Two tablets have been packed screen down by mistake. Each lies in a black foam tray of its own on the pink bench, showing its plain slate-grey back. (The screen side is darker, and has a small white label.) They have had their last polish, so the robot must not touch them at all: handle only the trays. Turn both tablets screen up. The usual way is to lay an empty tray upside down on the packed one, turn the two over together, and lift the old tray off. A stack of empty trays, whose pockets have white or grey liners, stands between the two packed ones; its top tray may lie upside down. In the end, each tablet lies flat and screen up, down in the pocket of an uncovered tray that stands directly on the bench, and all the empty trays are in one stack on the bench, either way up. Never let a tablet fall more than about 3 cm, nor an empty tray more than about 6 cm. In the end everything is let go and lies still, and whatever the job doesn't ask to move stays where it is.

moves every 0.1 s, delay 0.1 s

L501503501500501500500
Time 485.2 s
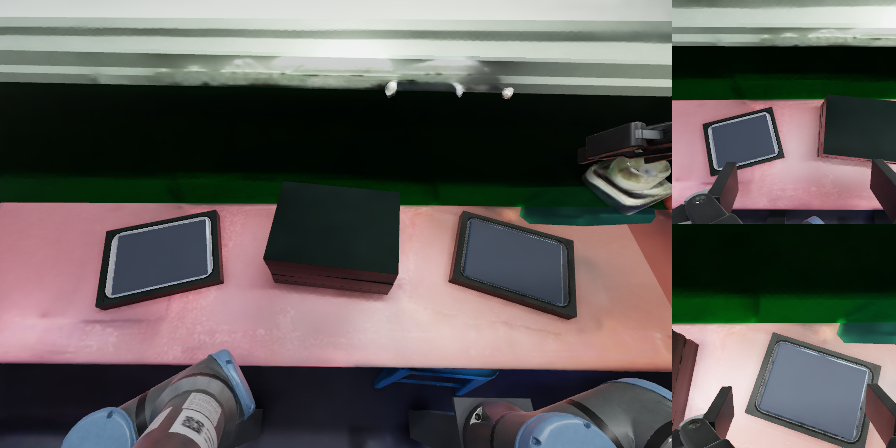C560 R599584325501588548600500500087 L435508302500588548600500500087

L501507502499503500500
L505525506498509502500
L507539510496515503500
R494506500499496499500 L511560515495522503500
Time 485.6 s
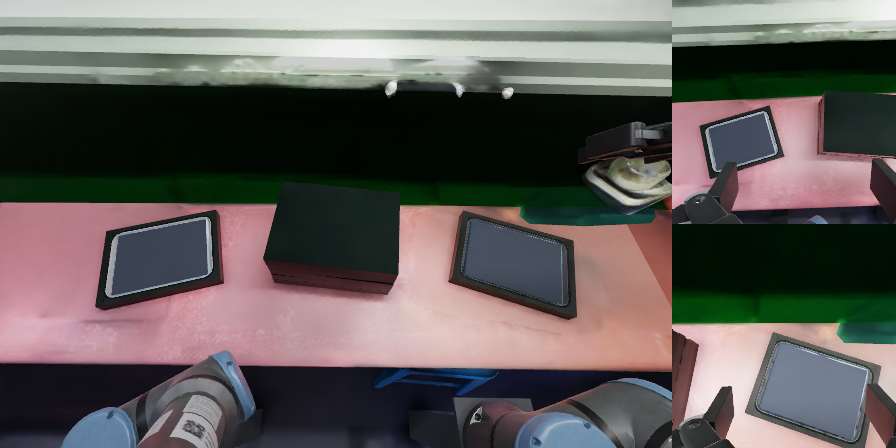C560 R599584325501588548600500500087 L436514304503588547600501493087

R489511501497492499500 L512568518494526503500
R478523501495483498500 L514577520494529503500
R472530502494478497500 L514576520495529503500
R465538502494473497473 L513577521496529501473
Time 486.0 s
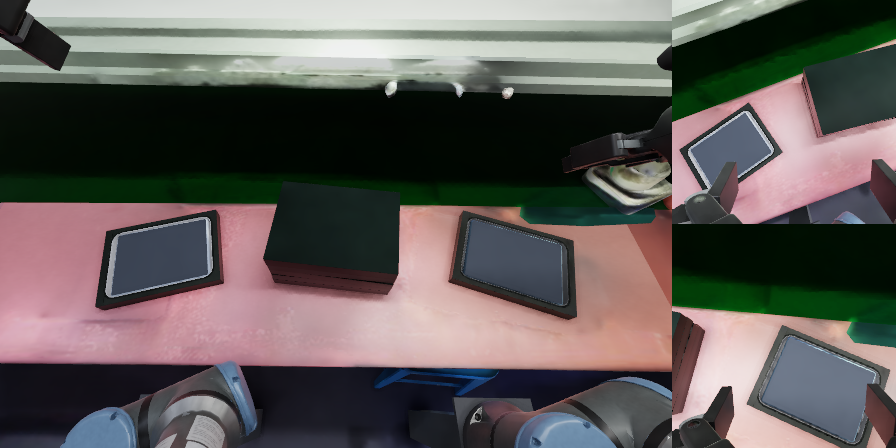C560 R594589326496590544599498513087 L440539310513592537592503461087

R463539503494471497473 L513576521496528500473
R462541503494470499460 L513576521497528500460
R463540504495470499460 L513576522497528499460
R463540504496471501460 L513577523498529498460
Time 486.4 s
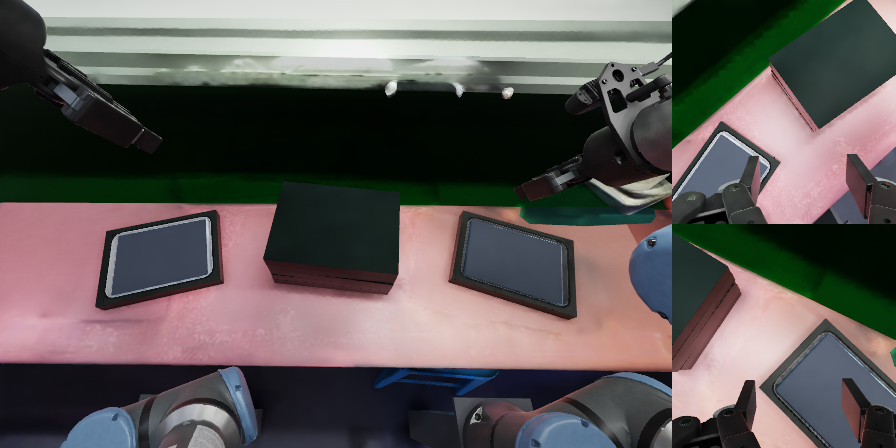C560 R581604326484593534588497548055 L445567318524594526572501431054

R463540504497471501460 L512577523498528497460
R464541504499471503466 L512578523500528497466
R464541504500471504479 L512578523500527496480
R464541504501472505490 L512578524501527495491
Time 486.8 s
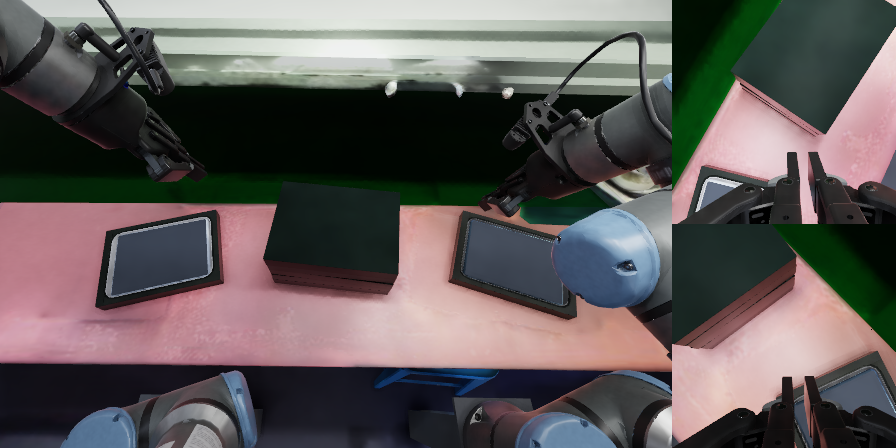C560 R567619328472593522564501577005 L449596326534593514543498410004

R464540505501473505500 L512577524501527494500
R464540505502474506500 L512577525502526494500
R464540506503474507500 L513577524502526493500
R469536505504478507500 L511568521502522493500
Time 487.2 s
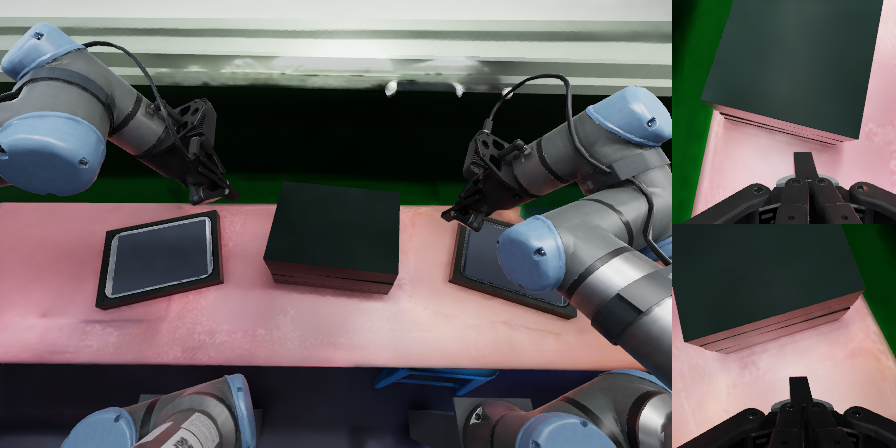C560 R554634330459590512534503594000 L453624335544590502510498401000

R473531504504481506500 L510558518502519494500
R484519502503489504500 L506536512501511496500
R490511501501493502500 L504521507500506498500
R497503501 L501506502
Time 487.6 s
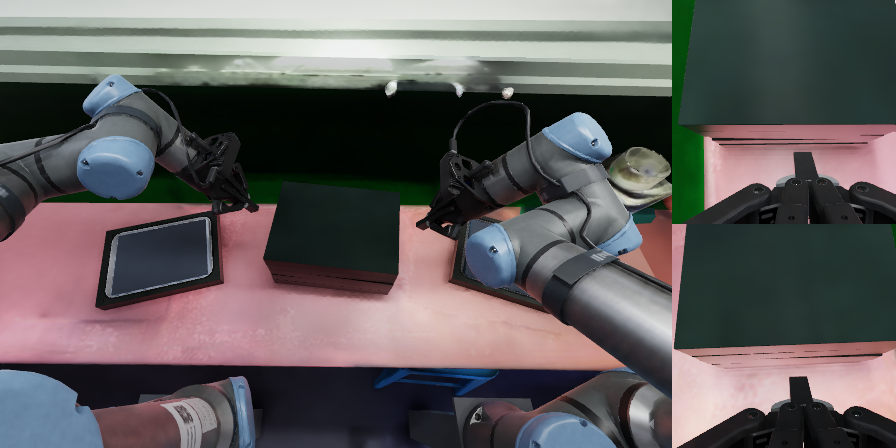C560 R546644331451587506513500599000 L456643341549587494489500401000

R498501501 L500502501
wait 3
R498503500 L502503500
R497506500 L503506500
R492517501 L508517500
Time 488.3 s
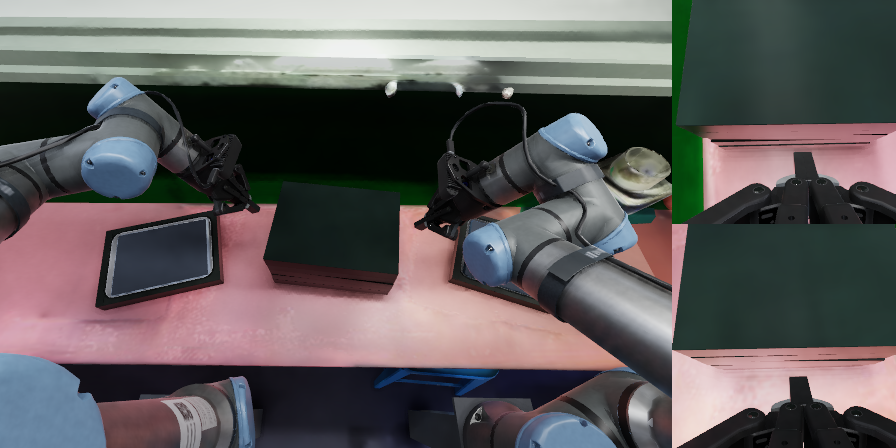C560 R545645331451587505512500599000 L457644342549587494488500401000

R488525502 L512526499
R488524501 L513525499
R491516501 L509517499
R493507501 L508508499
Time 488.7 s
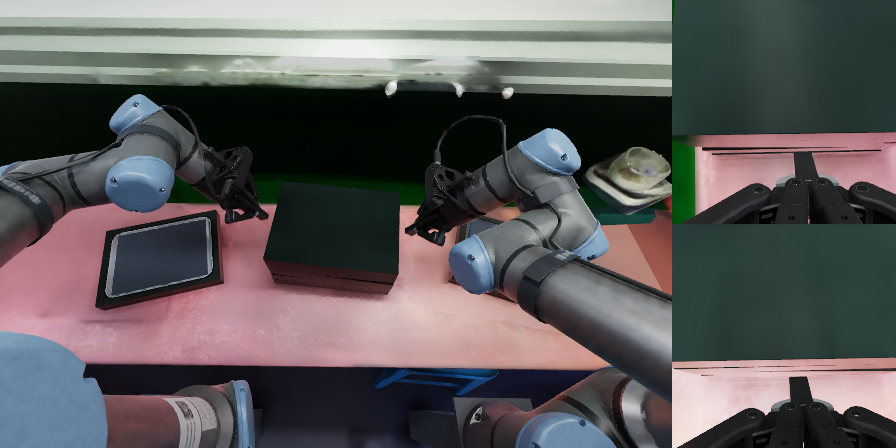C560 R541652332451587505512500599000 L460652342549587494488500401000

R492504501 L509504498
R493501500 L509501498
R494500501 L507501499
R497500501 L504501499
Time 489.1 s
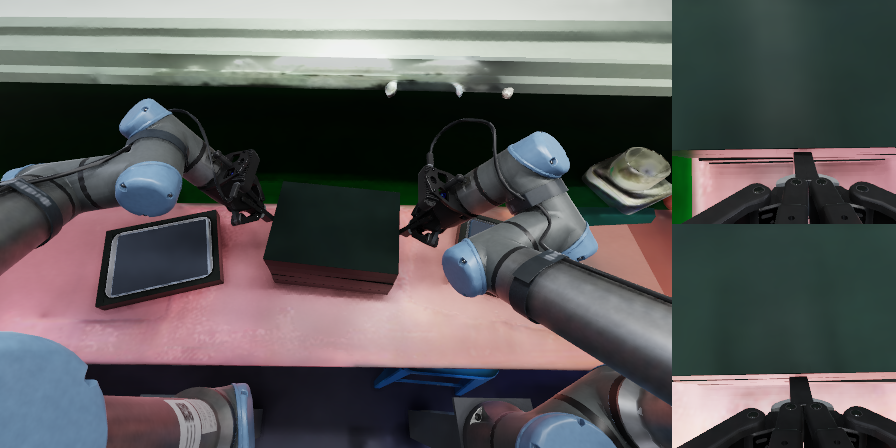C560 R538653332451587505512501599000 L463653341549587494488500401000

R498500501
R498495500 L502496499
R498490500 L502492499
R491484501 L495485498
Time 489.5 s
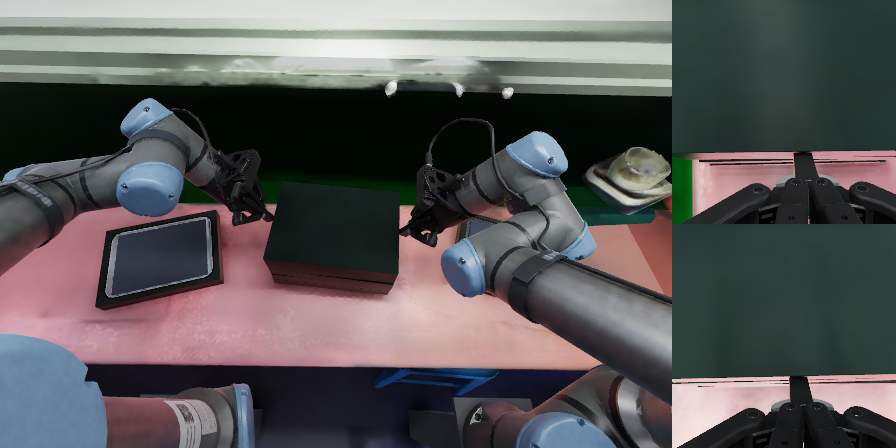C560 R538653332451587505512501599000 L463653341549587494488500401000

R484481502501498501500 L488483497500499499500
R463485503501496501500 L466486494500497499500
R448490504501494501500 L450492491500495499500
R429496506500493501500 L432497488500493500500
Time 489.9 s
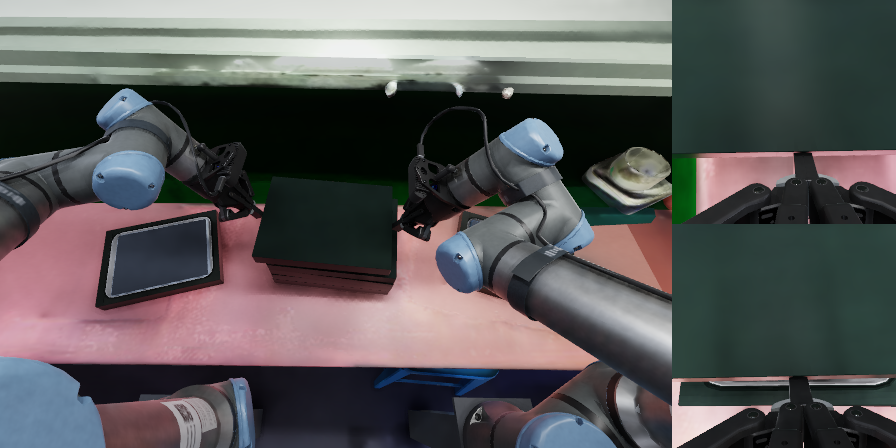C560 R530648332451587504509500600000 L455647340550587495490500400000

R423497507500493501500 L425499486500492500500
R417499507500492500500 L420500485500492500500
R417499507501492500500 L421501485500492499500
R417499507500492500500 L421501486500493500500
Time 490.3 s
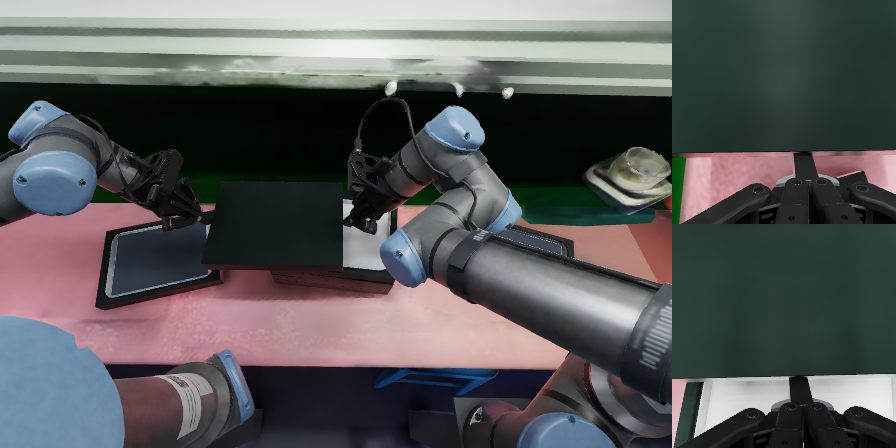C560 R503647335451587500500500600000 L427647335550587500500500400000

R416499507500492501500 L421500486500492500500
R416499506500492501500 L421500486500492500500
R416500506500492500500 L422501486500492499500
R416502505500492500500 L422504486500493499500
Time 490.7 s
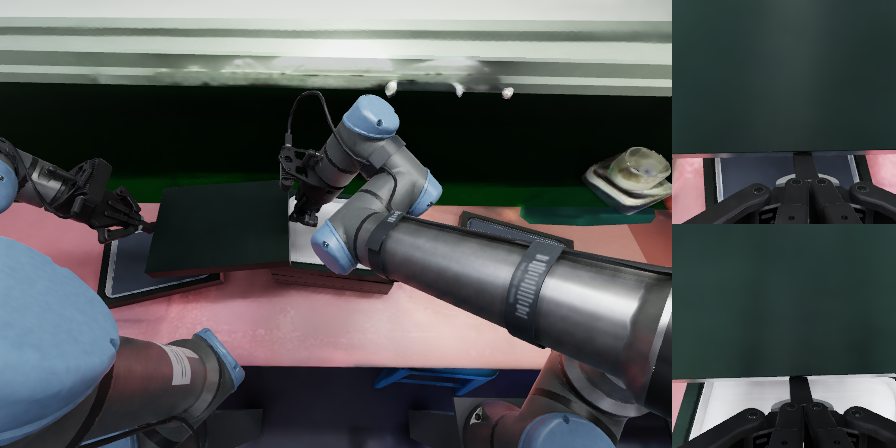C560 R472647338451587495490500599000 L397647330549587505510500401000

R415506506500492500500 L422507486500493499500
R420516505500492501500 L427517487500493499500
R425524505500493500500 L432525488499493499500
R444529502500495500500 L450530491499495499500
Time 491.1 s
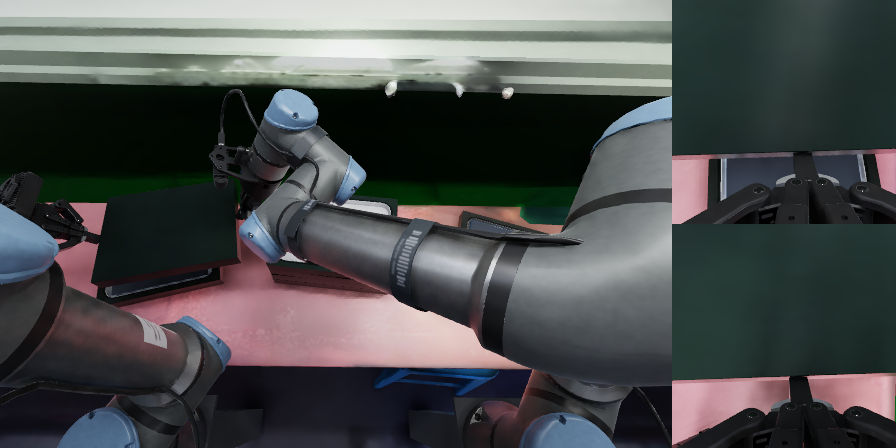C560 R443651340451587490480500598000 L369651325548587510519500402000

R459528501500496500500 L465529493500496499500
R481520500 L485521497
R490511500 L494513499
R498503499 L501505500
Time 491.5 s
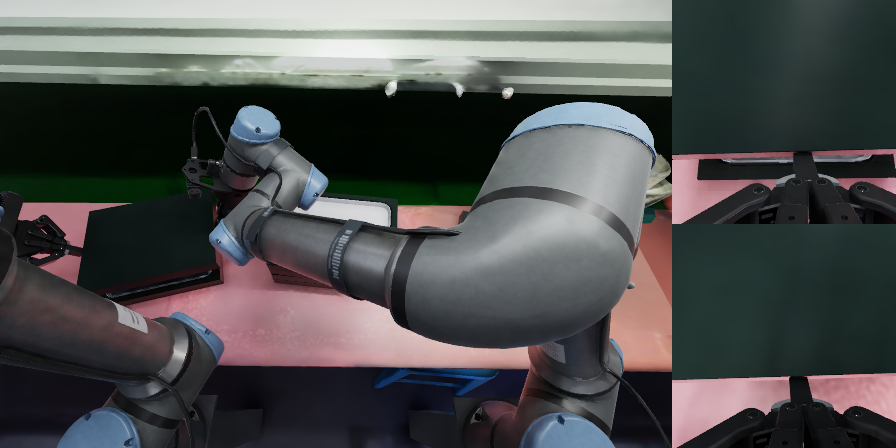C560 R430660341452587488476500597000 L356659323548587512524500403000

R499502499 L502503500
L502501500
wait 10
R498501499 L501502500
R497502499 L500503500
R493508498 L496509500
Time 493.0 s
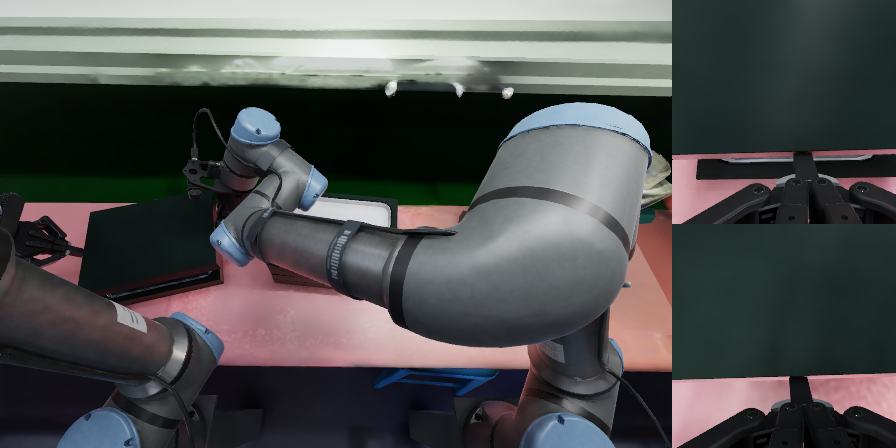C560 R430661341452587488476500597000 L356660323548587512524500403000

R490513497 L492514500
R489520497500501501500 L491522499500501500500
R490523497 L493525499
R494525498 L497527499
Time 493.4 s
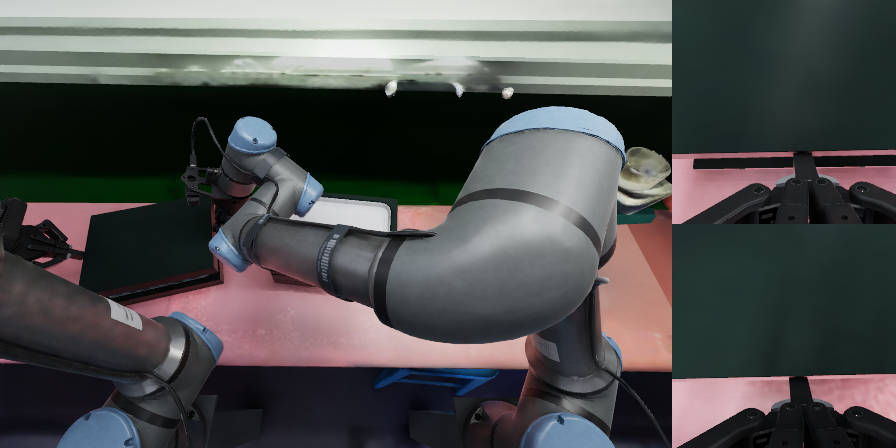C560 R427666341452587488477500597000 L353666323548587512523501403000

R497525498 L499525500
R499519499 L501520500
R499514499 L501514500
R499506499 L502507499
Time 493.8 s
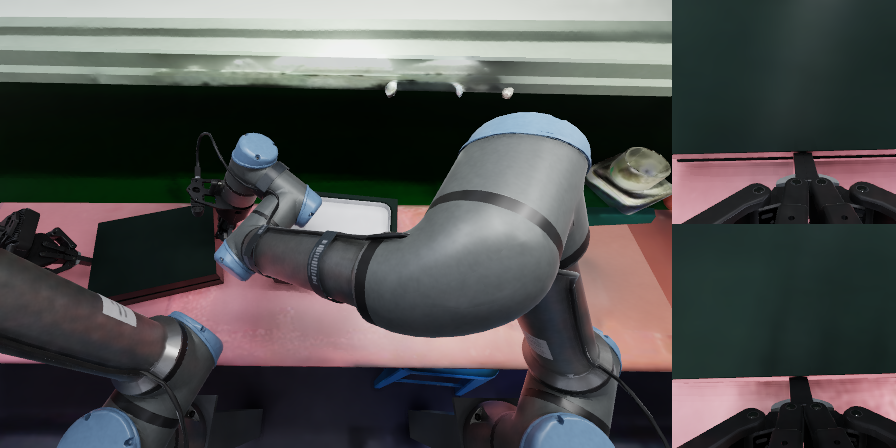C560 R426674340451587488477500597000 L352674323548587512523501403000

R499503499 L502504499
R503502500 L498502498
R507502501 L494502498
R508507501 L492506498
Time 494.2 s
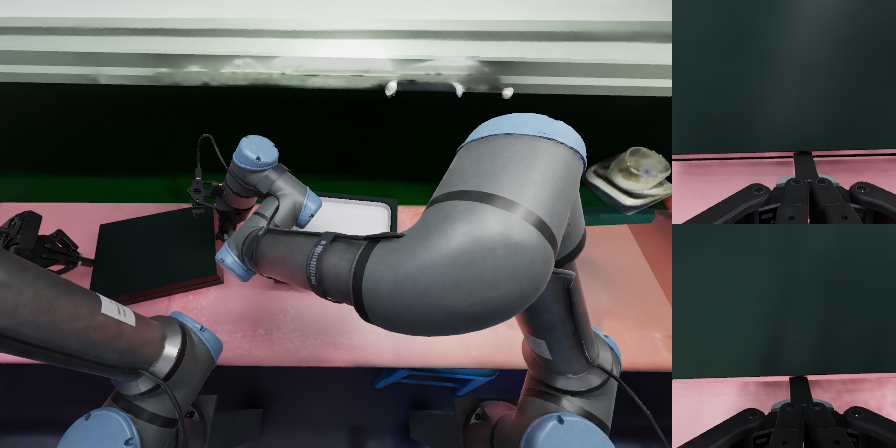C560 R426675340451587488477500597000 L352675323548587512523501403000

R506509502 L493511498
R502516501 L496519499
R501523501 L498523499
R499519500 L501519499
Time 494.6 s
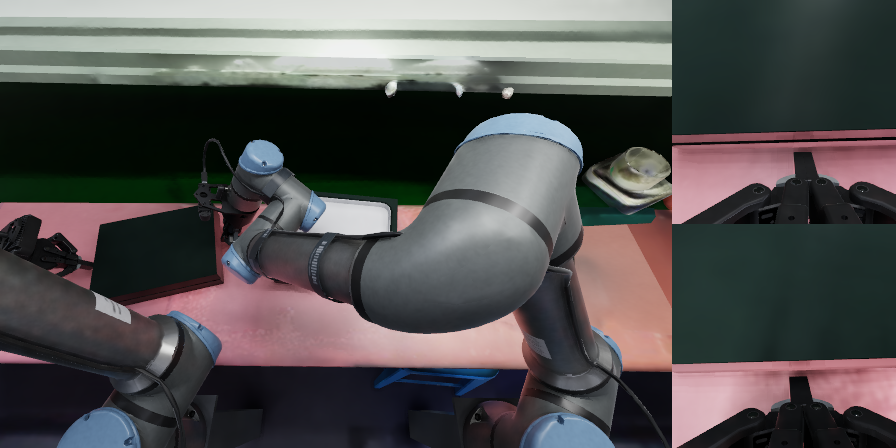C560 R428679340451586488477500597000 L350679323548587512523501403000

R498512500 L502511500
R495504499 L505504501
R492502498 L508503502
R493500498 L508501501
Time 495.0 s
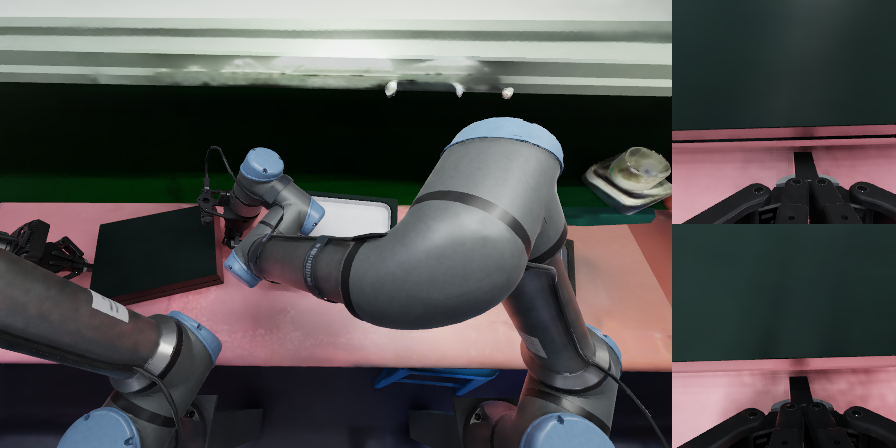C560 R426683340451586488477500597000 L351683323548587512523500403000

R496501499 L505500501
R499500500 L502499501
R499499500 L502498501
R499488500 L502488500
R499478500 L502478500
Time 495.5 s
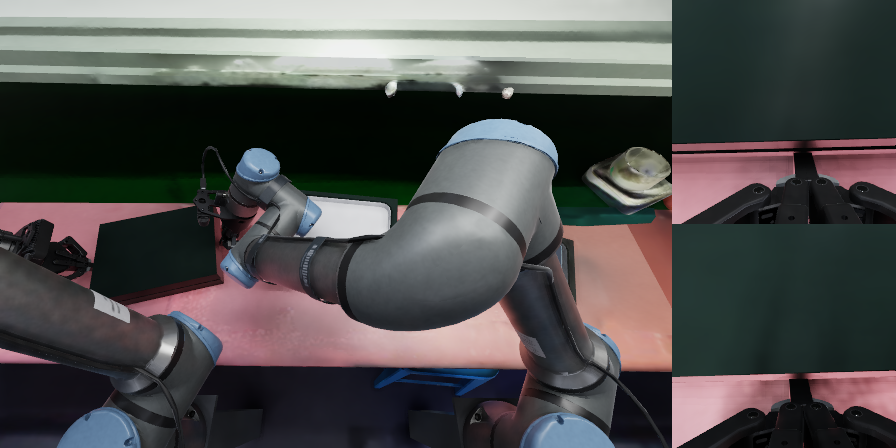C560 R425683340451587488477500597000 L352683323548587512523500403000

R499458500 L501460500
R498446500 L501450501
R504437500 L506441502
R510438499501501500500 L512441502500501500500
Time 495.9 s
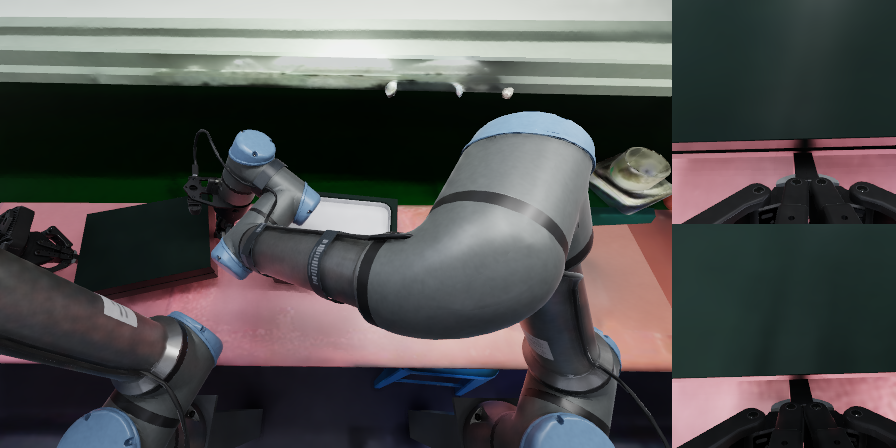C560 R425669340452587488477501597000 L352668323548587512523500403000

R530447498501503500500 L532450506500503499500
R546456497500505501500 L547460510500505499500
R565474496500507501500 L566477514500507499500
R572484495500508501500 L572488515500508500500
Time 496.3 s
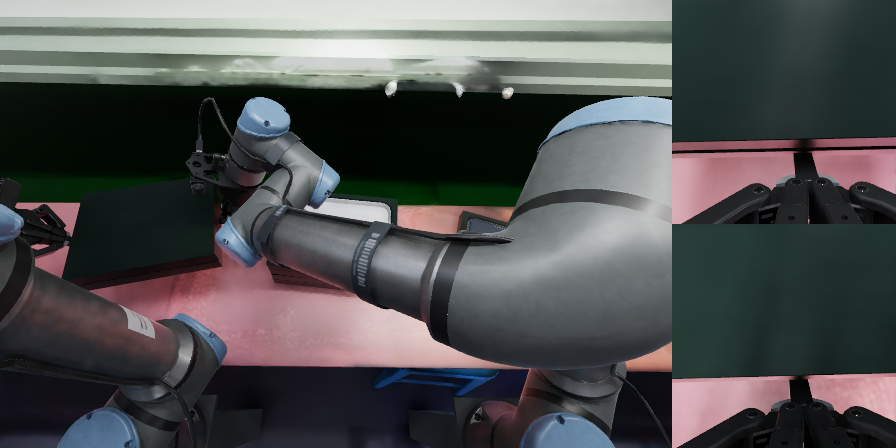C560 R438652339452587490481501598000 L364651325549587510519500402000

R578494494501508500500 L578497515500508500500
R577495495500508501500 L578499515500508500500
R577496495500508501500 L579500515500508499500
R576496495500508501500 L579500516500508499500
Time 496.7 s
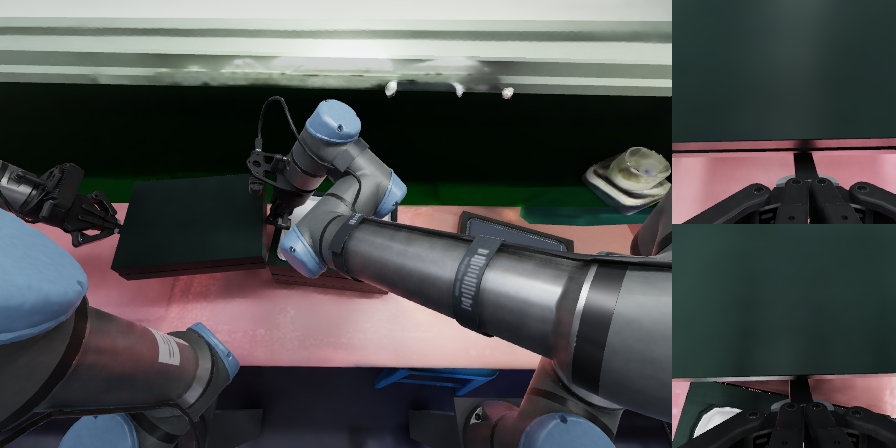C560 R466650337451587495491501600000 L391649331549587504508500400000

R576496494501508501500 L579500516500508499500
R576497495501508501500 L580500515500508500500
R576497495501508501500 L580500515500508500500
R576497495500508501500 L580500514500508500500
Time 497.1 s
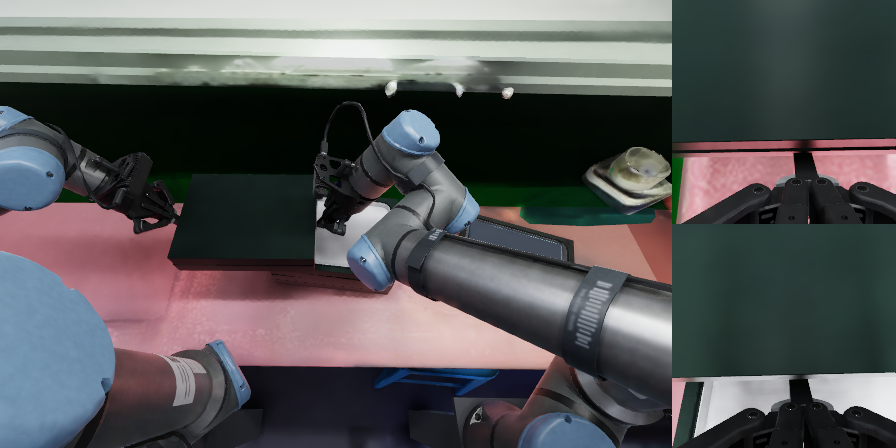C560 R495650335451587501502500600000 L419649337549587499498500400000

R569498495500507501500 L574501513500507499500
R563499495500506501500 L569501513499507499500
R543503496501504501500 L549505509499505499500
R529506497501503501500 L533509506500503499500
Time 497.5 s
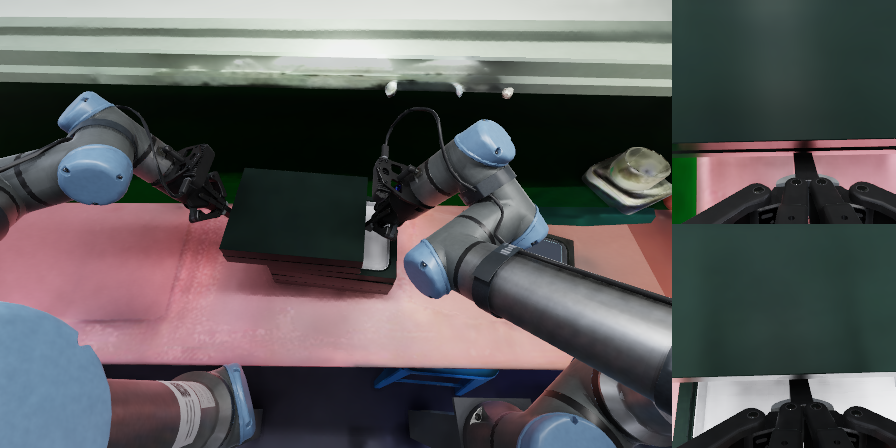C560 R520650333451587505511501599000 L445649342549587494489500401000

R510509499 L514512502
R504509500 L508512500
R499506500 L503509499
R499503500 L503506499
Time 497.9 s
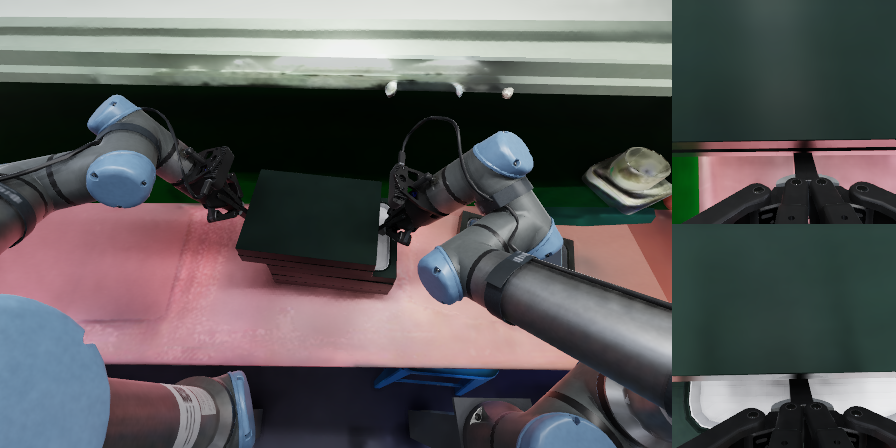C560 R525653333451587506513500599000 L450653343549587494487501401000

R503500500 L499502500
R506500500 L495502501500501499500
R515497498 L488505505506512489514
R522496497 L484508511512522481500
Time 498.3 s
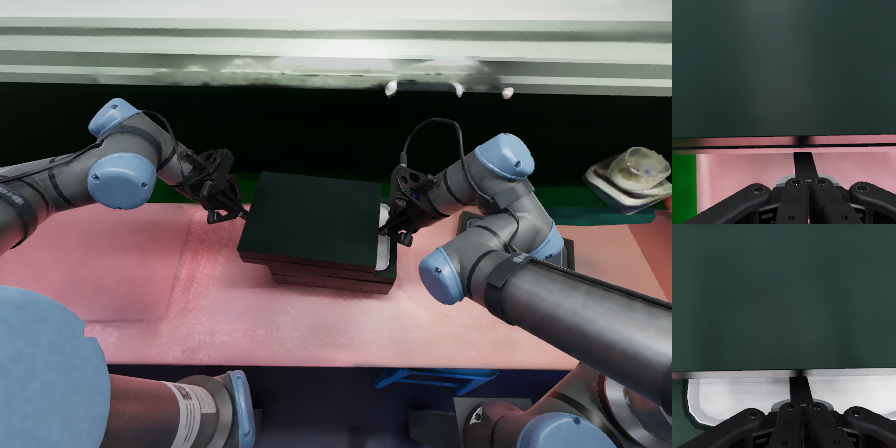C560 R527654333450587506513500599000 L450654343551586494485501401000

R518485497 L490510513523532469537
R510477499 L499510511526532468525
R502480500 L503507507521523475523
R501477501 L504504505524521474540
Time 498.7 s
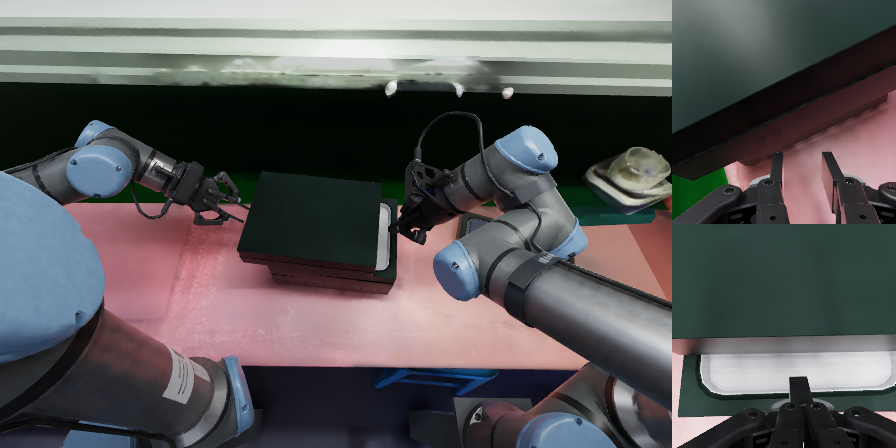C560 R532649332450587506513500599000 L447657347574566491458536417033

R500471500 L506501502526520472539
R500474501 L505501502524517475538
R500480500 L506496499527513475535
R500483500 L508493495528512474522
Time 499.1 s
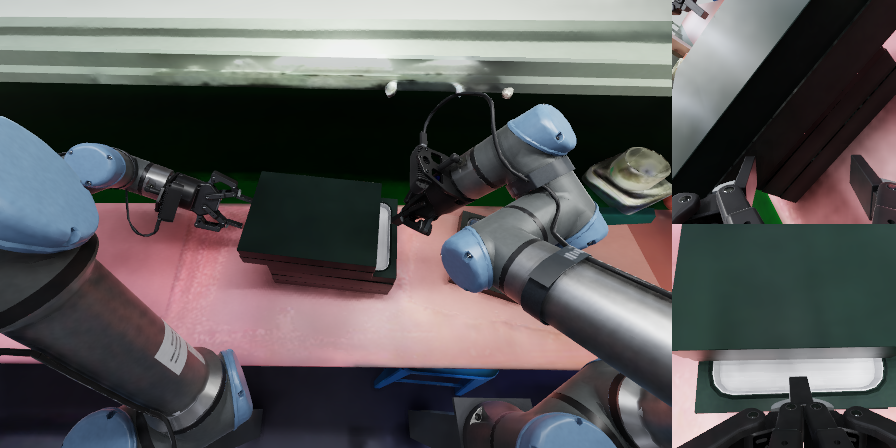C560 R532640332450587506513500599000 L449657348589543488458570443071

R500484500 L506493496526510476510
R500492500 L505489493527507476500
R500496500 L503485490529505474500
R500496500 L502486492525504478500
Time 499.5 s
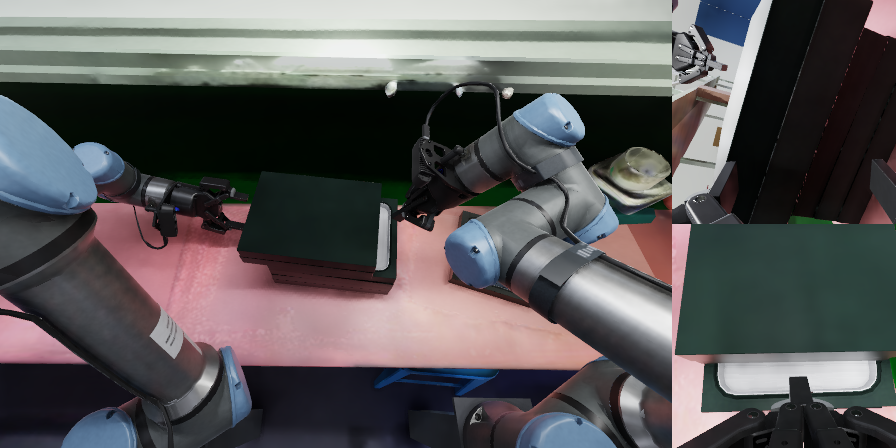C560 R532636332450587506513500599000 L451654345598518487479595476087

R500498500 L500491495517502486500
L500494495511500490500
L500496496508500493500
L500499498503500497500
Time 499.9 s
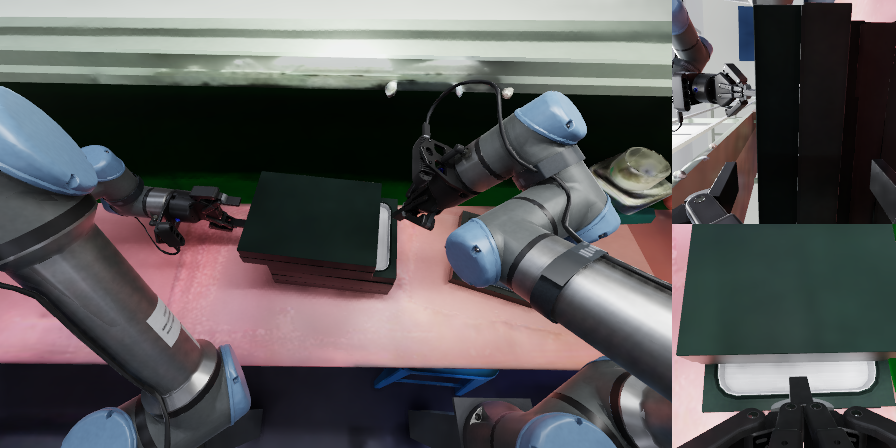C560 R532636332450586506513500599000 L452650343599501487499600499087

hold
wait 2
L502500500
L504500499
L513500498500500500492
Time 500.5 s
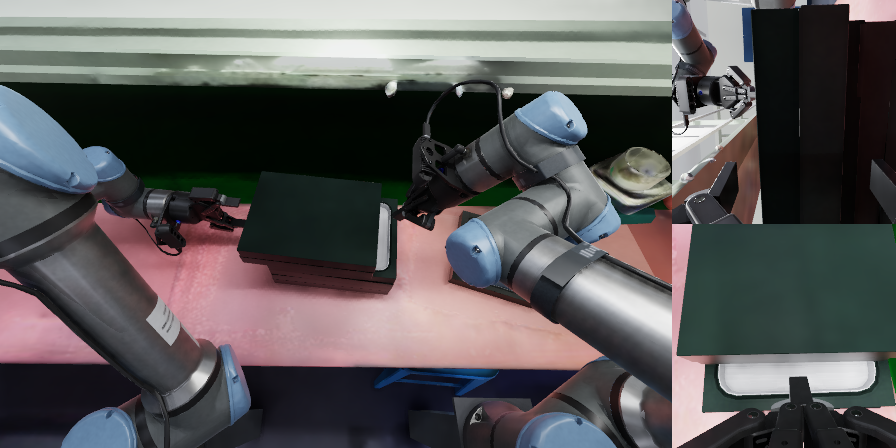C560 R532635332450586506513500599000 L452650343599500487500600500087

L520499497500500500492
L525499497500500500493
L525499497
L519499497
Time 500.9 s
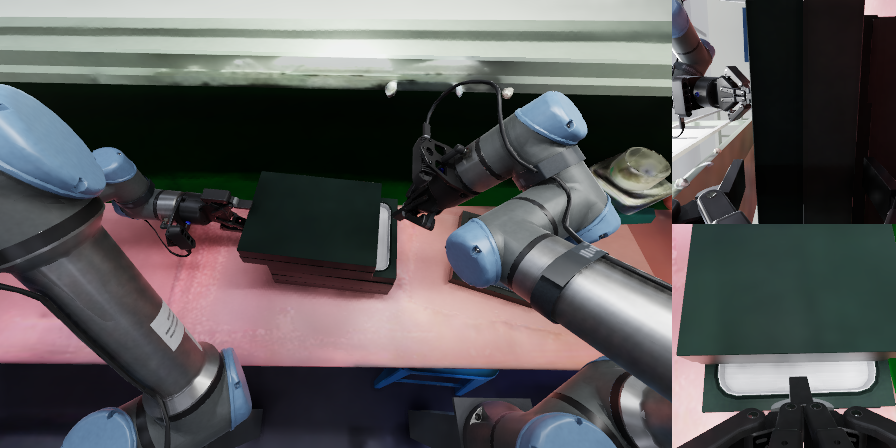C560 R532635332450586506513500599000 L459650342599500487500600500079

R501499500 L512499498
R502499500 L504500499500499500460
R503499500 L502500500500499500460
R504498500 L500500500500500500460
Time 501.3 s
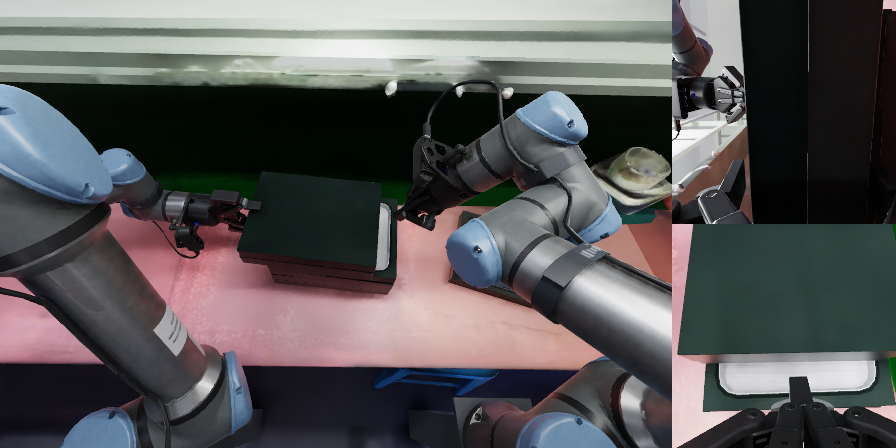C560 R532635332450586506513500599000 L463650341599500488500600500070

R505497500 L500500501500500500460
R505496500 L500500500500500500460
R505497500 L501500500500500500460
R505497500 L500498500500500500460
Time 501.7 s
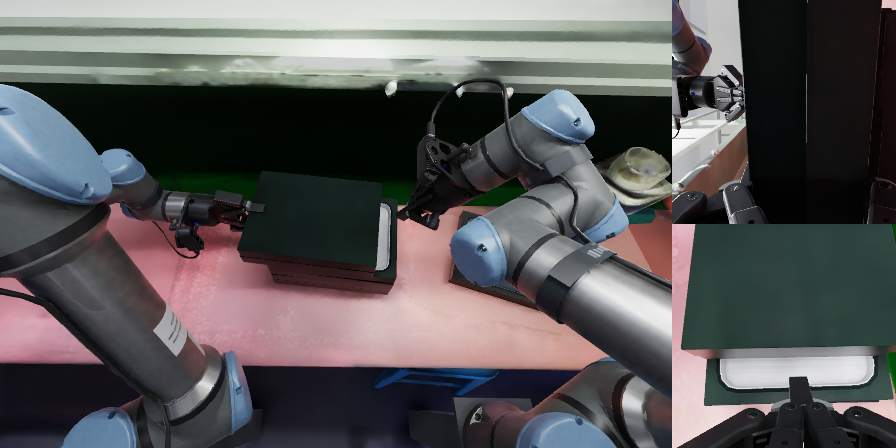C560 R534635332450586506513500599000 L463650341599500488500600500059

R505497500 L500497500
R505497500 L495484498500500504490
R505497500 L490472497501499508490
R505497500 L472452492502498514490
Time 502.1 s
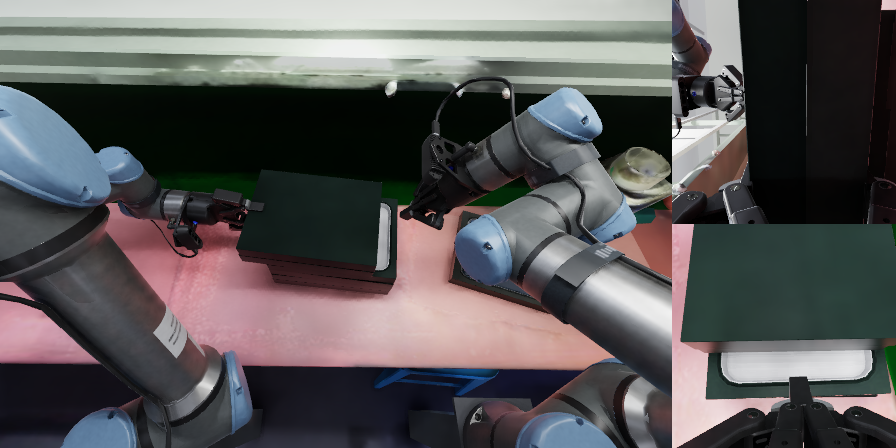C560 R536634331450586506513500599000 L462647341599503488497600500059

R504497500 L458443489502496518490
R503498500 L440436486502495521490
R502498500 L432437486502494521490
L424448486502494520490
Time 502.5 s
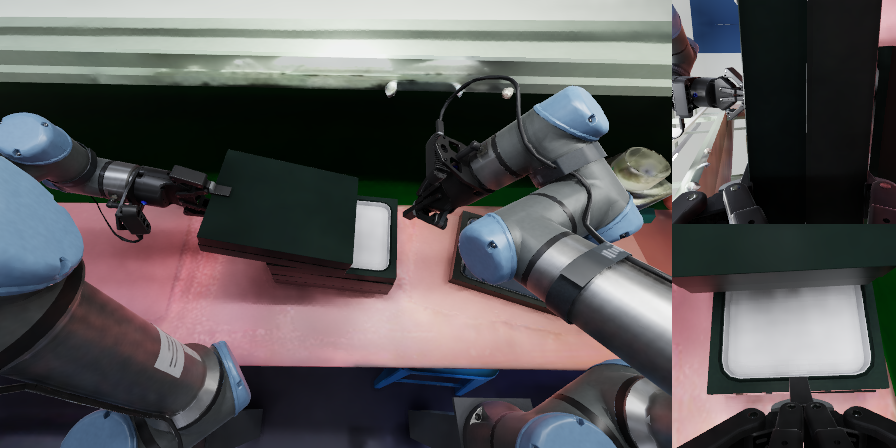C560 R537633331450586506513500599000 L446626337597525493475597502059

L422458486501494520490
L417478487500493522490
L413490488500493524490
L408504490499492532490
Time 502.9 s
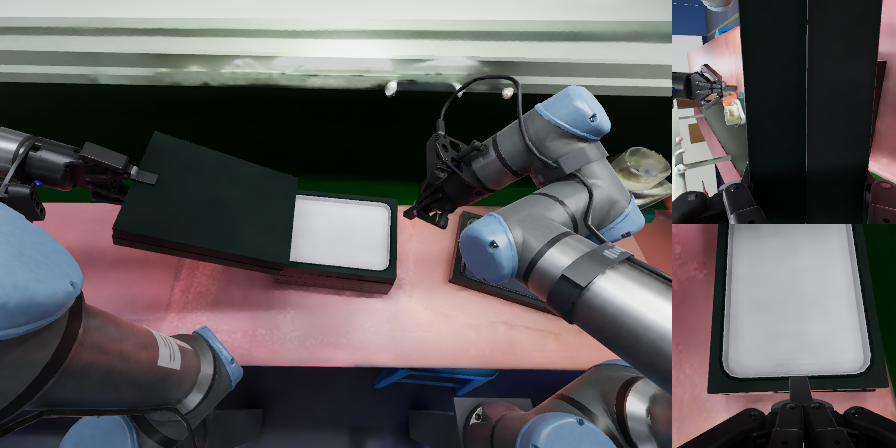C560 R537633331450586506513500599000 L416613332587550500450587500059

L405508491498493538490
L403509491497491543490
L401507492496491543490
R498500501 L414504494492479540490
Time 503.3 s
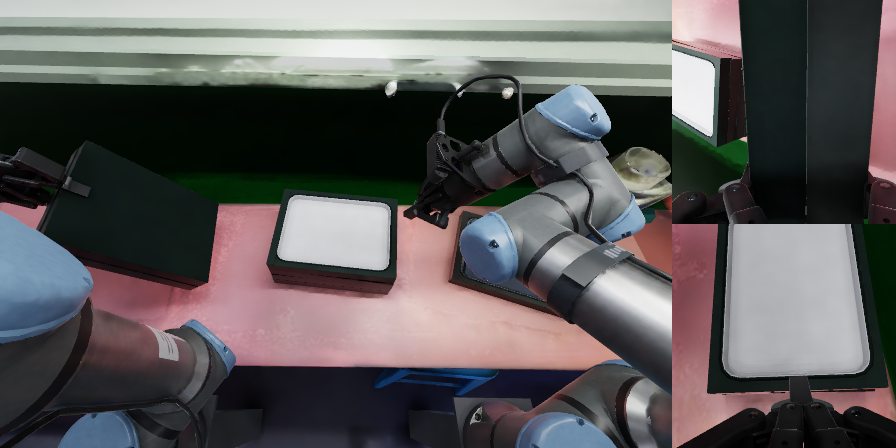C560 R537633331450586506513500599000 L381616328553585505416553491059

R496500501 L427503496490468536490
R483501502500499500500 L455502498490451524490
R472501502500497499500 L474500500492442515490
R454501504500496499500 L491500500494435507490
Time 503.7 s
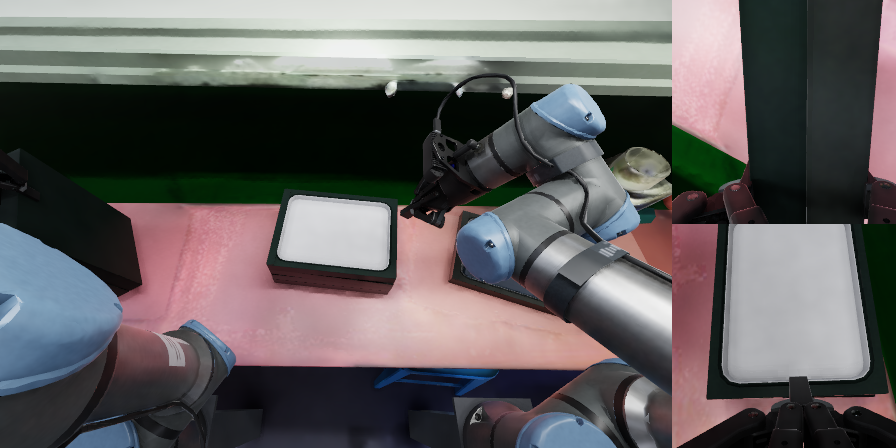C560 R534633332450586506512500599000 L357617327512599507417514447059

R444500505500495500500 L495499500494435505490
R435501505500495500500 L498500499494436503490
R435501505500495500500 L499499498493436502490
R434501505500495500500 L499500498493436500490
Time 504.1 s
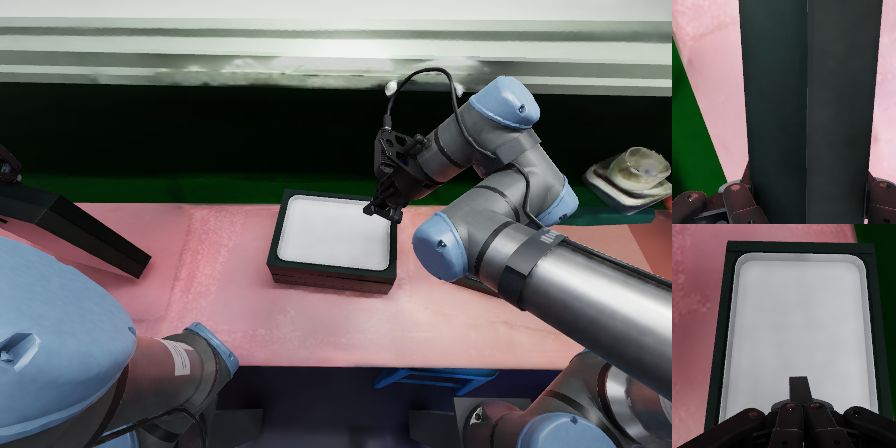C560 R513633333450587503506500600000 L355617326501600503483504401059

R434501505499495500500 L500499498493435499490
R433501505499495500500 L501500499494436497490
R433502505500495500500 L502500499494436496490
R433502505500494500500 L502500500495436494490
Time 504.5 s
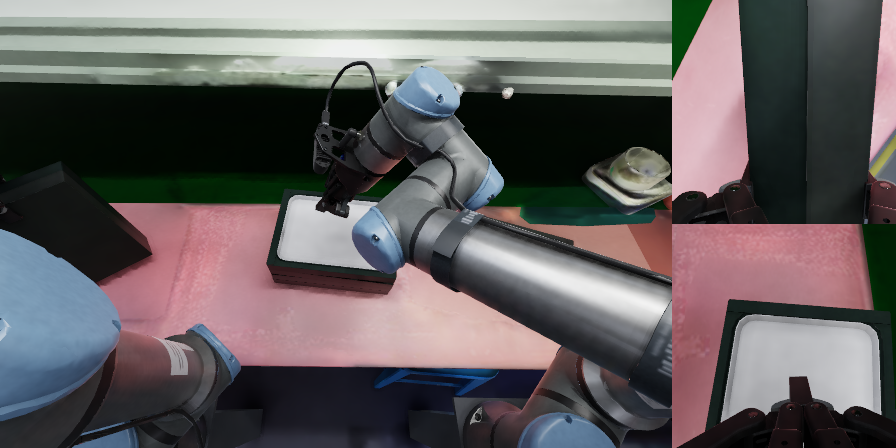C560 R489632335450587499500500600000 L356617326504600496561494421059

R433502504500494499500 L502499501495435493490
R433502504500495499500 L504499503496440486490
R433502503500495500500 L507499504497445479490
R434502503500495500500 L510507504499464466490
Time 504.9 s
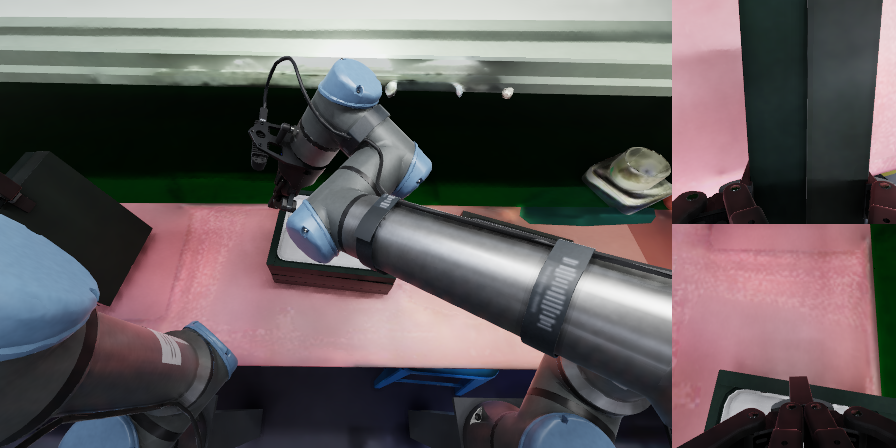C560 R465632337450587496493500600000 L357617326520598499597480489059

R433502503500495500500 L512514504502479458490
R439506503500495499500 L512530503506493452490
R444509503499495499500 L512541503507497450490
R463525501499497499500 L509552502508500451490
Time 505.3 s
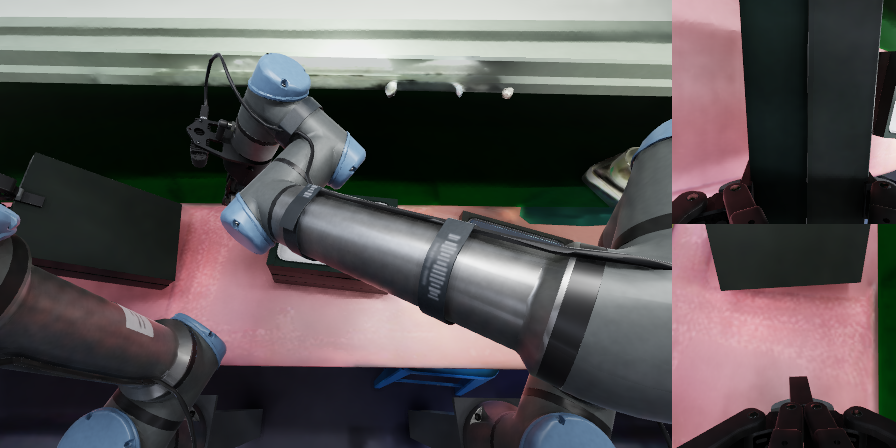C560 R441633339450587493486500599000 L362624327567574511573432512059

R475538500 L507555502508500453490
R491556499 L504559501506500465490
R495564499 L502562501504500475490
R500561498 L501557500502499489490
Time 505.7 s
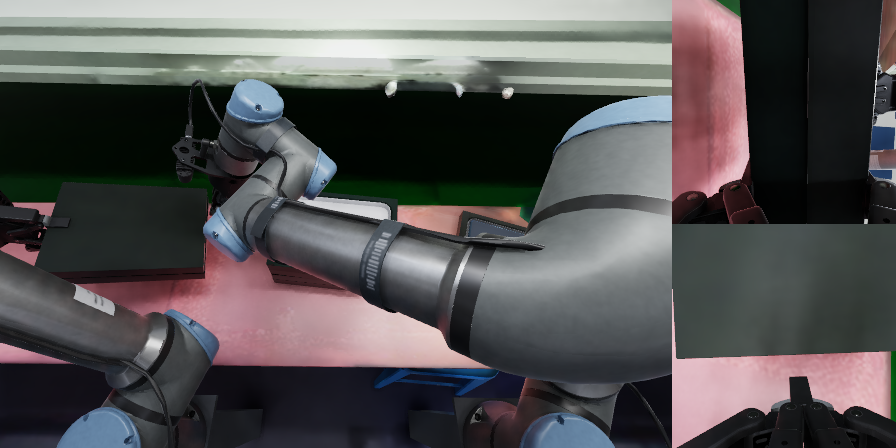C560 R433647339451587492484500599000 L365644328595528515527404504059

R500552499 L500551500501499495490
R500533499 L500531500
R500521499 L499518500
R500508499 L500505500
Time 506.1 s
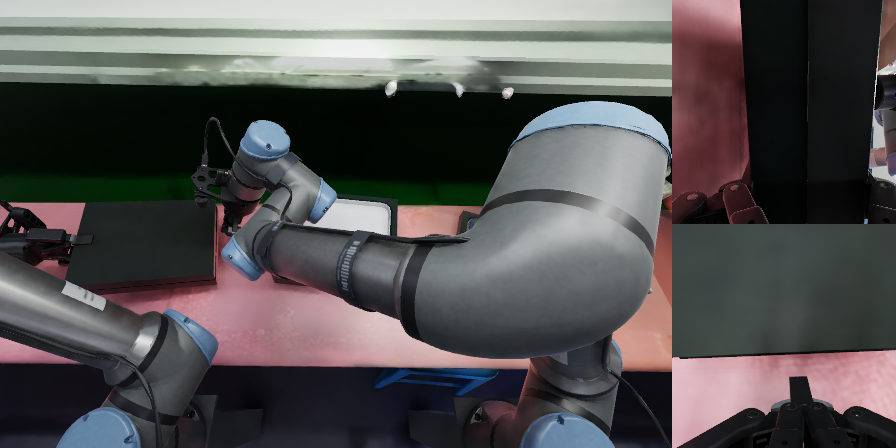C560 R433663339451587492485500599000 L365660328597521516521402503059

R500505499 L500503500
R500502499
R500502499
R500502499
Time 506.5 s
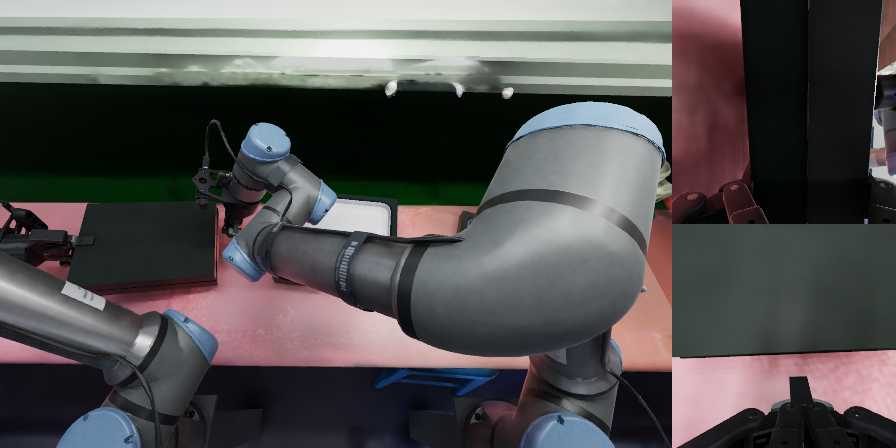C560 R433664339451587492485500599000 L365661328597521516521402503059

hold
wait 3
L500501500
L500502500
L500507500500500500514
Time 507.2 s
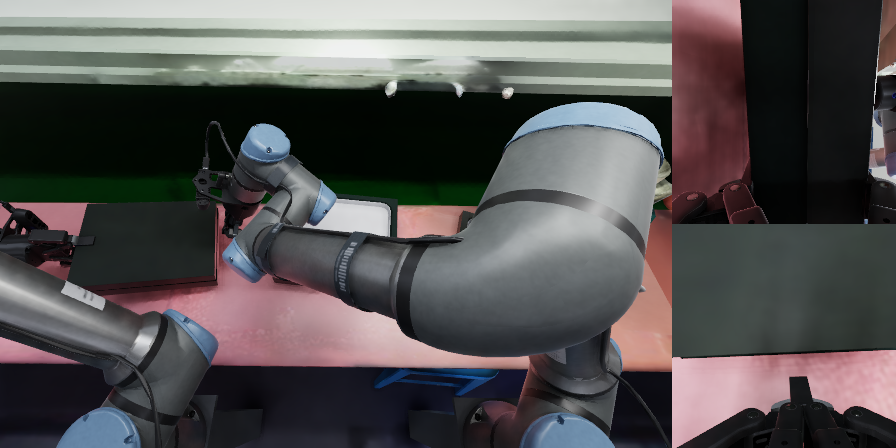C560 R433665339451587492484501599000 L365661328597521516520402503059

L500511500500500500506
L502516501500500503526
L504517501499500506520
L508518501498500512519
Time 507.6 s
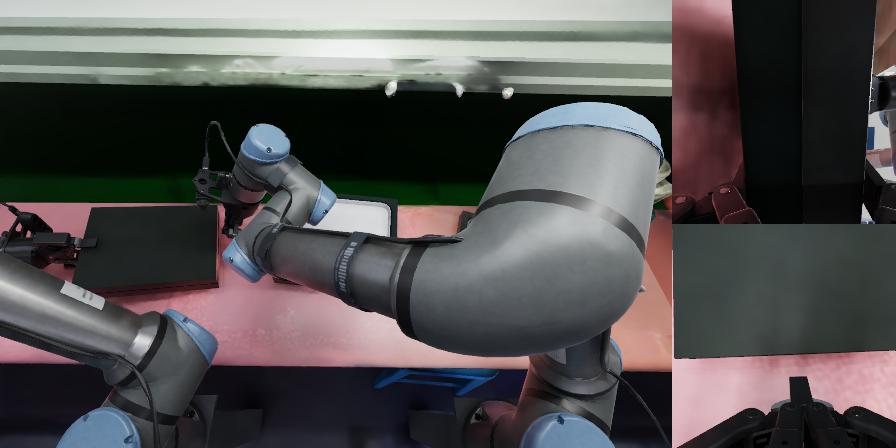C560 R433665339451587492484501599000 L365666328596522516522402504074

L508517502497500517507
L507518501497501519500
L503519501497501518500
L501514500498501512500
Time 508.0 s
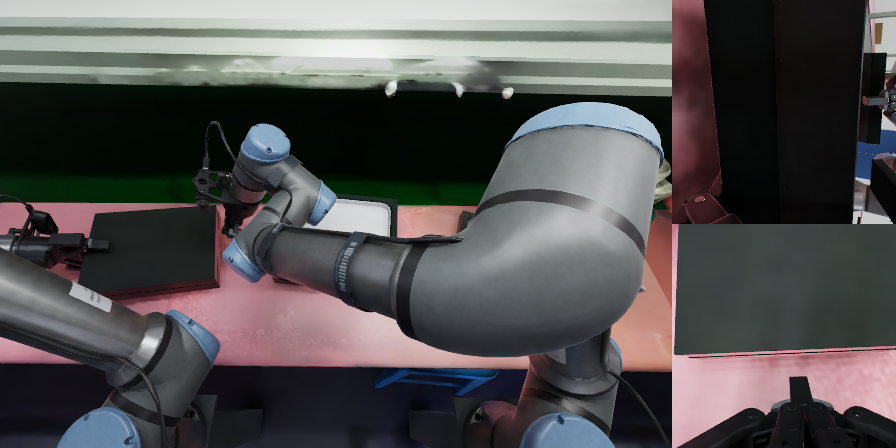C560 R433665339451587492484501599000 L368673328590541515541409507087

L499509500499500508500
L493503499500500504500
L488501499500500504500
L479500497500500503500
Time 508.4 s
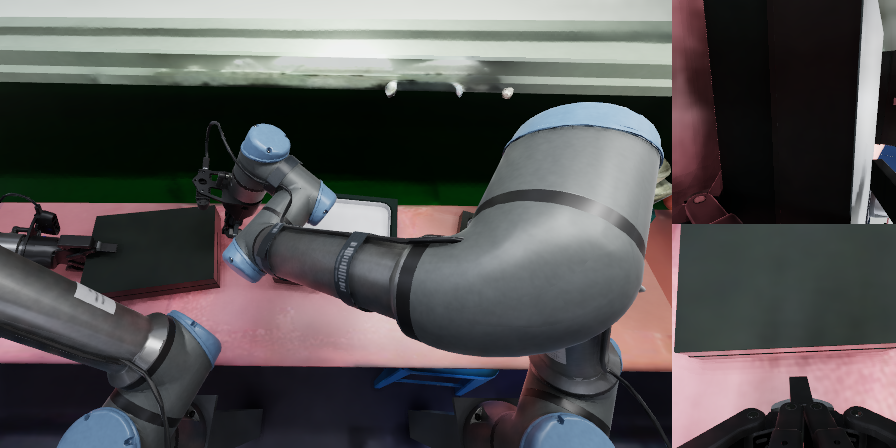C560 R433665339451587492484501599000 L367676328586550514549413508087

L474501496499500503500
L472501496499500503500
L475500496499500503500
L482494496502501503500
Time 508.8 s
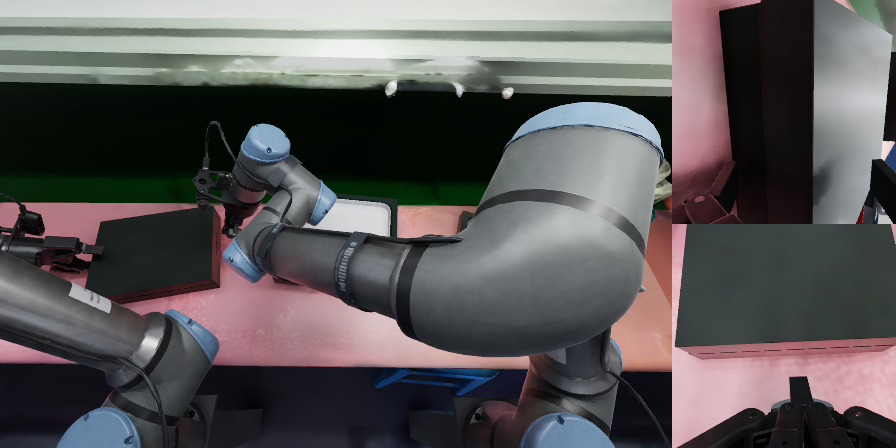C560 R433665339451587492484501599000 L358676327584553514552415509087

L487488496504503504500
L492483491516513510500
L492482487527522517500
L490483485538532522460
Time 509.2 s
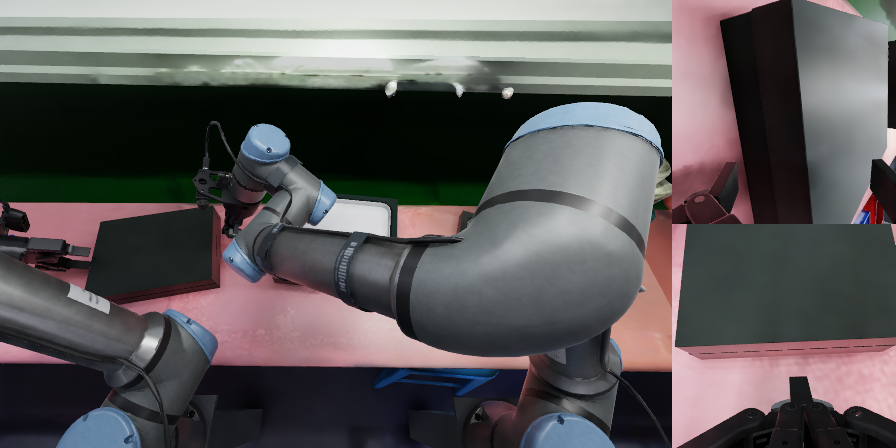C560 R433665339451587492484501599000 L354672324581558513559419494087

L487484488540537524460
L484486495539542524460
L483488500537543524460
L484493508533545523460
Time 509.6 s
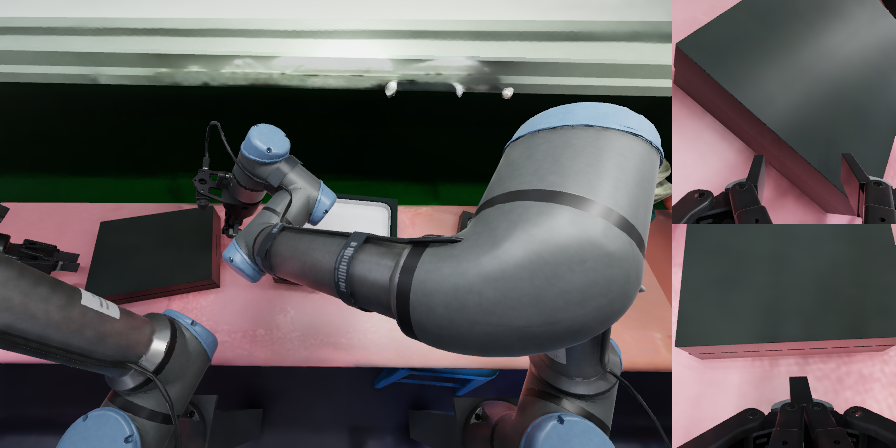C560 R433665339451587492484501599000 L349667321567574510559457432050

L486497511531545523460
L491499511521534517465
L494498507513522511481
L498498503504509504493
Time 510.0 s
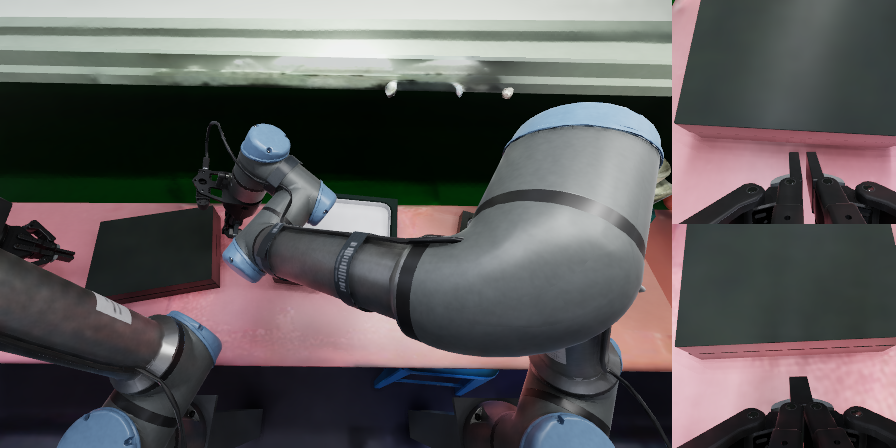C560 R433665339451587492484501599000 L345666324551585509522497402003

L499499502502504502500
hold
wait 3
R497504500500499500500 L501503500
R495507500 L503506500
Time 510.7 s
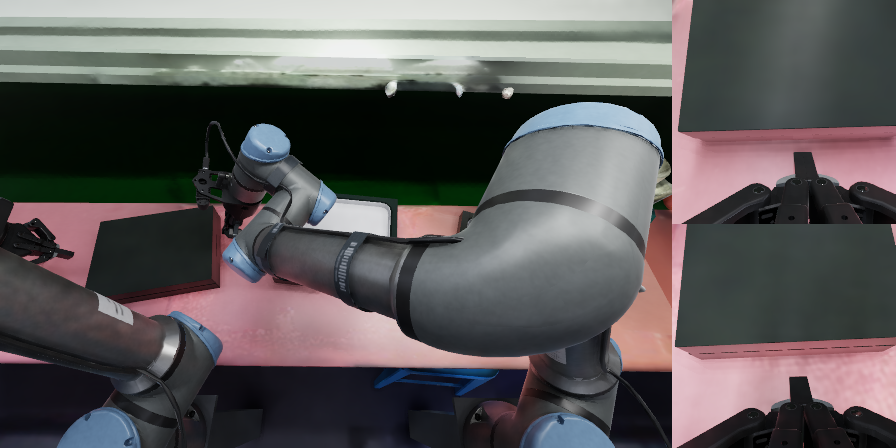C560 R433665339451587492484501599000 L345666324550586508516500401000

R488517499500498501500 L507517500
R483525498 L510525501500499500500
R484523498500498500500 L510524501
R488515498 L508516501
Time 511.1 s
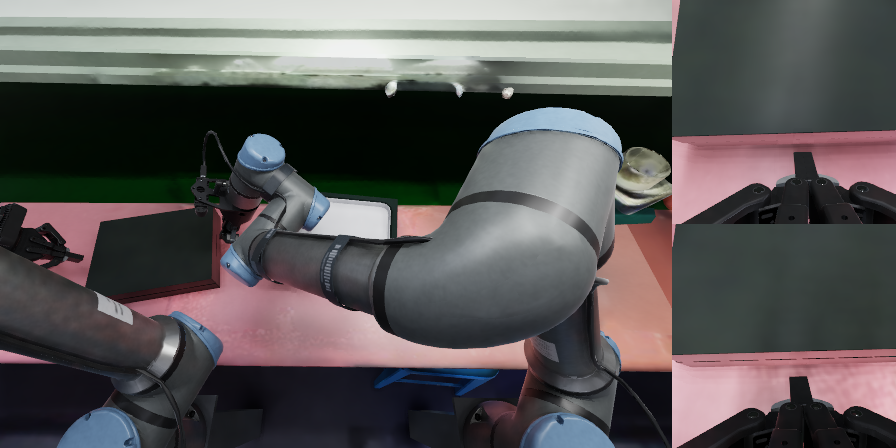C560 R429672338451587491483501598000 L347672324549587509517500401000

R491505499 L507507501
R490503498 L509503502
R492499500 L508500502
R495500499 L505499501
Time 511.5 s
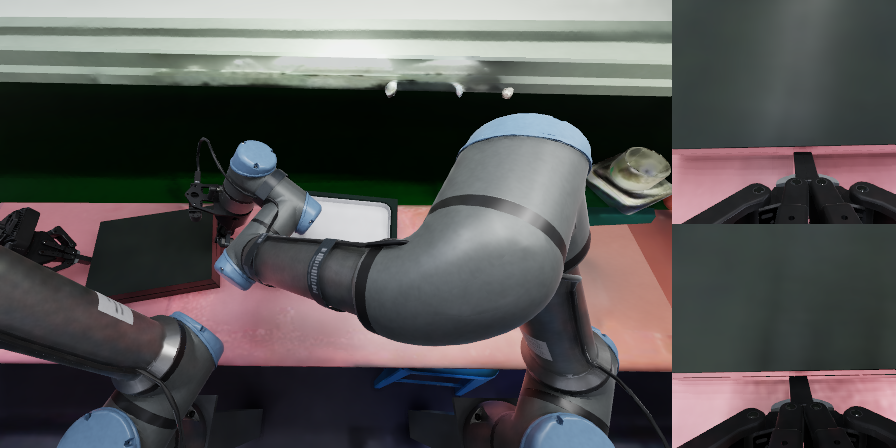C560 R425674338451587490482501598000 L350675325549587509517500401000

R498499500 L502499500
R498498500 L502499500
R498490500 L502491500
R498482500 L502483500
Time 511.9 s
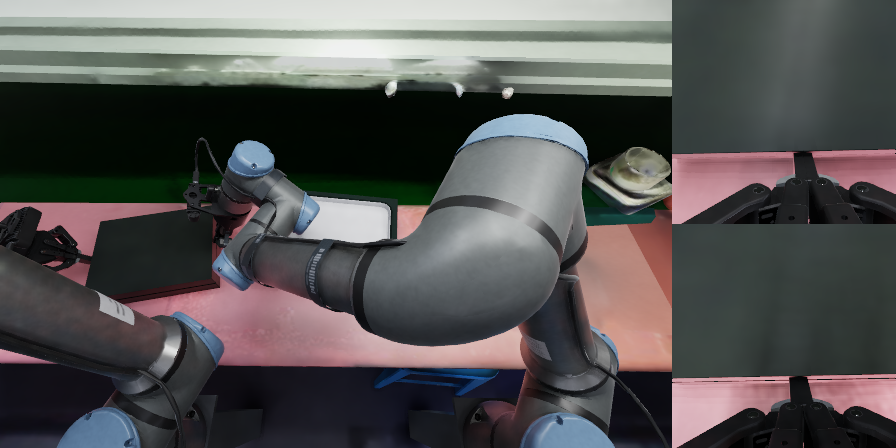C560 R425675338452587490482501598000 L350675325549587509517500401000

R498463499 L502465500
R498450500 L502454500
R506442499 L510447501
R513443498501501501500 L518448502
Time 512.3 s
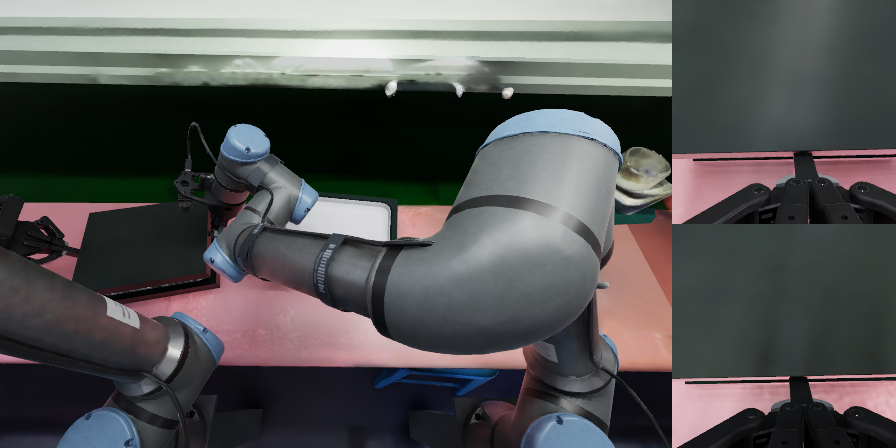C560 R425663338452587490482501598000 L351662325549587509517500402000

R537455496501502501500 L541460504500502500500
R555468494501504501500 L558472505500504499500
R574484493500505501500 L577488506500505499500
R579489492500505502500 L582494506500505499500
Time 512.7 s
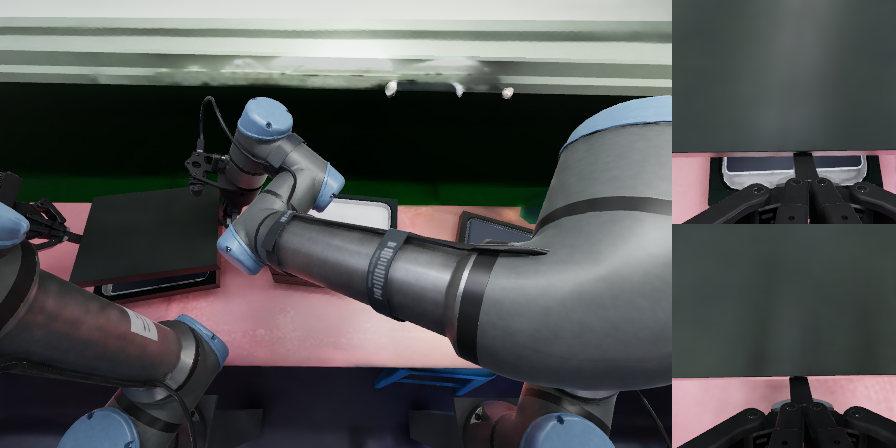C560 R440649336452587493486500599000 L365649326549587507514500401000

R583495492500505502500 L587499507500505500500
R583495492500505502500 L587499507500506499500
R582495492500505501500 L587500507500506499500
R582495492501505501500 L587500506500506499500
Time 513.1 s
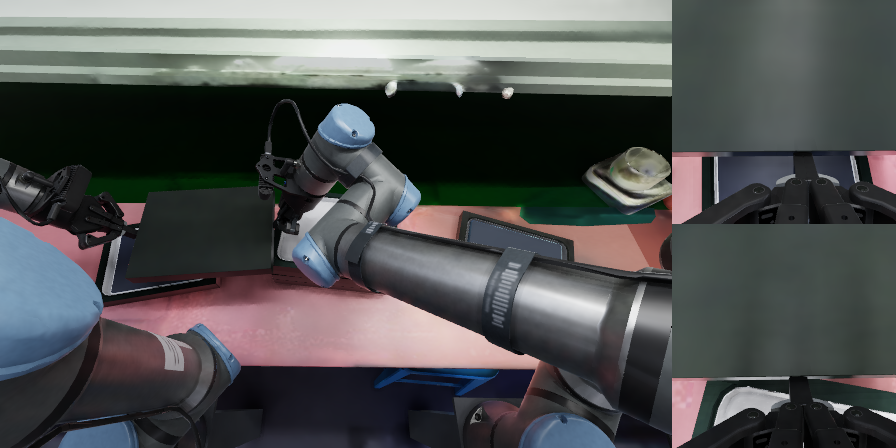C560 R471649333451587496493501600000 L396648329549587504507500400000

R582495492501505501500 L587500506500505500500
R582495492501506501500 L587499506500505499500
R582495492500505501500 L587499506500506499500
R582496491500505501500 L588499506500506499500
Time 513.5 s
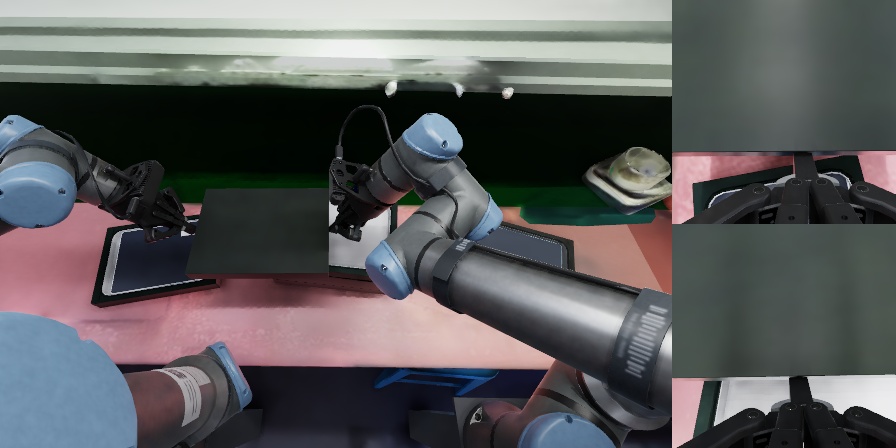C560 R503648331451587500500500600000 L427648331549587500500500400000

R582497491500505501500 L588500506500506500500
R582497491500506501500 L588500506500505499500
R582497492500505501500 L588500505499506499500
R582496492501505501500 L588499506499506499500
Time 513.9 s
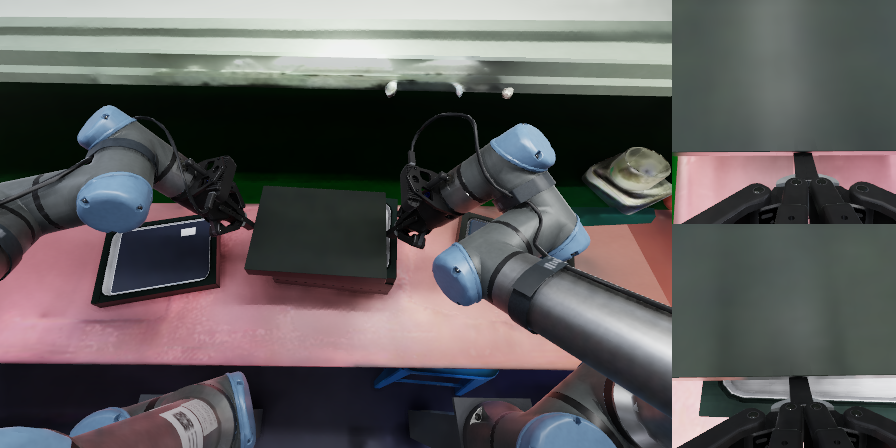C560 R534648327451587503507501600000 L458648334549587497493500400000

R581497492501505501500 L588499506500506499500
R581497492501505501500 L588500506500505499500
R581498492500505501500 L588499506500505499500
R582497492500505501500 L588499506500506499500
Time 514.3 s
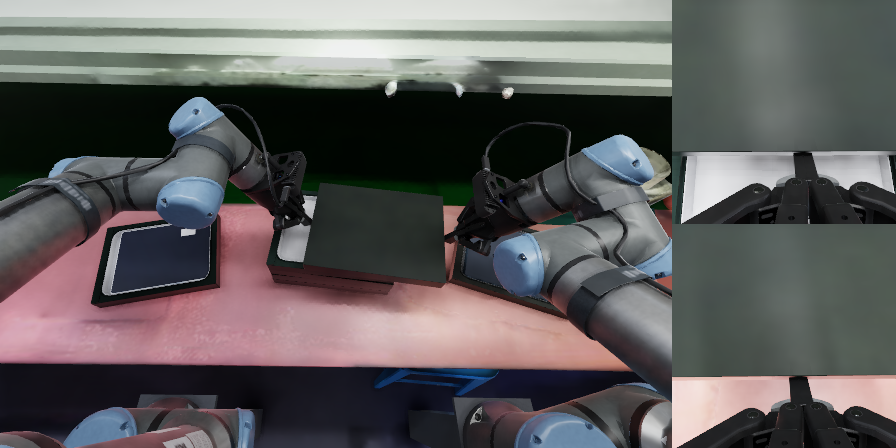C560 R564648324451587506514500599000 L490648336549587493486500401000

R581496492500506501500 L588499505500506499500
R581497493501506501500 L589500505500506500500
R581498493501506501500 L589500505499506500500
R581498493501505501500 L589500505500506500500
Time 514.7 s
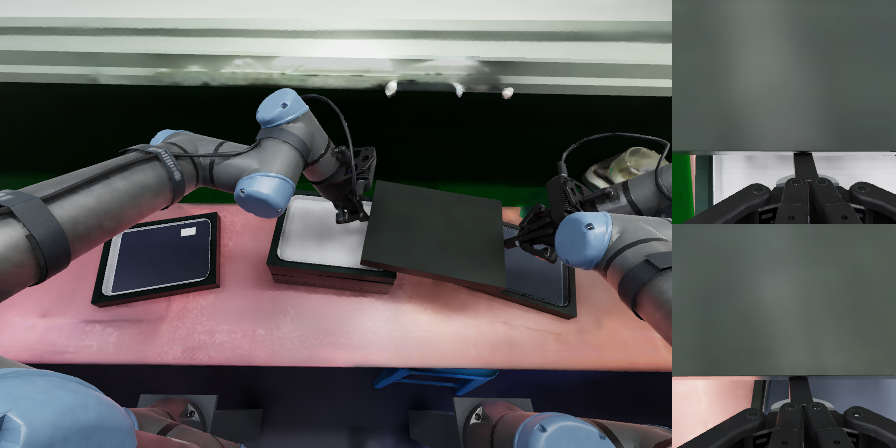C560 R595648321452587510521500598000 L522648339548587490479500402000

R581500493500505501500 L588502505500506499500
R581503493500505501500 L589504505500506499500
R578514493500505501500 L585514505500506499500
R574522493500505500500 L582523504500505500500
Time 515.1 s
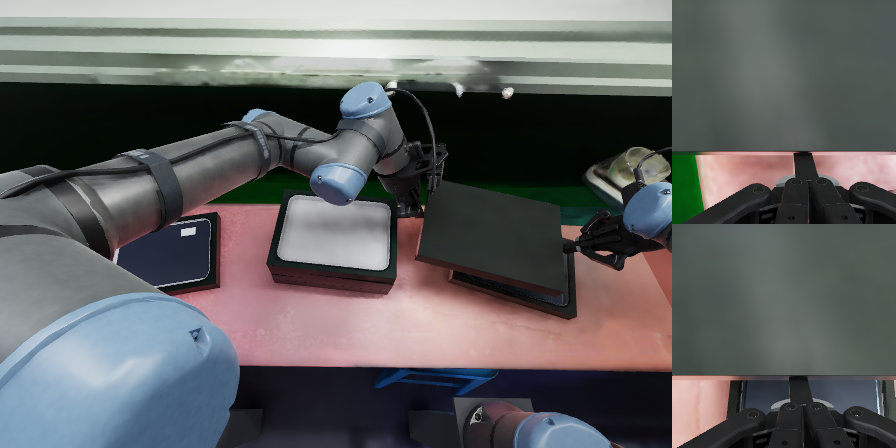C560 R625649319452587513528500596000 L553649341548587486472500404000

R556529494500504500500 L562530502500504500500
R540528497500503500500 L545529501
R518520499 L522521500
R508511500 L512512500
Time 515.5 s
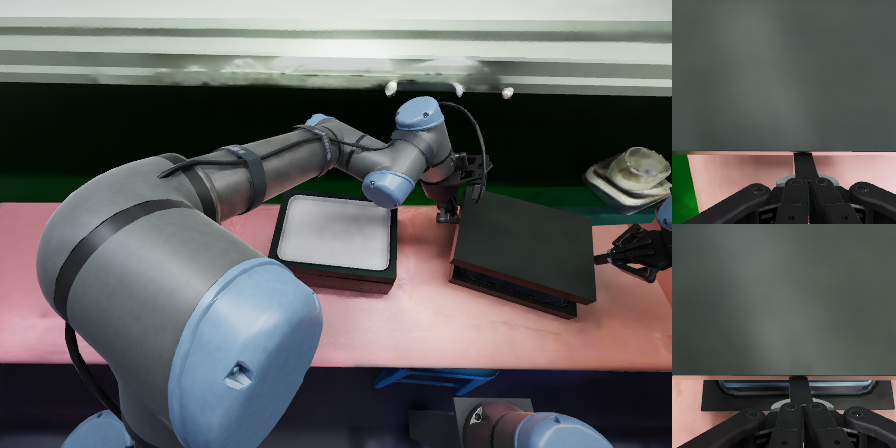C560 R645658317453587515532501595000 L574659343547587484468500405000

R500503500 L503504499
L503501498
L502499498
L502499498
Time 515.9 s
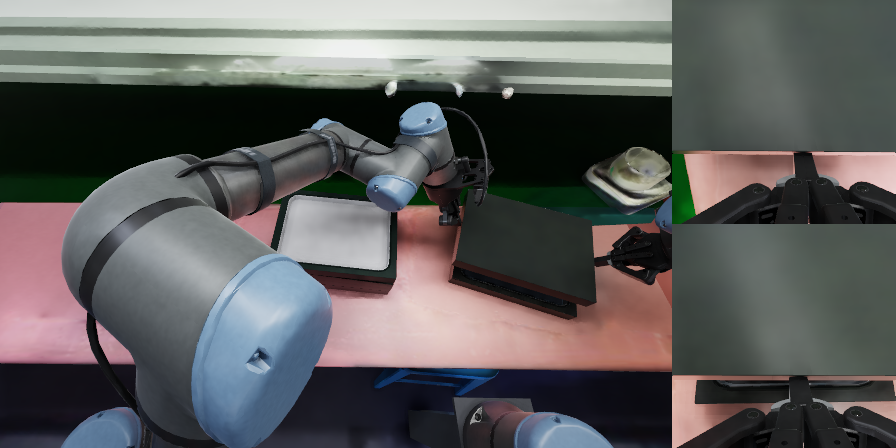C560 R646660317453587516532501595000 L575661343547587484468500405000

L502499498
L502499498
L502499498
L502499499
L502499499
L502499498
L502499498
L502499498
L502499499
R500501499 L503500498
R501502499 L504502497
R505508498 L507508495
R508514497501499500500 L509514493
R508521497 L510521492500499500500
R507524497 L509525492
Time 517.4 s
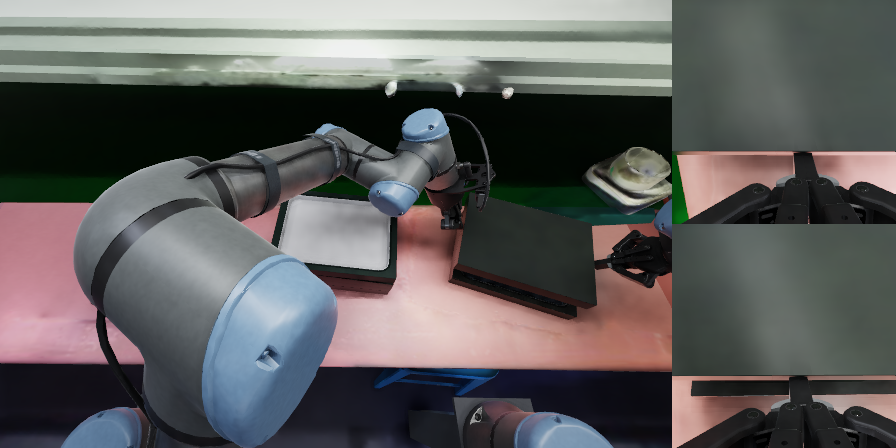C560 R648664316453587516532500595000 L577665341547587484468500405000

R504526498 L506527495
R501525498 L504526496
R499520499 L502520498
R499514500 L502515498
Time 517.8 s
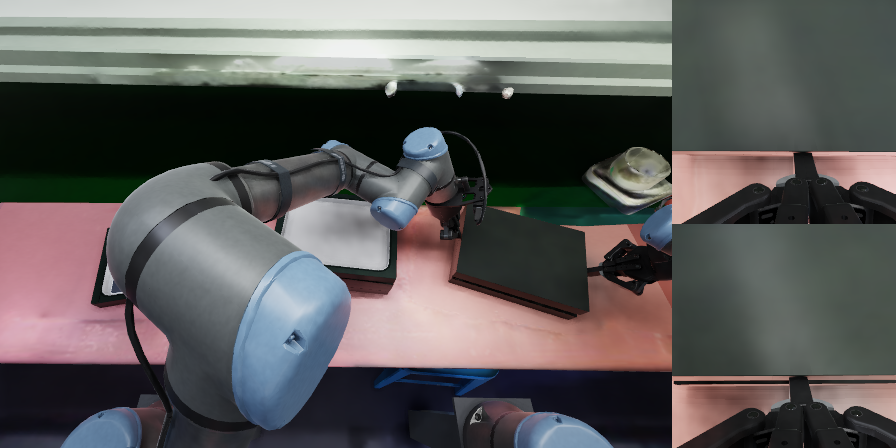C560 R650673315453587516532500595000 L579674340547587485469500405000

R499507500 L502507498
R499503500 L502504498
R502500499 L498503499
R506500497 L494503500
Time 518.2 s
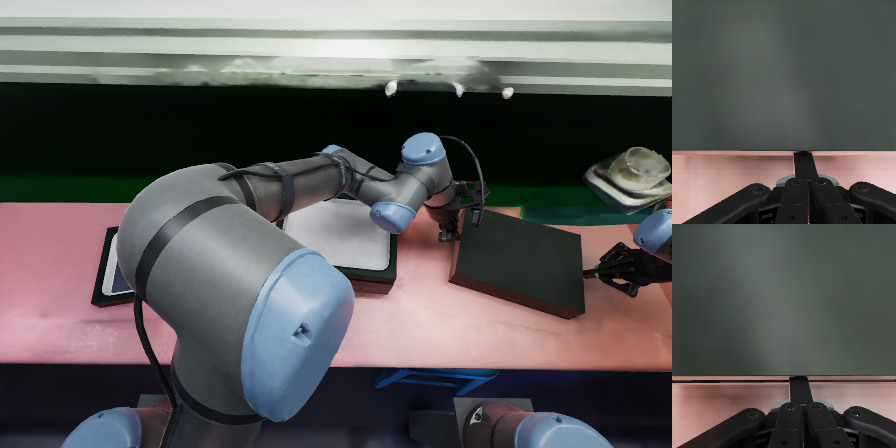C560 R650676315453587516532500595000 L579676340547587485469501405000

R508504497 L493507500
R508508498 L493508503
R505515499 L498514502
R504520499 L499522501
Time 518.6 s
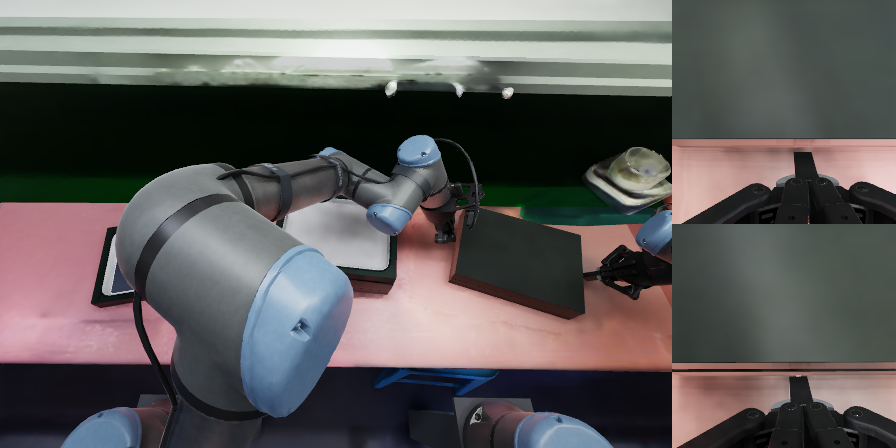C560 R652678315453587516532500595000 L577678340547587485468500405000

R501517499 L502519499
R500510500 L503512498
R496503501 L506505497
R492501502 L508503498
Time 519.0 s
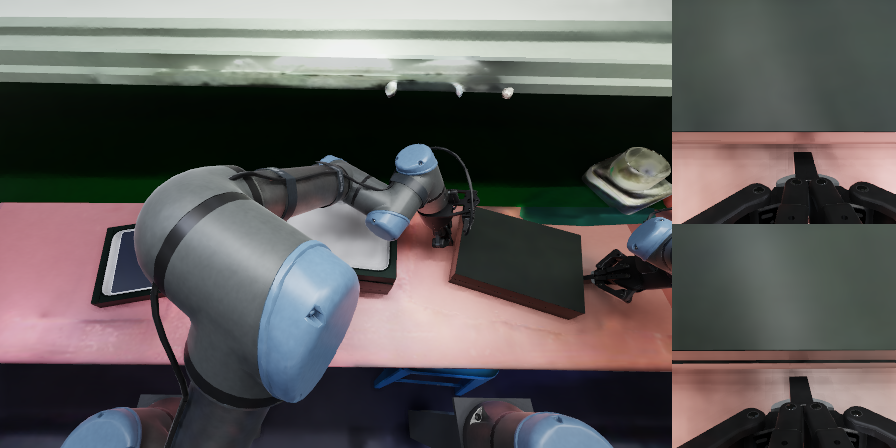C560 R652683314453587516532500595000 L577684340547587485468500405000

R492500502 L507500498
R495498502 L505500499
R499498502 L502500499
R499497501 L502499499
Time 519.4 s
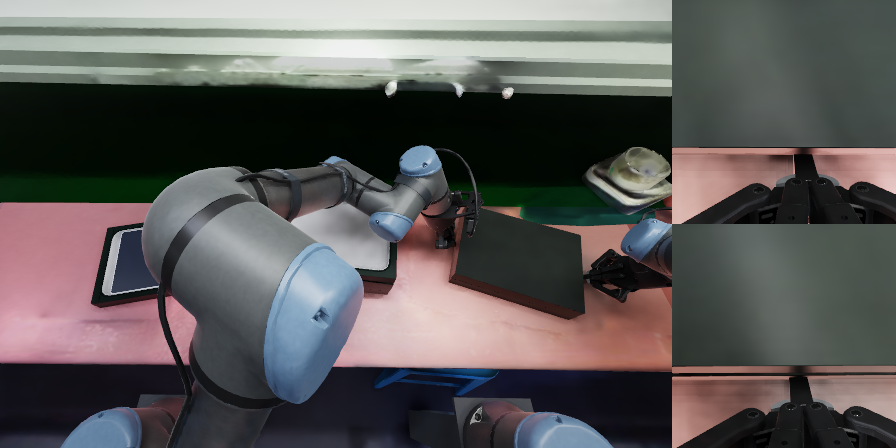C560 R650684315453587516532500595000 L579684340547587485469500405000

R499489501 L502491499
R499480501 L502482499
R499462502 L502462499
R499450502 L502448499
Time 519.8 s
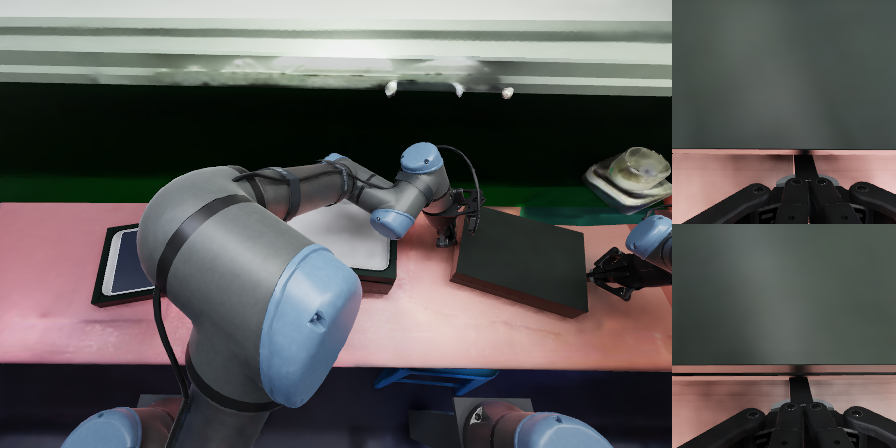C560 R650679315453587516532500595000 L579681340547587484469500405000

R496440502500499500500 L499438499
R492439502 L495437499
R474445505500498501500 L476444500500498499500
R459453508501497501500 L461451500500497499500
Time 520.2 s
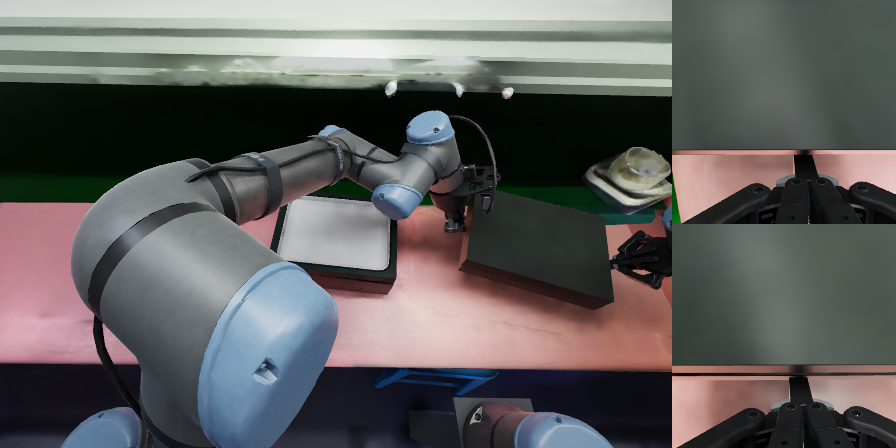C560 R648659315453587515531501595000 L577661340547587484469500405000

R439471511501496501500 L440469499500496499500
R431483511500495500500 L432481499500496499500
R423494512500495500500 L424493498500496499500
R423495513501495500500 L424494499500495499500
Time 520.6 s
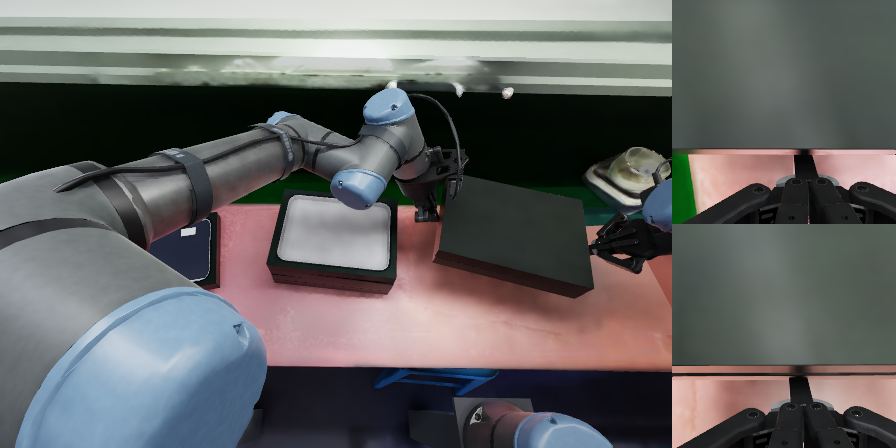C560 R627649319452587512526501597000 L555651339547587487474499403000

R423498512501495501500 L424496499500495499500
R423498513500495501500 L425496499500495499500
R423498512500495501500 L425497499501496499500
R422497512501495501500 L424498499501496499500
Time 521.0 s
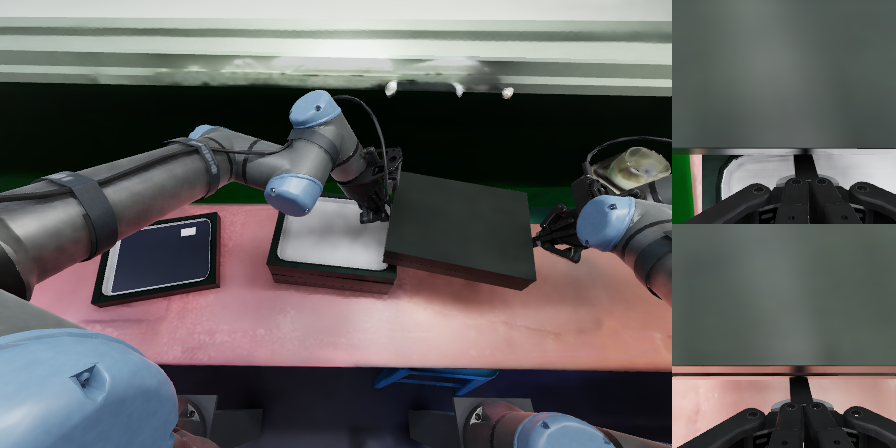C560 R600649323451587509520501598000 L526650339548587490480499402000

R422497512501495501500 L425497499500495499500
R422498512500495500500 L425498499500495499500
R424498512500495500500 L428497499500495499500
R427498511500495501500 L430498498500496499500
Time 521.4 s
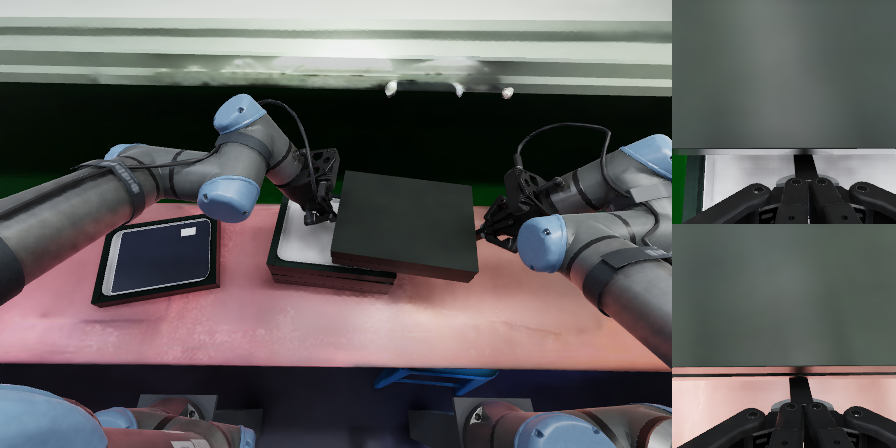C560 R572649328451587506514501599000 L497650339549587493486500401000

R442501509501496501500 L446500499500497499500
R455504507500497501500 L459504499500497499500
R476508504 L481509499
R487510502 L492511499
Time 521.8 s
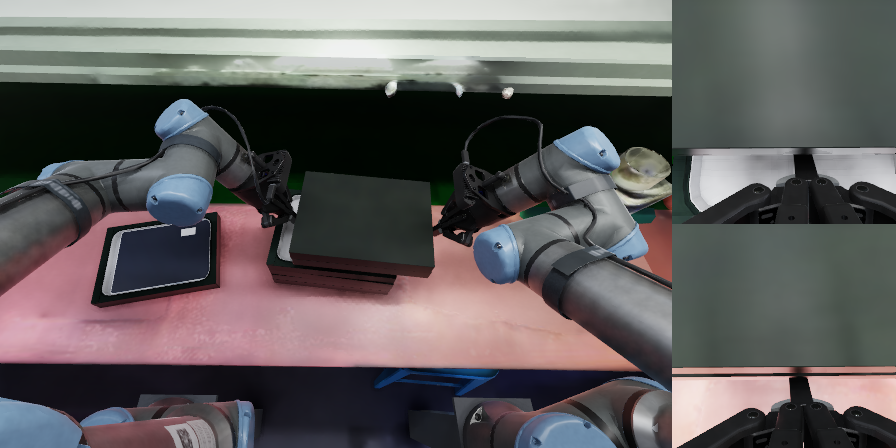C560 R553651330451587504510501600000 L478651339549587495490500400000

R496508501 L501509500
R496505500 L501507500
R498501500 L501503499
R499499500 L500501499
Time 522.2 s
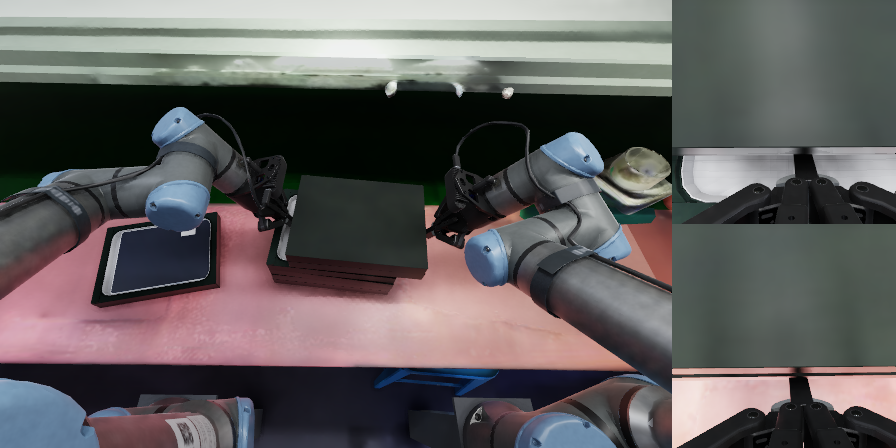C560 R551654331451587504509501600000 L476654339550587495491500400000

R508500497497505504500 L491499500
R517502494494512508500 L482498502
R519507489484526517522 L480491502
R513509487476535524522 L485484502
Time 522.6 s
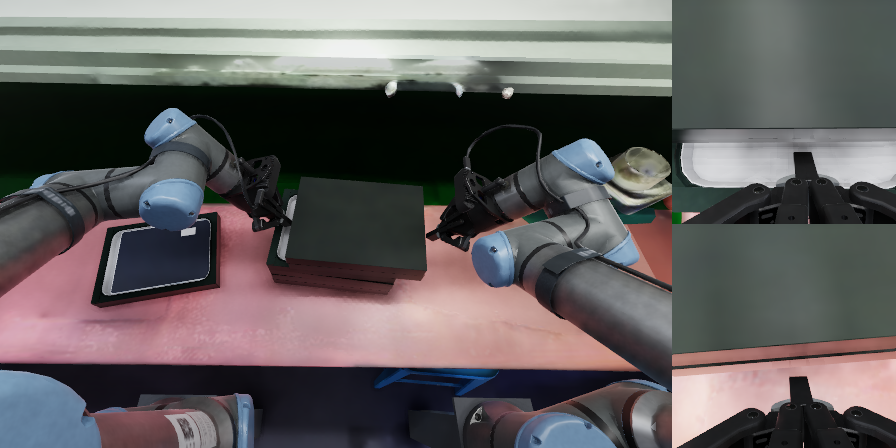C560 R555654329445583504519507598000 L472654339550586495491500400000

R505508489467539529540 L493470501
R502506492464537530540 L496463501
R495500499460533531540 L499461501
R490495503458530531540 L499465501
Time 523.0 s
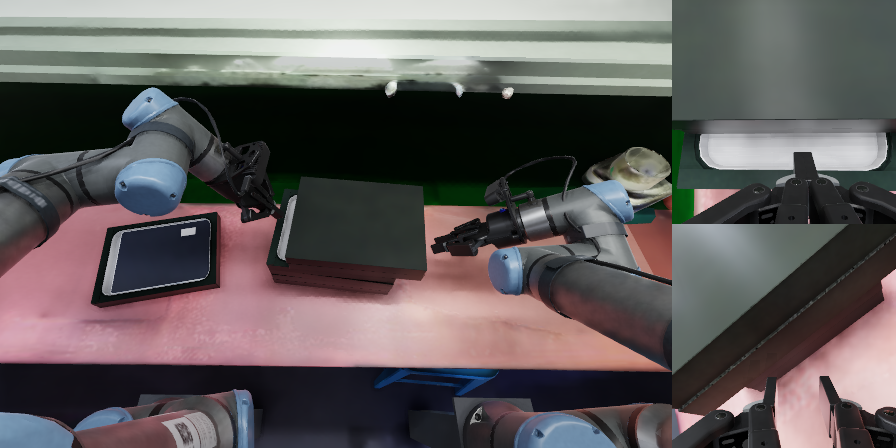C560 R556657326421561506548555568037 L470644339550586495491500400000

R486487510457525530540 L499477501
R487483514456521529530 L499486500
R492485513467514522518 L499495500
R496489510478508515505 L499497500
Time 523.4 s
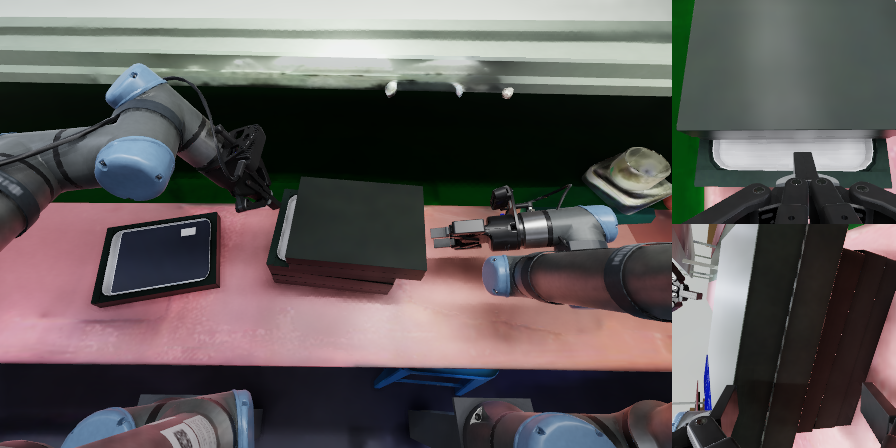C560 R552653329406532508532594512084 L470636339550586495491500400000

R499495505491503506500
R500498503496501502500
hold
hold
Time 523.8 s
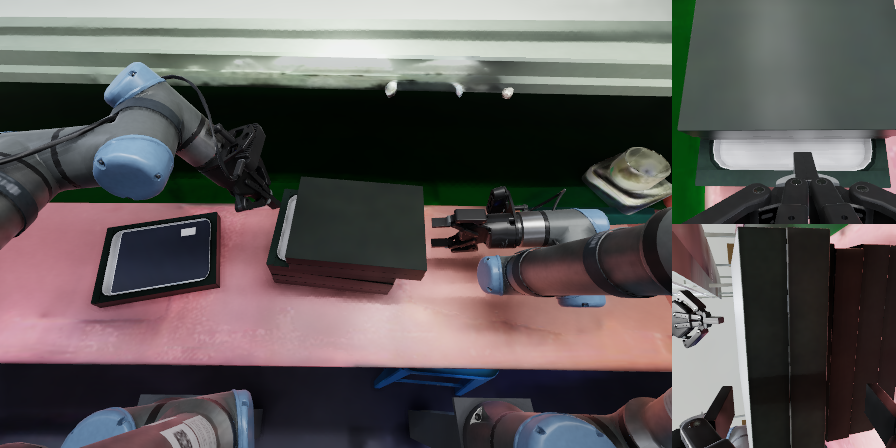C560 R551651331403524509524597497087 L470636339550586495491500400000

hold
hold
R498499501
R495499501
R482500503
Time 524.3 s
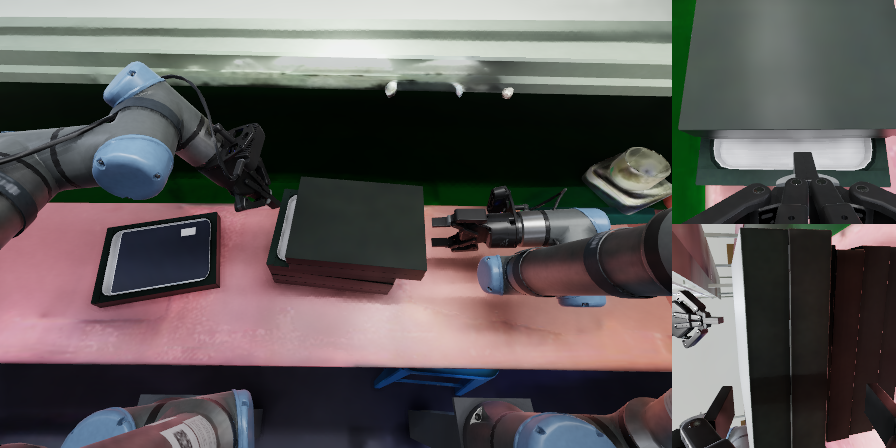C560 R551651331403525509524597498087 L470636339550586495491500400000

R472501504
R464501505
R464501505500501500500
R473498504
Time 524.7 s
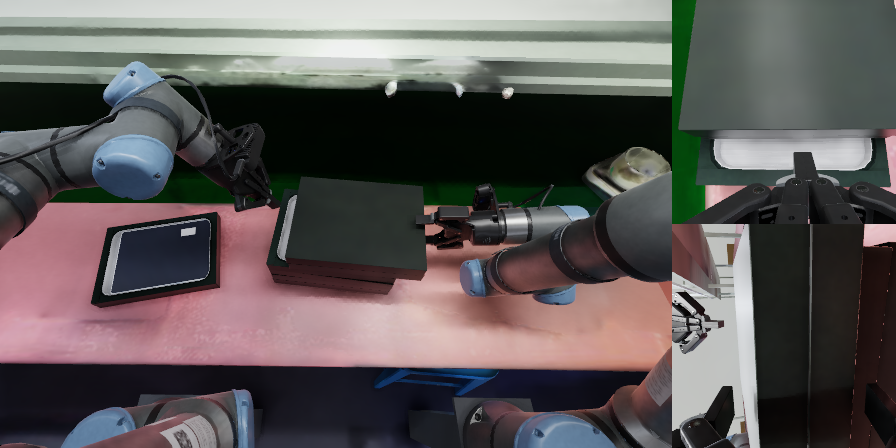C560 R541651333403525509524597498087 L470636339550586495491500400000

R483496502
R492482501 L499499500
R493469501 L498499500
R495459501 L496498501
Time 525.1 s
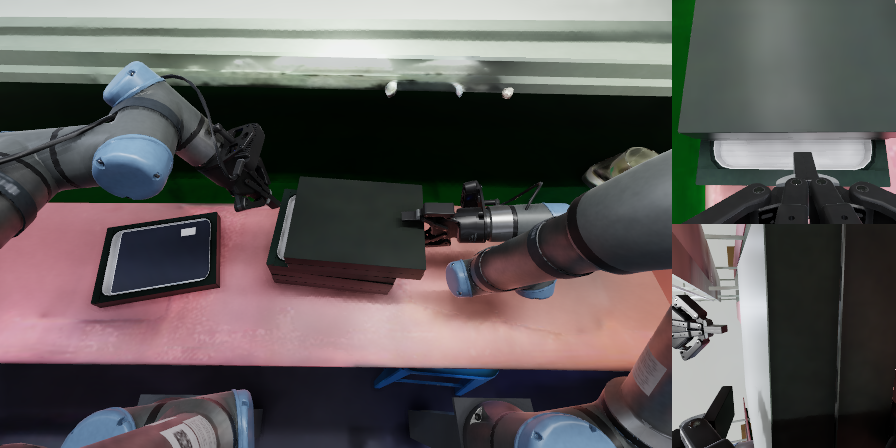C560 R535647333404525510524597497087 L469635339550586495491500400000

R495458500 L496498501
R496469500500500500460 L495497501
R497480500500500500460 L496498500
R502496500500500500460 L495498500
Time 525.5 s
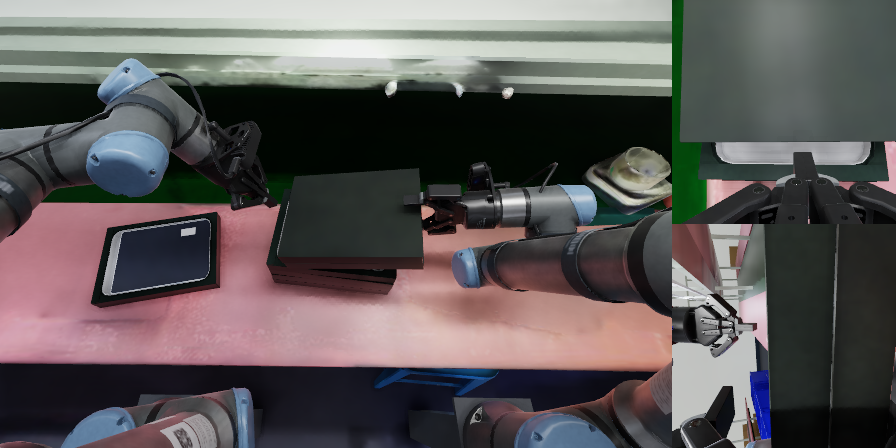C560 R533634334404525510524597497078 L468635340550586495491500400000

R506503499500500500460 L495498500
R508508499500500501460 L495497501
R507509499499500500460 L495497501
R504505500500500500460 L496498501
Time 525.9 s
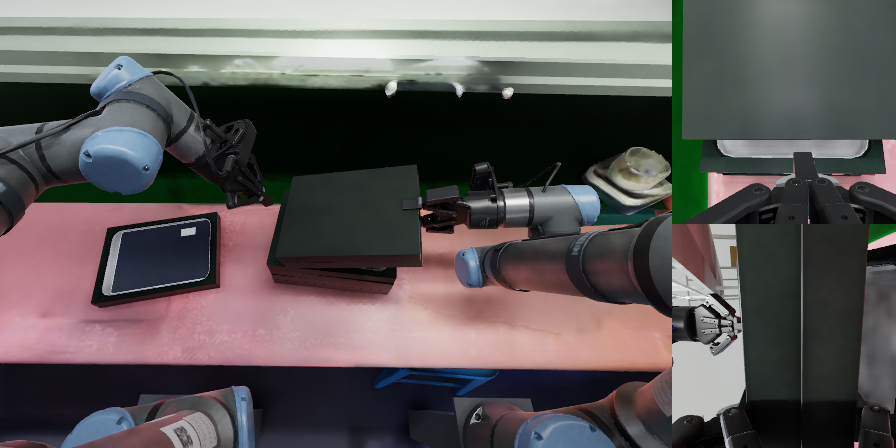C560 R535634333403524510524597498057 L466634340550586495491500400000

R502503500 L496498500
R503496500 L498499500
R505492499499500499490
R517481498499500496490
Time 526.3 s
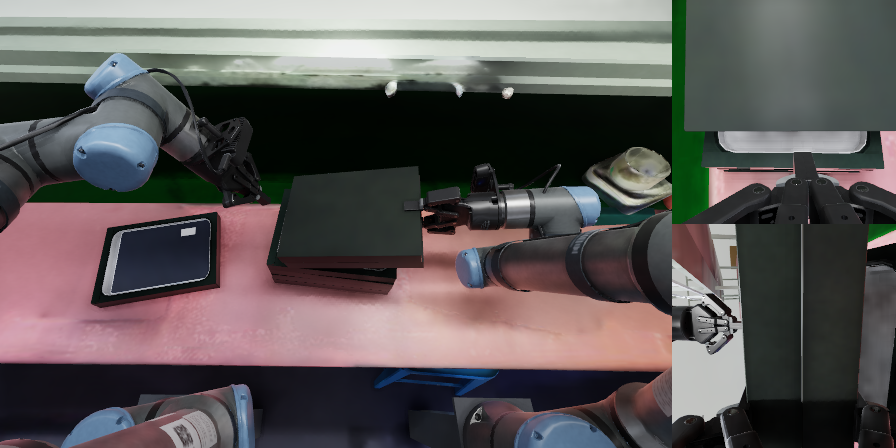C560 R536635333404525510524597497057 L465633340550586495491500400000

R527473496499501493490
R541468496500501492490
R531477496500501494490
R537476496501501495490
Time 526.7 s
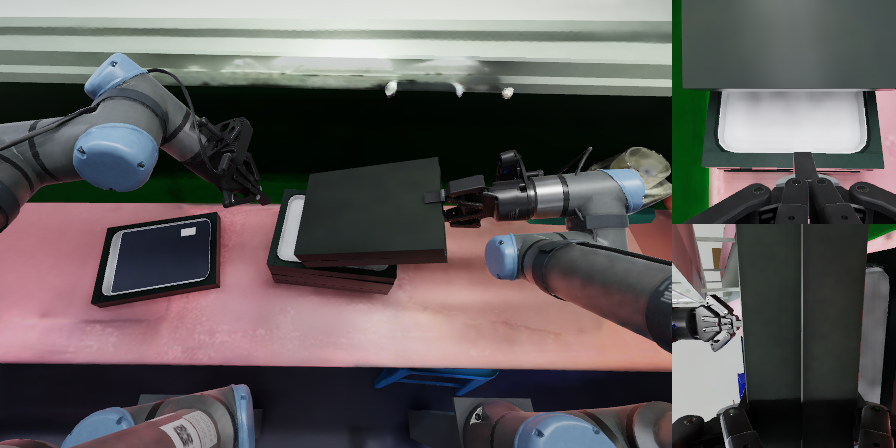C560 R546626332406532510532595495057 L465633340550586495491500400000

R525484497500501496490
R541477496501501495490
R528487497499500496490
R547476495500501494490
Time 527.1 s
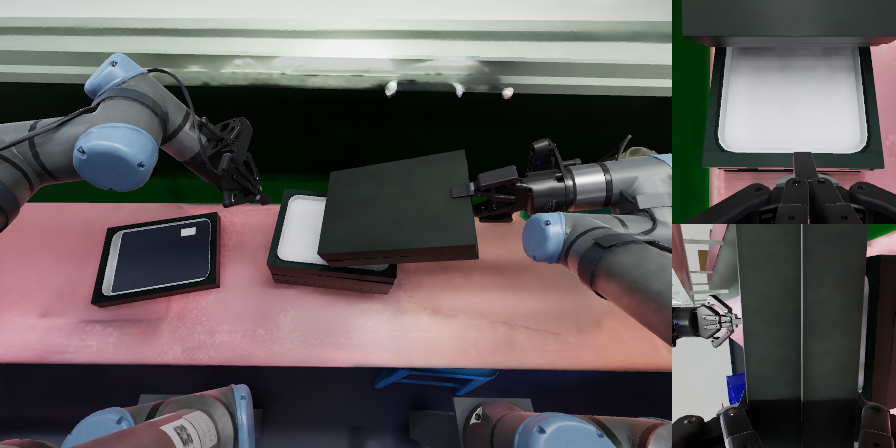C560 R558620331408538511538592495057 L465633340550586495491500400000

R558481494499501493490
R580477492500502490490
R586492491498502483490
R589501491497502476490
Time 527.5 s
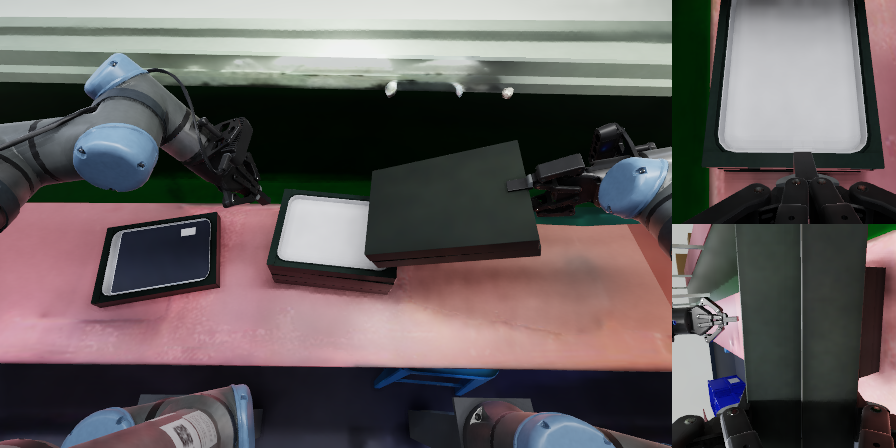C560 R581613328413548512547588493057 L465633340550586495491500400000

R594508491495502467490
R596509491494502463490
R597509492494501460490
R597508492494499460490
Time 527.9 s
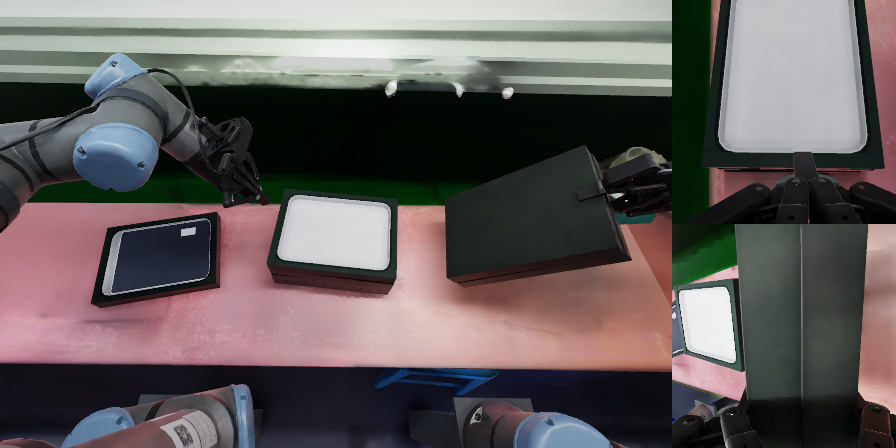C560 R615615325440580509579560487057 L465633340550586495491500400000

R582505493497484462490 L502500500
R568503493499470466490 L505500500
R538502495502451477490 L520500499500501500500
R521501497503443486490 L533500499
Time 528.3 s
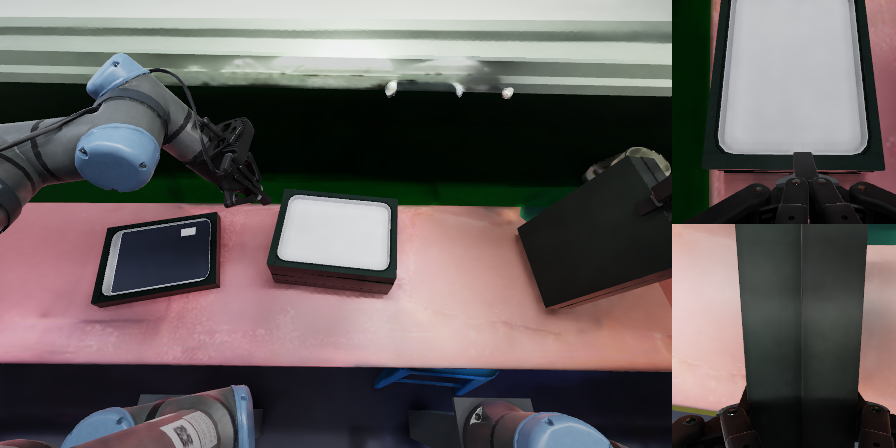C560 R644617322482598498598518509057 L466633340550587495491500400000

R506500500504436493490 L551500498
R504499500505436494490 L559499499500501500500
R502500501506436495490 L566499498500502500500
R501500502506436496490 L566499499
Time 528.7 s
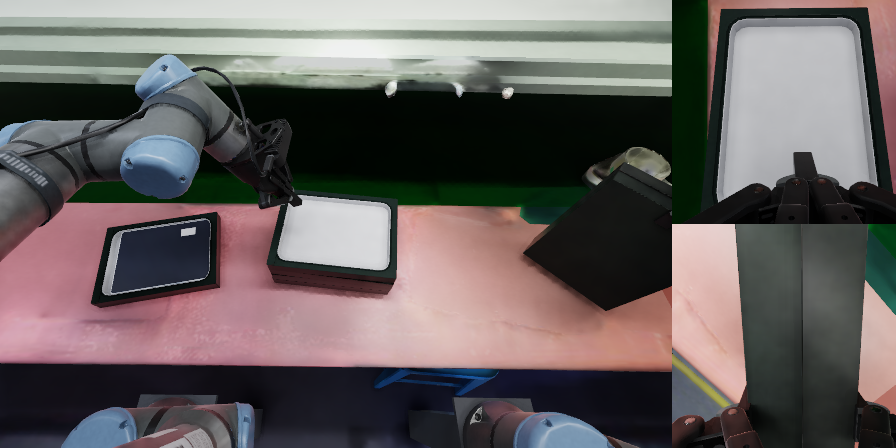C560 R648617321496600496563506578057 L484633339550587494489500401000

R501500503507436498490 L567499498500502500500
R500500503507436499490 L568499498
R499500502508436501490 L568499498500502500500
R498500502507436502490 L567499498500502500500
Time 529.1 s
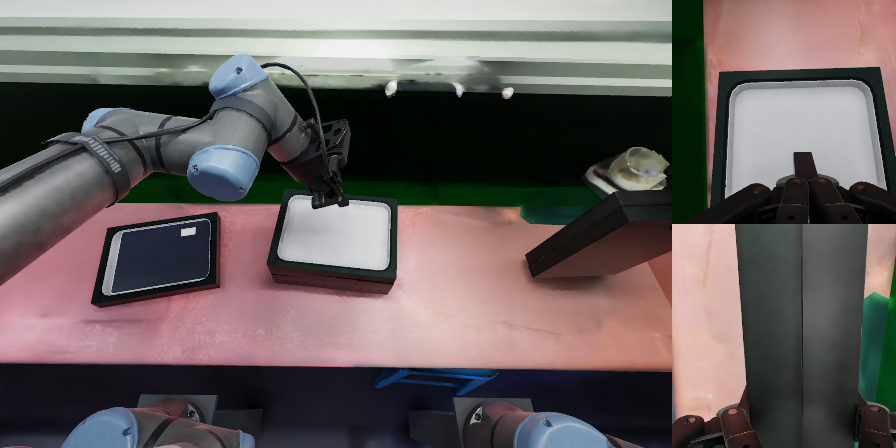C560 R648617322499600503485497599057 L509633339550587493487500401000

R497499501507437504490 L566499498
R497499501506437505490 L567500498500502500500
R495499500509442513490 L567500498
R492500501510447520490 L567500498501502500500
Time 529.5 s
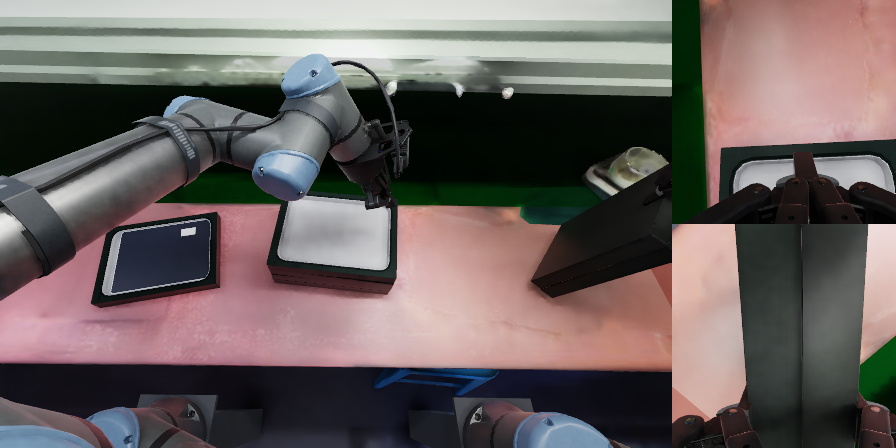C560 R647617322488599508419486557057 L533633338549587492485500401000

R489508501513467533490 L567499497
R487516502512481541490 L567500497500502500500
R487533502511495548490 L561503497
R488543504511498550490 L554508498500502500500
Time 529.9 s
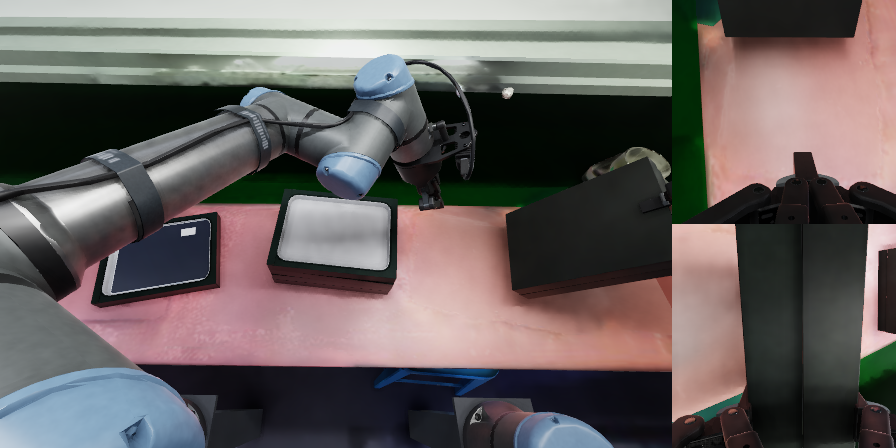C560 R643621323445583510419444516057 L558633337549587491483500401000

R490553503509501548490 L536523499
R493555502508500546490 L523537499
R496559501506500533490 L508553499
R498562501505501524490 L504561499
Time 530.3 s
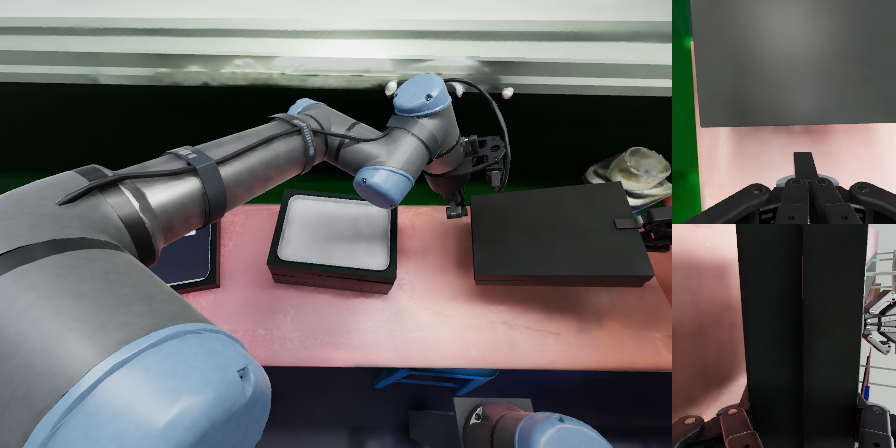C560 R639639323408536517465407507057 L570643337549587491482500402000

R499557501502501511490 L500558500
R499550500501500506490 L500549500
R500531500 L500530500
R500519499 L500517500
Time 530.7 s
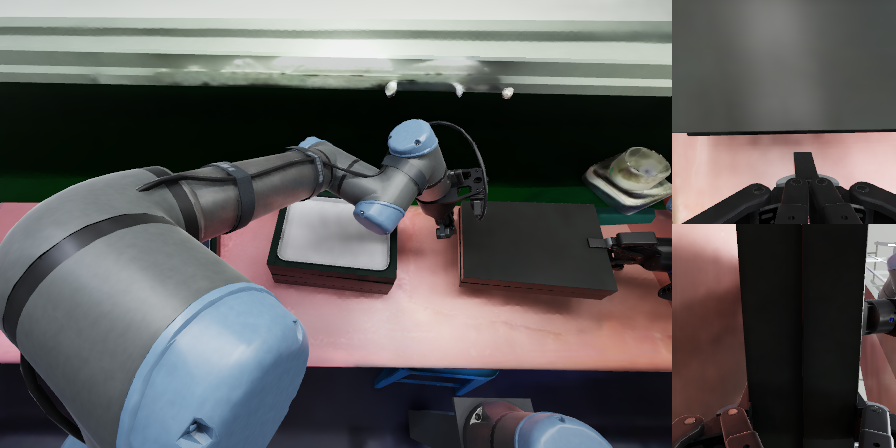C560 R639659324404521518480402504057 L571662336549587491481500402000

R500506500 L500505500
R499504500 L500503500
R499501500
hold
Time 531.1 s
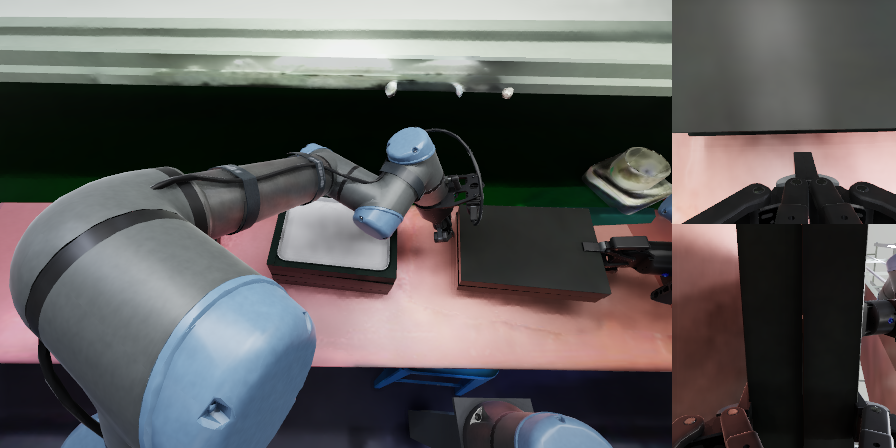C560 R639662324404520518480402504057 L571665336549587491481500402000

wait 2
R500501500
R500502500
R500507500500500500514
R500511500500500499509
R497515500499500497528
R495516501499500494523
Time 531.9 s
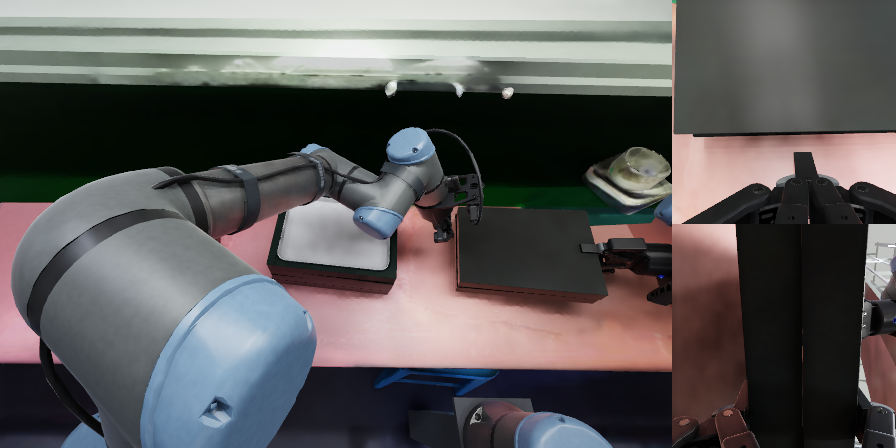C560 R639665324404521518479402504064 L571665336549587491481500402000

R492518501498500488520
R492517502497500484507
R494518501496500482500
R497518501497500483500
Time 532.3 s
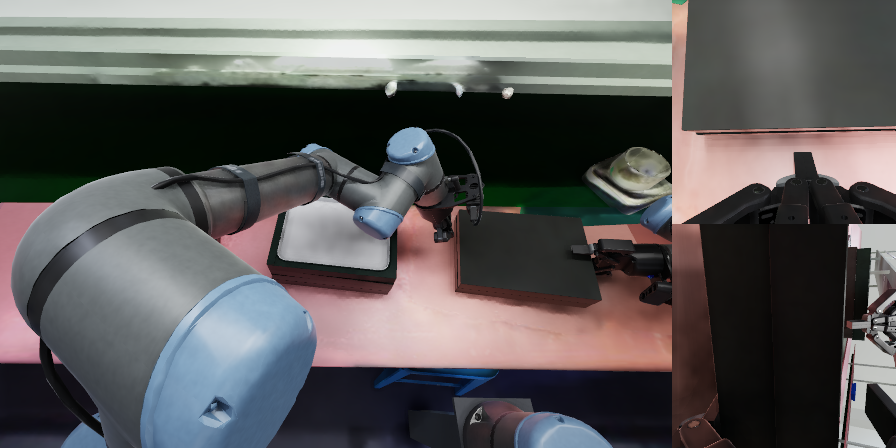C560 R636671324408536517465407507087 L571665337549587491481500402000

R500514500498500487500
R501508500499500492500
R507503499499500496500
R512501497
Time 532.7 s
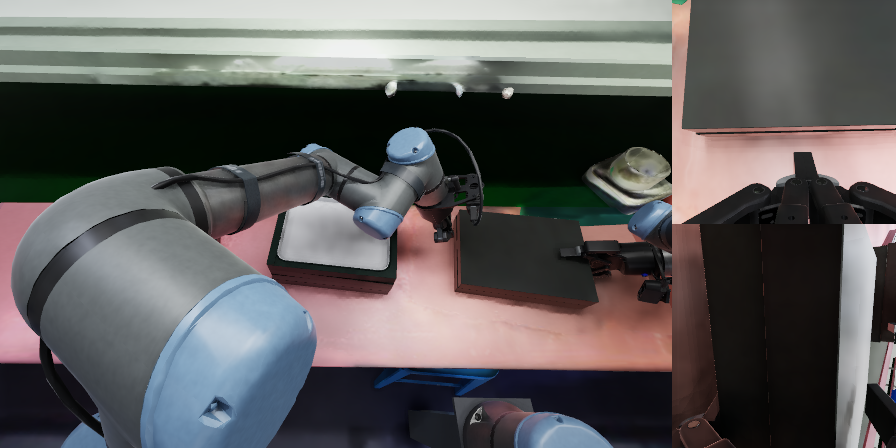C560 R636676324414549516452413509087 L571665337549587491481500402000

R521500496500500497500
R525501495
R527501495500500497500
R525500495499500497500
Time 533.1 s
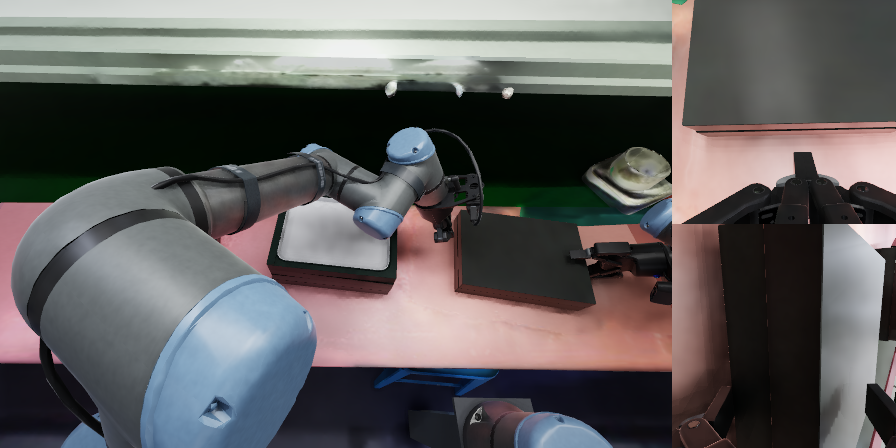C560 R643676323416552516449415510087 L571665337549587491481500402000

R519494497497501497500
R513489499496503498500
R511484506482513496500
R512483511469522494500
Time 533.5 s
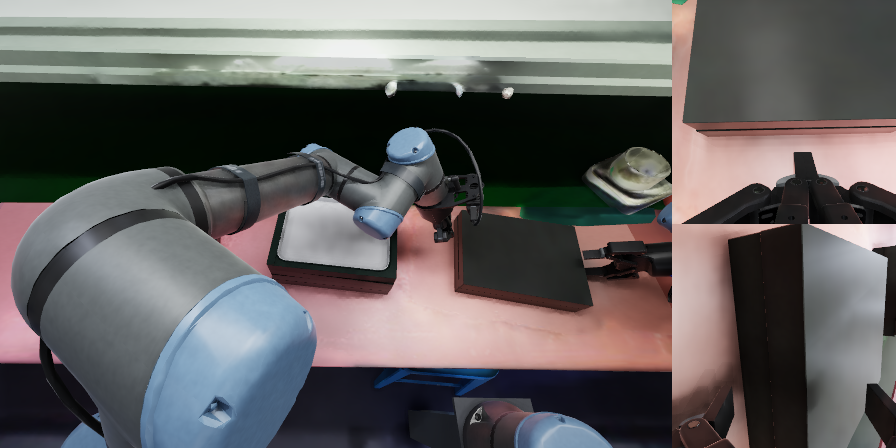C560 R649674322418555515447417516087 L571665337549587491481500402000

R515483511457532492460
R516485507456537492460
R517486500456541491460
R515488495458543490460
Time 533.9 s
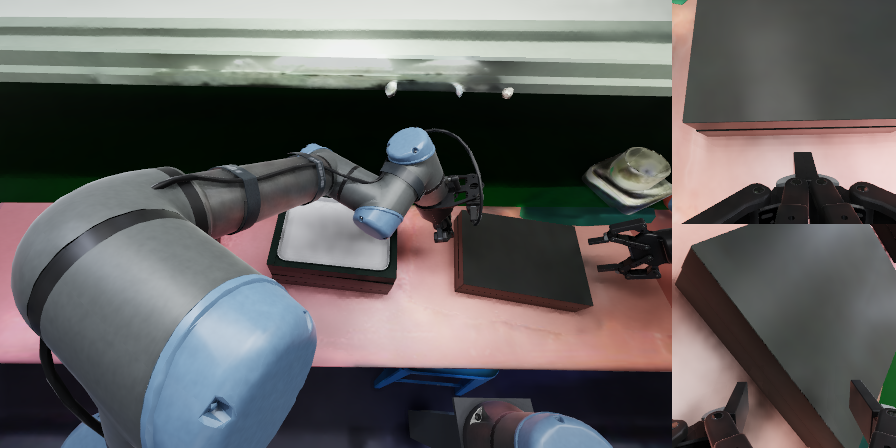C560 R654669325430570514459445573062 L571665337549587491481500402000

R512492488461544490460
R510497485464546489460
R506499487475534492465
R503499492485522494481
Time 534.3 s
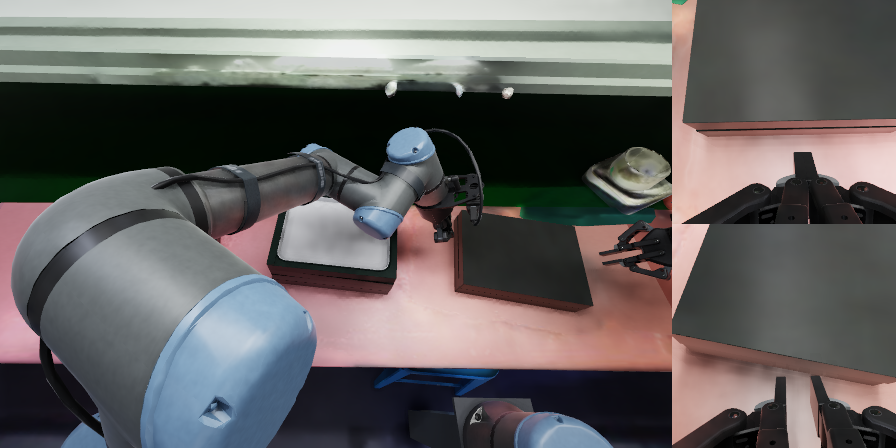C560 R658667321447584510505492599013 L571665337549587491481500402000

R501498497495508498493
R501499499498504499500
hold
hold
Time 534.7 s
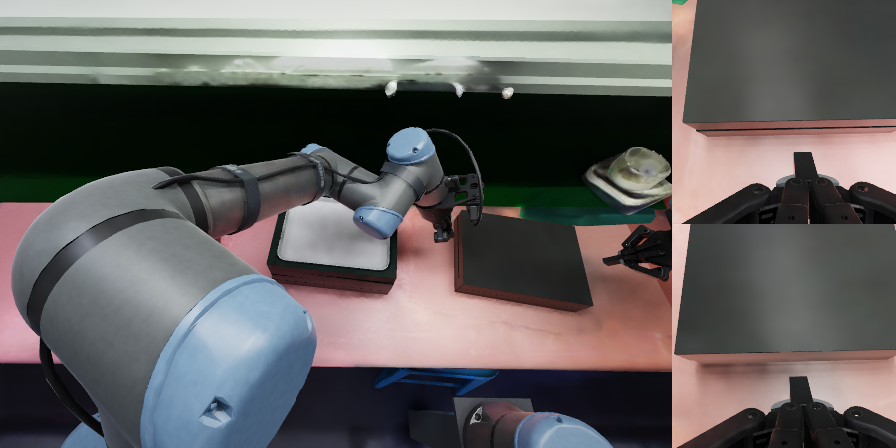C560 R658666320451586509518500598000 L571665337549587491481500402000

hold
R500503501 L502504499
R498507501 L504508499
R493518502 L510520497
R488527503 L515528496
R489525503 L514526496
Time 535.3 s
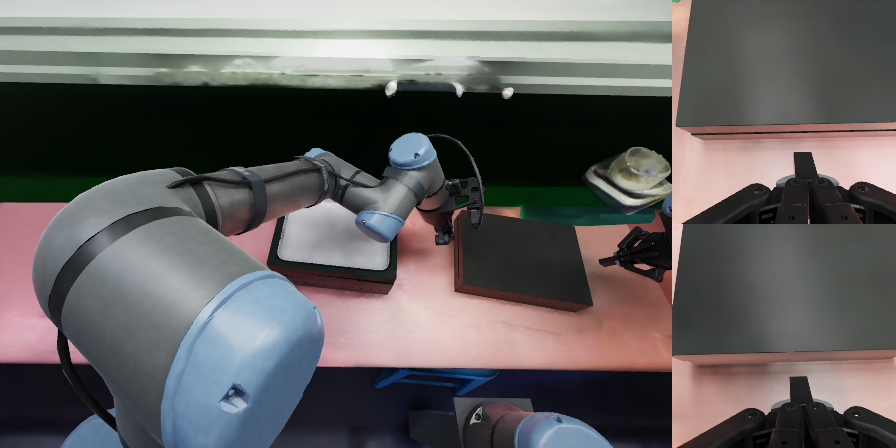C560 R657670320451587510519500598000 L573670336549587491481500402000

R491516502 L510517497
R492506502 L508507498
R490503502 L510503498
R492501502 L508500498
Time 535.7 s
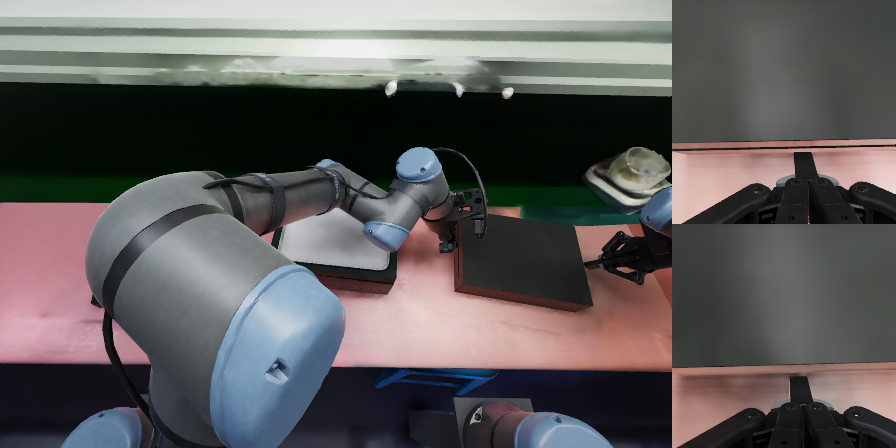C560 R654676321451586509519500598000 L577675335549587491481500402000

R494499501 L505500498
R497499500 L502500499
R497498500 L502499499
R497491500 L502491498
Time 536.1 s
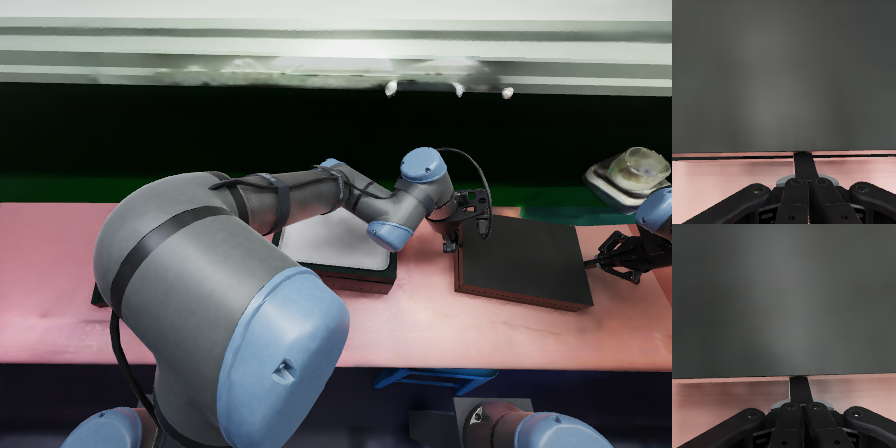C560 R653676321451587510519500598000 L579675335549587491482500402000

R497483500 L502483498
R497465501 L501464498
R497454501 L501451499
R485447503500499500500 L489444499
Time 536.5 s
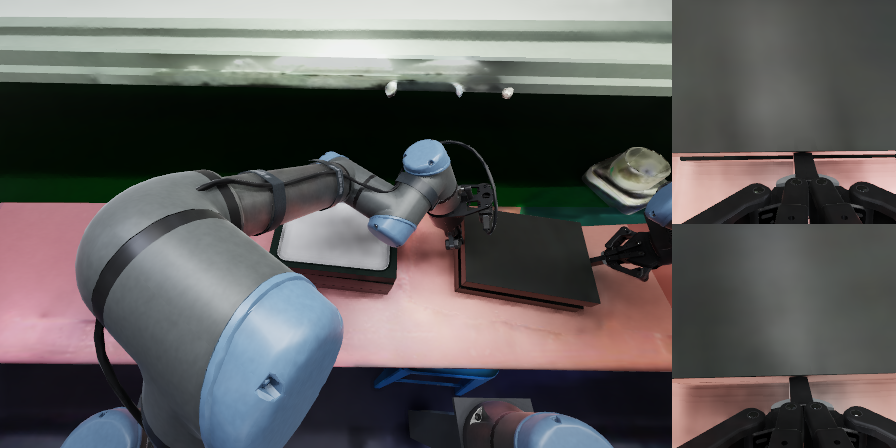C560 R653668321451587509519500598000 L578668335549587491482500402000

R473449503 L477445500
R448460506500498500500 L453457501500499499500
R433471507 L437469502
R418487509500498501500 L422485503500498499500
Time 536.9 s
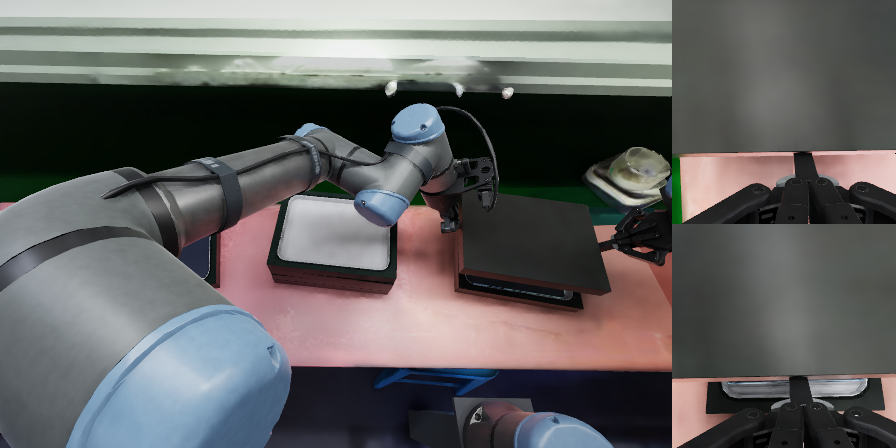C560 R641651322451587509518500598000 L567651336549587491482500402000

R416494509 L420491503
R413499509500498501500 L417497503
R413498509 L417497503500499500500
R413498509500498501500 L417497503
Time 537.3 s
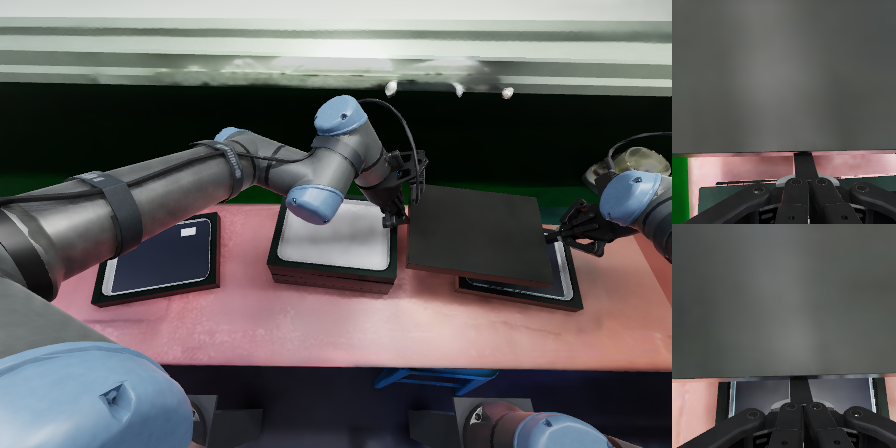C560 R611649326451587508516500599000 L536649337549587492484500401000

R414499508 L418497503500498499500
R414499508500498501500 L418498503
R413499508 L418498503
R413499508501498500500 L418498504500499500500
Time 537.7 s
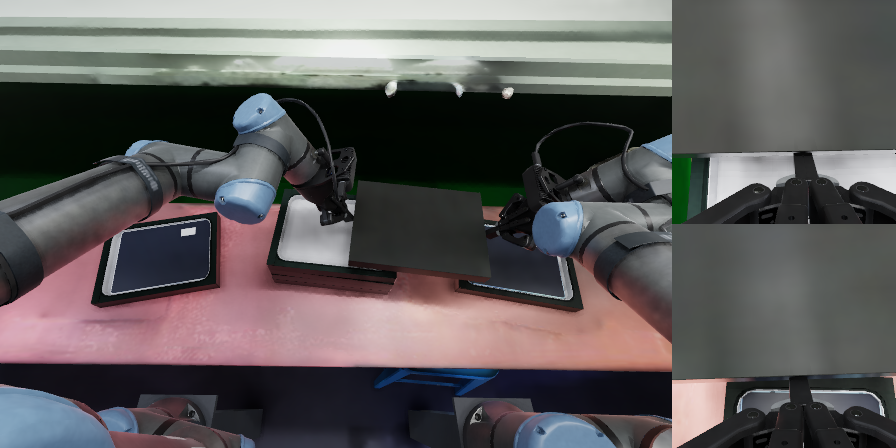C560 R580649329451587507514501599000 L505649339549587493486500401000

R414499508501498500500 L418498504
R420499508 L424499503500498500500
R425500507500498501500 L430500502
R447504504 L452504501
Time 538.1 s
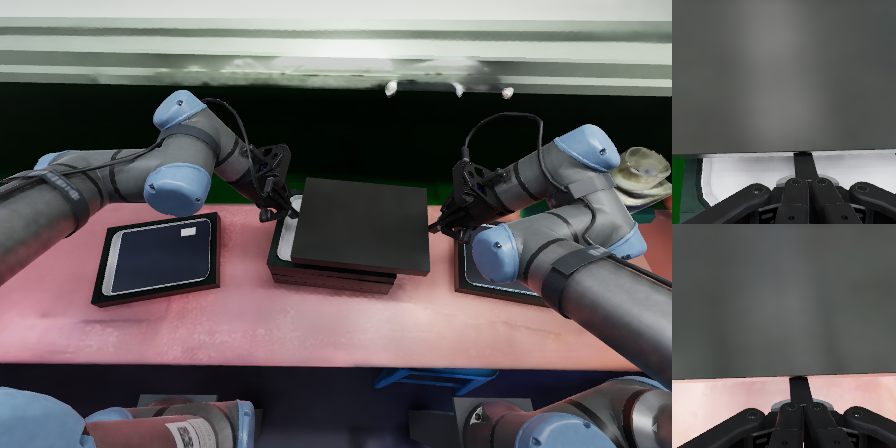C560 R550649332451587506513500599000 L475649341549587494488500401000

R464507503 L468508500
R484510502 L489511498
R491511500 L496512498
R497507500 L502509498
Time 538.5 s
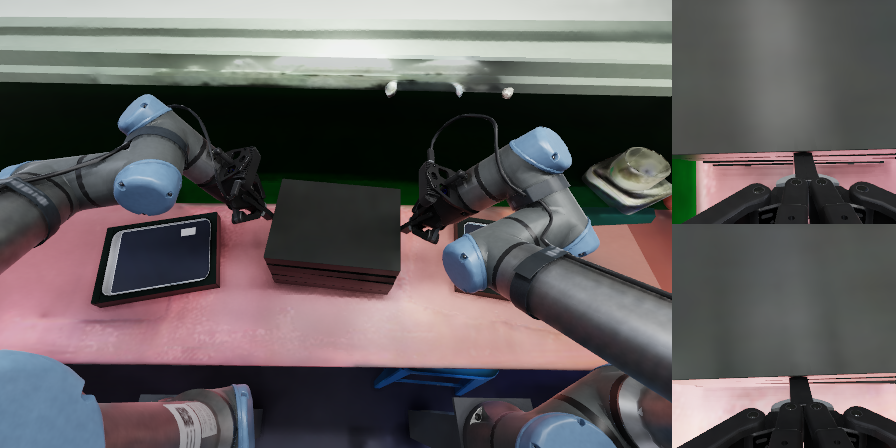C560 R539652333451587506512500599000 L464651341549587495488500401000

R497503500 L502505498
R500500500 L500501498
R502499499 L498501499
R515496497500499498525 L488499500499500499525
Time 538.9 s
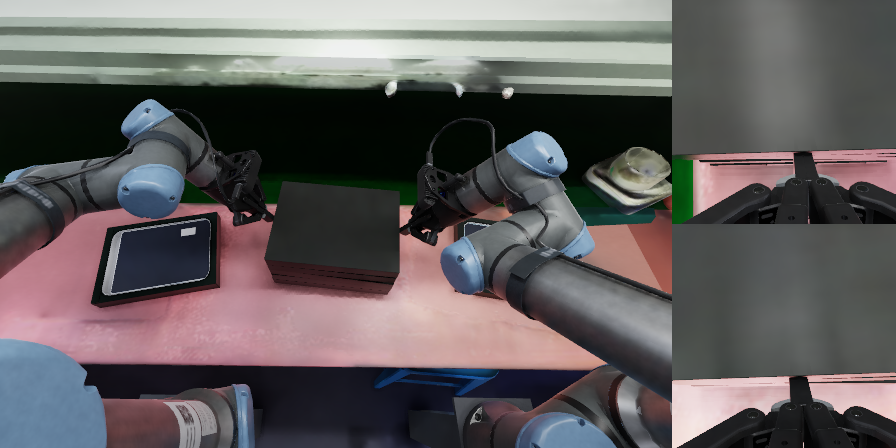C560 R539654333450587506512500599000 L463653341549587494488500401000

R528493496499499496525 L477499502500499499525
R544476495499498487540 L470489503500499500540
R551462494498498480540 L469481503500500500540
R556447493498497472540 L478467502500500501540
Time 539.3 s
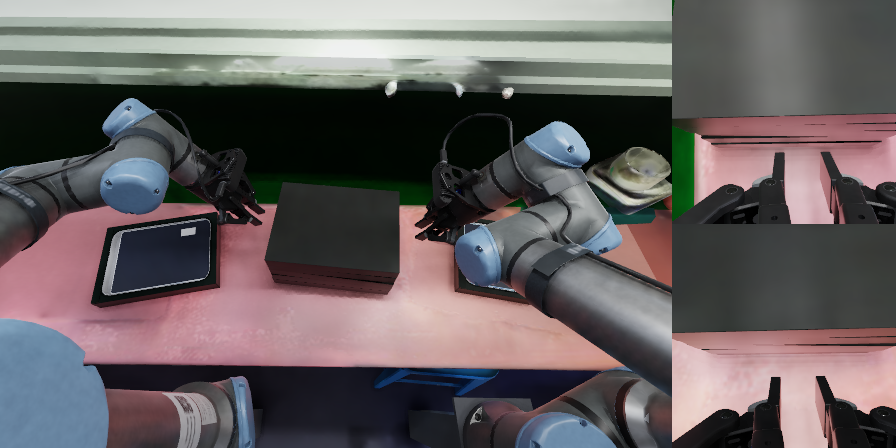C560 R550649331459591503510501600032 L456651342550586494489500401032

R556445492498497470540 L486461501500500500540
R549445494499497470536 L495460500500500500536
R542449496499497473523 L497465500500500500523
R525466498499498482510 L500477500501500500510
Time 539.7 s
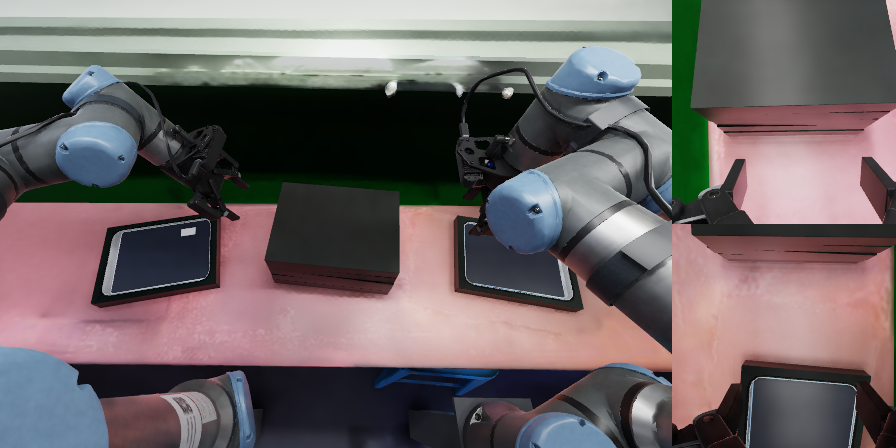C560 R569630329495600500506500600082 L451638343550586494489500401082

R514479499499498489500 L500486499
R504494499500499496500 L500495499
R501496500 L500497500
hold
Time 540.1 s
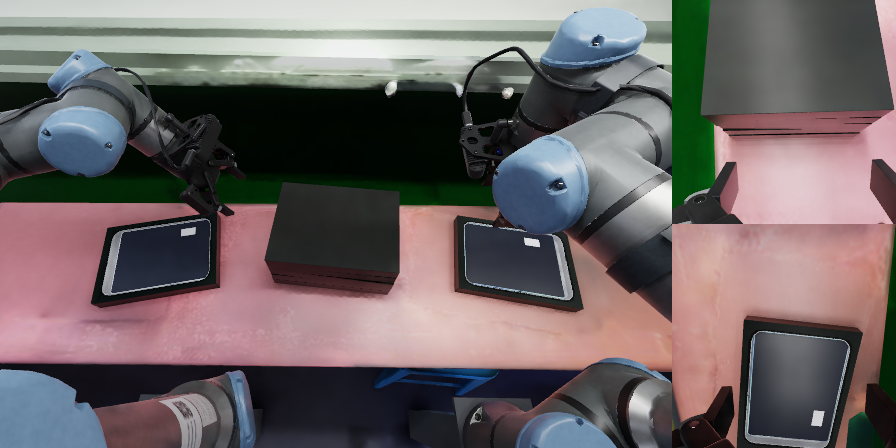C560 R575622328509600499504500600087 L451634342550587495489500401087

hold
hold
hold
hold
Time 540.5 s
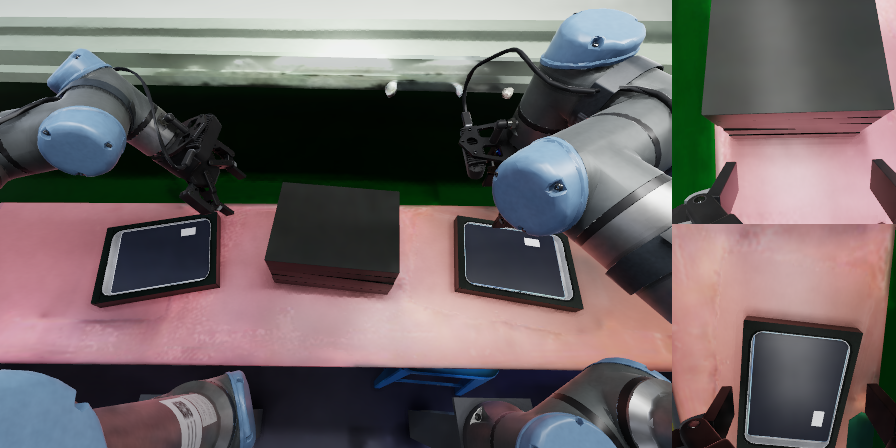C560 R574622328509600499504500600087 L451633343550587495489500401087

hold
hold
hold
hold
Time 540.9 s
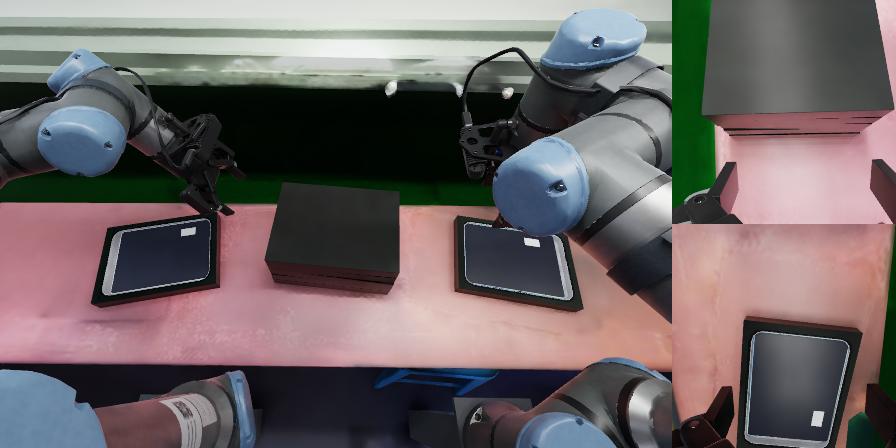C560 R574622328509600499504500600087 L451633343550587495489500401087

hold
hold
hold
hold
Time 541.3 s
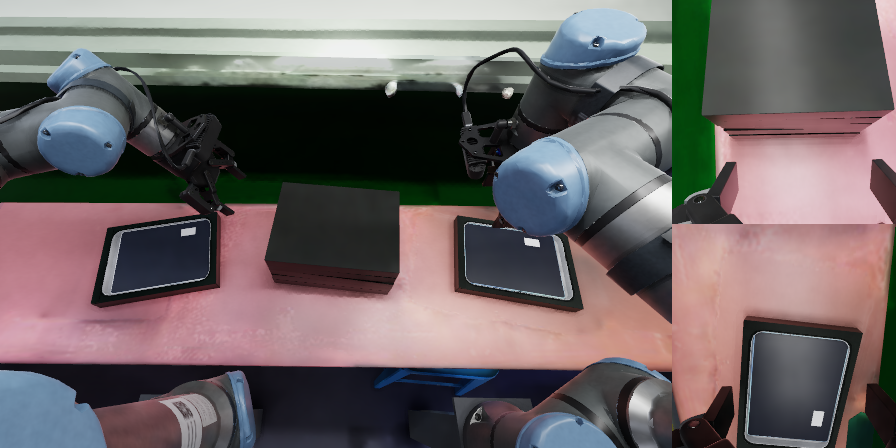C560 R574622328509600499504500600087 L451633343550587495489500401087

done
